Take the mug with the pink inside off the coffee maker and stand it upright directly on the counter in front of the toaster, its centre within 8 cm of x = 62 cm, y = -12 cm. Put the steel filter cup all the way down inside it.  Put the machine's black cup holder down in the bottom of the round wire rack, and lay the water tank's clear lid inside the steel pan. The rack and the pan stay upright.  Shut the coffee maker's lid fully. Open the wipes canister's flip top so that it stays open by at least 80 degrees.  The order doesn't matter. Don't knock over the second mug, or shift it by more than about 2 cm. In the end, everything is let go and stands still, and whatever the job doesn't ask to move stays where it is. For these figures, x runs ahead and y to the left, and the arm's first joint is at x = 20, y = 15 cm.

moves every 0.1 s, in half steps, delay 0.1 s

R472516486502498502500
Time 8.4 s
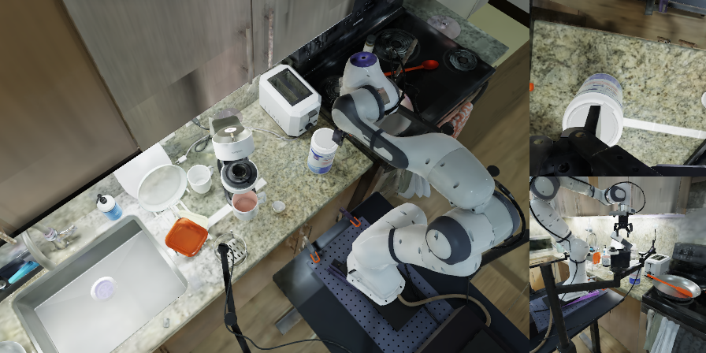C563 R570784432505600496435500424088e617714327

R443532470505498505500
R402554450507496509500
R375568433510496513500
R362576423511496517485
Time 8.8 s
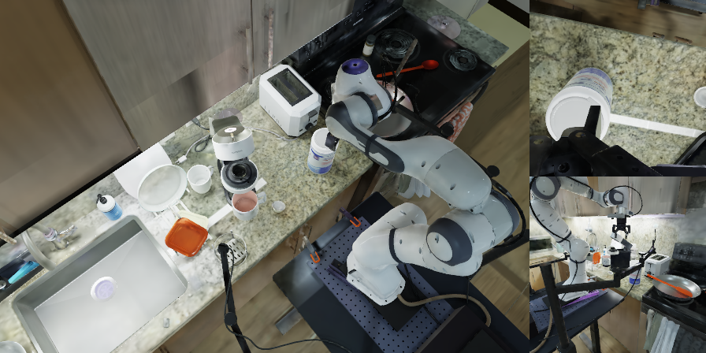C563 R559790428503600498437500422088e618714326

R361578419512496516485
R361578419513496518477
R363578419513496518487
R363576421511496519479
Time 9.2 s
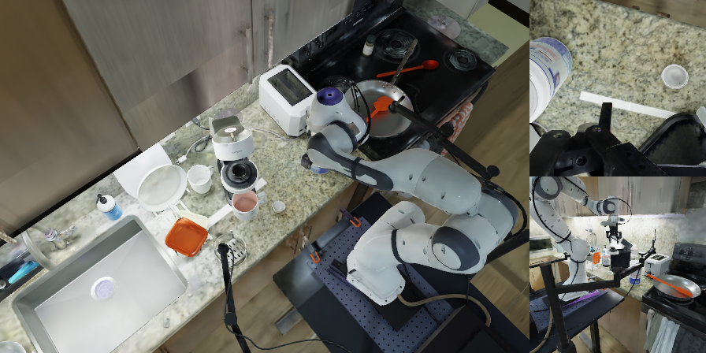C563 R538802416496600503441500419066e618715327

R363578423511498517487
R362578425511498517479
R358582430508498515486
R355582432508496515483
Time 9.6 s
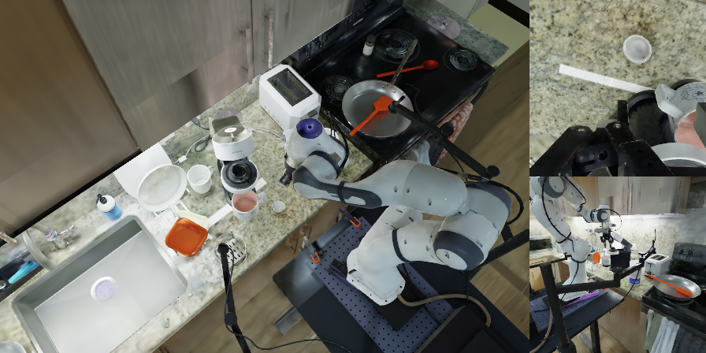C563 R518813405488599509444501417045e615713330

R353584434506496515491
R350586439506496515494
R346588444504496514500
R356580454504496512500
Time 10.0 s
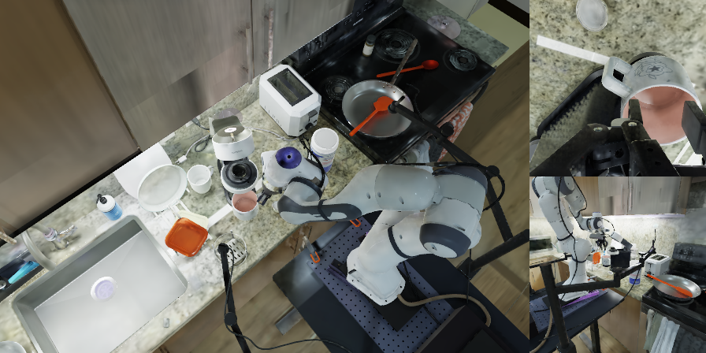C563 R497825395480597514447502415036e603709338

R364570467501496510500
R403546486501498508500
R438526503
R468508513
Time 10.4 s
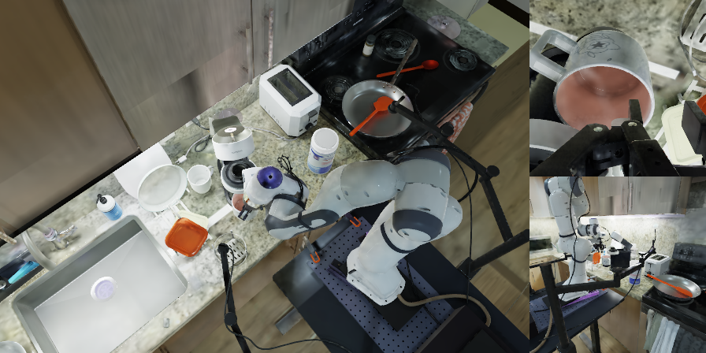C563 R483834388476596513450499414036e589708346

R482498517
R488492514
R490492512
R493496509
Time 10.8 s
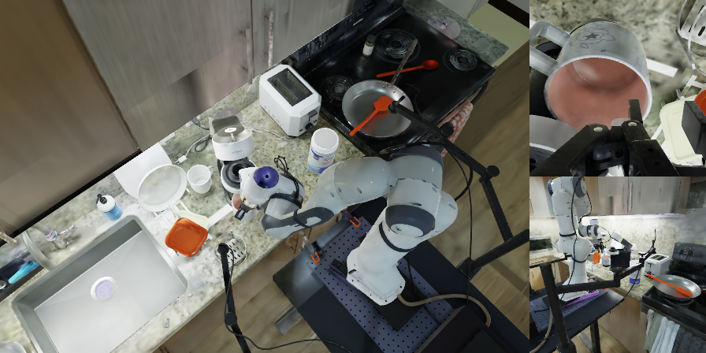C563 R481834390475596514449499414036e586708348

R495498505
hold
hold
hold
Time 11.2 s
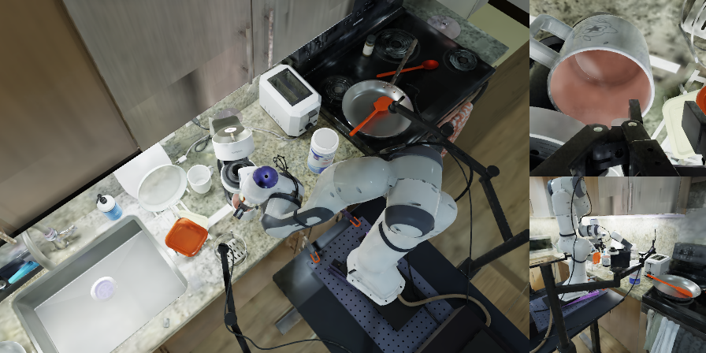C563 R480834390475596515449500414036e586708348

hold
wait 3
R492526503
R483554507
R477578509
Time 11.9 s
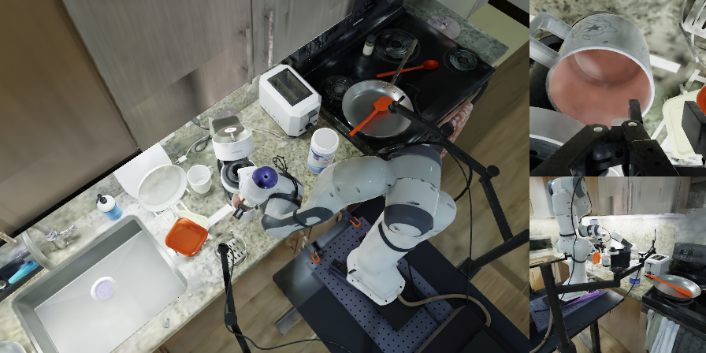C563 R480835391475596515449500414036e583709350

R473592510
R473584510
R475568510
R481542507
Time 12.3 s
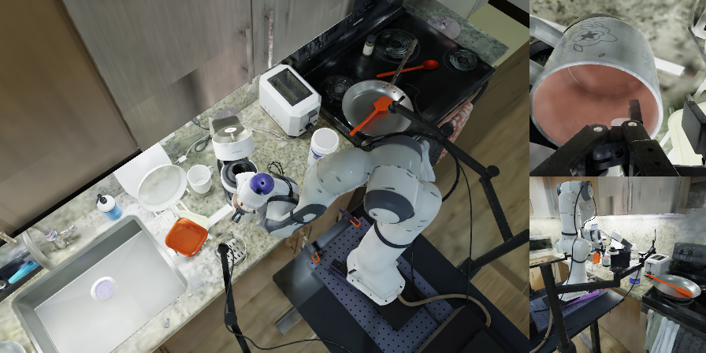C563 R477848392475596515449500414036e575711358

R489520506
R495506505
R499498504
R501498506502500500465
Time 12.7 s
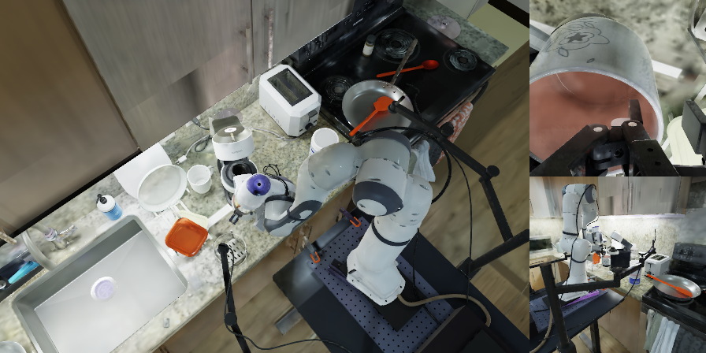C563 R475850392475596514449499414036e571712362

R503498506502500500465
R503498504502500500467
R502500502500500500477
R503482493500500500487
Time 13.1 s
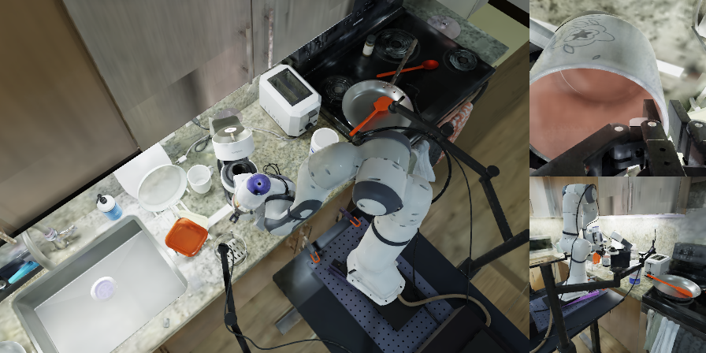C563 R475850393475596515449500414007e571712362

R506466487500500500494
R523462464500500500494
R542460441502498498494
R560466427
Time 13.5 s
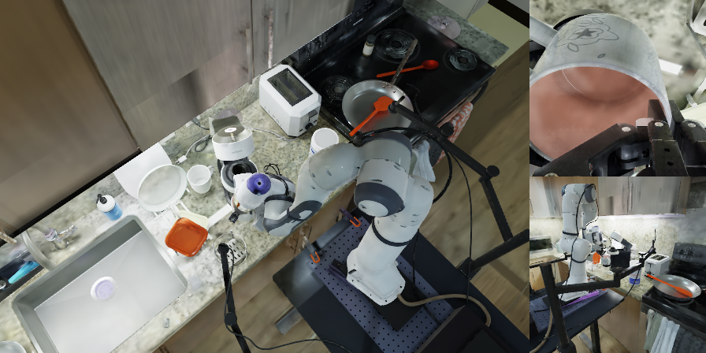C563 R475849390474596514448498415006e573712359

R571468421
R561474445
R546476471
R531480491
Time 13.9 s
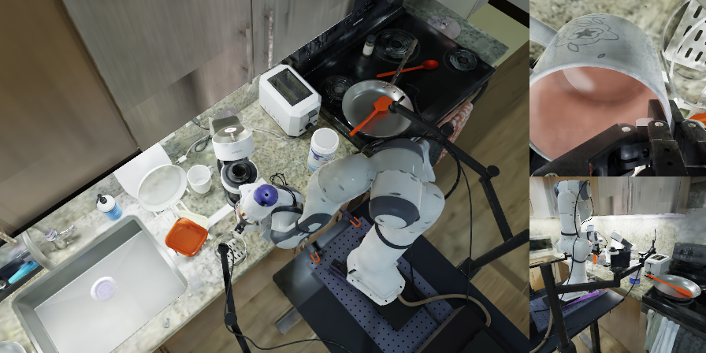C563 R481847380475596514449499414006e578710353

R522484501
R516486502
R514488500
R512488500
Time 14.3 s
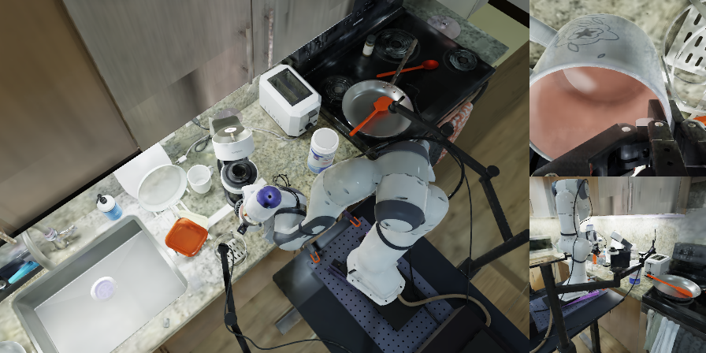C563 R483846381475596514448499415006e581709351

R510490499
R506494499
R504498499
R500500502
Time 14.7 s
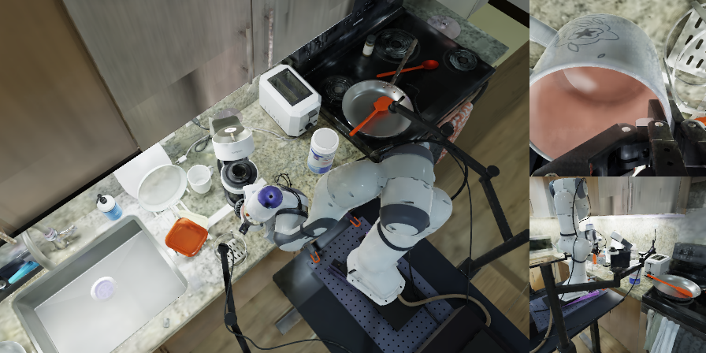C563 R484844380476596515449501414006e583709349

hold
R496502503
R496502503
R496502503
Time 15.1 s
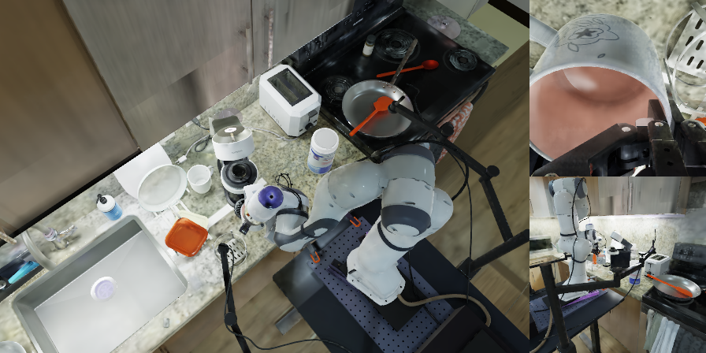C563 R485844380476596515449501414006e584709348

R496502503
R496502503
R496502503
R496502503
R532498513497502490494
R568492524493506479494
R609486541489508469494
R634476549489508465494
R645474554487508468494
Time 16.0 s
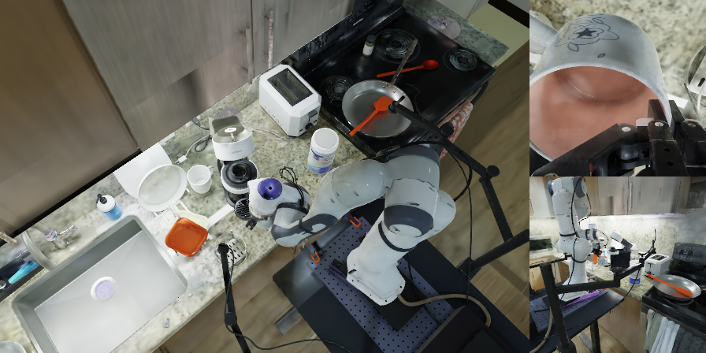C563 R497845386491599510446504416006e587708347

R654478556486508470494
R656488558483508478494
R659496564482508484494
R657502568481510495494
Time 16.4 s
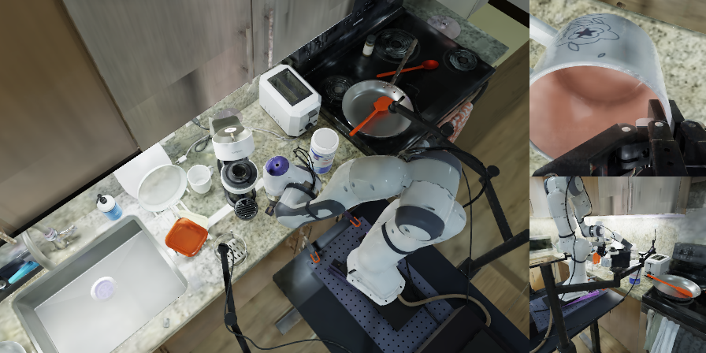C563 R519843396505600502443504418006e595708345

R655504568480510501494
R653506567481510509494
R649508567484510514494
R645510568487510520494
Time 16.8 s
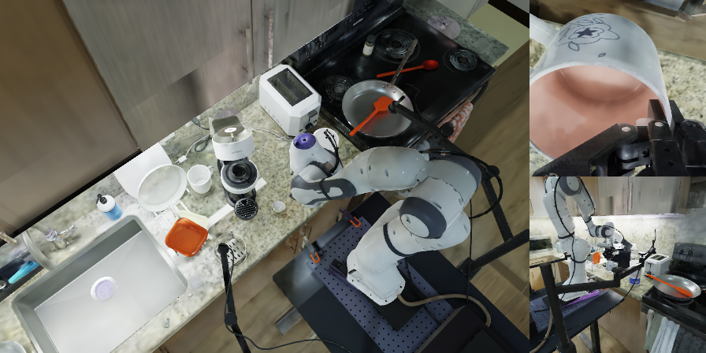C563 R542845409503600491439495421006e602708344

R643512568491510523494
R638518573498508525494
R635522579506508525494
R619528584516504524494
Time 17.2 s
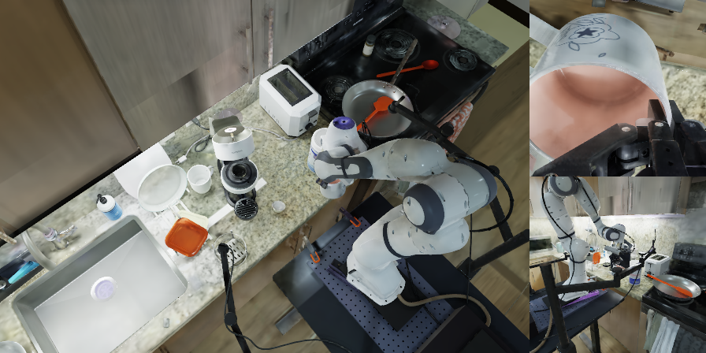C563 R563846420491599486437484424006e607709345

R609536585521502521494
R586544580523500517494
R572548576524500511494
R556554577525496504494
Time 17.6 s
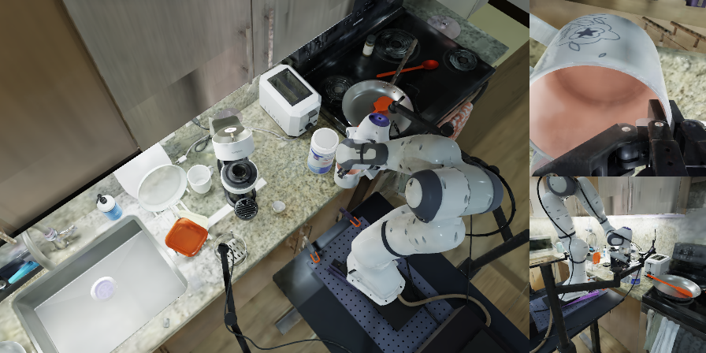C563 R579850432478598497438484423006e608709349

R542558581525494502494
R530558583524492499494
R527560587523492495494
R523558586523490491494
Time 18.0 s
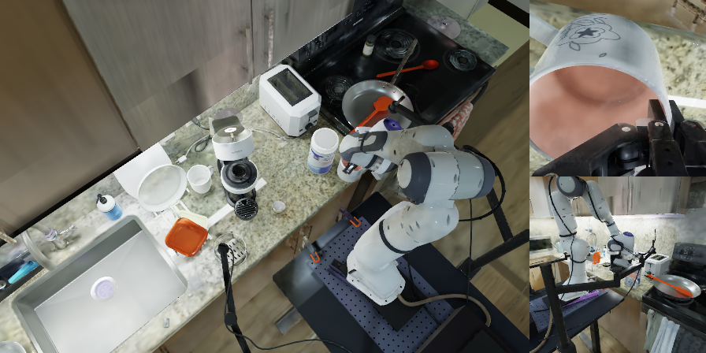C563 R582857441472596507441488420006e603710361

R523558586522490487494
R524560571518490485494
R528564555512494484494
R525560535506496485494
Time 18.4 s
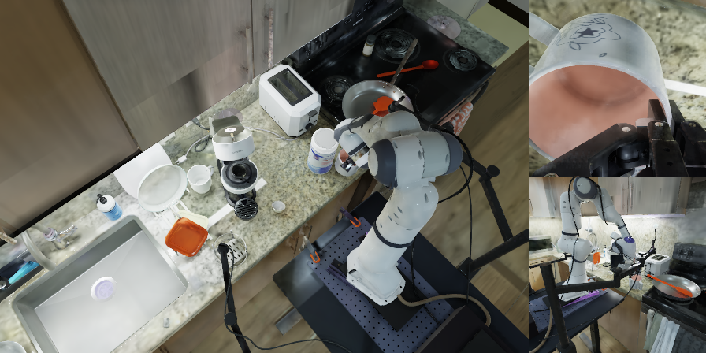C563 R582864450472595515443496418006e588712373

R521552521502498488494
R520536515501498490494
R520520513501500494494
R520508511
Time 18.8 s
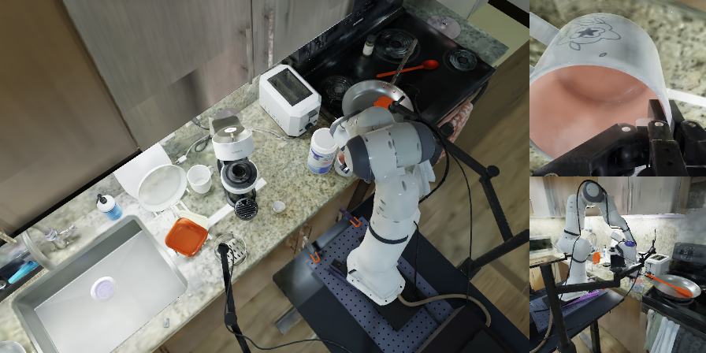C563 R583871451475596515445499416006e578716380

R518504510
R517502506502502498525
R515502506499502496525
R513502504499502496524
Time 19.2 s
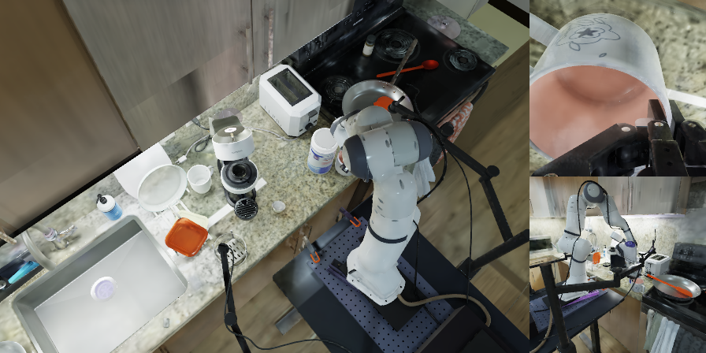C563 R584870452475595516445499417016e577716381

R510504501499502496515
R507506495499500496506
R505506495
R505504495
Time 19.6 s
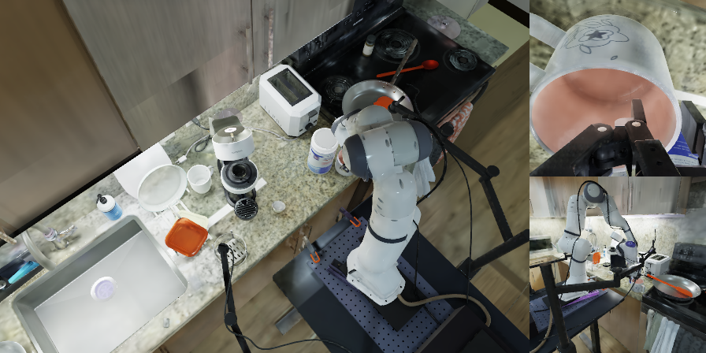C563 R584871453475596516444499417031e577717381

R504502497
hold
hold
hold
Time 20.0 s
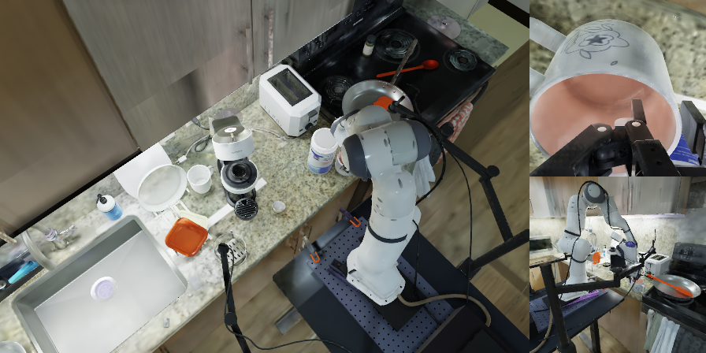C563 R585871453476596516445500417032e577717381

hold
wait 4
R505472493
R511446490
R514426486
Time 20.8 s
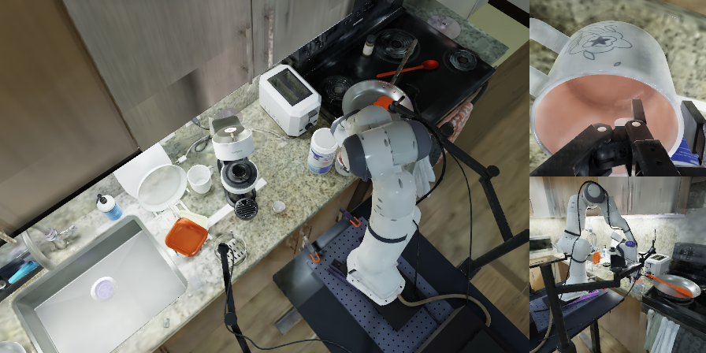C563 R587870453479596516445502416032e580715379

R505414481499502506500
R472426462497504507500
R439444442493504507500
R395468414488504504507
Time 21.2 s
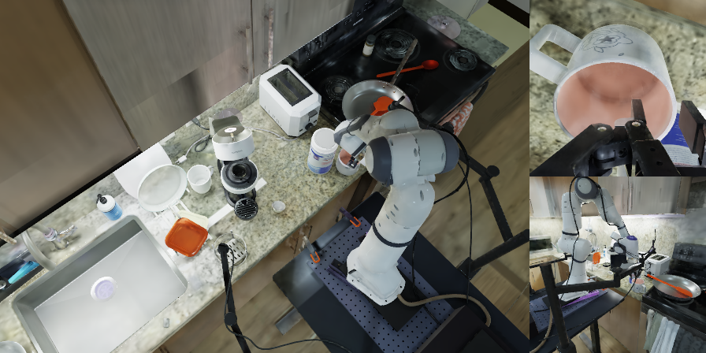C563 R588860451480597514446501416032e592711370

R372484397486504498507
R359496393486504490518
R357506393488502484512
R358510401489500479523
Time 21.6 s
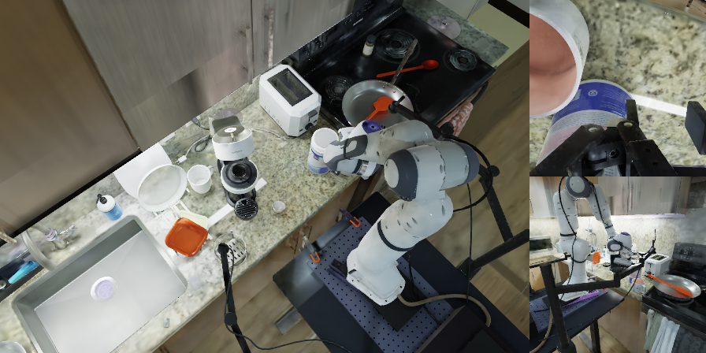C563 R566858437483598507446497416050e598709362

R361514409491500479513
R363516419491498479524
R364522425489498479516
R361526431484496484513
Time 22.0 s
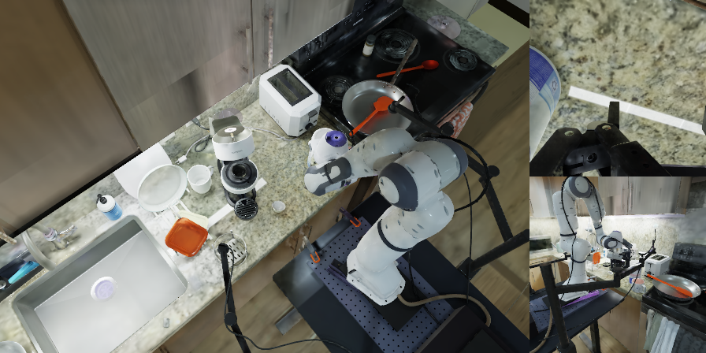C563 R543858425489599505448499414069e591709360

R353528436478494487507
R363528447477496491500
R374528454475496494500
R419526469481500493500
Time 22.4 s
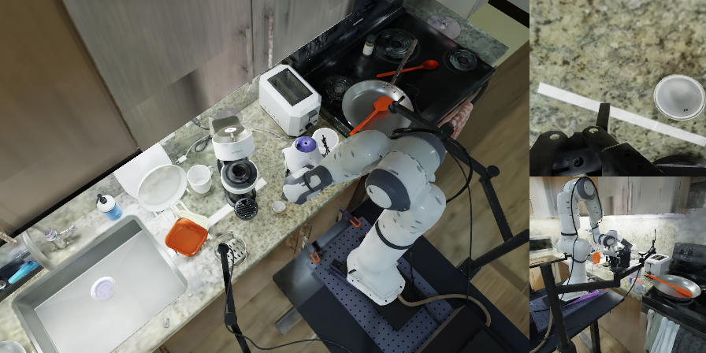C563 R521860416491600497452493412076e582710363

R459522484485500494500
R489518492489502494500
R503514492491502493500
R505510491491500493500
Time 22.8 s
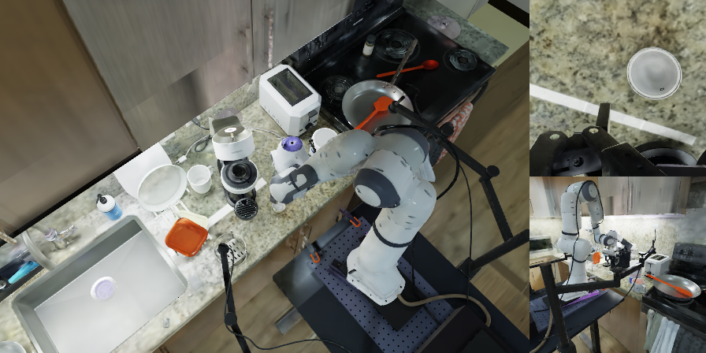C563 R516861415491599494452491413076e577712365

R504508489493500493500
R503508493493500495500
R504506497
R502504500
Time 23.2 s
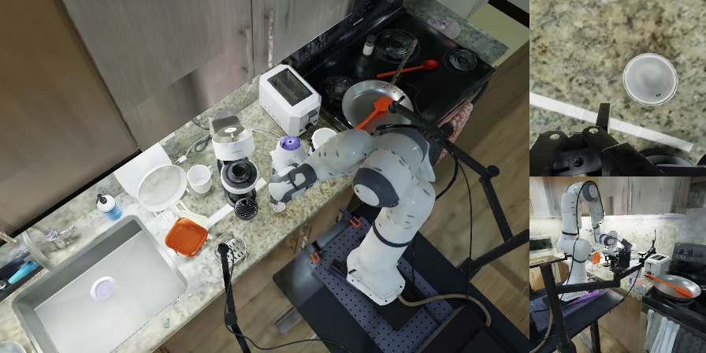C563 R516862414494599491452489413076e576712366

hold
hold
hold
hold
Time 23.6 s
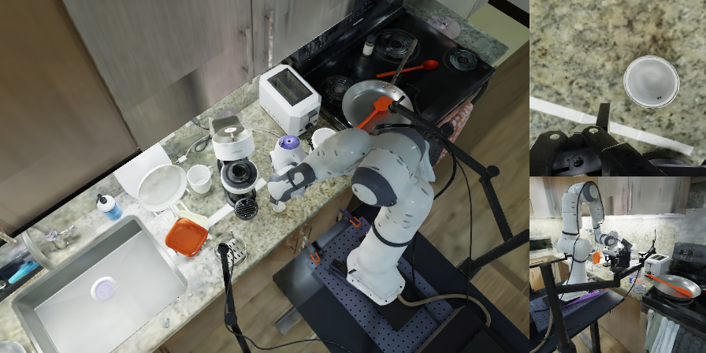C563 R516863414494599490452489413076e575712366

hold
hold
R499526496
R497552492
R495578491
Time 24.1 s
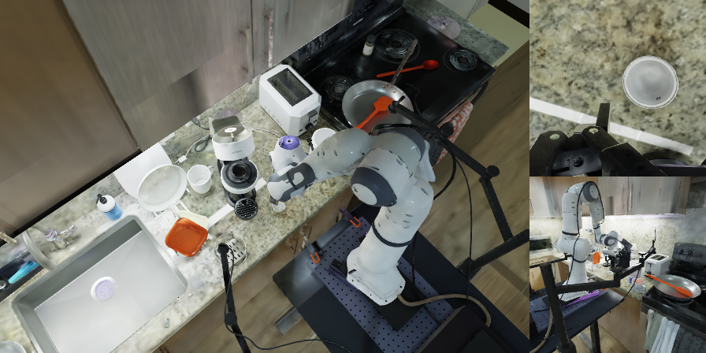C563 R516864413494599489451488413076e573713367

R491596493
R489594496
R488584500
R488572504
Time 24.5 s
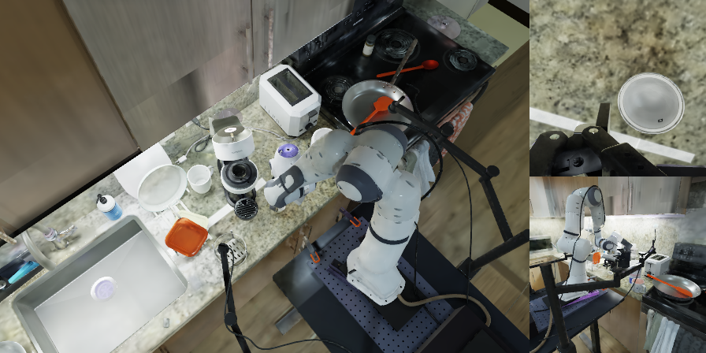C563 R516876411495599489451488414076e565717372

R491564507
R493544509
R496528511
R496514511505500503500
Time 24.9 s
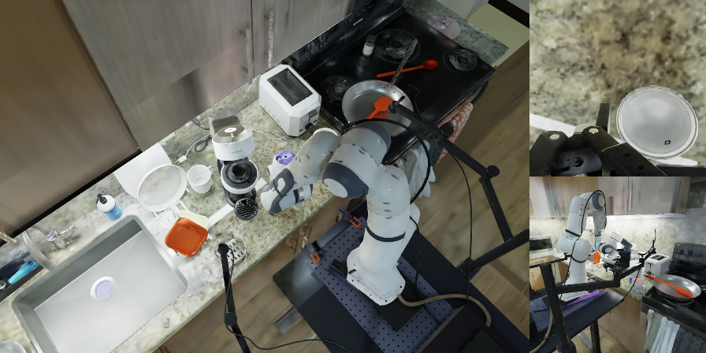C563 R515883410496599489451488413076e559721376

R496504511505500505500
R495500509505500505500
R497500508
R501502506
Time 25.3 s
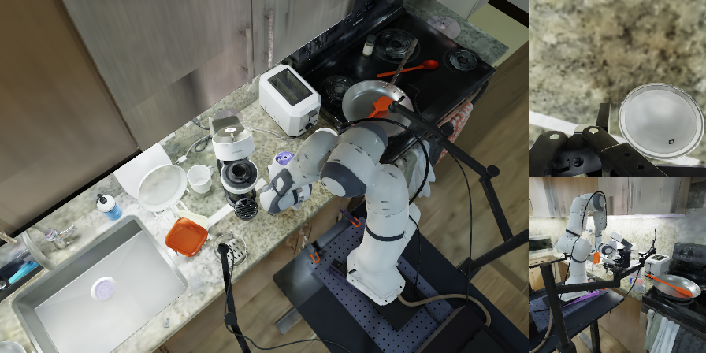C563 R514884411494599490451489413076e558722377

R504502501
R504502499
R504502497
R504500497
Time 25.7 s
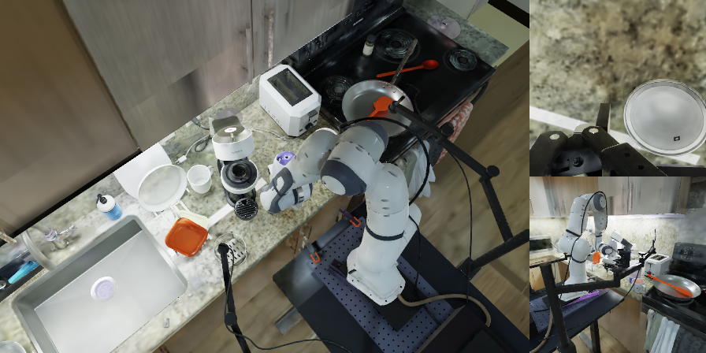C563 R514884412493599491452489413076e558723378

hold
hold
hold
hold
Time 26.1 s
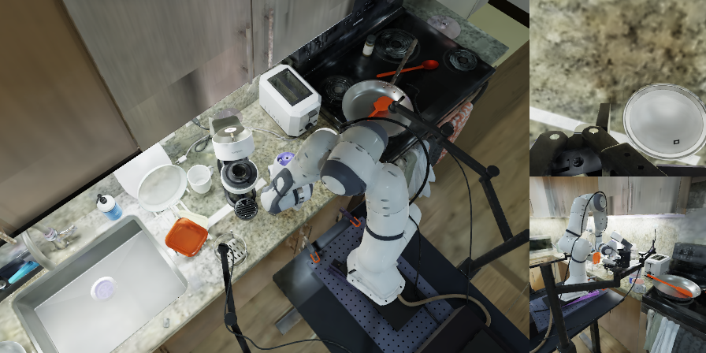C563 R515884412494599491452489413076e558723378

hold
R500498500500500500460
R500498500500500500460
R500498500500500500460
R500498500500500500460
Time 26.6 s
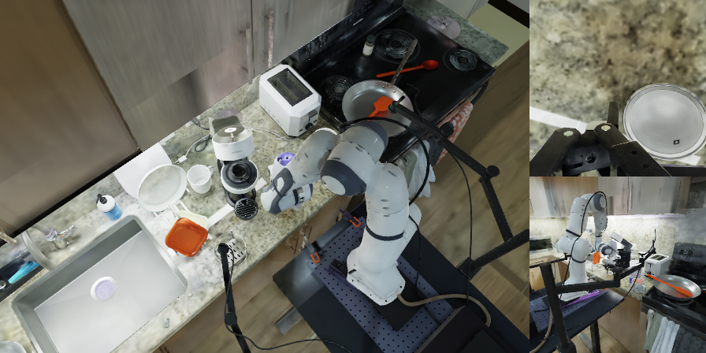C563 R515884412493599491452489413056e558723378

R500498500500500500460
R500498498500500500460
R502472502500500500460
R503444504
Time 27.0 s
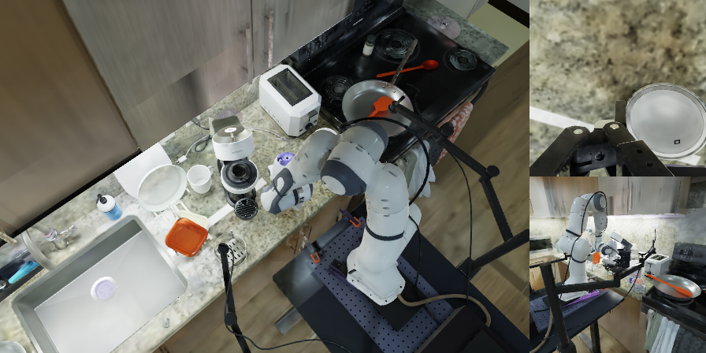C563 R515884412493599491452489413055e559722377

R528422512
R553406517498504502490
R594410523499508504490
R627422528499512506490
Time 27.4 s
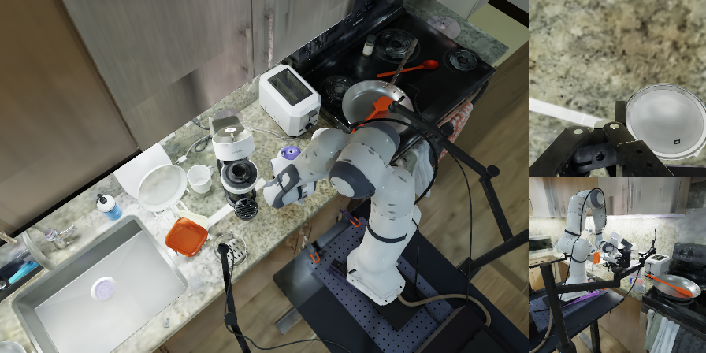C563 R519874416491599493450489414055e567717373

R650434533497512507490
R659440536497512507490
R653442538497514505490
R647442539498512502490
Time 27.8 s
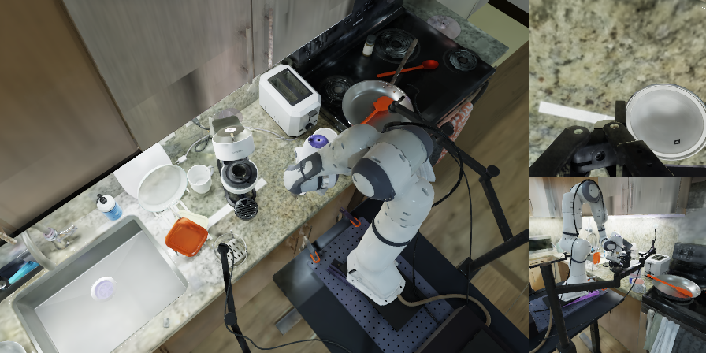C563 R542867424487599494443488419055e581711368

R642444546500512498490
R641446550501510494490
R638450561503510490490
R635456569502510488490
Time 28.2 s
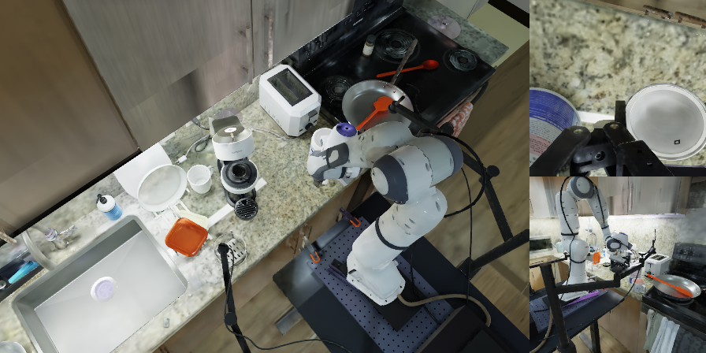C563 R563860433488599497439490422055e592709363

R625464583504512483490
R617470596503512481490
R600482605503510479490
R586496607501508478490
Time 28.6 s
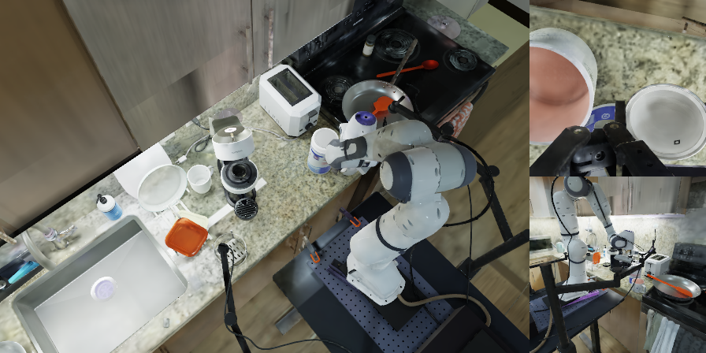C563 R580855445493600502435497424055e596709362

R574512604501508476490
R565524602499508476490
R547526576497506480490
R533522550496504484490
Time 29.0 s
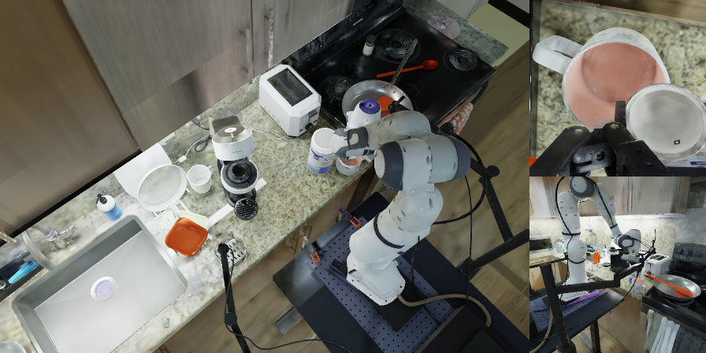C563 R588855457500600504433503426055e594710369

R522514529496504488490
R519508517499504490490
R516502514499504492490
R514500514499504492490
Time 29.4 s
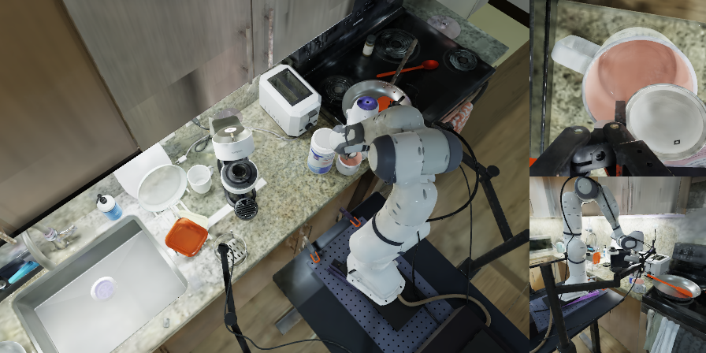C563 R589857460503600504433504426055e592712374

R512500512499502494490
R509502507
R506502501
hold
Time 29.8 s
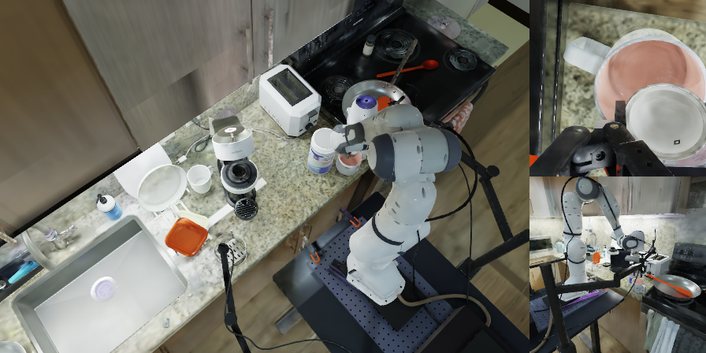C563 R591857461505600504432506427055e592712375

hold
hold
hold
R500512500497500505490
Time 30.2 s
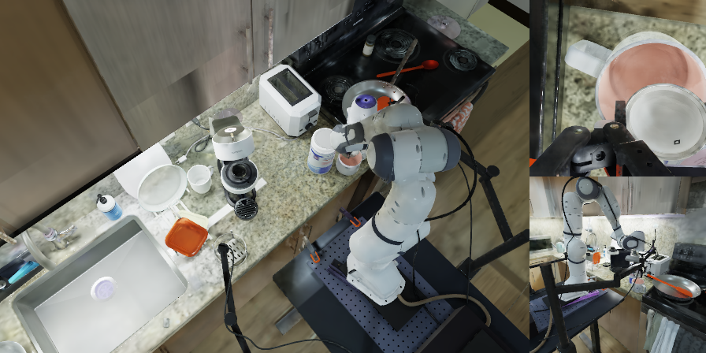C563 R591857461506600503432506427055e591713376

R502524502496500511490
R502540502496500513490
R503550504496498513490
R499560506497498510490
R496566511501496508490
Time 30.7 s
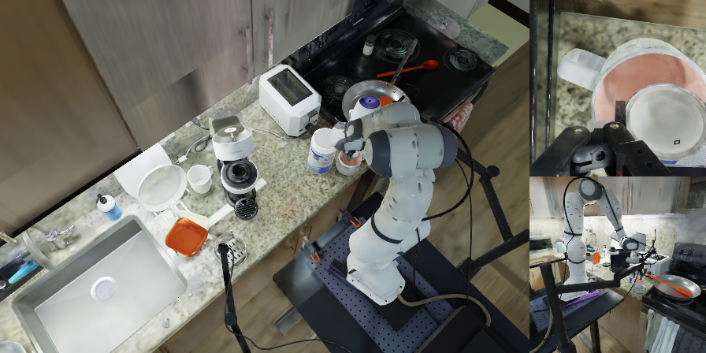C563 R592862460501600499431500428055e590714380

R494568513503496506490
R494566513505496503490
R496560513505498503490
R496552511505498503490
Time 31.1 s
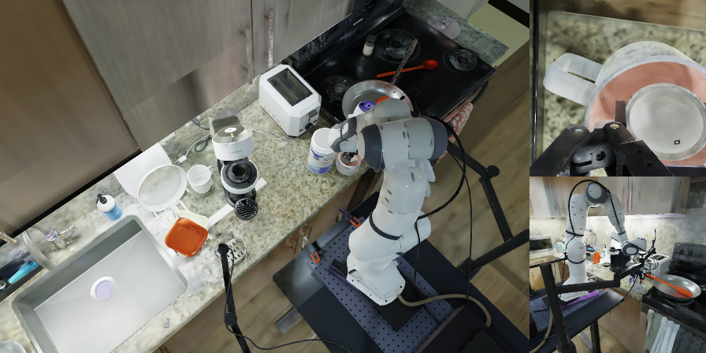C563 R592871460500600498431499427055e587718387

R497536510505498503490
R497522510507498503490
R497510510507498503490
R497504510507498503490
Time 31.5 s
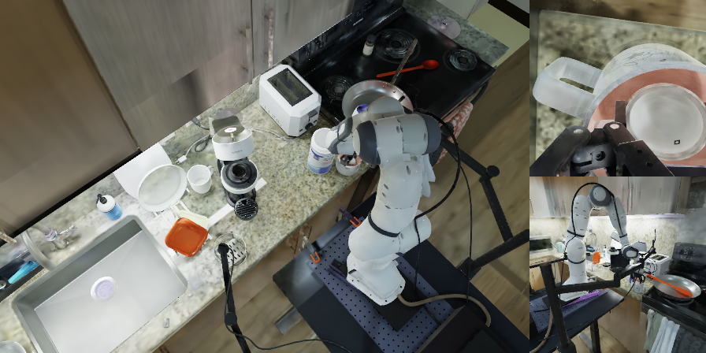C563 R592875460501600498431499427055e586720391

R497502508507498503514
R497502508507498503506
R499502504505498503506
hold
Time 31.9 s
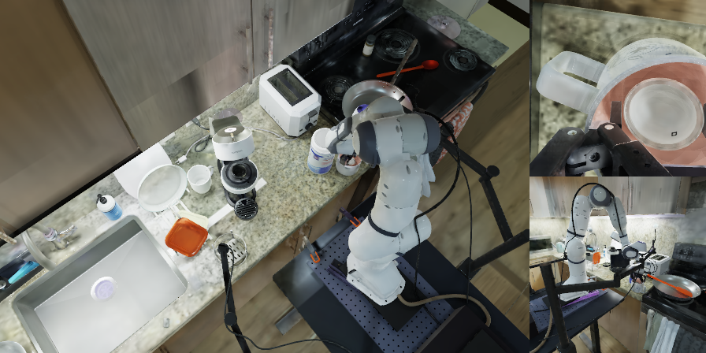C563 R591875462499600500432499427061e586720391

hold
R501502496
hold
hold
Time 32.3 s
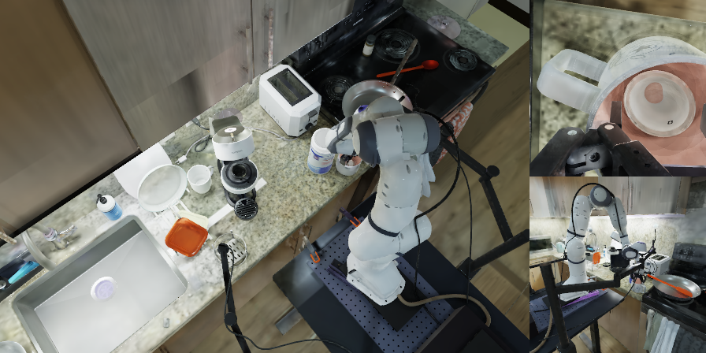C563 R592876462499600500432500427061e586721392

hold
hold
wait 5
R500490498500500500489
R500480498500500500489
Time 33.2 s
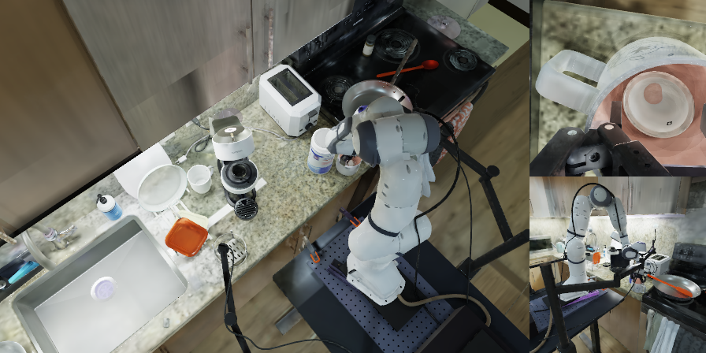C563 R592876462499600500432500427059e586720391

R500460498500500500490
R500442500
R498418500499500496500
R495404497501500492500
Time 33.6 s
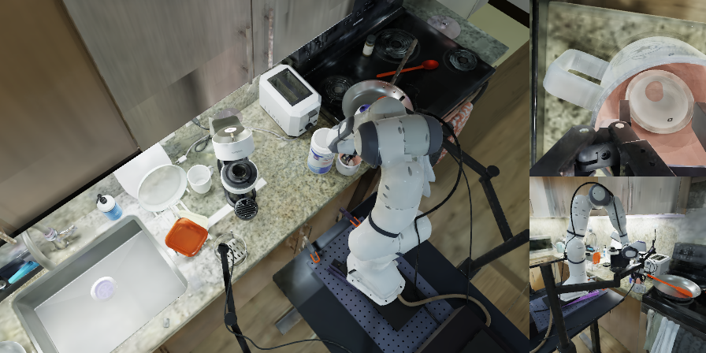C563 R593872462499600501432500426049e588718388

R480406475499504494500
R467416452497506496500
R439438412491512507500
R418458381488518516500
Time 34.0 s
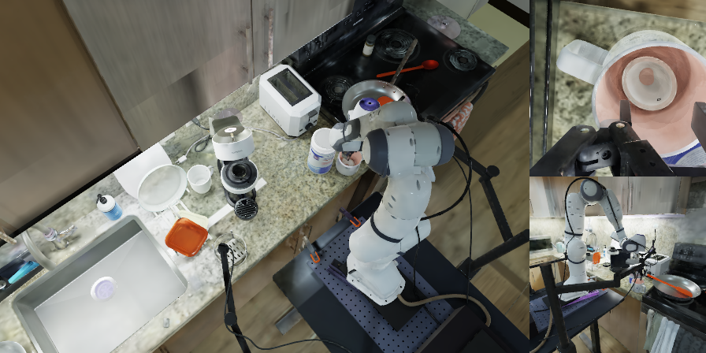C563 R589861459500600501431501427049e591713377

R394470366483522525500
R375478363481526533500
R358480371478530542500
R349480380475532548500
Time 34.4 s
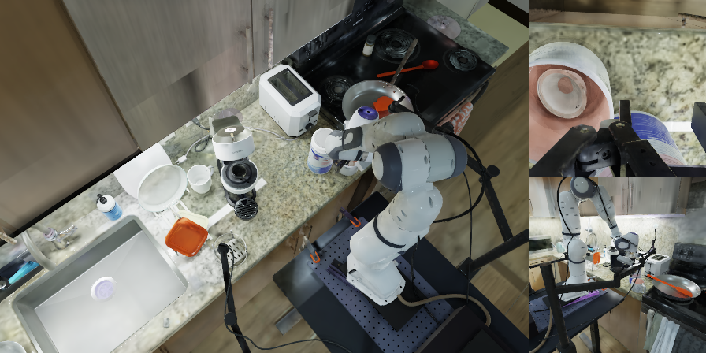C563 R574859440485599494424484437049e593710367

R345482393474532556500
R342484402472532561500
R342486412473530565500
R341488420473528567500
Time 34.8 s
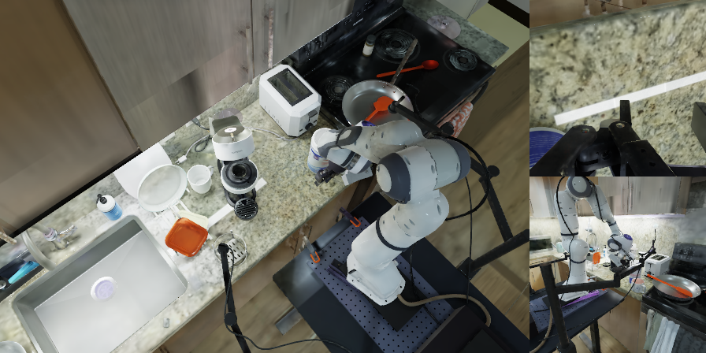C563 R551859424455588487423454455049e593709363

R336494431474524569500
R334502439472522569500
R331512452468518569500
R331522464466514570500
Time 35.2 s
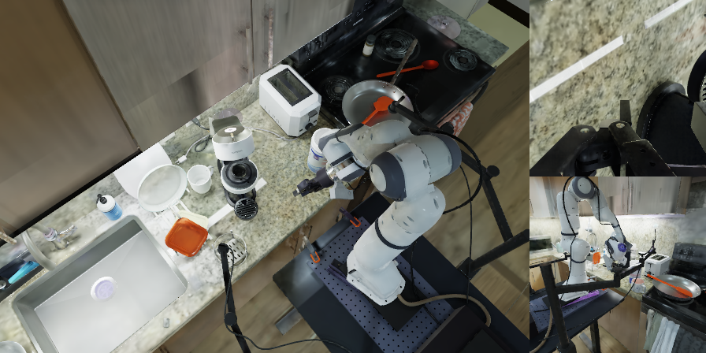C563 R527857411424563484442423474049e586712369

R344530480467510563500
R357540490468506555500
R403538498477502536500
R440532507487498520500
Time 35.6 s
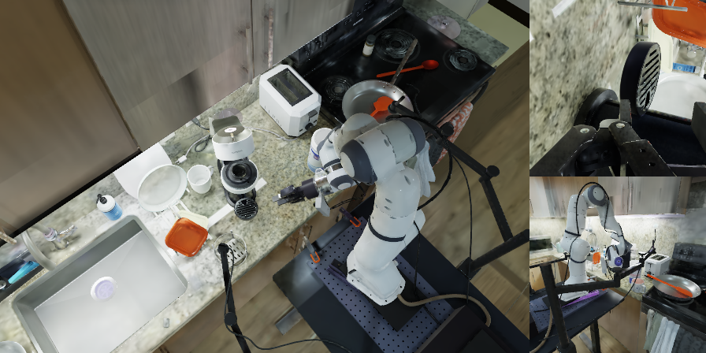C563 R507859406408535482466406490049e573719383

R469518513493498509500
R480500515495498507500
R484490512497498507500
R485490510497498507500
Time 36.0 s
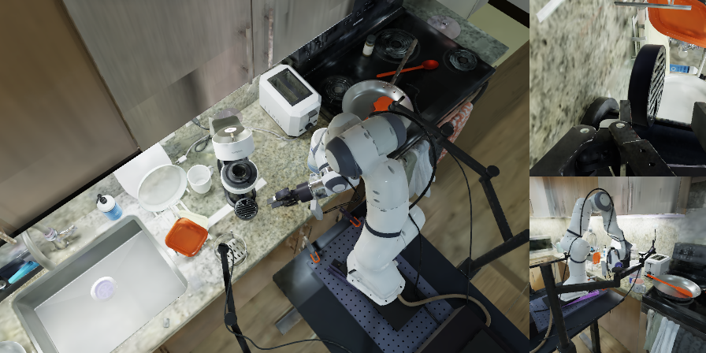C563 R505862406407532481469405491049e567724389

R489494506
R492500503
R498502498
R499502496
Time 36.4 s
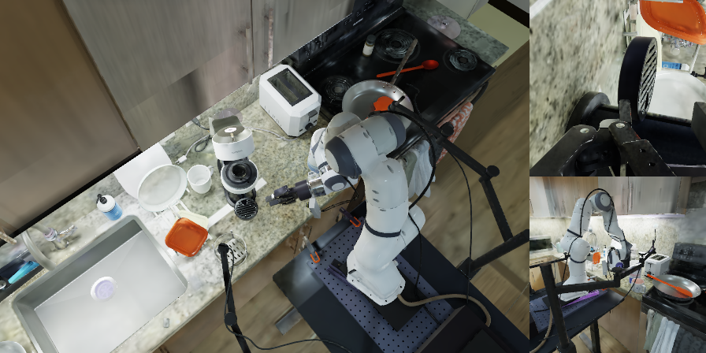C563 R503861408407530481471405491049e567725390

R501502496
R501500496
hold
R501498496
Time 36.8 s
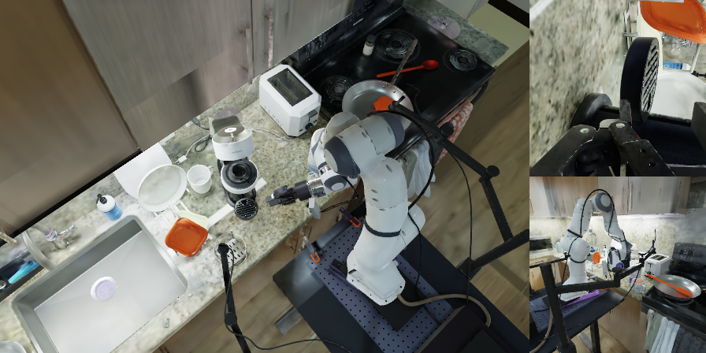C563 R503862407407530481471405493049e566725390

hold
hold
hold
hold
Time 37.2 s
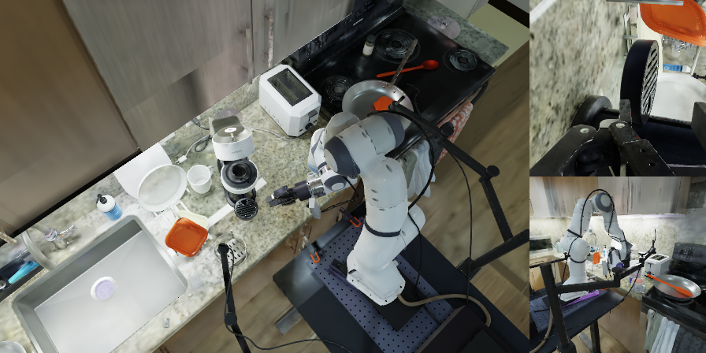C563 R503862407407530480471405493049e566726390

hold
R479514497
R461532494
R442546490
R432558492
R432556492
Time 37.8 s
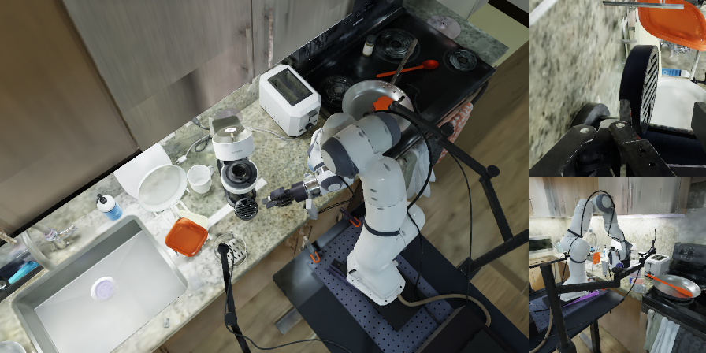C563 R498864405407529478472404494049e563728392

R434552491
R445544494506504497500
R455536496505504495500
R472530502507504495500
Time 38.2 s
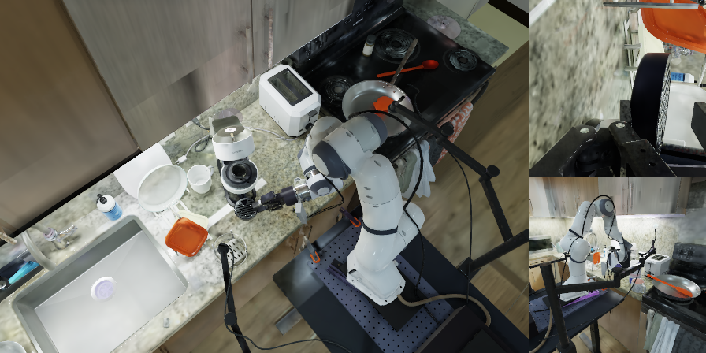C563 R489868403407528478473404495049e558732393

R486526504507504495500
R493522507507504495500
R497522507507504495500
R497520505507506495500
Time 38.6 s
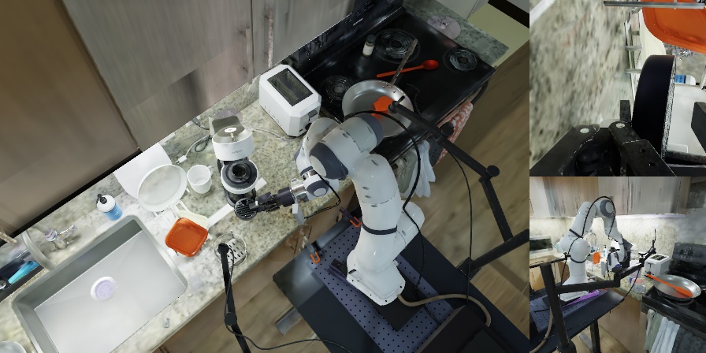C563 R488868403407528477473404495049e556733393

R497520505507506495500
R498518500507504495460
R497512496506500497460
R500506498502500498460
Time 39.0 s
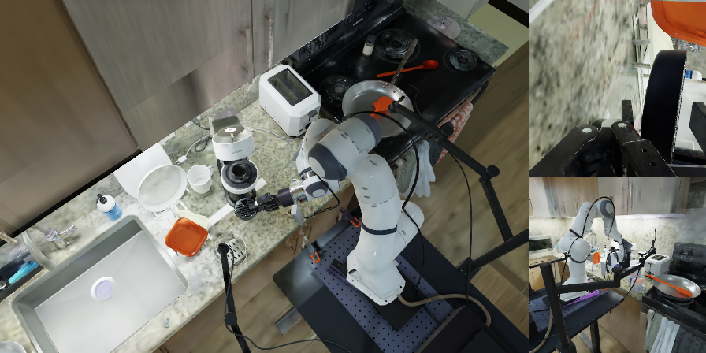C563 R487871404407530480471405493037e555733393

R500502500502500500464
R502504502500500498471
R502504502500500498471
R502502502500500498471
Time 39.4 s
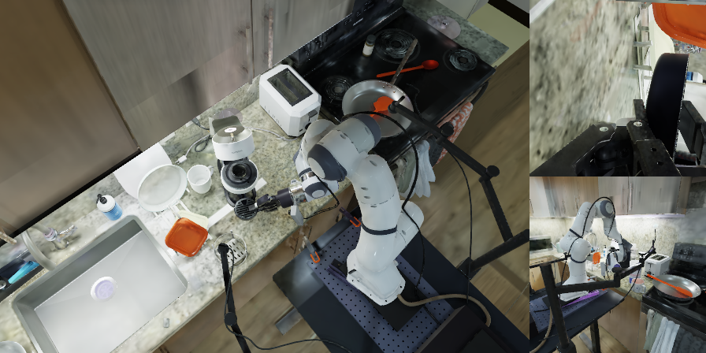C563 R487871403407530480471405493030e555733393

R502502502
R502502502
R502502502
R502502502
R502502502
R502502502
R502502502
R502502502
R502502502
R502502502
R504494497
R505484491
R506474485
R507466481
R510454470
R512444460
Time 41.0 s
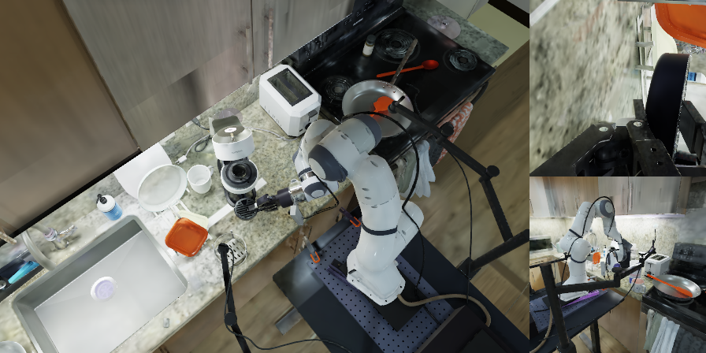C563 R487871403408532480469405492030e555732391

R520428441501498504490
R525414422499494506490
R541400407497470507490
R555388393497446507490
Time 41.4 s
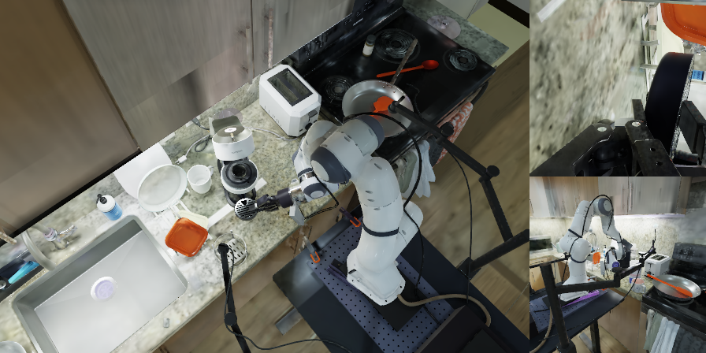C563 R489869399409536478465407490026e558728388

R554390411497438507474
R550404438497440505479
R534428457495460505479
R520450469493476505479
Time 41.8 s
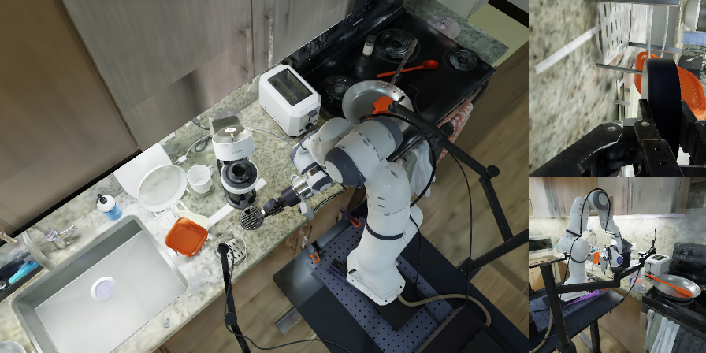C563 R496858390419537455469407479018e565722383

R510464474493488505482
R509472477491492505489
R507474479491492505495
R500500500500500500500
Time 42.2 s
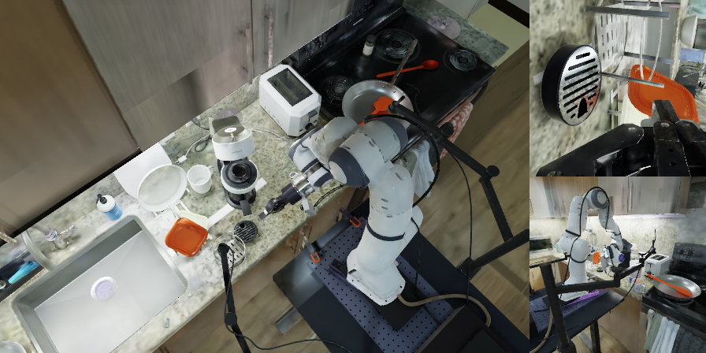C563 R497857389421538452469407478000e566720381

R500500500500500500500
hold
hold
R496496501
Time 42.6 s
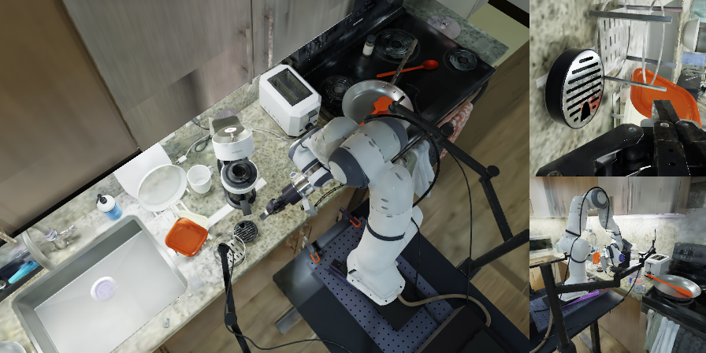C563 R497857390421539452469408477000e566720381

R496496501
R494498501502500502500e500500500
R488506504510500503500e495500495
R481514509523500503500e490498487
R472526514539498502500e482496476
R464536517553496502500e477494465
R460540516565494501500e471494454
R464542517574490497500e472492445
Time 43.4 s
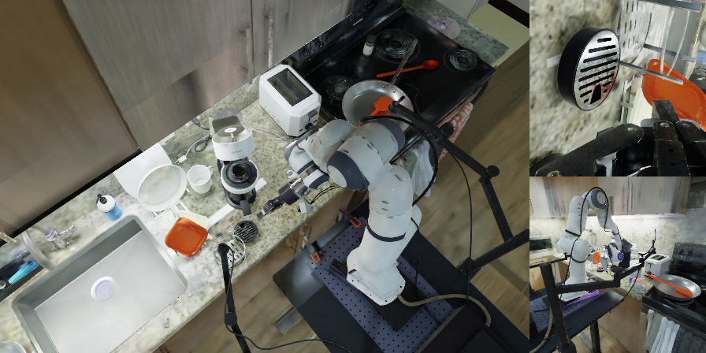C563 R493862393422548460469415457000e564720378

R470540514580488494500e473490439
R479536509583484490500e476490435
R488532504583480488500e480490434
R501528494580476482500e484490434
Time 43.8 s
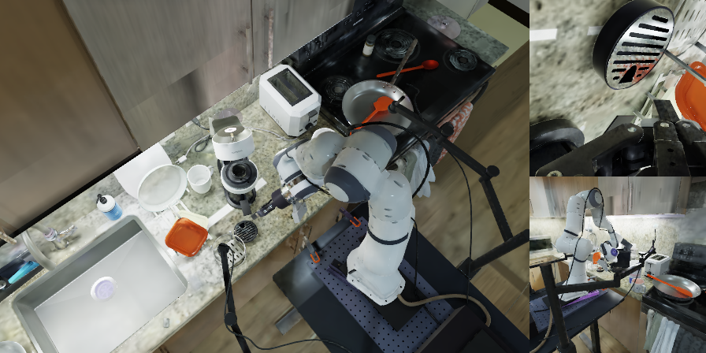C563 R488868394427564478470440426000e560719369

R512522486576472479500e489490435
R523518478569470476500e493492436
R530512471563470475500e497492440
R536508467555470476500e500492445
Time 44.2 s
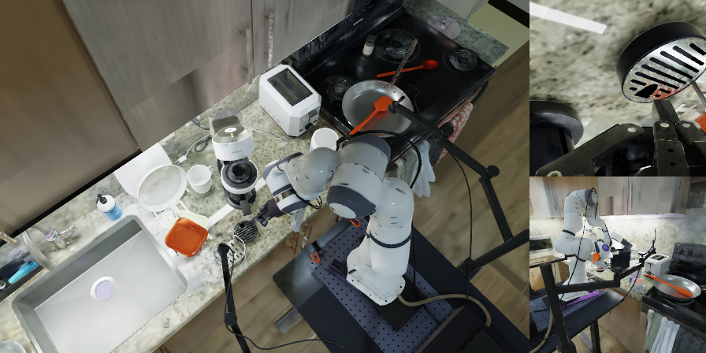C563 R490871391437577494476472407000e558718360

R537504464547472477500e503494453
R538502466539474478500e504494461
R534500473532478481500e506494471
R526498484522484487500e507496481
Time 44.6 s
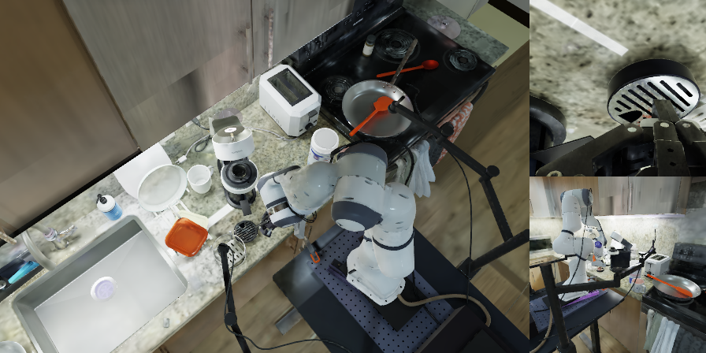C563 R495872384447585502485493401000e558717354

R518496495515490494500e506496489
R511494504510494497500
R507494509508496499500
R505494507506496499500
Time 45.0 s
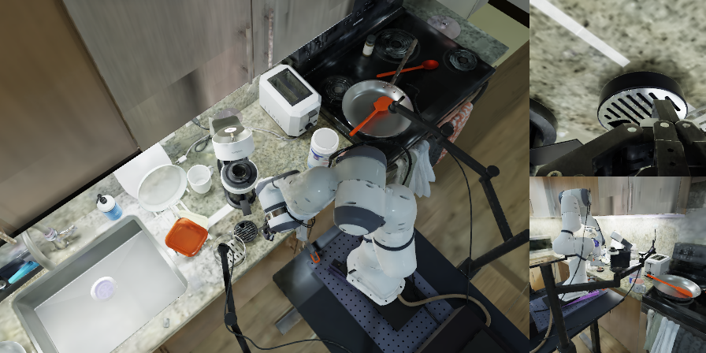C563 R496872383449586504488497401000e558717352

R505494505506496499500
R505494505506496499500
R505496503
R502496502
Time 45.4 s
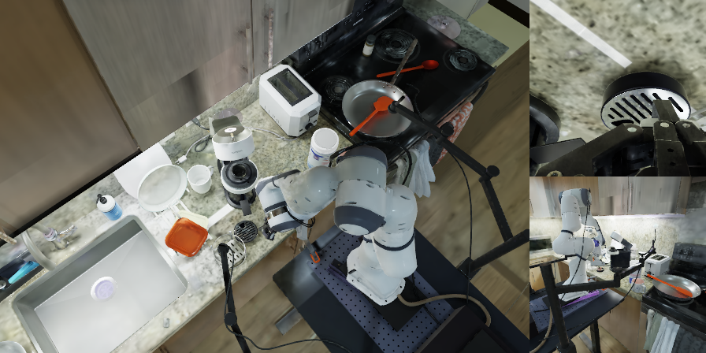C563 R497872384450586505490499401000e558717352

hold
hold
hold
hold
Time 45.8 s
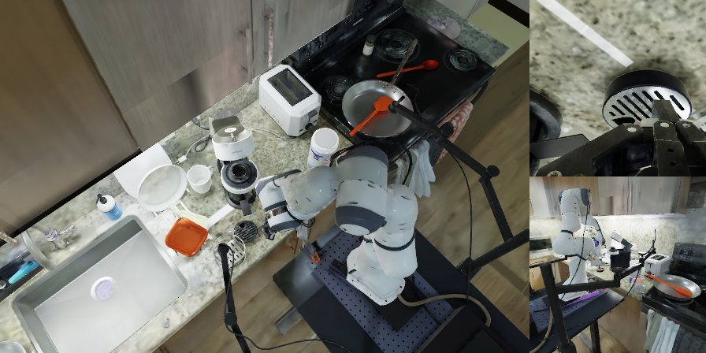C563 R497872384450586505490500400000e558716352

hold
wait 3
R494512501500500502540
R488522502500500500540
R484534502500500500540
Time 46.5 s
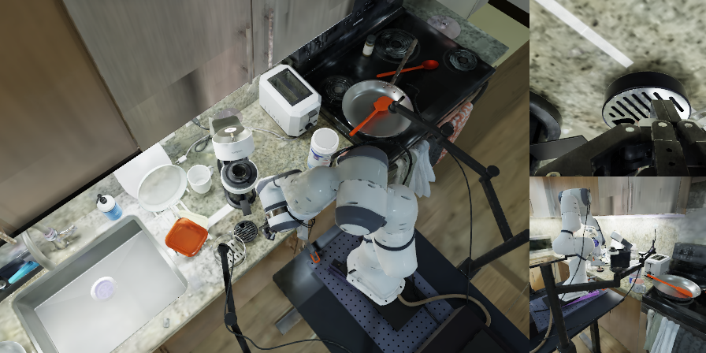C563 R497872384450586506490500401012e558717352

R478544501500500500540
R472556504500500500540e428542466
R468564505500498500540e417550459
R464570505500500500540
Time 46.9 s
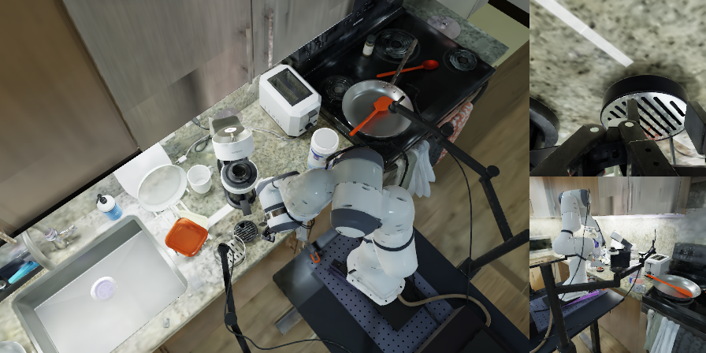C563 R495875384449586505490500400048e554719350

R464572505500502498540
R465568507500502498531
R465562509500502498522
R465550509498504498513e438550465
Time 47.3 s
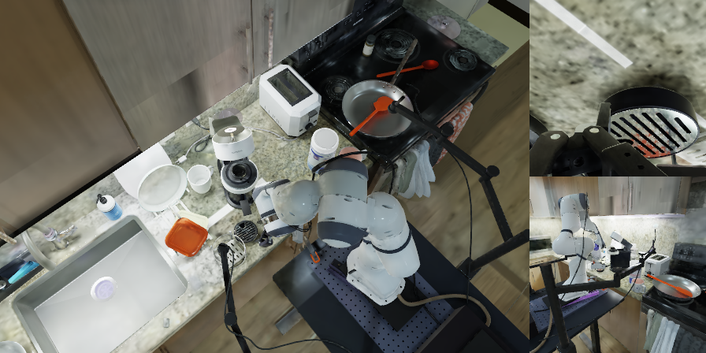C563 R492882384449586506491501400085e546724346

R465540507e449544467
R464534503
R466532503
R474528504
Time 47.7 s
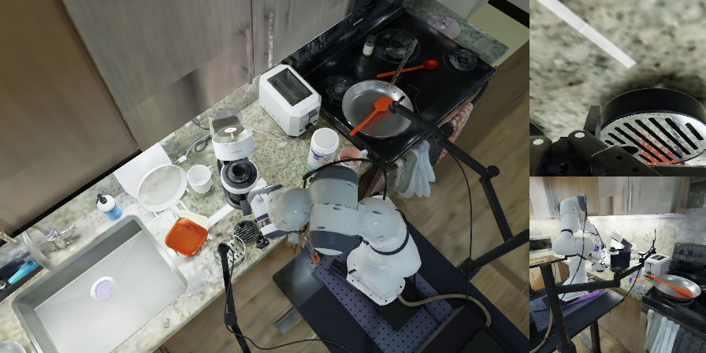C563 R488884384449586506490501401089e542727344

R482526505
R490522503
R492522501
R492520501
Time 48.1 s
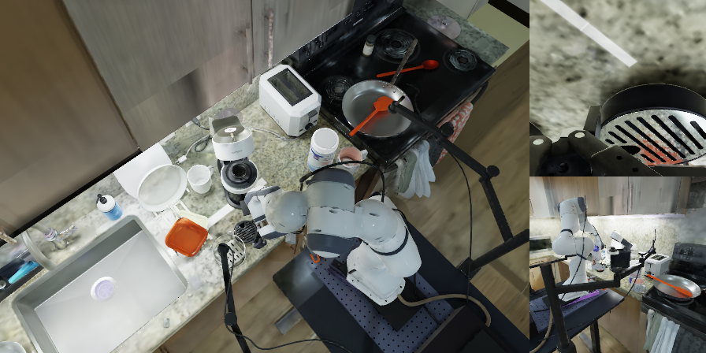C563 R487885385449586507490502401089e541729343

R492520499
R494518499
R496516499
R498510498
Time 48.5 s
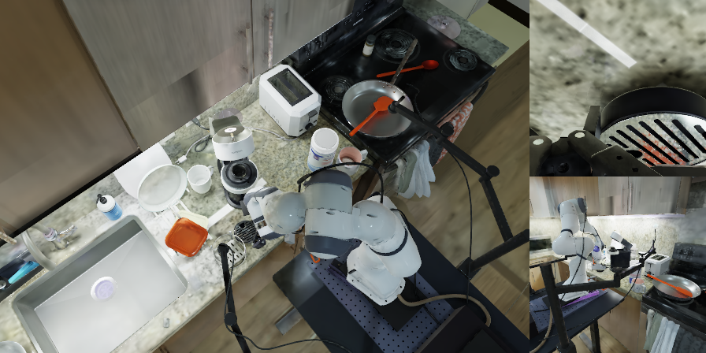C563 R486887385449586506489501401089e539730342

R499504496
hold
R499496496
R500496498
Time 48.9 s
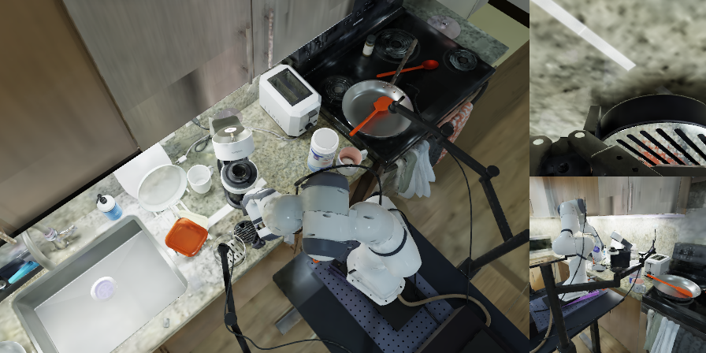C563 R486888385450586506490500401089e538731342

R500496498
R502496498
R502496498
R502496498
R502496498
R502496498
R502496500500500500489
R502496500500500500489
R502496500500500500491
R502498500500500500492
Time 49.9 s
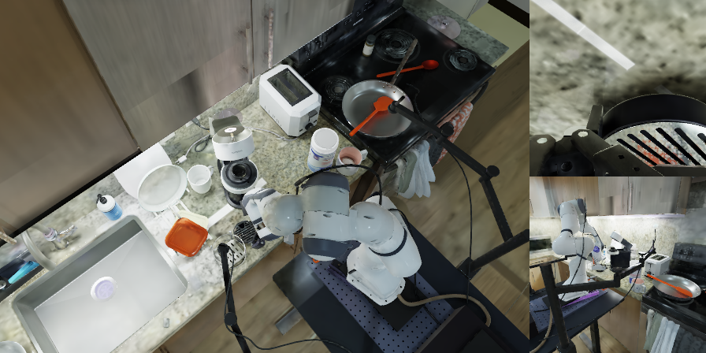C563 R486888385449586505490500401086e538731342

R508488501500500500492
R510480501500500500492
R514460500
R516444502
R519426503
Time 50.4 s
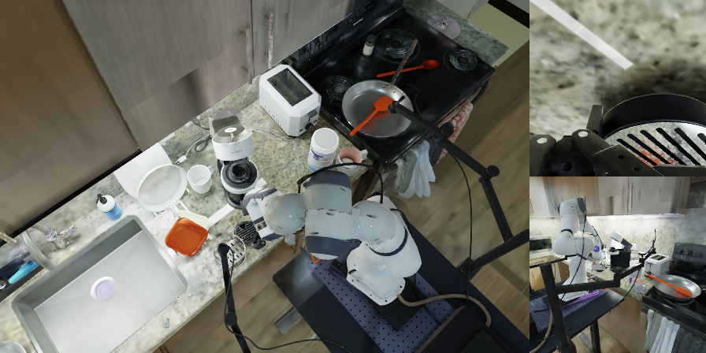C563 R487885384450586505490500401086e542728343

R519414503
R521410503
R522408499
R518432497
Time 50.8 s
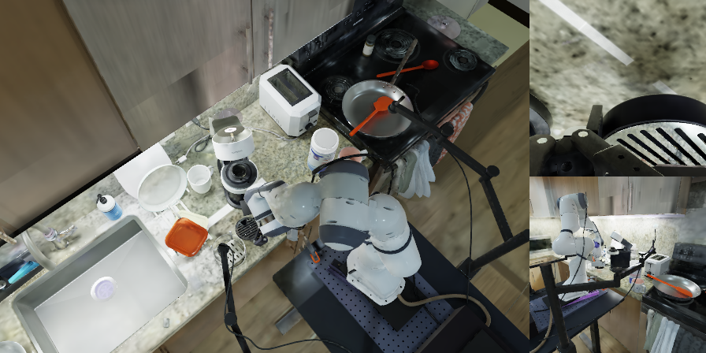C563 R489874385450586506490501401086e550721346

R514458496
R510480497
R508494501
R507500503
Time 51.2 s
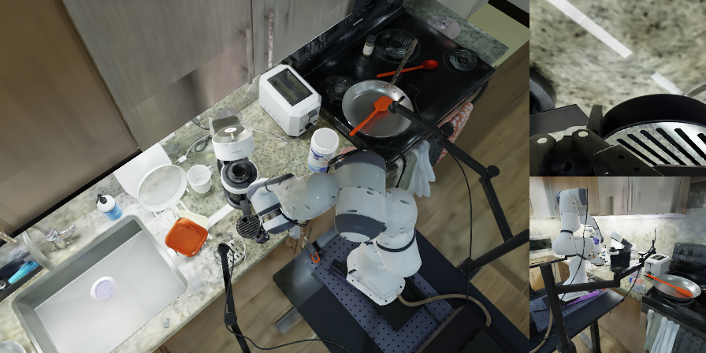C563 R490869384448586505490499401086e557717349

R505500505
R503500504
hold
hold
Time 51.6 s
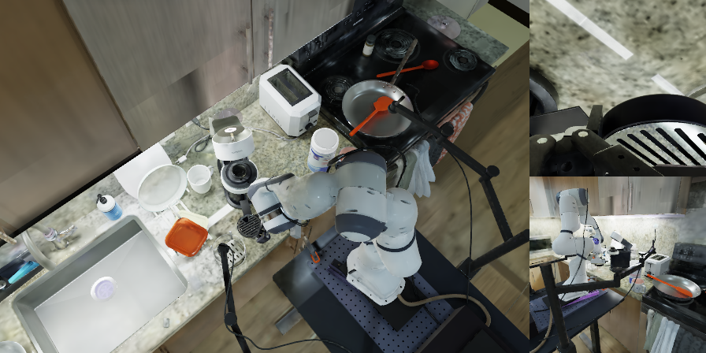C563 R490868384449586505490500401086e558717348

hold
hold
hold
hold
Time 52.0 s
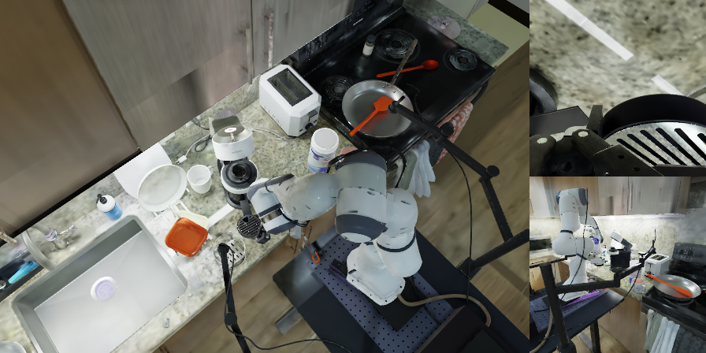C563 R490868384449586505490500401086e558717348

hold
R495502523500504500490
R492504544500506500490
R487504565500510500490
R483508577502512500490
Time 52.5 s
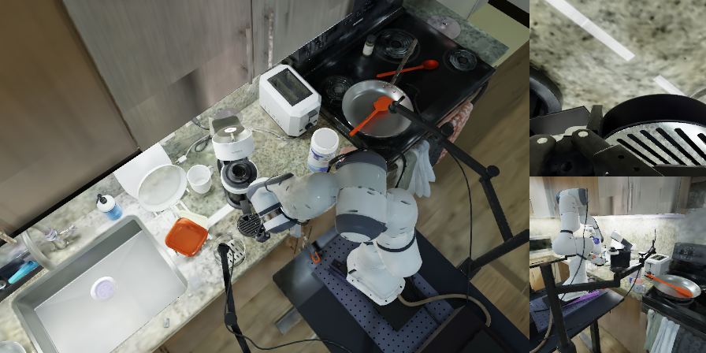C563 R490868387450586506488500401086e557717349

R482510582502512500490
R481514580502512500490
R481520567500508500490
R484524555
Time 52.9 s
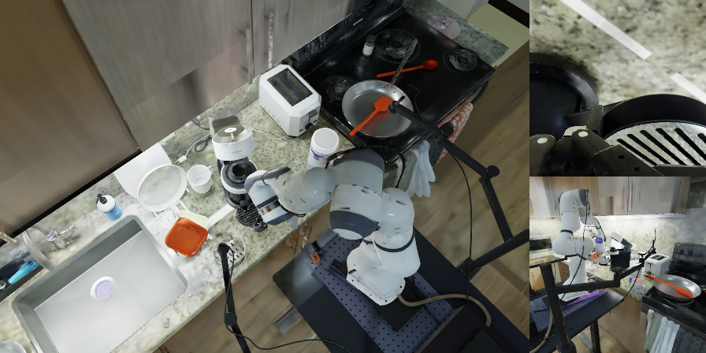C563 R489868398451587510482501402086e555718351

R485528537
R487530524
R488532514
R487530508
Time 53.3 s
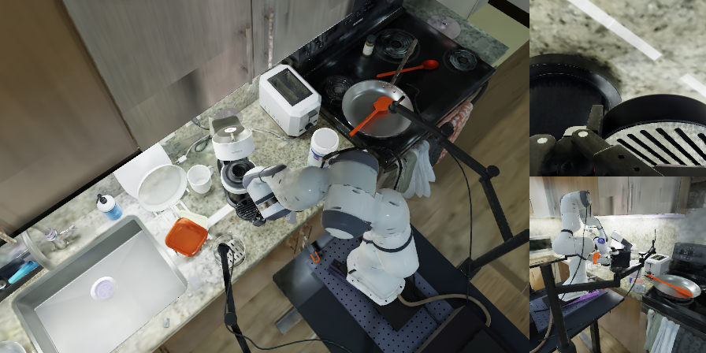C563 R488870402451587510481501402086e552720351

R489526506
R494526503
R498526502
R498526502
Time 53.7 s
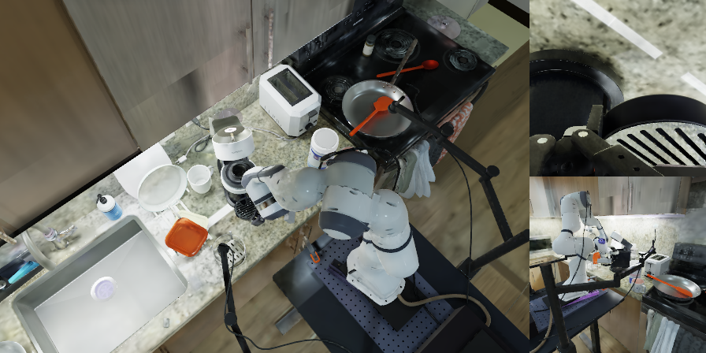C563 R487870402451586511482502402086e550721351

R500526502498500502514
R500528502
R503524506
R501514506
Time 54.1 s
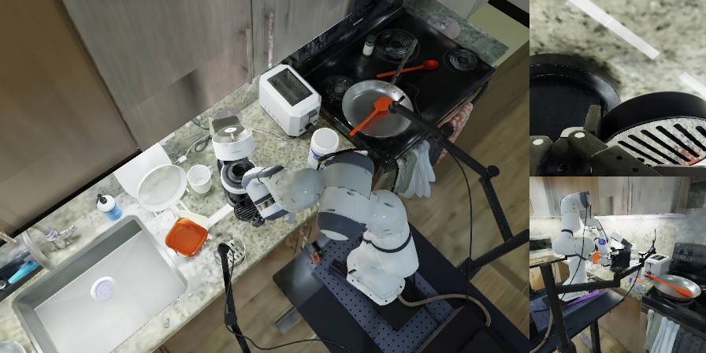C563 R488873402451587509482500402089e549722351

R492502503
R488492500
R488488498
R494488499
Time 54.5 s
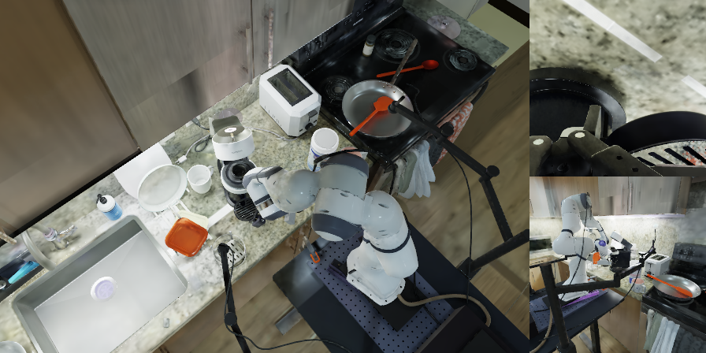C563 R487875403451586510481500402089e547723351

R498490498
R502492498
R504492497
R504494497
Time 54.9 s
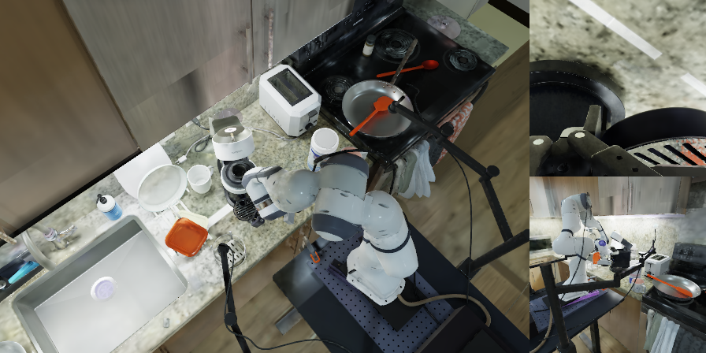C563 R486874403450586510482501402089e547723351

R506494497
R506496497
R508498497
R508500499
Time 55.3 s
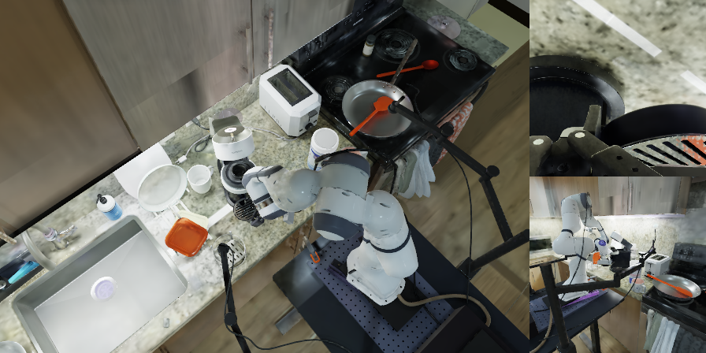C563 R486873403449586510482500402089e548723351

R506502499
R504502499
hold
hold
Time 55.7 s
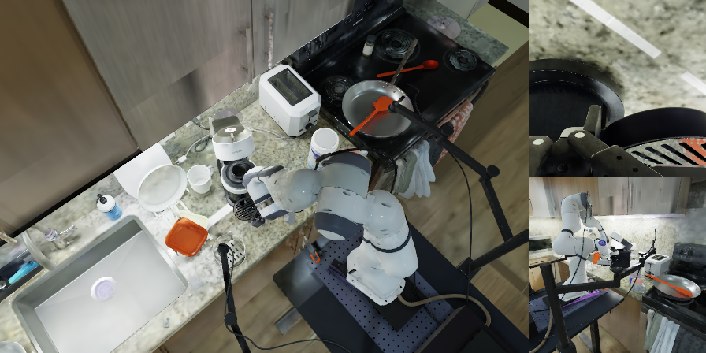C563 R487873403450586510481501402089e548722351

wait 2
R508498497
R517498493
R531492491498502500500
R541488488
R540480494481512509500
R536474499466520517500
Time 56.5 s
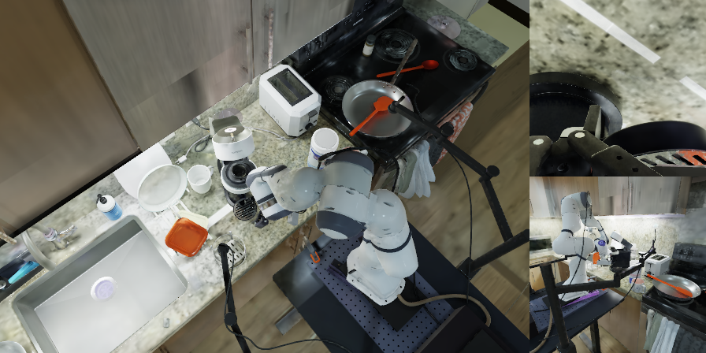C563 R492873401451587509480500402089e551721353

R529468504447530528491
R525466504434536536491
R525466502425540537483
R524466499421540538490
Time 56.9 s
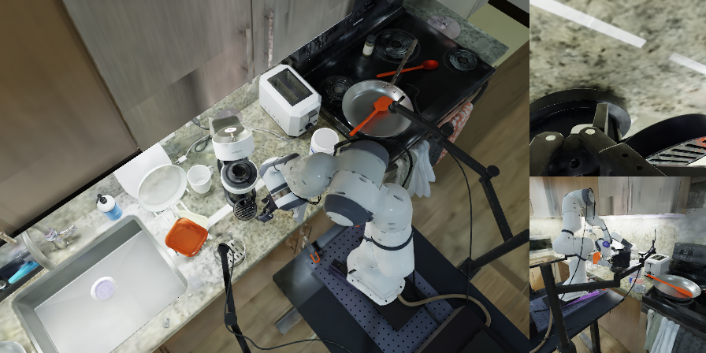C563 R496870404439579497467472410078e558718360

R524466497420540536482
R521468493418540536490
R521470493418540534482
R521474493418538532491
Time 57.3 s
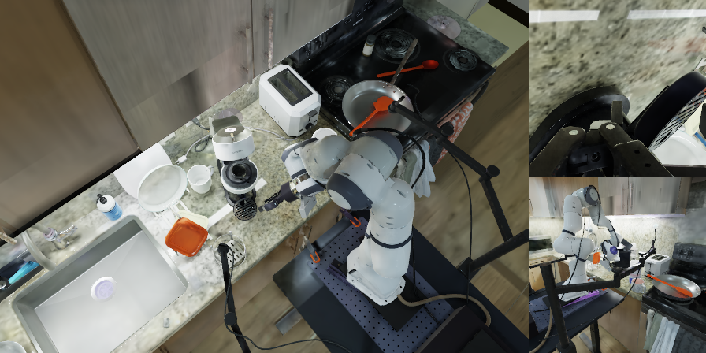C563 R499864405422561486460435435059e562717368

R524482497417538530491
R524488497416536530500
R524492497421530528500
R522498497429526524500
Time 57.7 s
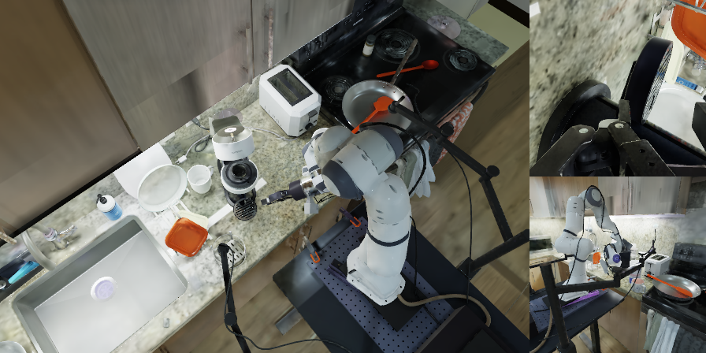C563 R501859407409540485466411470049e561720375

R517504493447516514500
R508508489464506505500
R502508486476500501500
R496504486482498501500
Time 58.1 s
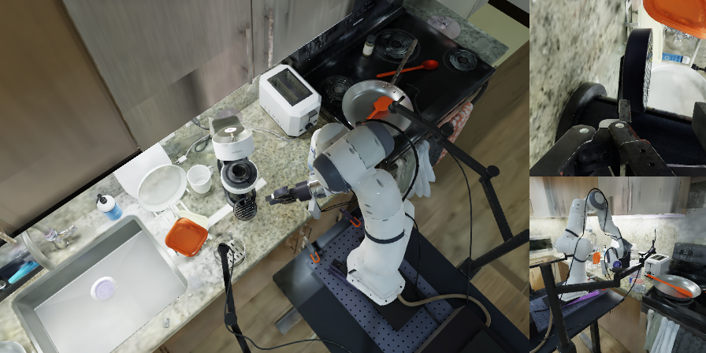C563 R503859407406532487470406487049e557724380

R498504488484498500500
R498506488484498500500
R501506490488498500500
R501508492492496499500
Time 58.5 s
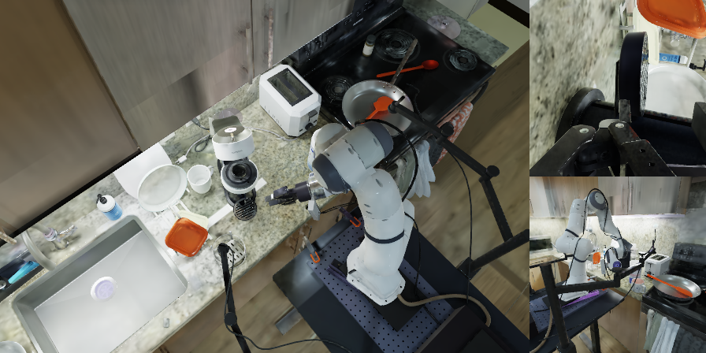C563 R503859406406530486470405492049e557724380

R501506496496496499500
hold
hold
hold
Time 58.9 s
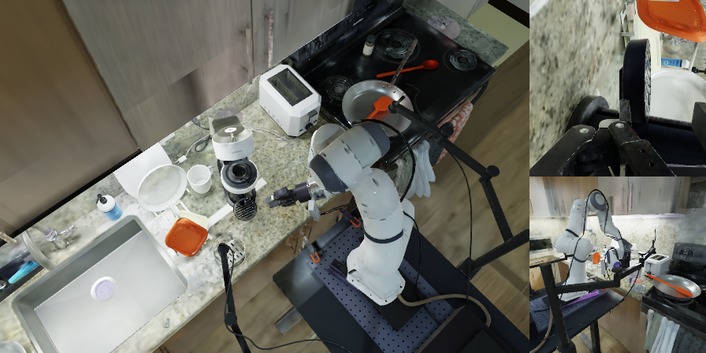C563 R503860406406531484470405494049e555725381

hold
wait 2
R482514501499496504500
R464530501499490508500
R448542502499488508500
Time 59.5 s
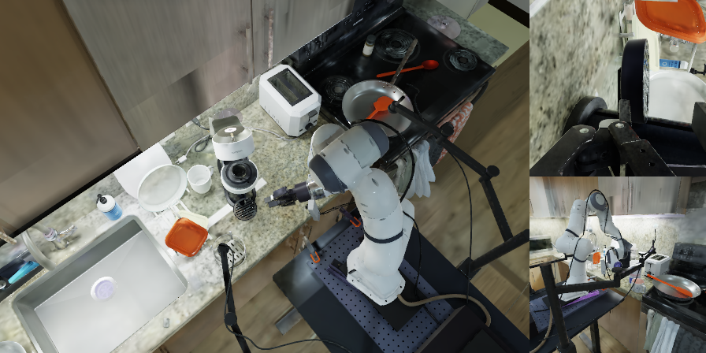C563 R501860406406529482472404494049e553727381

R439554499499488506500
R439552497499492504500
R439542497
R445532500
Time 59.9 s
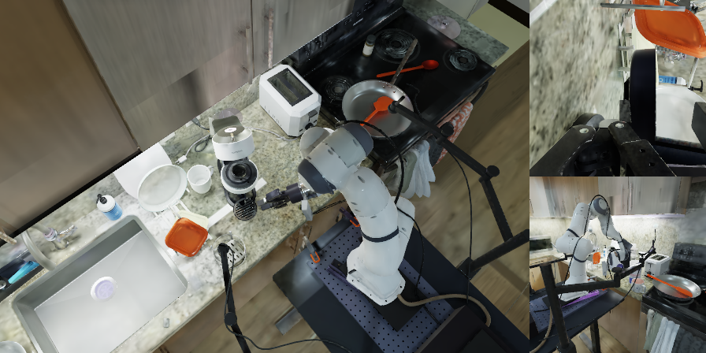C563 R493865404407526474475404493049e547733384

R452522501
R466514505502506502500
R479510507502506500500
R487508508502506500500
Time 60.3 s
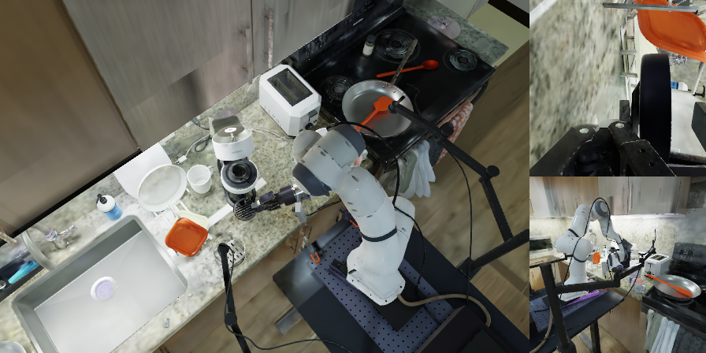C563 R489867403407525474476403493049e544736384

R489508508502506500500
R489508506502506500500
R491508505502506500500
R490508503502506500460
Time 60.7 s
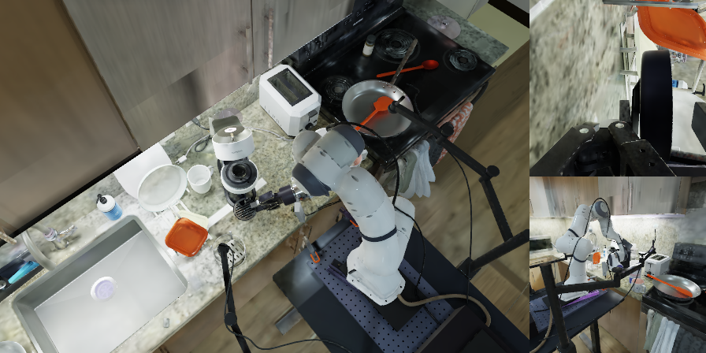C563 R488867404406525475476403493049e543737384

R494506499502504500460
R496504499502502498460
R500502498502500498463
R502500500502500498473
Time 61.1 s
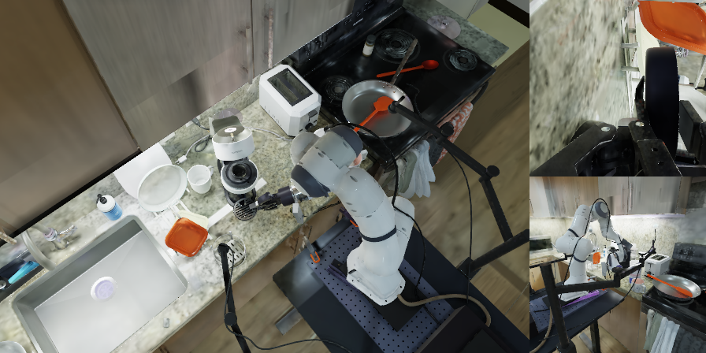C563 R487868404406525477476403493022e543737384

R504502501502500498479
R504502501502500498479
R504502501502500498479
R504502501
R504502501
R504502501
R504502501
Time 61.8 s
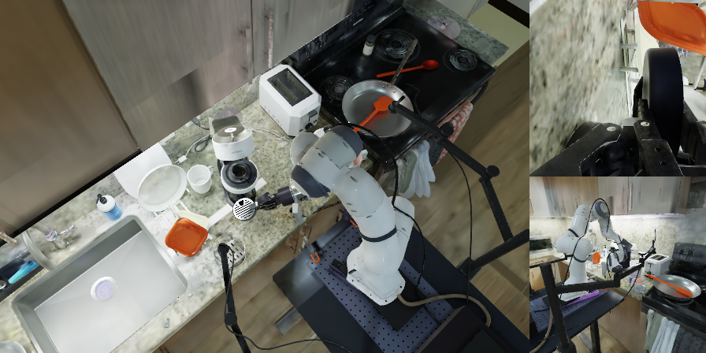C563 R487868404406525477476403493022e543737383

R506502499
R506502499
R506502499
R506502499
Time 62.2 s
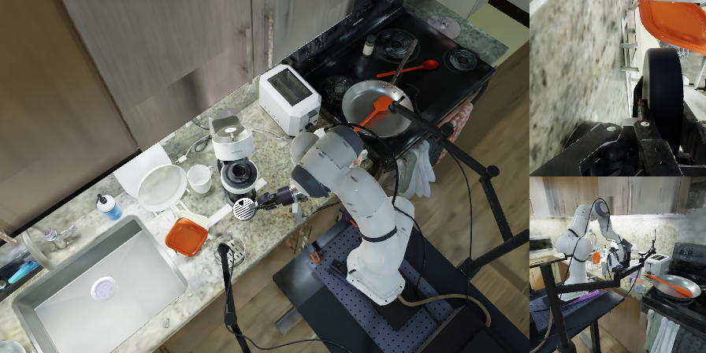C563 R487868404406526477475403493022e543736383

R506502499
R507494495
R508484489
R508476485
R507468479
R508458473
R508448469
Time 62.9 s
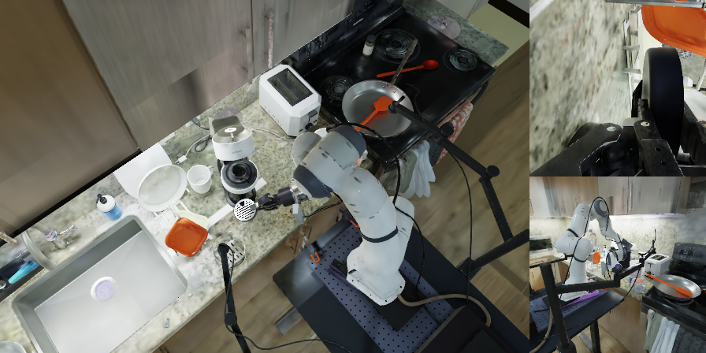C563 R488867402407529477473404492022e545734381

R508436454499496506490
R505424439499494508490
R509422426501472504490
R517422421502452500490
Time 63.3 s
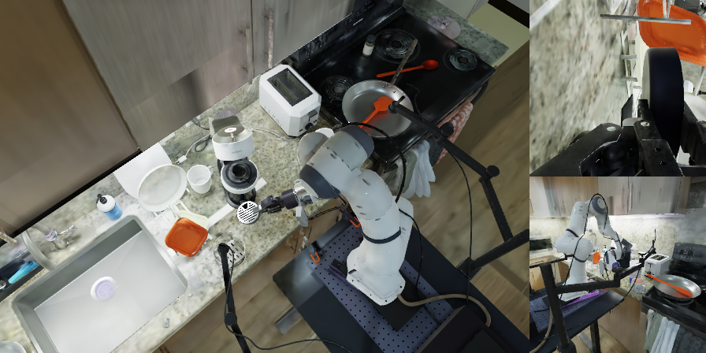C563 R492863396408531475471405491022e550728378

R518426429504444497490
R514430441501444496490
R502444461498460498490
R490458475496476501490
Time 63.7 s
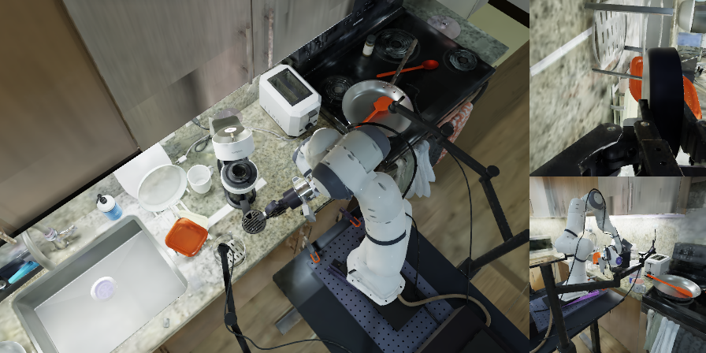C563 R497857388419536454470407479022e556722375

R486468484494488501490
R486476486492492501490
R488476488490492503490
R486474490490494503490
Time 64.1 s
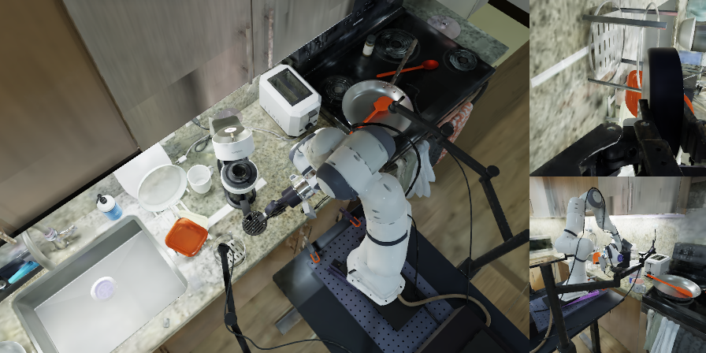C563 R497856387421537452470407478022e558721374

R487474494493496505490
R489478496495496505490
R493486497494498503490
R498492498
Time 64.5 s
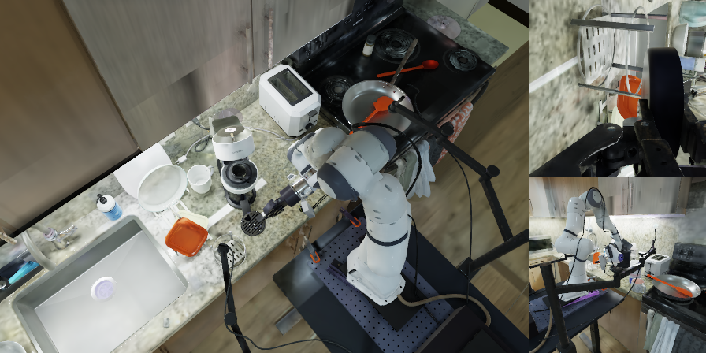C563 R495853386421535449472406480022e558721373

hold
hold
hold
hold
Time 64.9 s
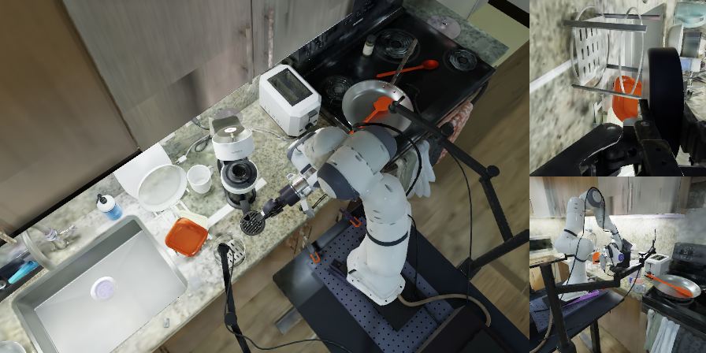C563 R495853386421534449472406481022e558721374

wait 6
R488506498502502514490
R473508496502502528490
R458514488508504527490
R447524485513506522490
R440526476516506516490
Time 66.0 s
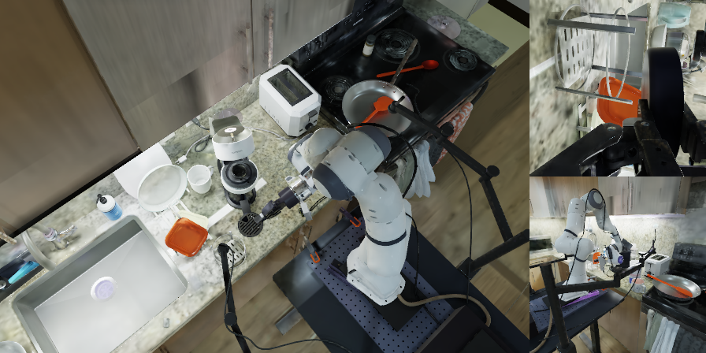C563 R492853383418526449481404481022e555723374

R437520471518504514490
R437518467520504509490
R437520467521504507490
R439524468523504505490
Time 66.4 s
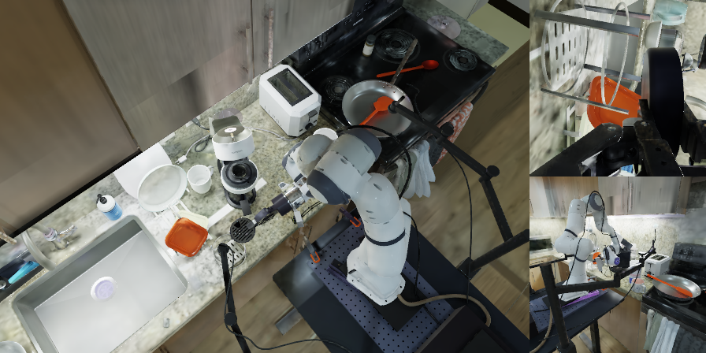C563 R484854377417524450487404476022e551725372

R443526468523504505490
R453528470525502502490
R462532473526500498490
R468534476528500496490
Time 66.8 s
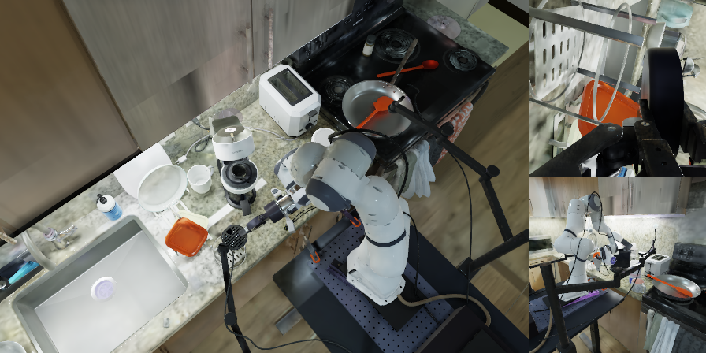C563 R477856372417526451488406469022e549725368

R473534478530498496490
R474530477530498496490
R476528477530496496490
R479522483527496492490
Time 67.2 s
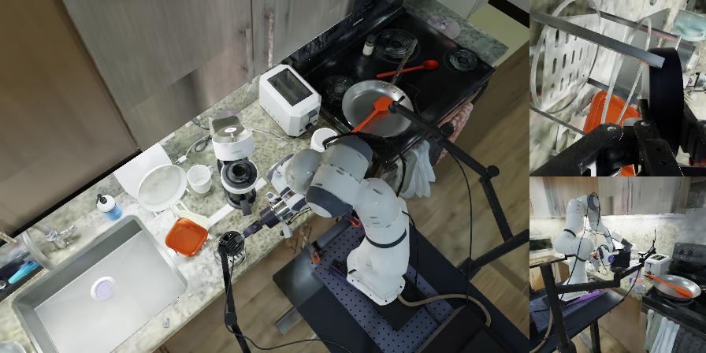C563 R474860367419534452487410459022e547725365

R480518487527496488490
R482514490526496486490
R482510490526494486490
R484510490526494484490
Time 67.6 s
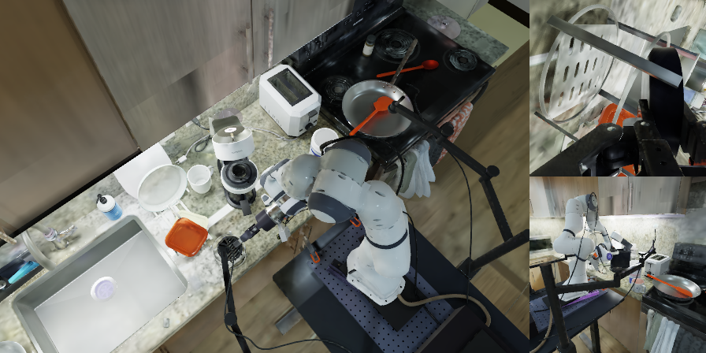C563 R473864365424544452484416449022e548724361

R486510490524494484490
R488510488524494482490
R488510488521494481490
R490510487521492481490
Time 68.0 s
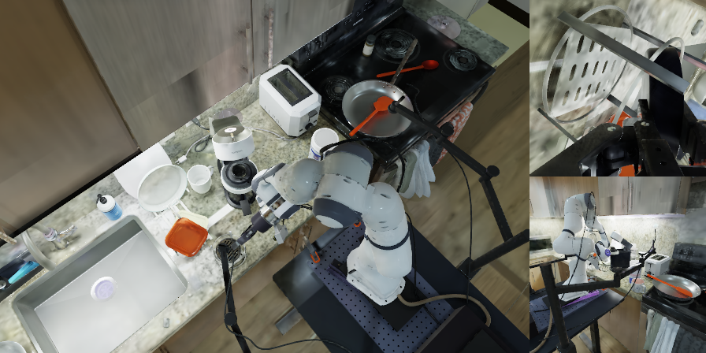C563 R471865364429554454480423440022e549722358

R492510487521490481490
R492510487521490481490
R492510487523492478490
R492510487523492478490
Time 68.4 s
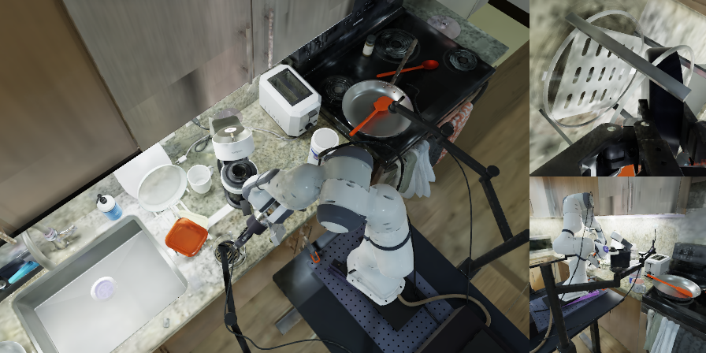C563 R470867362437564456477431432022e550722355

R492510485523490478490
R494504489516494486490
R497502494511498490490
R502500500507500495490
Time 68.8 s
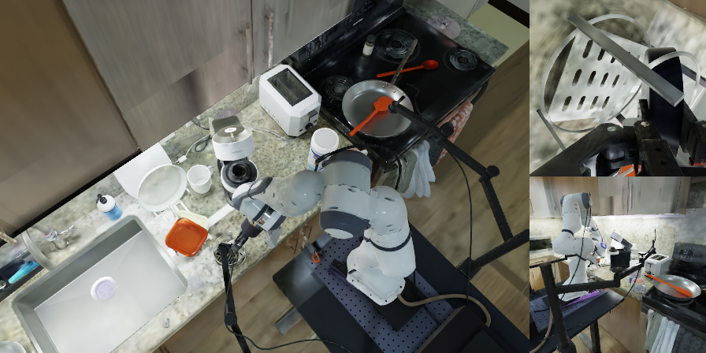C563 R468868360443571459476438426022e550721352

R505500503505500495490
R505500503506500497490
R504500501
R502498500504500497514
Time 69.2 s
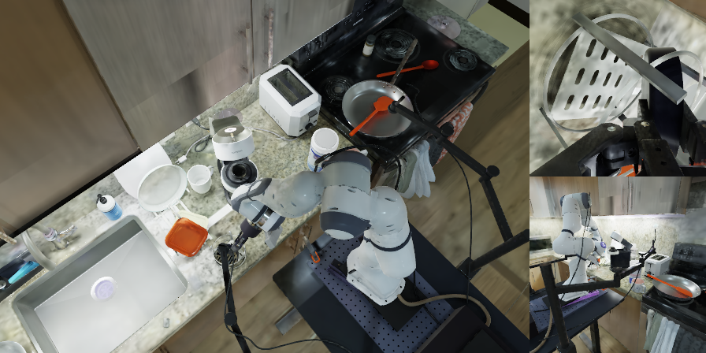C563 R469869361444573460475439425022e550721352

R502498498502500500507
R500496498500500500507
hold
hold
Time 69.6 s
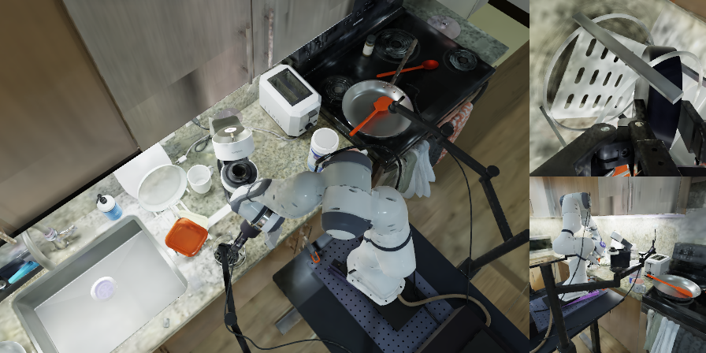C563 R468868360444573460475440424028e550721351

hold
R504502501
R504502501
R504502501
R504502499
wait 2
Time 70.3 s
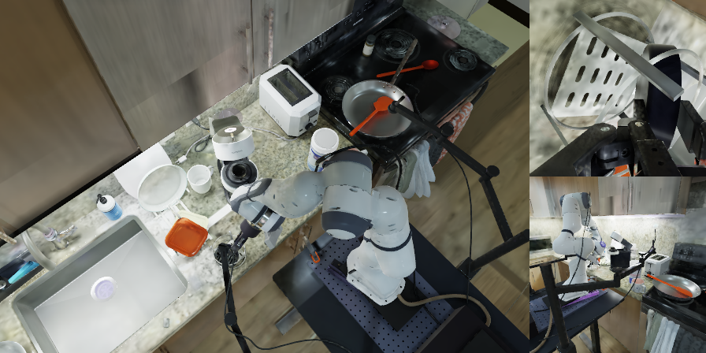C563 R468868361444573461474440424028e550721352

hold
hold
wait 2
R505490505
R511482508
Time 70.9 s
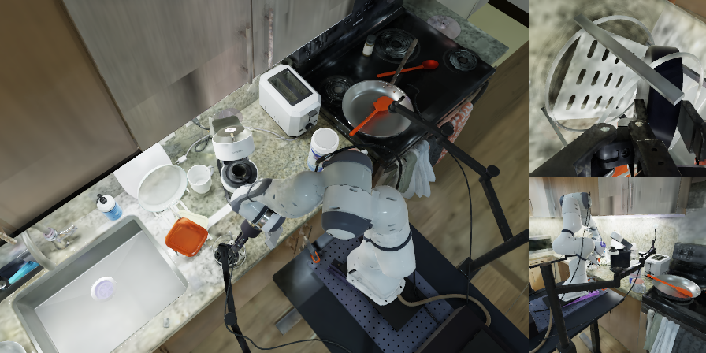C563 R469868361445573460475440424028e551721352

R518474514
R523466517
R528460528486510514500
R536458539473518526500
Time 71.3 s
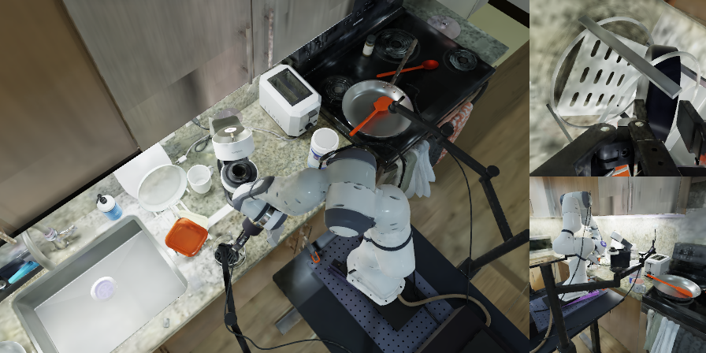C563 R471866362444573460475439425028e553719354

R544458550459524540495
R548456564455530551495
R549456572455532549491
R545460574458530543495
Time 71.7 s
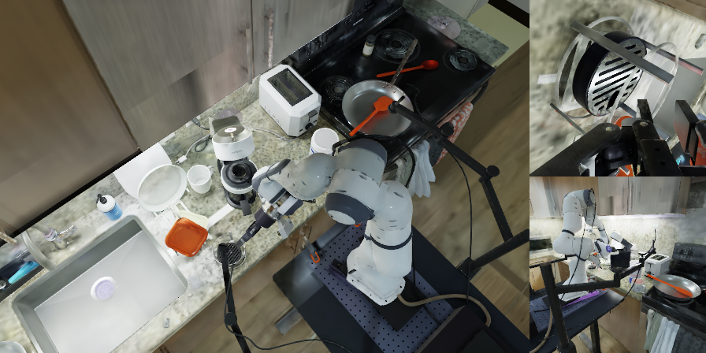C563 R479860369428550452480419445023e556719361

R541466573460524528491
R541470571462516516495
R542474569463510507500
R540472569462508503500
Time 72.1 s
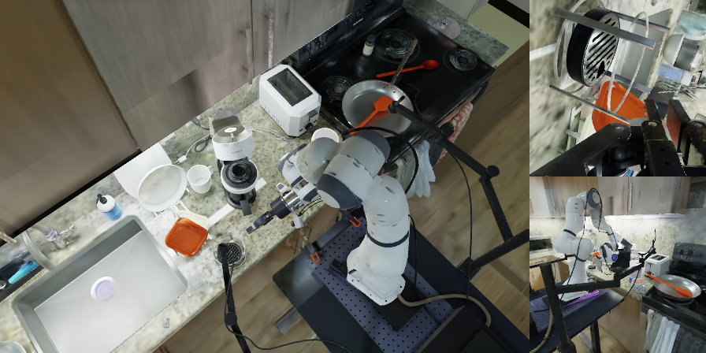C563 R487854377419531451485407466013e556720370

R529444573471516498500
R517418574481522493500
R503374574492530487500
R497336573499538482500
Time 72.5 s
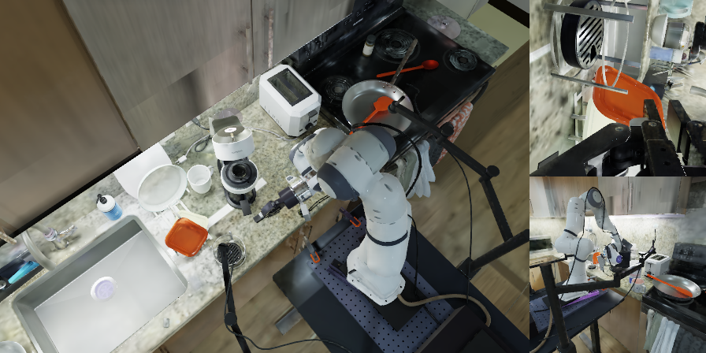C563 R492848388416529454478405480013e566718371

R494306568503544481500
R494282557504546485500
R492264554503548492495
R490254554505548493495
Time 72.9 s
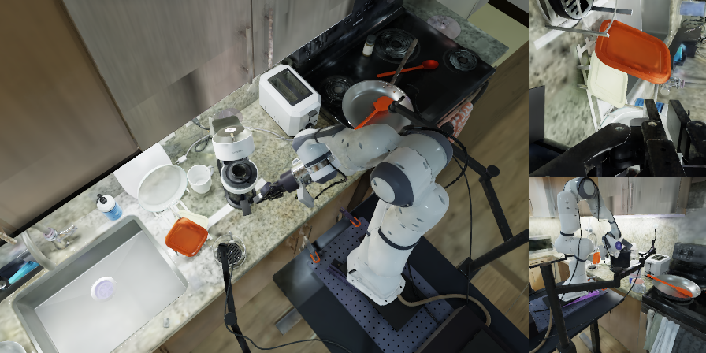C563 R491828400415545473458411483013e597710360

R494262557503546493493
R502286558503546490500
R503314564500540488495
R496334571498534486500
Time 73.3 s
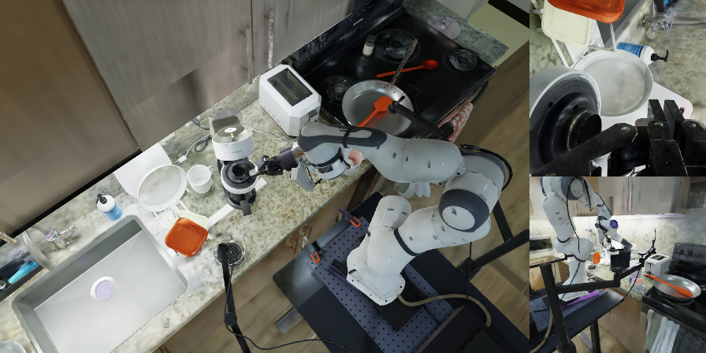C563 R490793409414550494451414490007e623713346

R482356582496528484495
R471374591493526483500
R453408596489522481500
R438434600487520480500
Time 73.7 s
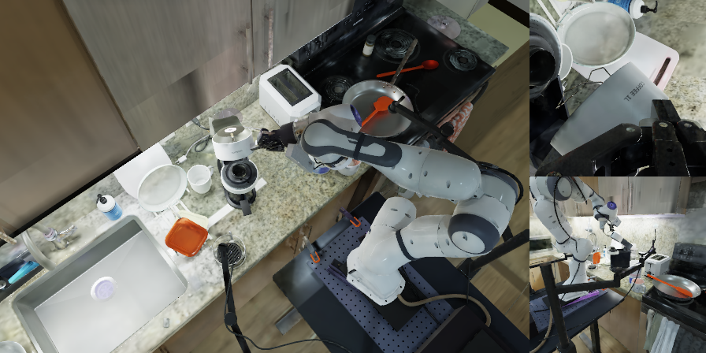C563 R490769420417555508444417496002e624714338

R419482607486518476500
R405518611486518474500
R401552599484514474499
R402570589484512476499
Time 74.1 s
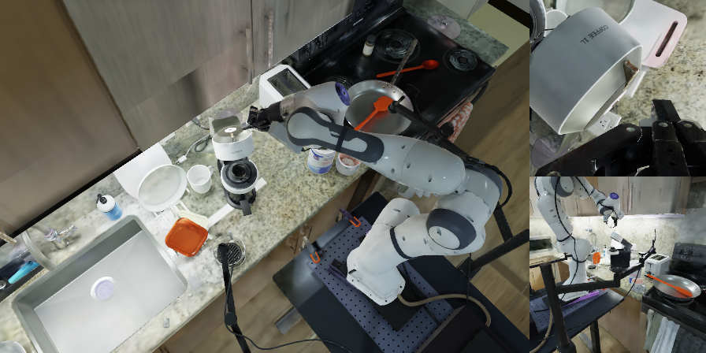C563 R481766433425564515436424504002e611710341

R427572553485508482499
R453566521488504490499
R475558494493502495499
R488552475
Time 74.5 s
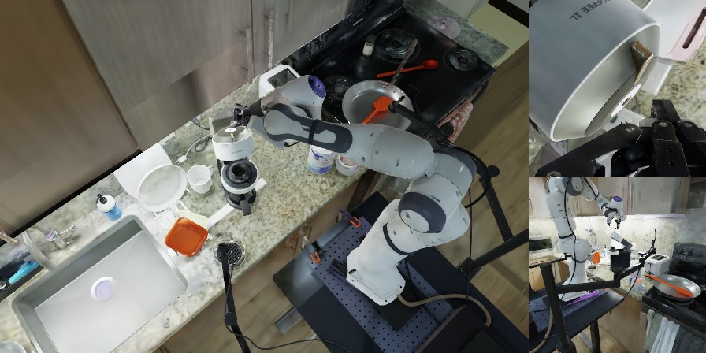C563 R474775439430571514430429509002e599708348

R498556458
R502562443
R506572430494500503499
R510586414494496503499
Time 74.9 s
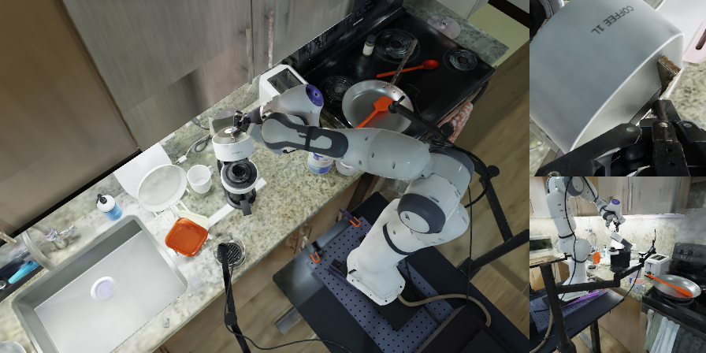C563 R475781435431571516430429510002e599708347

R511606406494494501499
R510618404494494501499
R507622412494494499499
R507622420494494499499
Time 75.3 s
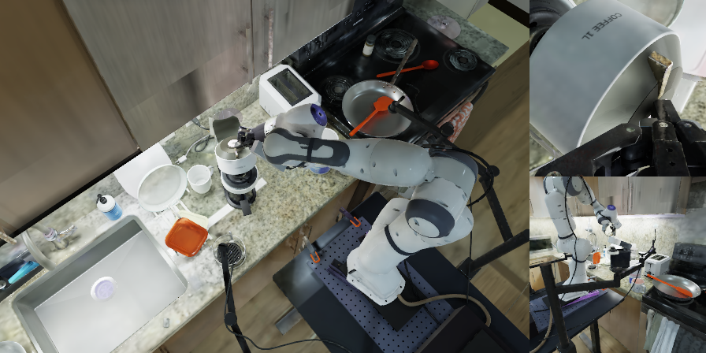C563 R478793426430570516431428510002e602708346

R501604437494496499499
R497590450496496499499
R493578463496496499499
R491574469496496499499
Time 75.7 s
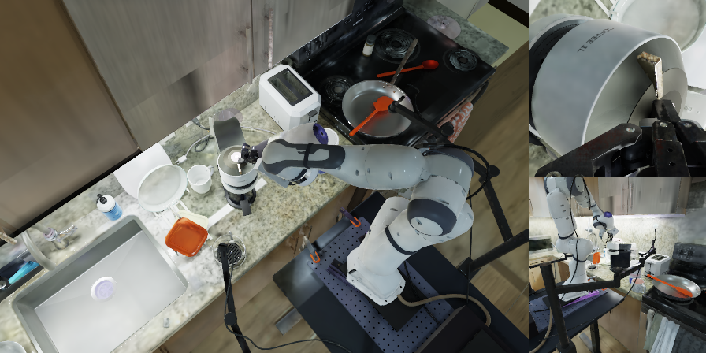C563 R480804420430570516431428511002e601708348

R490560473496496499499
R489546479496496499499
R488534484496496499499
R488528486
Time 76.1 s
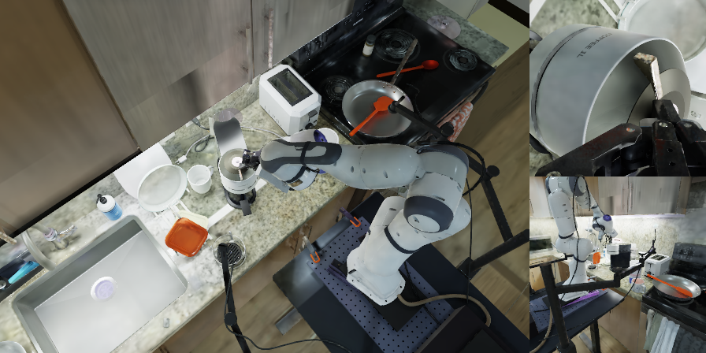C563 R480808418430570515431428511002e599708349

R488526486
R488526486
R486524488
R486516490
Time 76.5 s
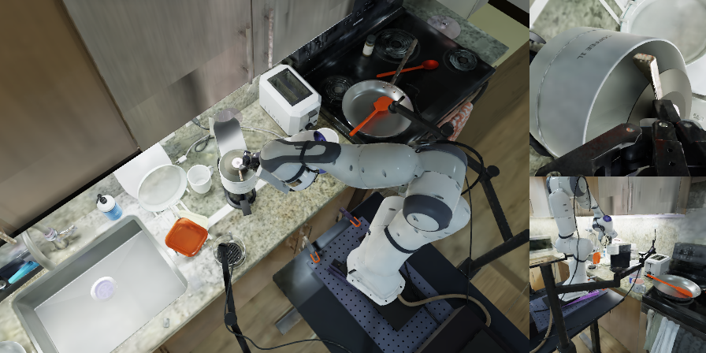C563 R480809418430570514431428511002e599708350

R486516488
R486516488
R486516488
R486516488
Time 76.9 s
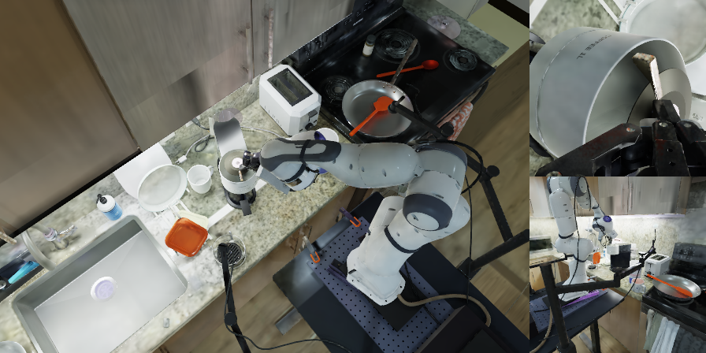C563 R480809418429569514431428511002e599708350

R486516488
R486516488
R486516488
R486516488
R486516488
R494486489
R502458488
R508450527498496500499
R518446566497498505499
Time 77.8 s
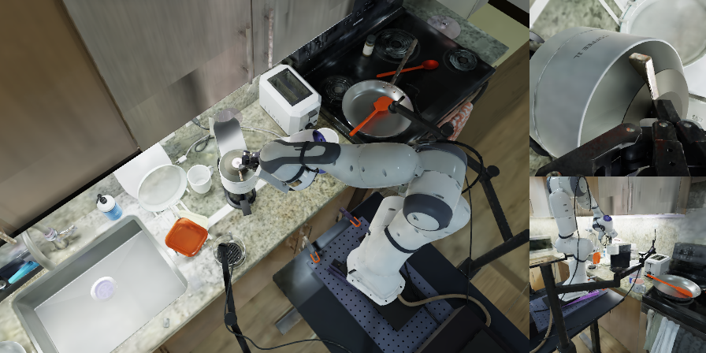C563 R479807417430571513430429509002e599708351

R530458621497500510514
R532470661498500512506
R528492682500496514512
R518510691502496514500
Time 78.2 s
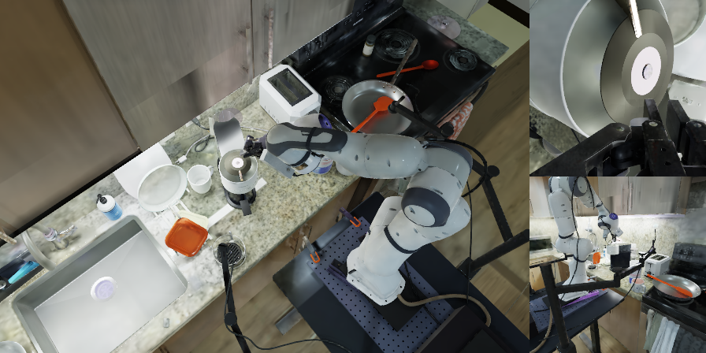C563 R484803434426567512434426509009e597708354

R510530691502496514515
R502544692504496514508
R497558688504496514509
R495564689504496514500
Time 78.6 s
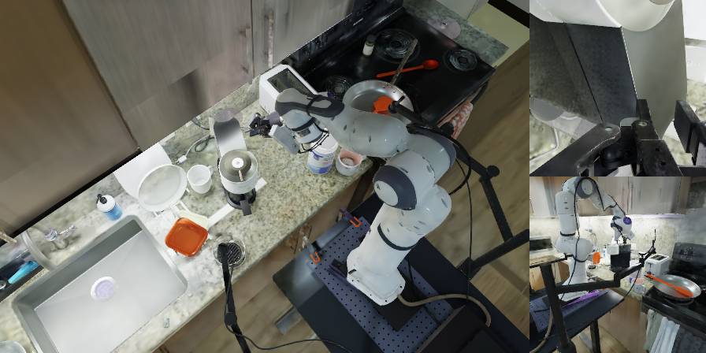C563 R486808459421561511440421508024e585711365

R495564673504498512500
R495558658503498510500
R494536612501498508500
R494514572501498506500
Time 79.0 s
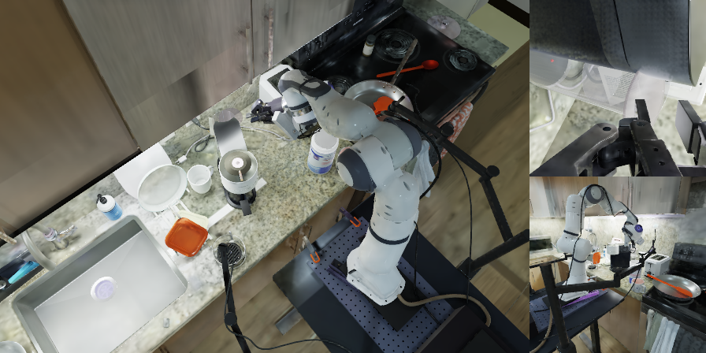C563 R486819480419558511443418506026e570717377

R496496539
R497482523
R502478516
R506478513
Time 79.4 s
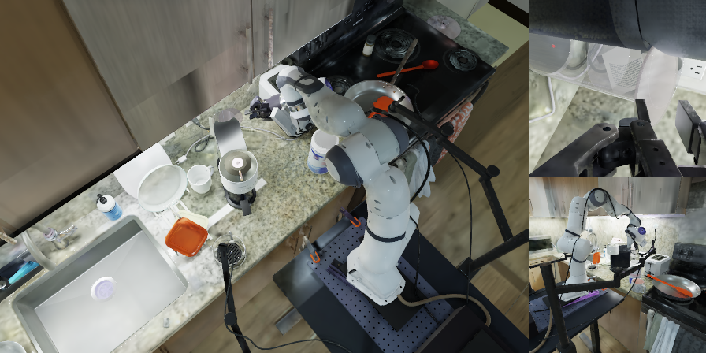C563 R485820483419557510443418505026e566720382

R508484511
R507490507
R504494501
hold
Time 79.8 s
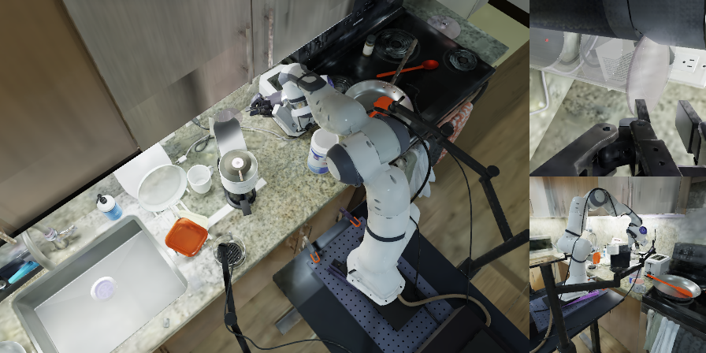C563 R486819485418556510445417505026e567720382

R497500494
R497500494
hold
hold
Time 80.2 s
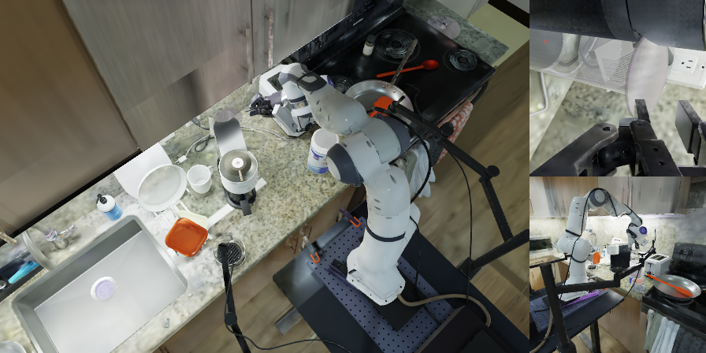C563 R485819485417556510445417505026e567720382

hold
hold
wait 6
R490522499
R480542499
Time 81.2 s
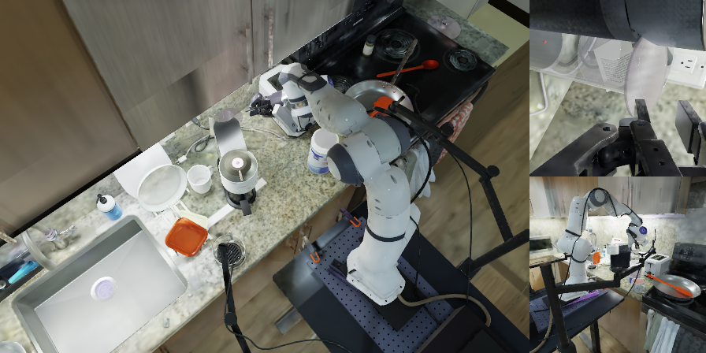C563 R485819485417555510445417505026e566721382

R468556501
R461568508
R458566514505498495500
R453558521507498495500
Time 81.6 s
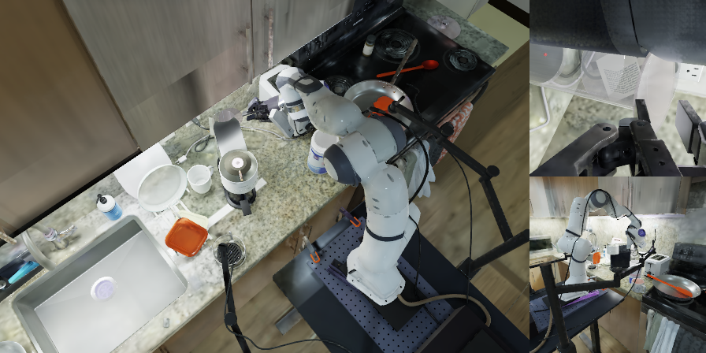C563 R481825482417555509446416509026e564723384

R455544525508498497500
R457536526508498497500
R469528525508498497500
R479520523508498497500
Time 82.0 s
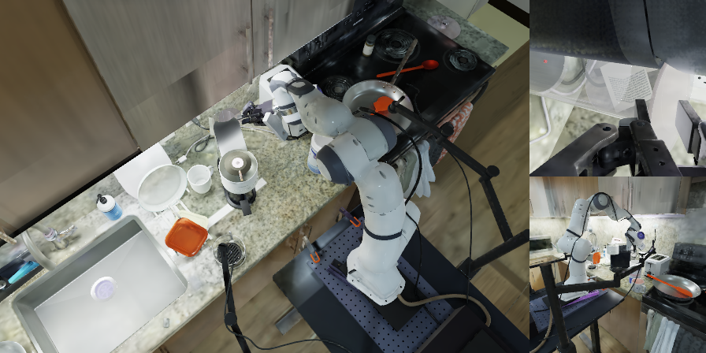C563 R476829483417555509446416509026e560725386

R487516522508498497500
R489512520508498497500
R490512518508498497474
R490514518508498497474
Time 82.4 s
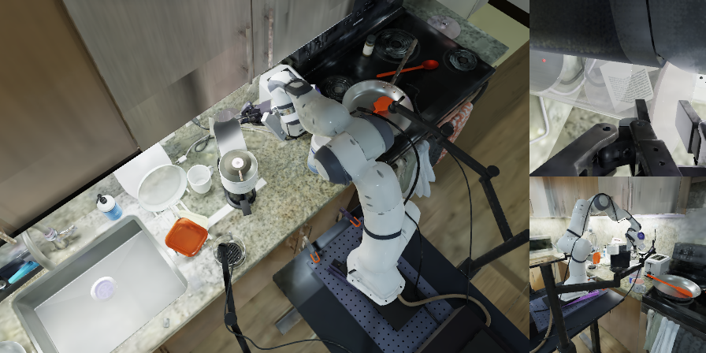C563 R476829483417555509446416508024e559726386

R492514515508498497476
R494512511506500497486
R501496506501500496491
R508482503501500496491
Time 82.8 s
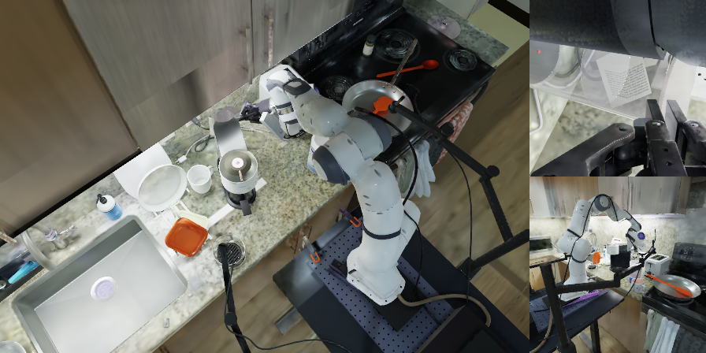C563 R474830485417554510446416505009e558727387

R515466504499500496491
R521452505
R542442508
R558432510
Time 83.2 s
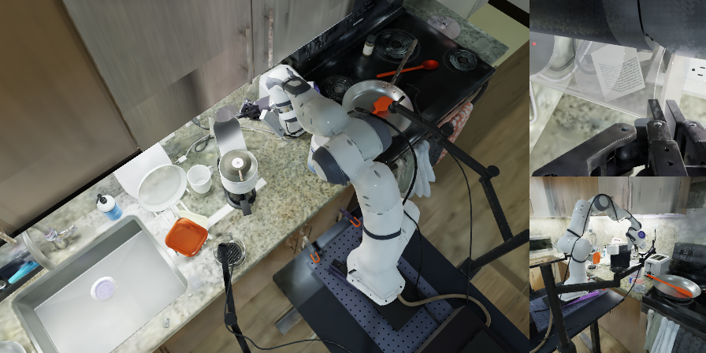C563 R475826487417555511445416503007e559726386

R572430512493502497494
R578432509494500499495
R564452497492500499500
R546472483490498499500
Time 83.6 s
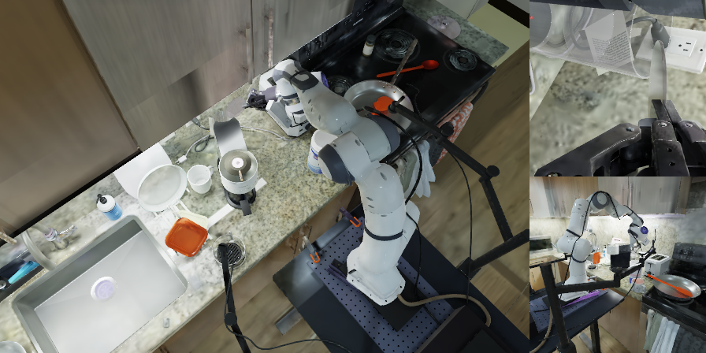C563 R483817494418556515444417502003e562724385

R526484470488496502500
R515488463488494502500
R513488464490494501498
R511486466490494501498
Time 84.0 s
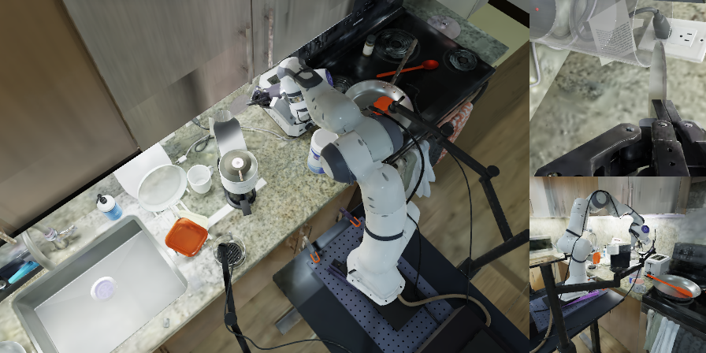C563 R485817493418556514444417503003e564723384

R512484474492496501498
R510486482494498503498
R506490489
R503498495
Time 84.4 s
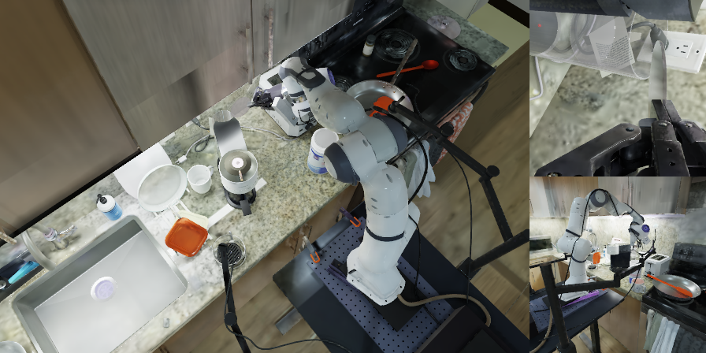C563 R486815490418556510445417505003e566721383

hold
R496504503
R496504503
R497504505
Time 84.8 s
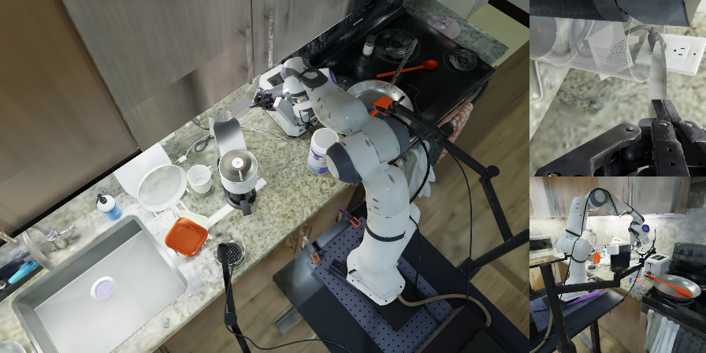C563 R487814489417555510445417506003e567721383

R499504506
R499504506
R499502506
R499502506
R499502506
R537502505509494491498
R577500503514490482498
R630494501521480467498
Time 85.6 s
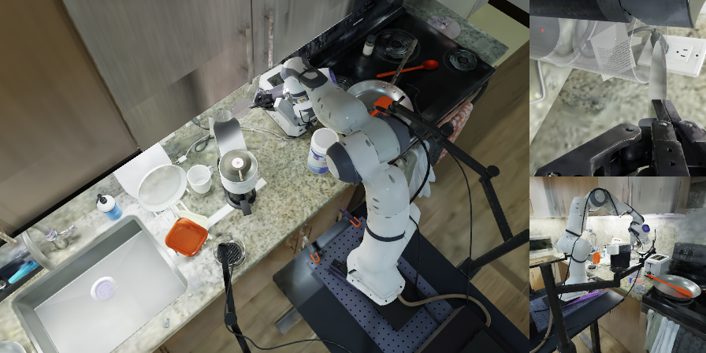C563 R490816489420559509441419503003e568720383

R665484498526474458498
R685474495527466450498
R689470493524462444498
R685474493519456437498
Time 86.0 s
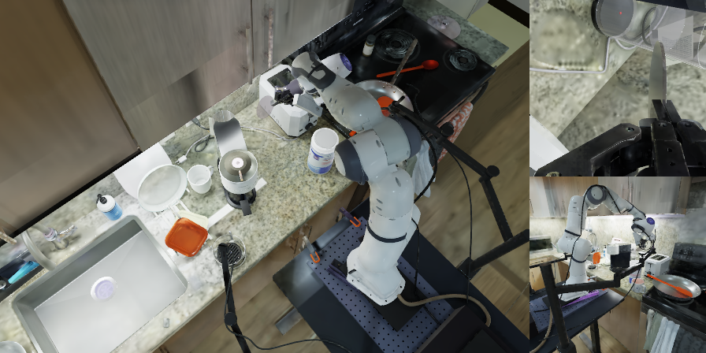C563 R517815493438578508422439483003e574717381

R677480496517454433498
R667490506514452429498
R658496517514452427498
R652514530514458427498
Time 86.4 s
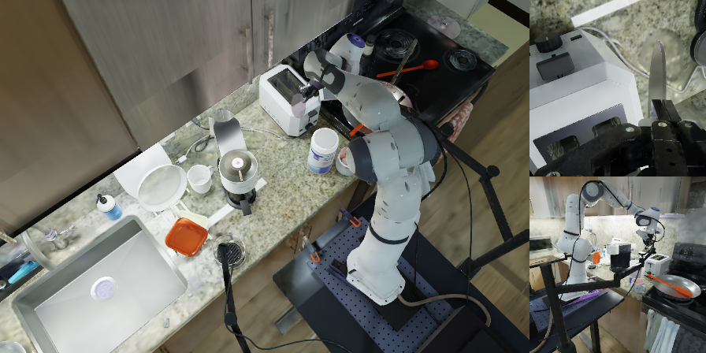C563 R546813494469595504412473460003e579715379

R649528539514462427498
R649552553519474433498
R649568567523482436498
R646584576526488440498
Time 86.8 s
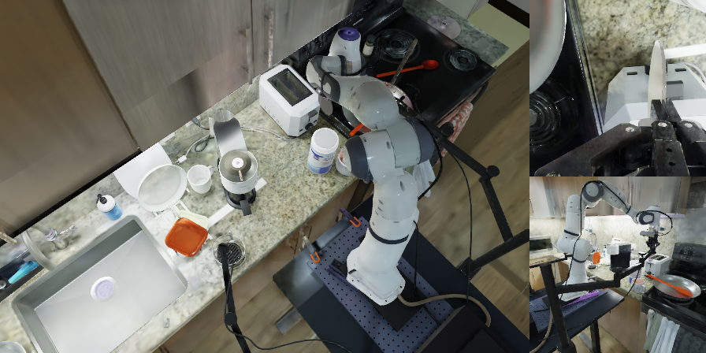C563 R569818501503599511415508448003e575717381

R644592576526490442498
R643596578528490441498
R641596581528490441498
R622592575525492450498
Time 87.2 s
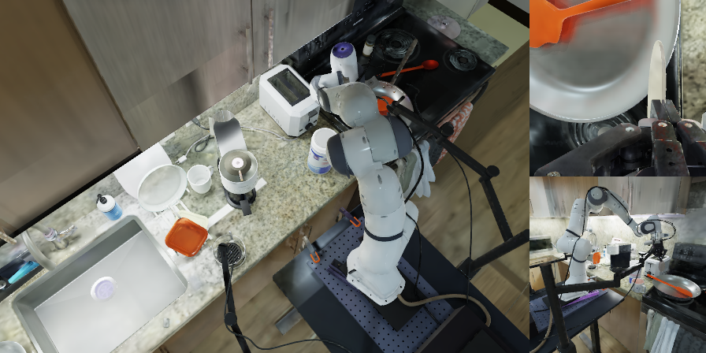C563 R591832512529593524423537449003e565725389

R607586569522492456498
R577578558514494470498
R555570547510498482498
R528554538507500493498
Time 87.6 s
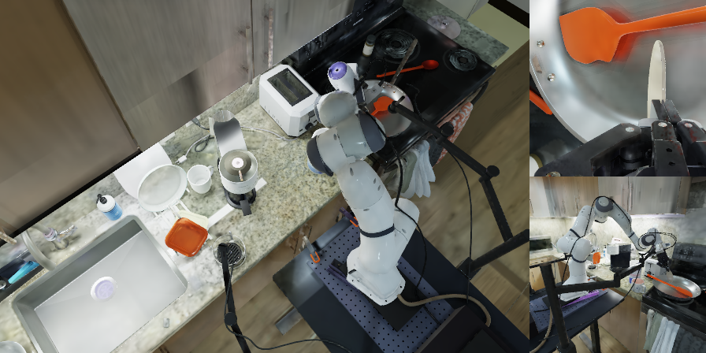C563 R605847518545584530433554449003e555737397

R509538533508500501498
R500518528507500503498
R497502521507500503498
R494498515505500503498
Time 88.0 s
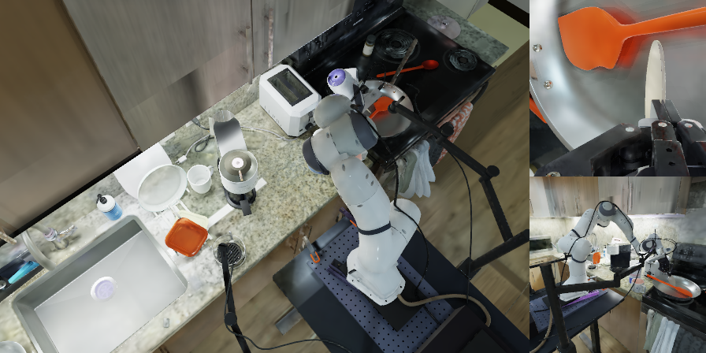C563 R607852520546583532434556450003e554743401

R494496513505500503498
R494496513505500503516
R494498513505500503516
R496498513503500504514
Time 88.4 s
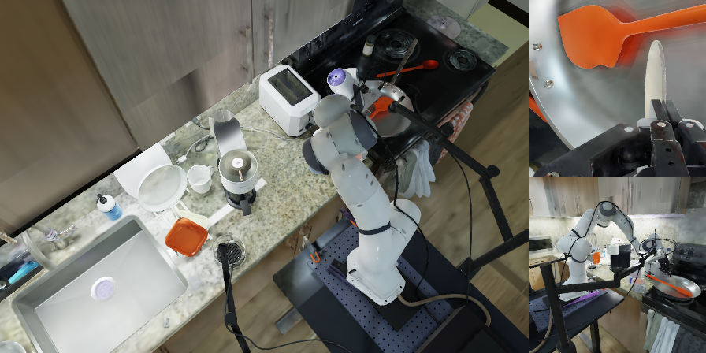C563 R606852521546583532433556451013e553743402

R499496508502498502505
R501496506
R503496504
hold
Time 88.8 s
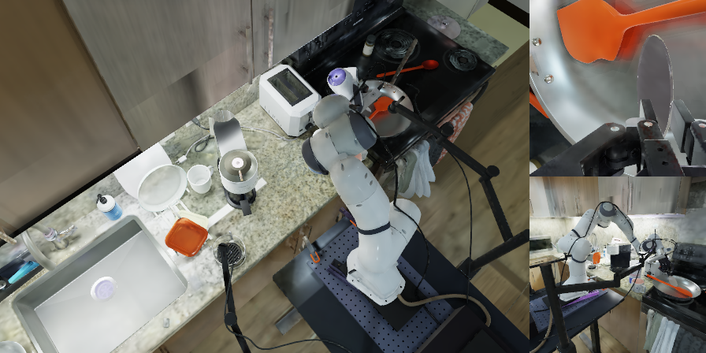C563 R606852522545583533433556451018e553744402

hold
hold
hold
hold
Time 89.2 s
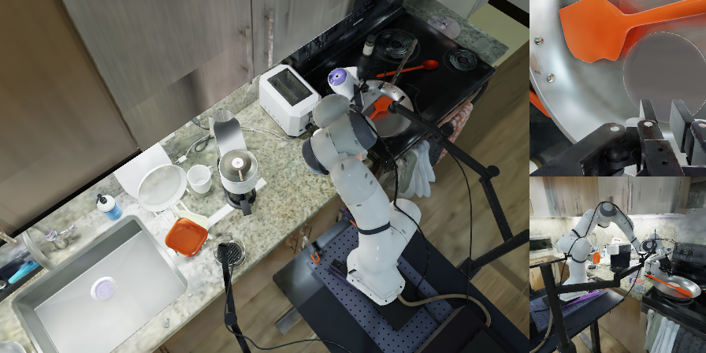C563 R606852522545583533433556451018e553743402

hold
R486470490
R475442481
R457416458499504506500
R441402430494508513500
R420414382488518530500
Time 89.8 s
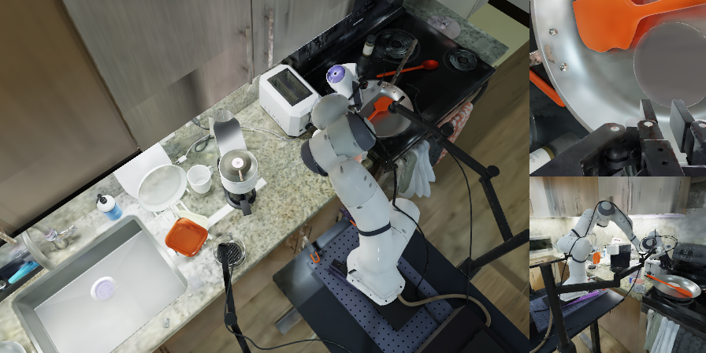C563 R603842522545582535434557452018e552739396

R407432344486528544500
R401450316484534557506
R397464303483538563506
R404478310483534563508
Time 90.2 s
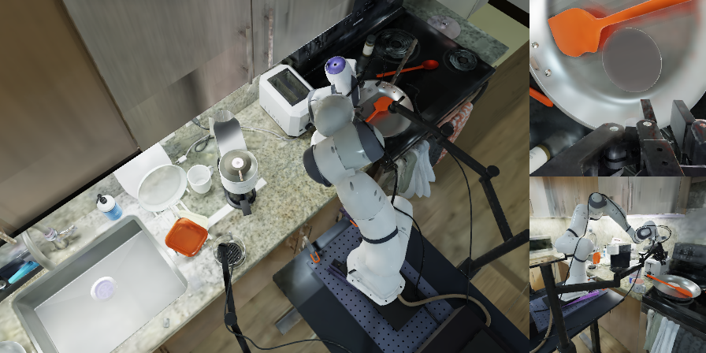C563 R590830505533590528419542460024e555726381

R410490323483532563500
R416504336482528559505
R435518372485520547500
R435522376484520545500
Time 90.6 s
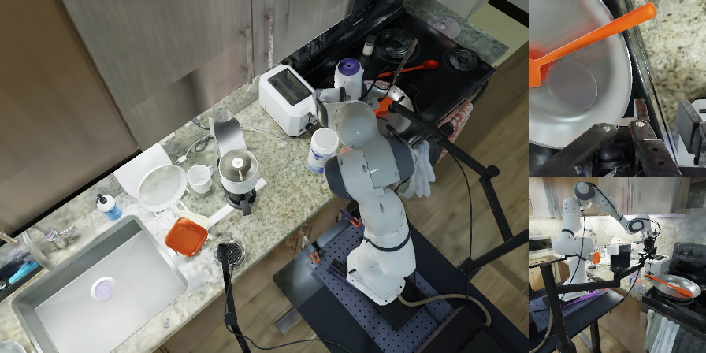C563 R580824486511597522407518469029e565715364

R429520361487516534500
R420512338490512526500
R424506339494506513500
R437500347
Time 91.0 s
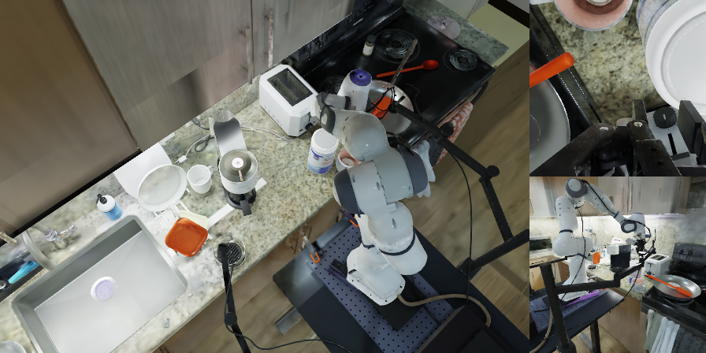C563 R568827468493598516403497474029e566714351

R470496389499502494500
R496496428499502492500
R512498458499504494500
R514502474
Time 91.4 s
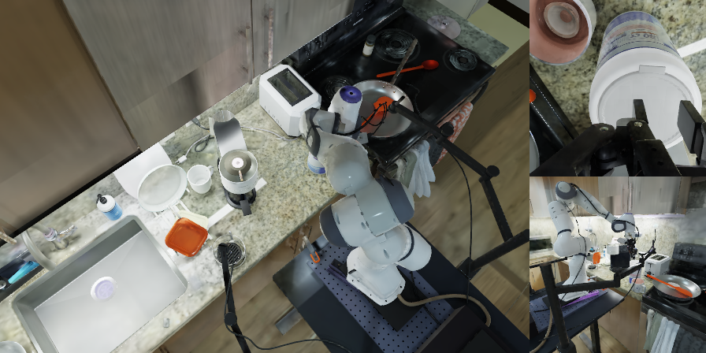C563 R563826457497598518403502474029e559717336

R509504478494504503500
R505506479494502503500
R502504484494502503500
R498504488
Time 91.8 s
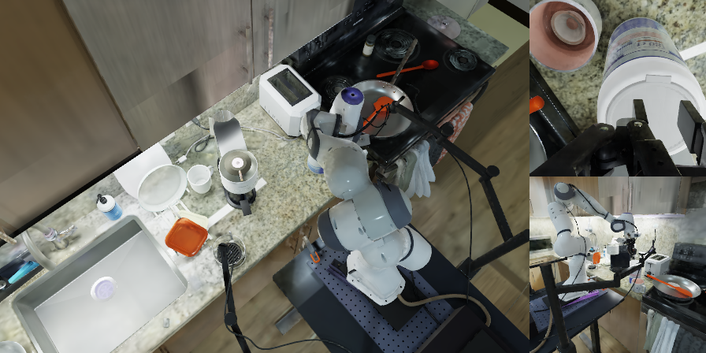C563 R564826455496598517403501476029e558718334

R495502493
R496502499
hold
hold
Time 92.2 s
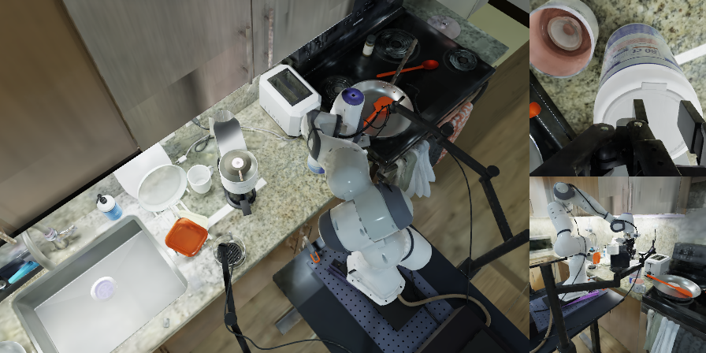C563 R564826454496599516403500475029e558718334

hold
R503512493
R504524487
R504532485
R502536488
R499534496
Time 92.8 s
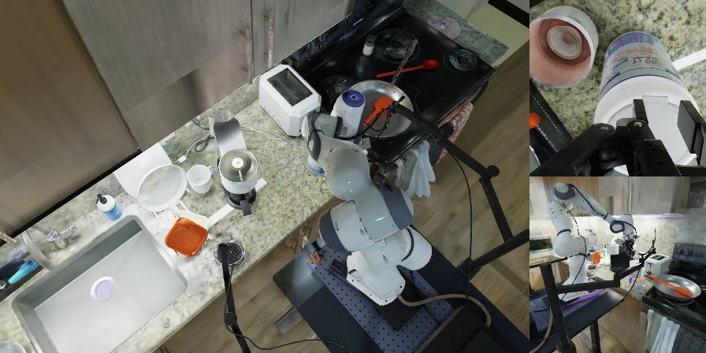C563 R565830451496599514403499476029e558718334

R498532502
R499526506
R499522510
R502518512
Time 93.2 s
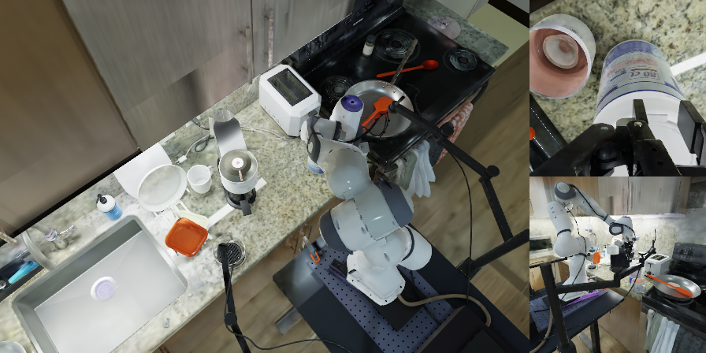C563 R564833450496599514403499476029e559717335

R502516512
R504516514
R506516513
R506514513
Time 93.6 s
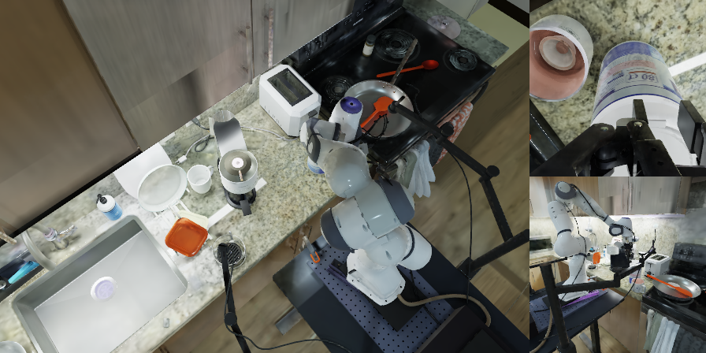C563 R564835450496599514403499476029e559717336

R506510513
R506508513
R506506513
R506506513
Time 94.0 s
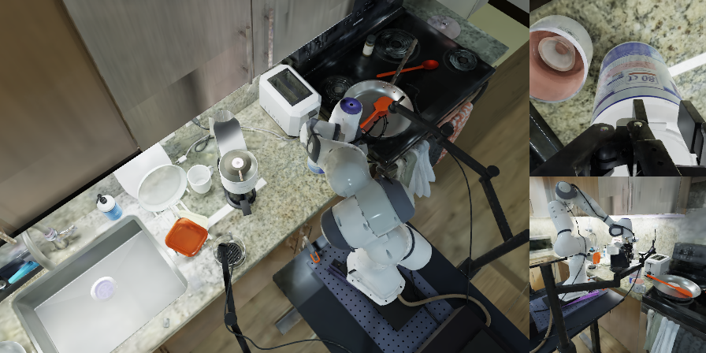C563 R564835450496599514403499476029e559717336

R506506511
R505506507
R503506504
hold
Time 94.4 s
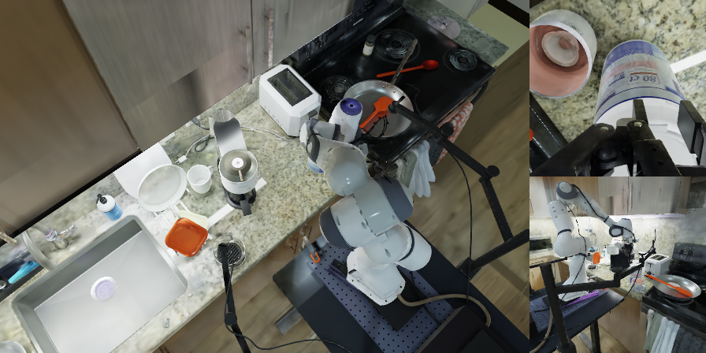C563 R565836451496599516403500476029e559717337

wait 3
R498494500
R498488500
R499488506500496502500
R502488512500494502500
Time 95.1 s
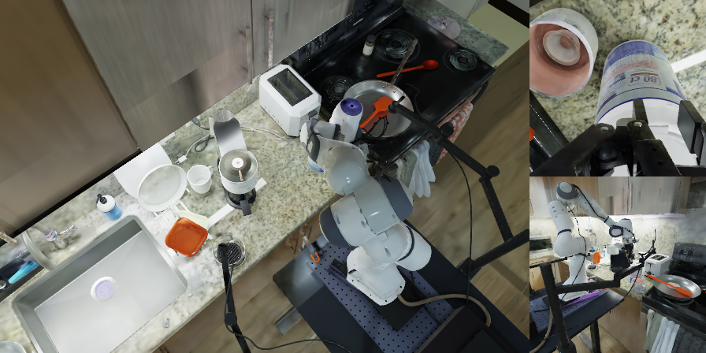C563 R565836452496599516403500475029e559717338

R502490512
R502492512
R499496510
R499498508
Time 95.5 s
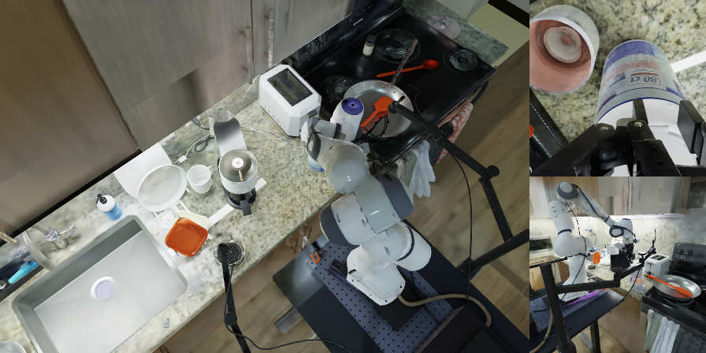C563 R565836452496599516404500473029e559717338

R497498507
R497498505
R497498505
R497498505
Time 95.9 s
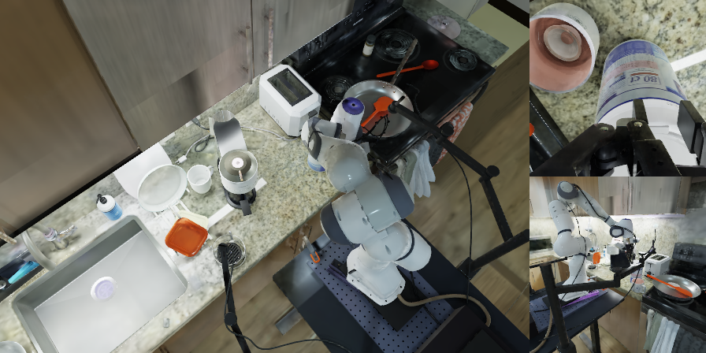C563 R565836453495599516404500473029e559716339

R497498505
R496498503
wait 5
R500492498
R502486498
R501480496498498498500
R503476495
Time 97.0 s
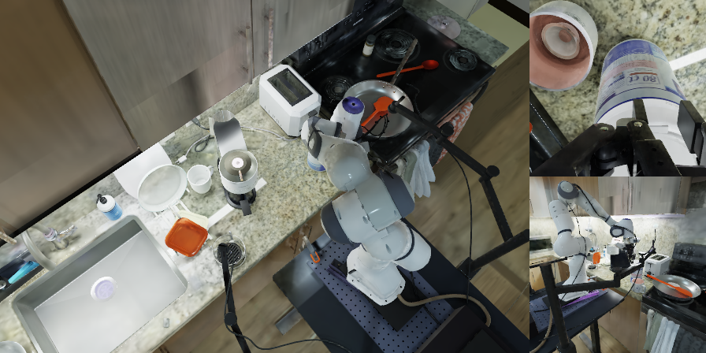C563 R565836453495599516404499473029e560716340

R505476495489498496500
R510478497483498492500
R512480500478496491500
R514484502476498489500
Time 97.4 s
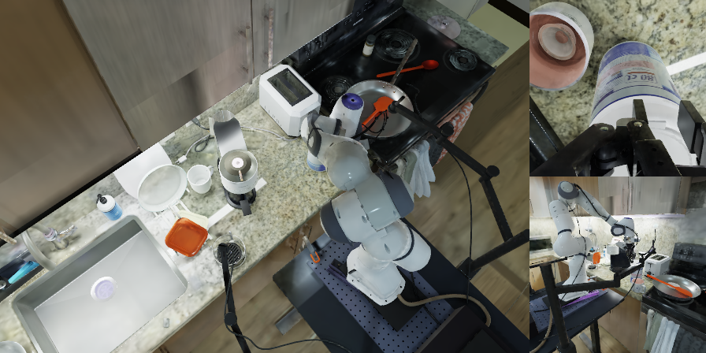C563 R564834453495599511405499470029e559716341

R514488500474500490500
R512490500472500490500
R510494501478502491500
R508496501483504492500
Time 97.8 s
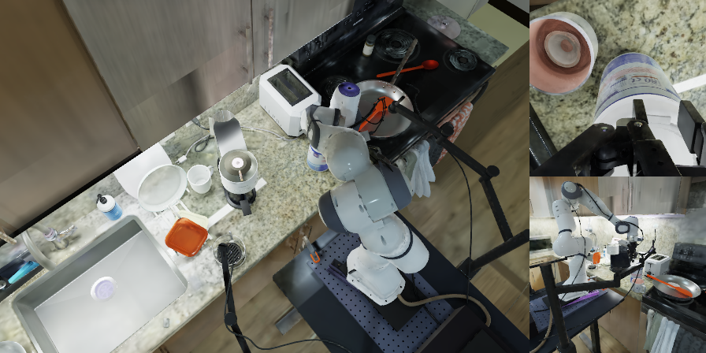C563 R565833455498600501406498467029e559716347

R508498497489506494500
R509498491491506493500
R508496489493506491500
R510494486493506491500
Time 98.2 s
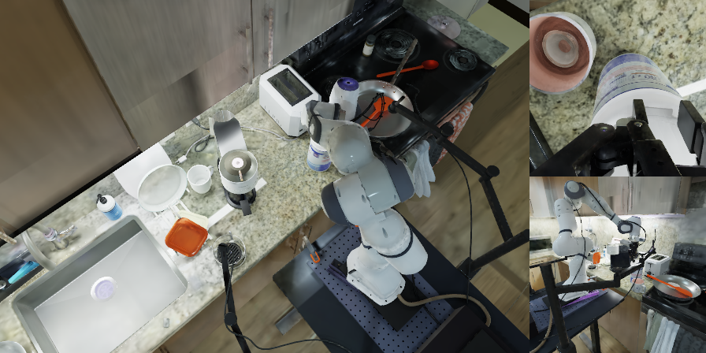C563 R564834456497600499406497467029e561715350

R512494488493506491500
R511494490495504493500
R509496495497504494500
R508498497
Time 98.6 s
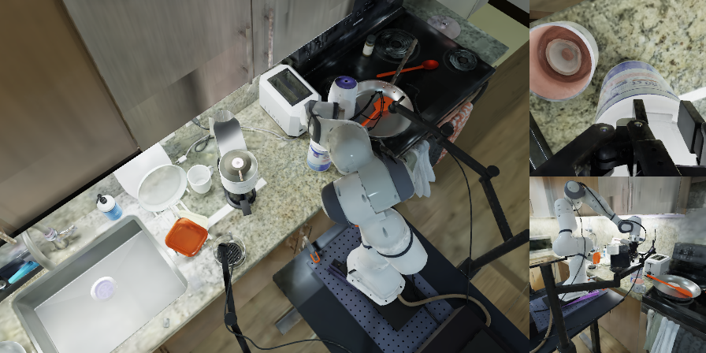C563 R565833455500600496405499469029e561715350

R506498497
R504498497
hold
hold
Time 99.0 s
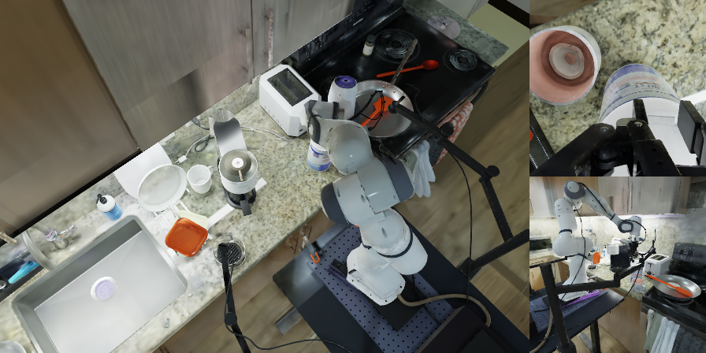C563 R566833454501600495405500470029e560715350

hold
hold
hold
hold
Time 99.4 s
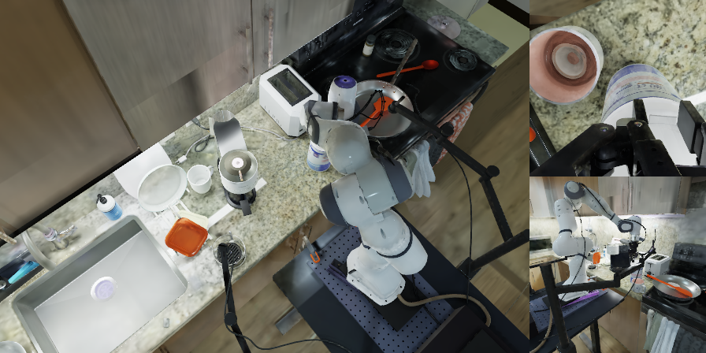C563 R566833454502600496405500470029e560716350

hold
R496502499500504502500
R492504497500510502500
R492504497500510502500
R492506497500510502500
R492508499500506502500
R492510499
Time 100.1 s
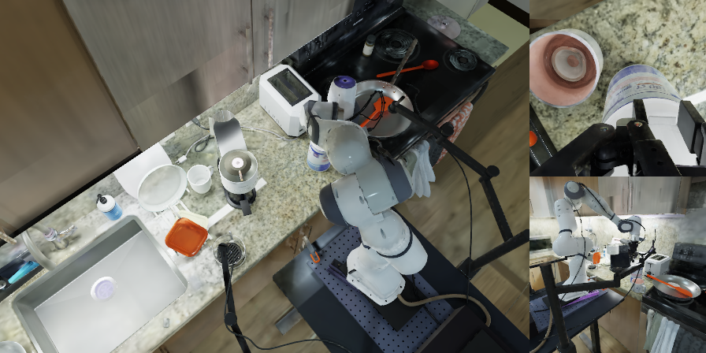C563 R565833454502600495404501473029e560716350

R494512499
R496514501
R498514502
R498514502
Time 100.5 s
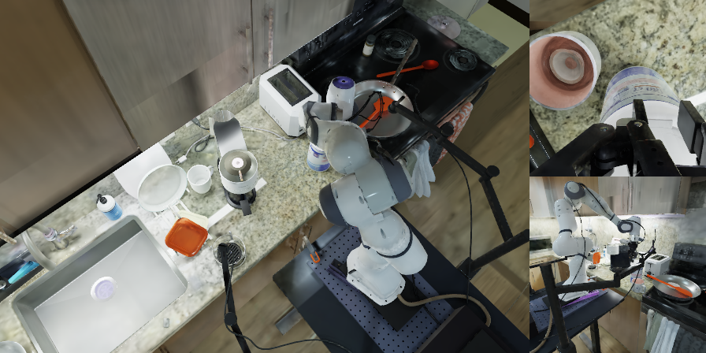C563 R565834454502600495404501473029e559716350

R497512505
R497512505
R497510507
R497508507505504503500
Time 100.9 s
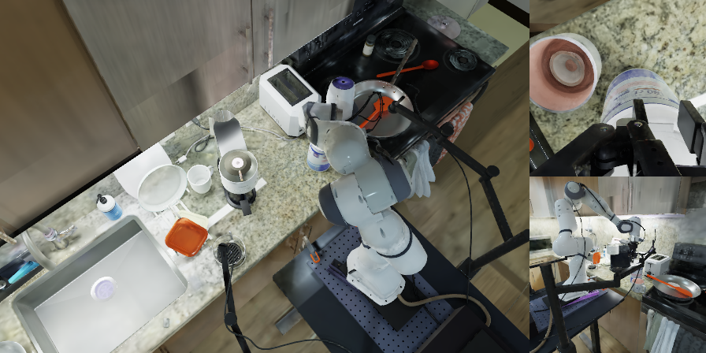C563 R565834453503600494404501473029e559716350

R495508507505504503500
R495508507505504503500
R499508506
R501506504
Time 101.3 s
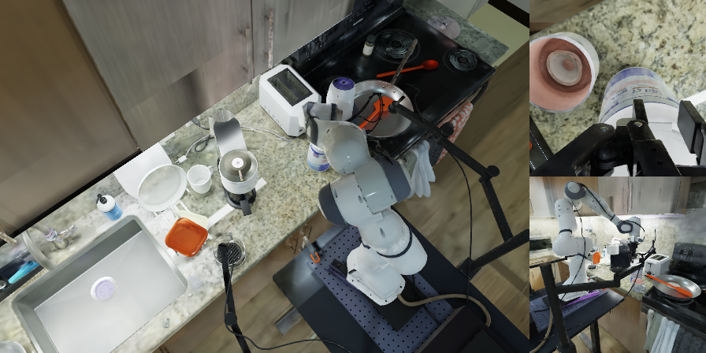C563 R565835454501600495403500475029e559716350

R501504504
hold
hold
hold
R500500502500498500483
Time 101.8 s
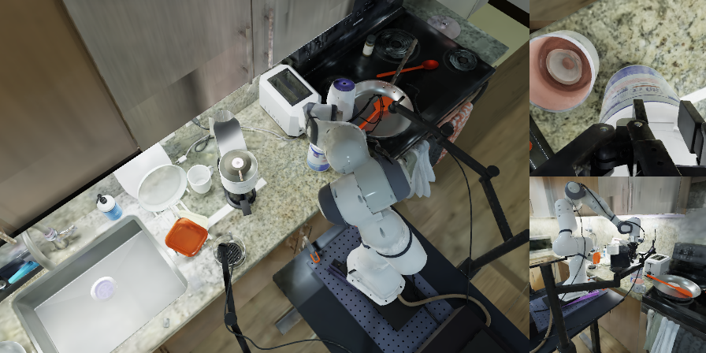C563 R565835454501600496403500475029e559716350

R500500500500498500483
R500500498498498500485
R502502498498498500492
R502502498498498500492
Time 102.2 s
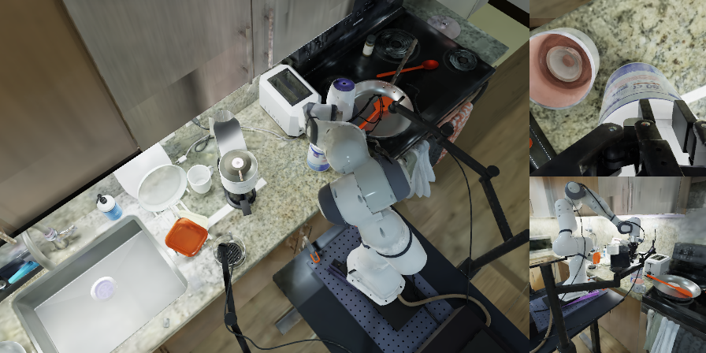C563 R565835454501600497403500475021e559716351

R502502498498498500492
R501496496496498499490
R501492496492498499490
R501488494488498498490
R501486492483498496490
R503482490481498495490
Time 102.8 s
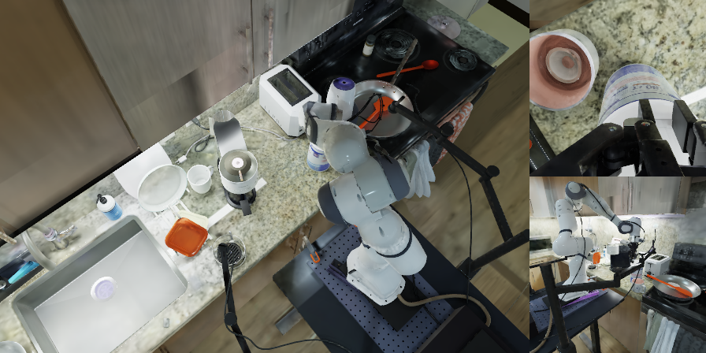C563 R565835454501600494403499475021e559716352

R502480488481498495490
R502478488479500495490
R500478486479500495490
R500476486477502493490
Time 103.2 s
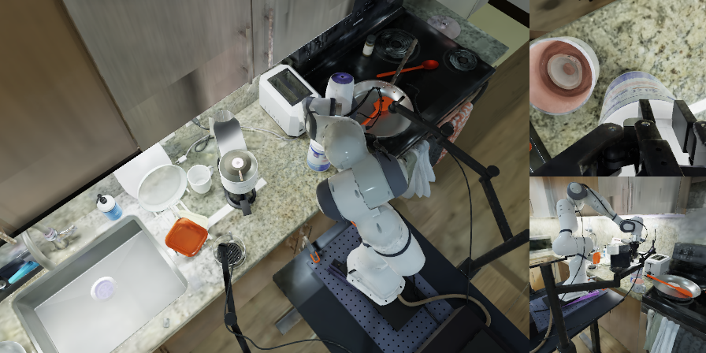C563 R565833454503599488404499474021e558717354

R500476484477502493490
R500476484477502493490
R500478484477502493490
R499478482477502493490
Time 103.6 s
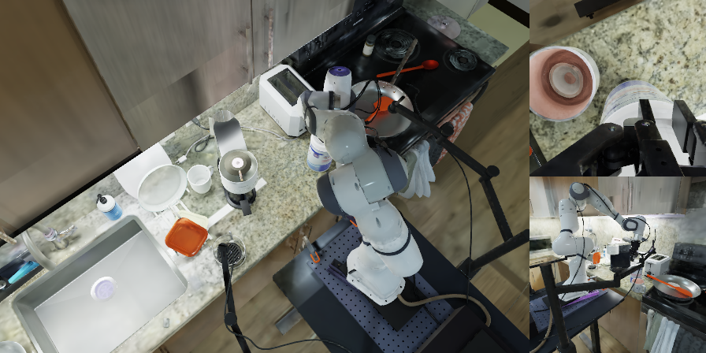C563 R565831454505598480404499473021e559717358

R499476482477502493490
R501480480481504495490
R501482482485504496490
R501486482489504496490
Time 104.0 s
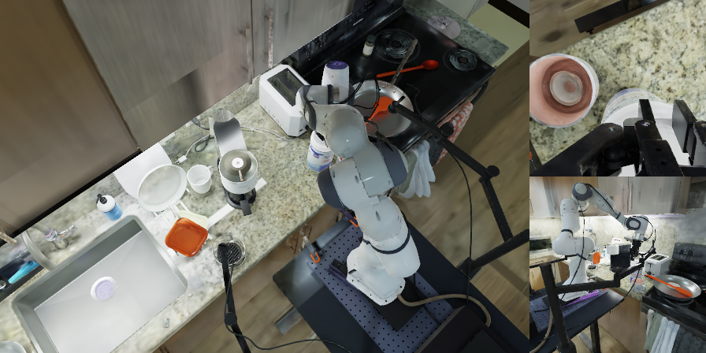C563 R565830454506597475404499473021e559717361

R499486482491502495490
R499488482491502495490
R501488482491502495490
R500490484493502497490
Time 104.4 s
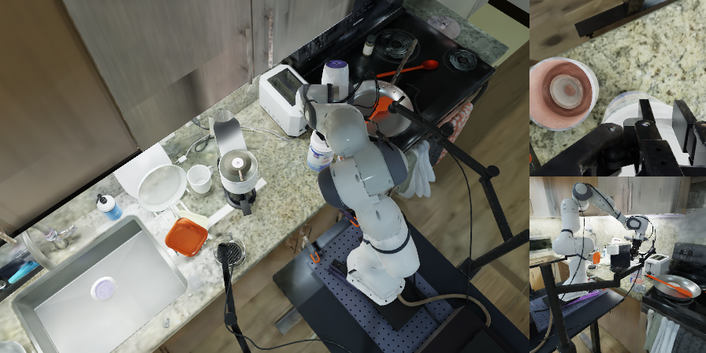C563 R565829453507596473403499474021e560717362

R501492490
R499496494
hold
hold
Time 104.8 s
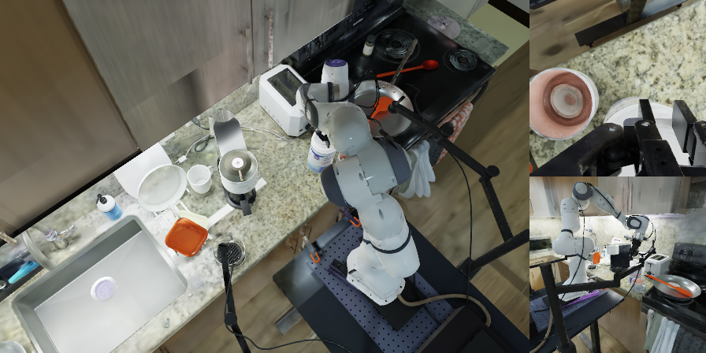C563 R565829452507595470403499475021e561716362

hold
hold
hold
hold
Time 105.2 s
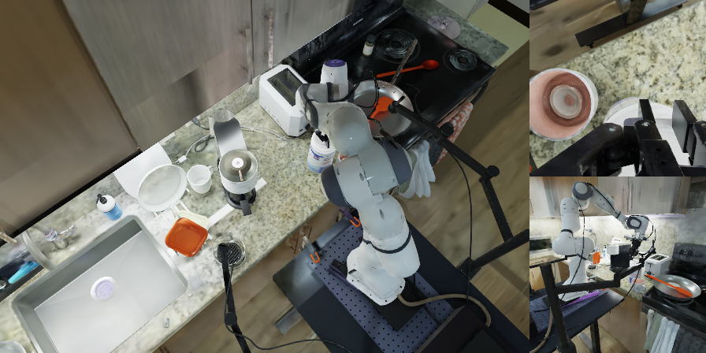C563 R564829452507595470403500474021e562716362

hold
hold
hold
R501500508
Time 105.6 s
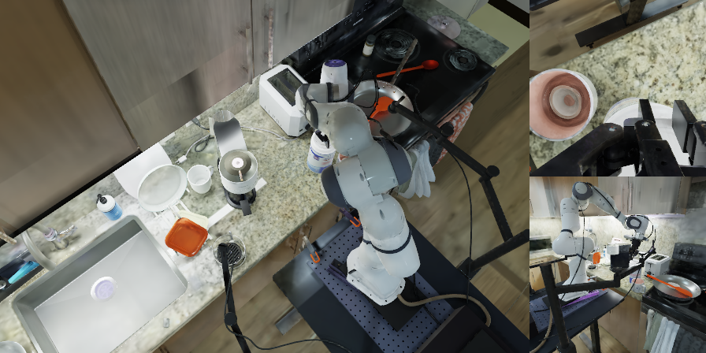C563 R564828451507595470403500474021e562716362

R498500514
R498500514
R498500514
R498500514
R498500514
R498500512502500500514
R499500510502500500512
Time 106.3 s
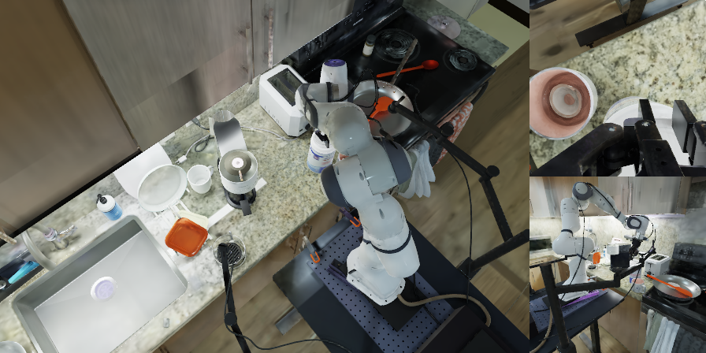C563 R564829452507595470403500474021e561716363

R499500508502500500512
hold
R506506483
R509510466
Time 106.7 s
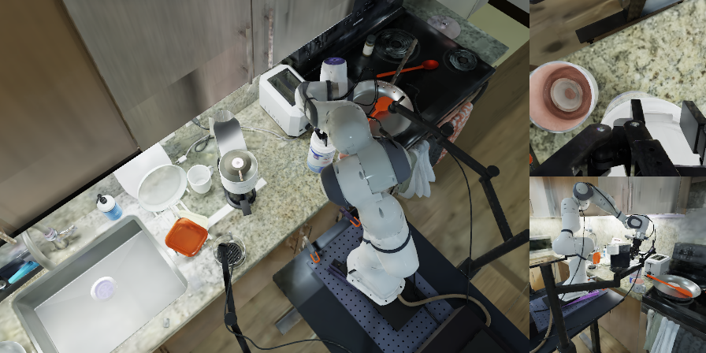C563 R564828454507596471403500474033e561716362

R511512454502500500500
R510514446504500501500
R508520454517500506489
R507524467532498510489
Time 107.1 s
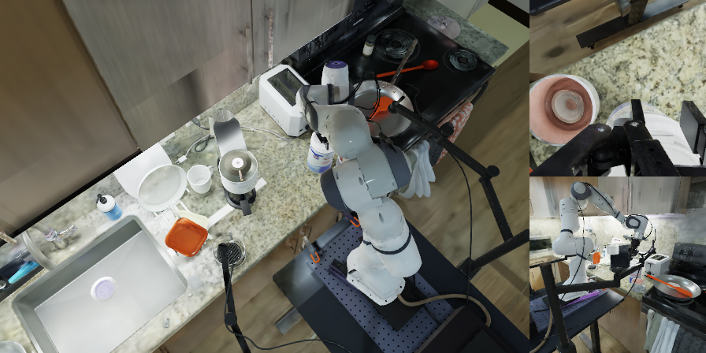C563 R565828449507596472403500476031e560716357

R510528474544496512480
R514526474550496511489
R517522477552496509487
R519516481551496507500
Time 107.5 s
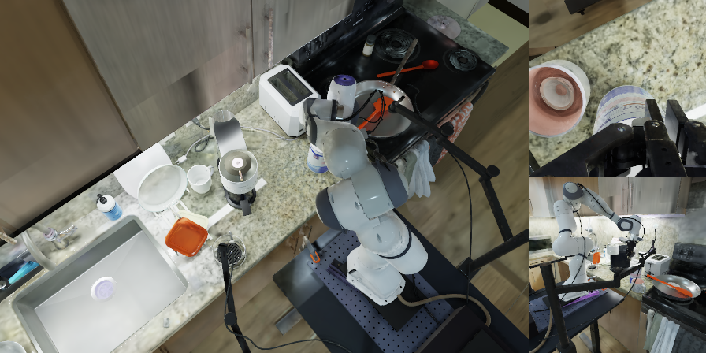C563 R564832446498600492403497476010e556718343

R520510487551496505495
R521506489551496507500
R521504489550498507495
R521502489550498507500
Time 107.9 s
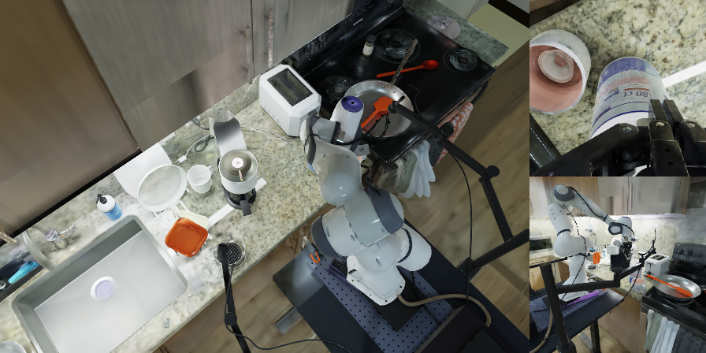C563 R564833446494599516403498476005e554721329

R521502489548498507495
R519502489546496508500
R519502489533496505500
R519504489518496501500
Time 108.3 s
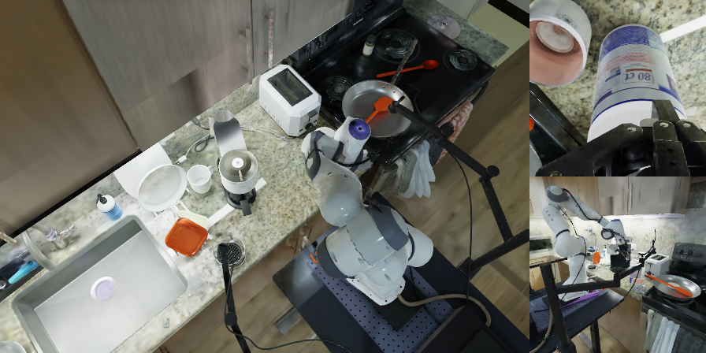C563 R564834446490593537403499476000e556723320

R516502500510496501500e510496497
R512500510506498499500e502494512
R511500519
R508500527
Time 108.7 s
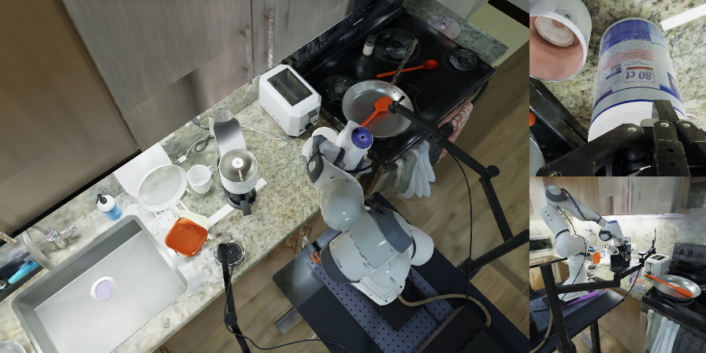C563 R564834446490592539403500475000e557723319

R505500532
R503502534
R501504534
R501506534
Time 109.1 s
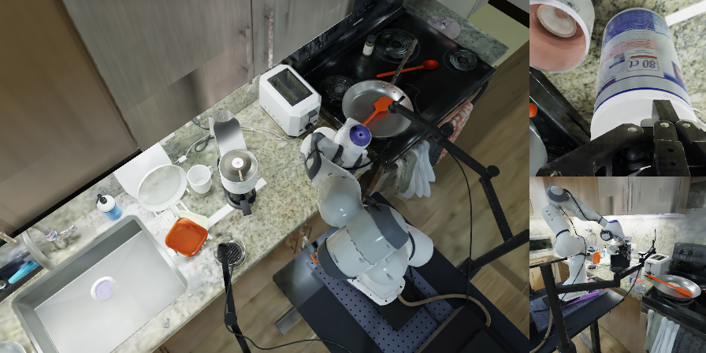C563 R564833450490591540403500476000e556723322

R504506526e504482542
R507506517e505486534
R510506511
R509506507
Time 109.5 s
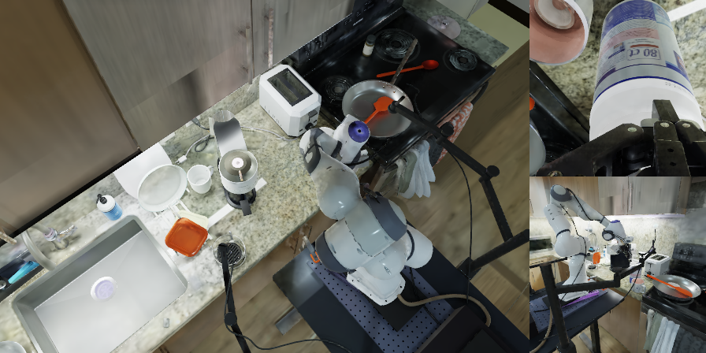C563 R563833452490591540403500476000e555722326

R507504505
R507504505
R507504505
R507504503
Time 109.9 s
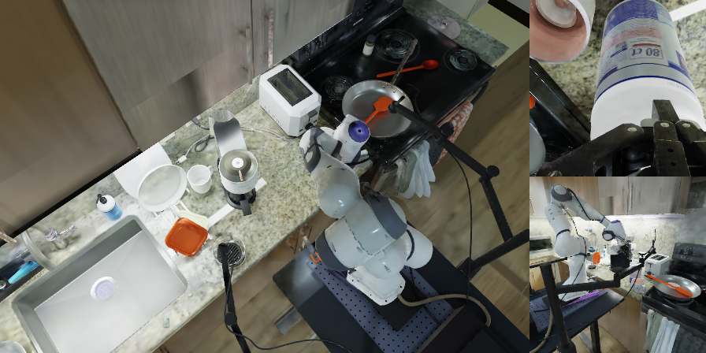C563 R564834453490591540403501475000e556721327

R504502501
hold
hold
hold
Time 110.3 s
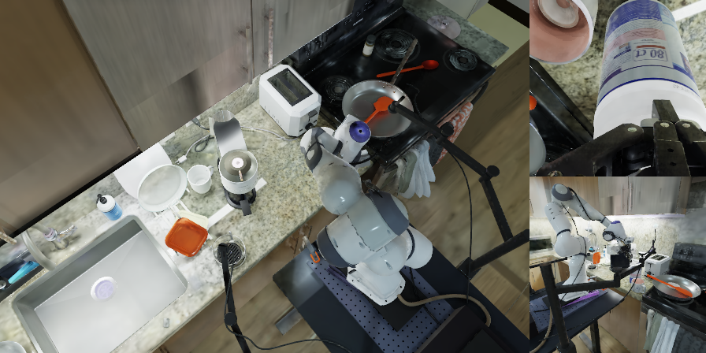C563 R564834453490591540403501475000e556720328

hold
hold
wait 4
R496492501
R496484503
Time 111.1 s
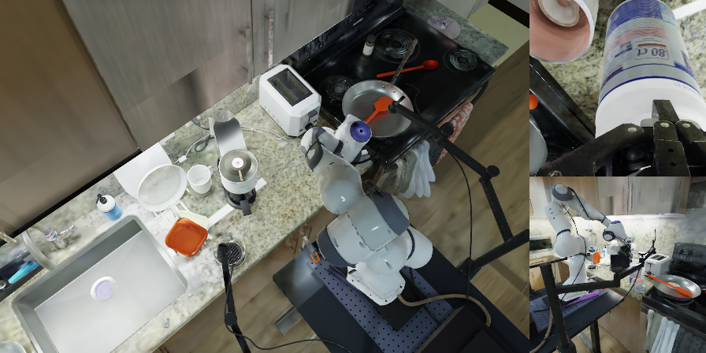C563 R565834453490591540403500475000e556720328

R495476505
R495474505
R493470509
R496466511
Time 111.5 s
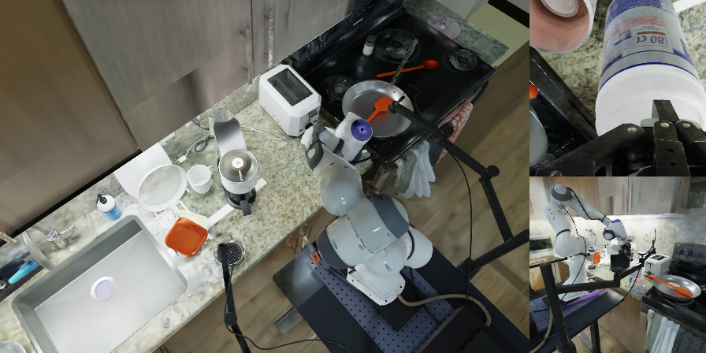C563 R564830455489590542403500475000e556721327

R493460521498500498500
R494454529
R492454540e473514510
R493454548496504499500e469510523
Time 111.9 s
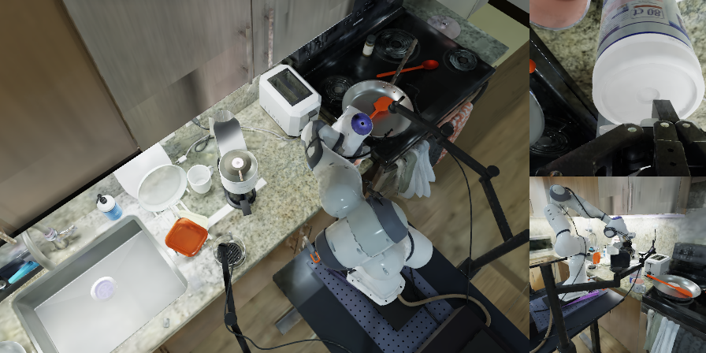C563 R562824459487589543404500473000e555722326

R494460557495504497500
R493470562493504497500
R490484558491504495500
R486496557492504497500
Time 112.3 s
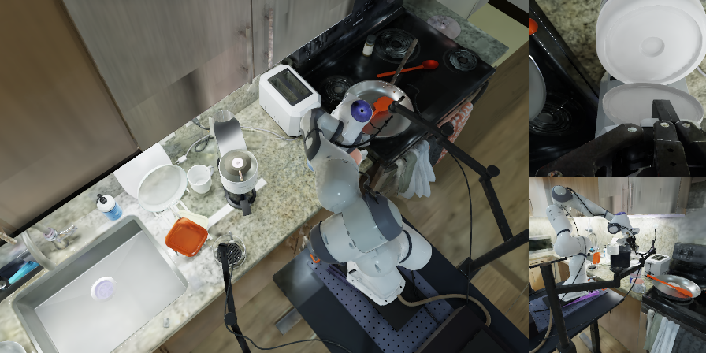C563 R561817468488588545404500473000e552722330

R485504553492504497500
R485508551492504499500
R489510538492504499500
R493510523492504499500
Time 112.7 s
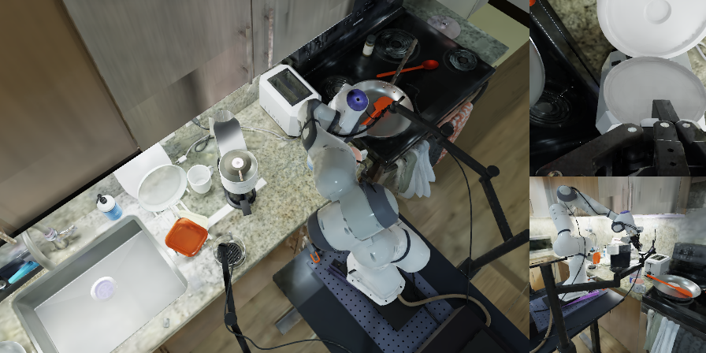C563 R559816475488589544404500473000e552721337

R497510510494504499500
R499512504493504497500
R498512500493504497500
R500512500493504495500
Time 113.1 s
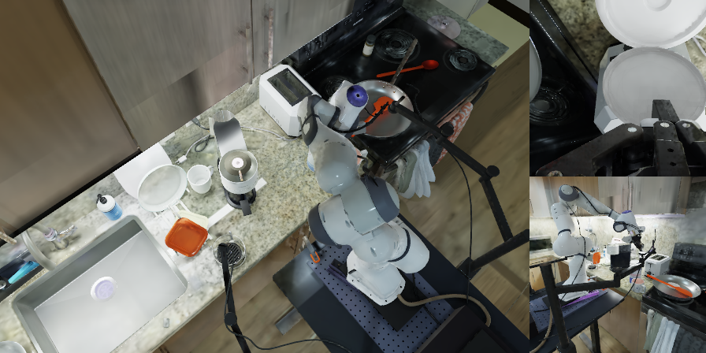C563 R558816477487589544404499473000e552720339

R500510500495504497500
R502508500
R502504500
hold
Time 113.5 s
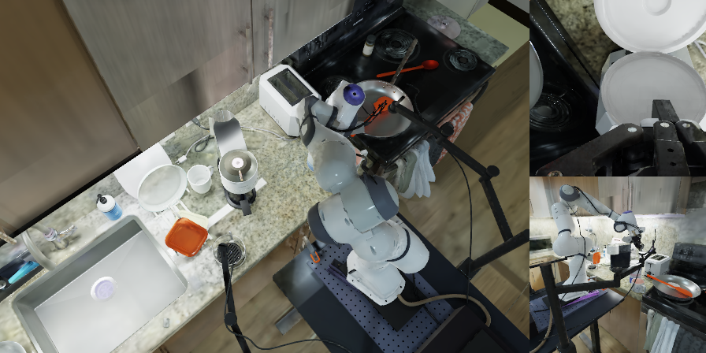C563 R558817477489590542403500474000e552720340

hold
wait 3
R506496483
R509492464
R515484439500500500540
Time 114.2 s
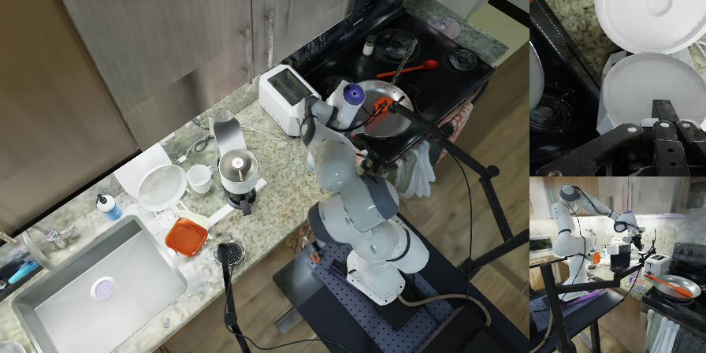C563 R558817477489590542403500475000e552720339

R520478416500498500540
R521474406500498498540
R520470404502498498540
R515476425502498498540
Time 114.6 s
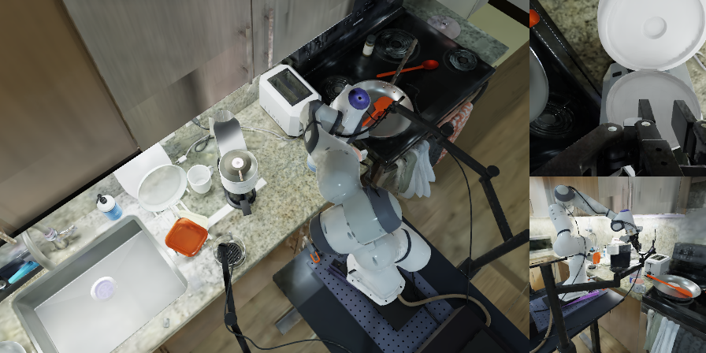C563 R561814468489591541403499475030e552722331

R510482446502498498540
R505488465502500500540e481532452
R502492475500500502540
R499494480501500504531
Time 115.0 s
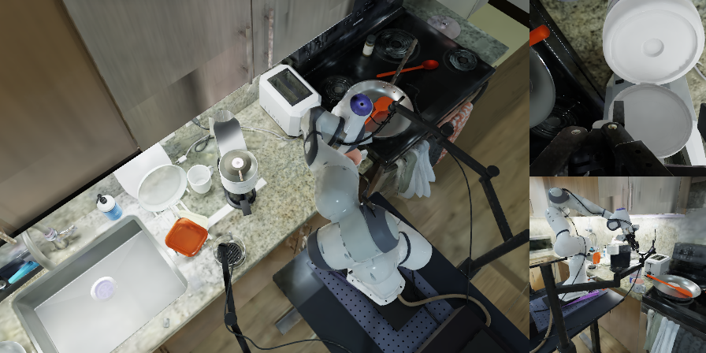C563 R563813463491590542403502474066e551725324

R498494484501500504522
R496494486501500504513
R495496491
R495498493
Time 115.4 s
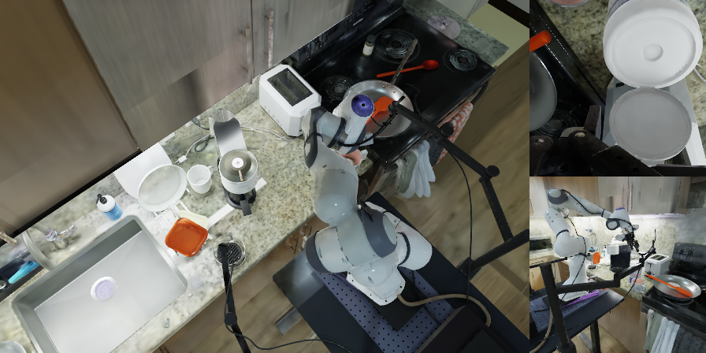C563 R563812461490591541403501475088e550727322

R497500496
hold
hold
hold
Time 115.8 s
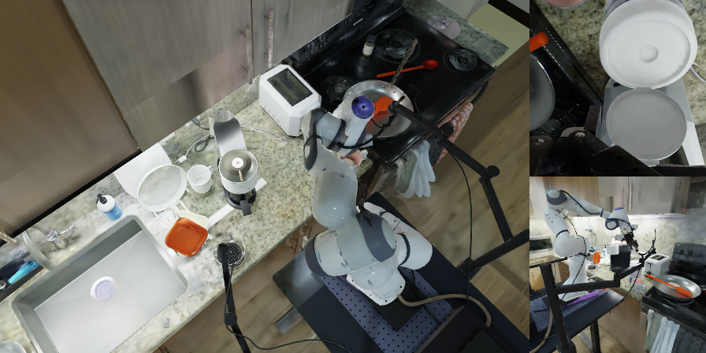C563 R562812461490590542403500475088e549728320

hold
hold
hold
hold
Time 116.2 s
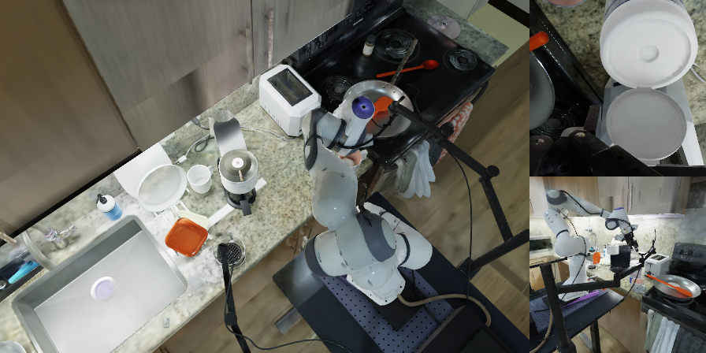C563 R562812461490590542403501475088e549728320

hold
hold
hold
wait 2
R501498504
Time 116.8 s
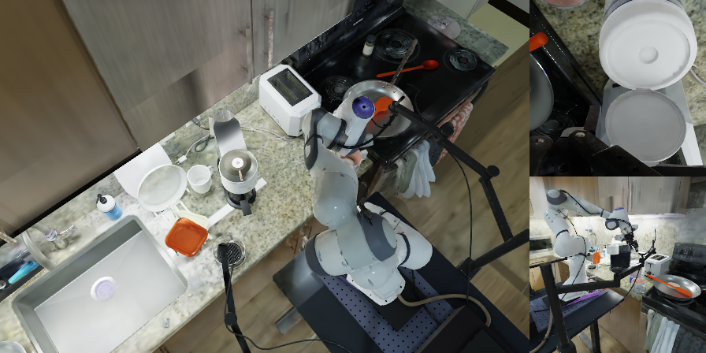C563 R562812460489590541403500474088e550727321

R501498504
R499496504
R499496504
R499496504
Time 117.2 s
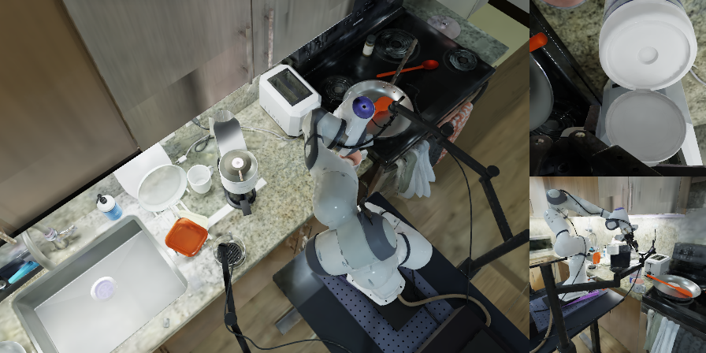C563 R562812461489590541403500474088e550727321

R501498504
hold
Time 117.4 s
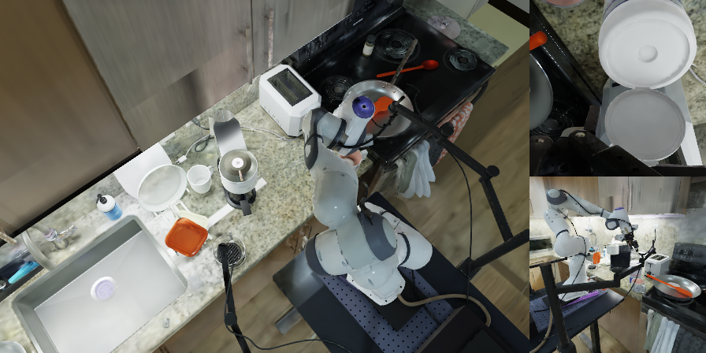C563 R562812461489590541403500474088e550727321

done
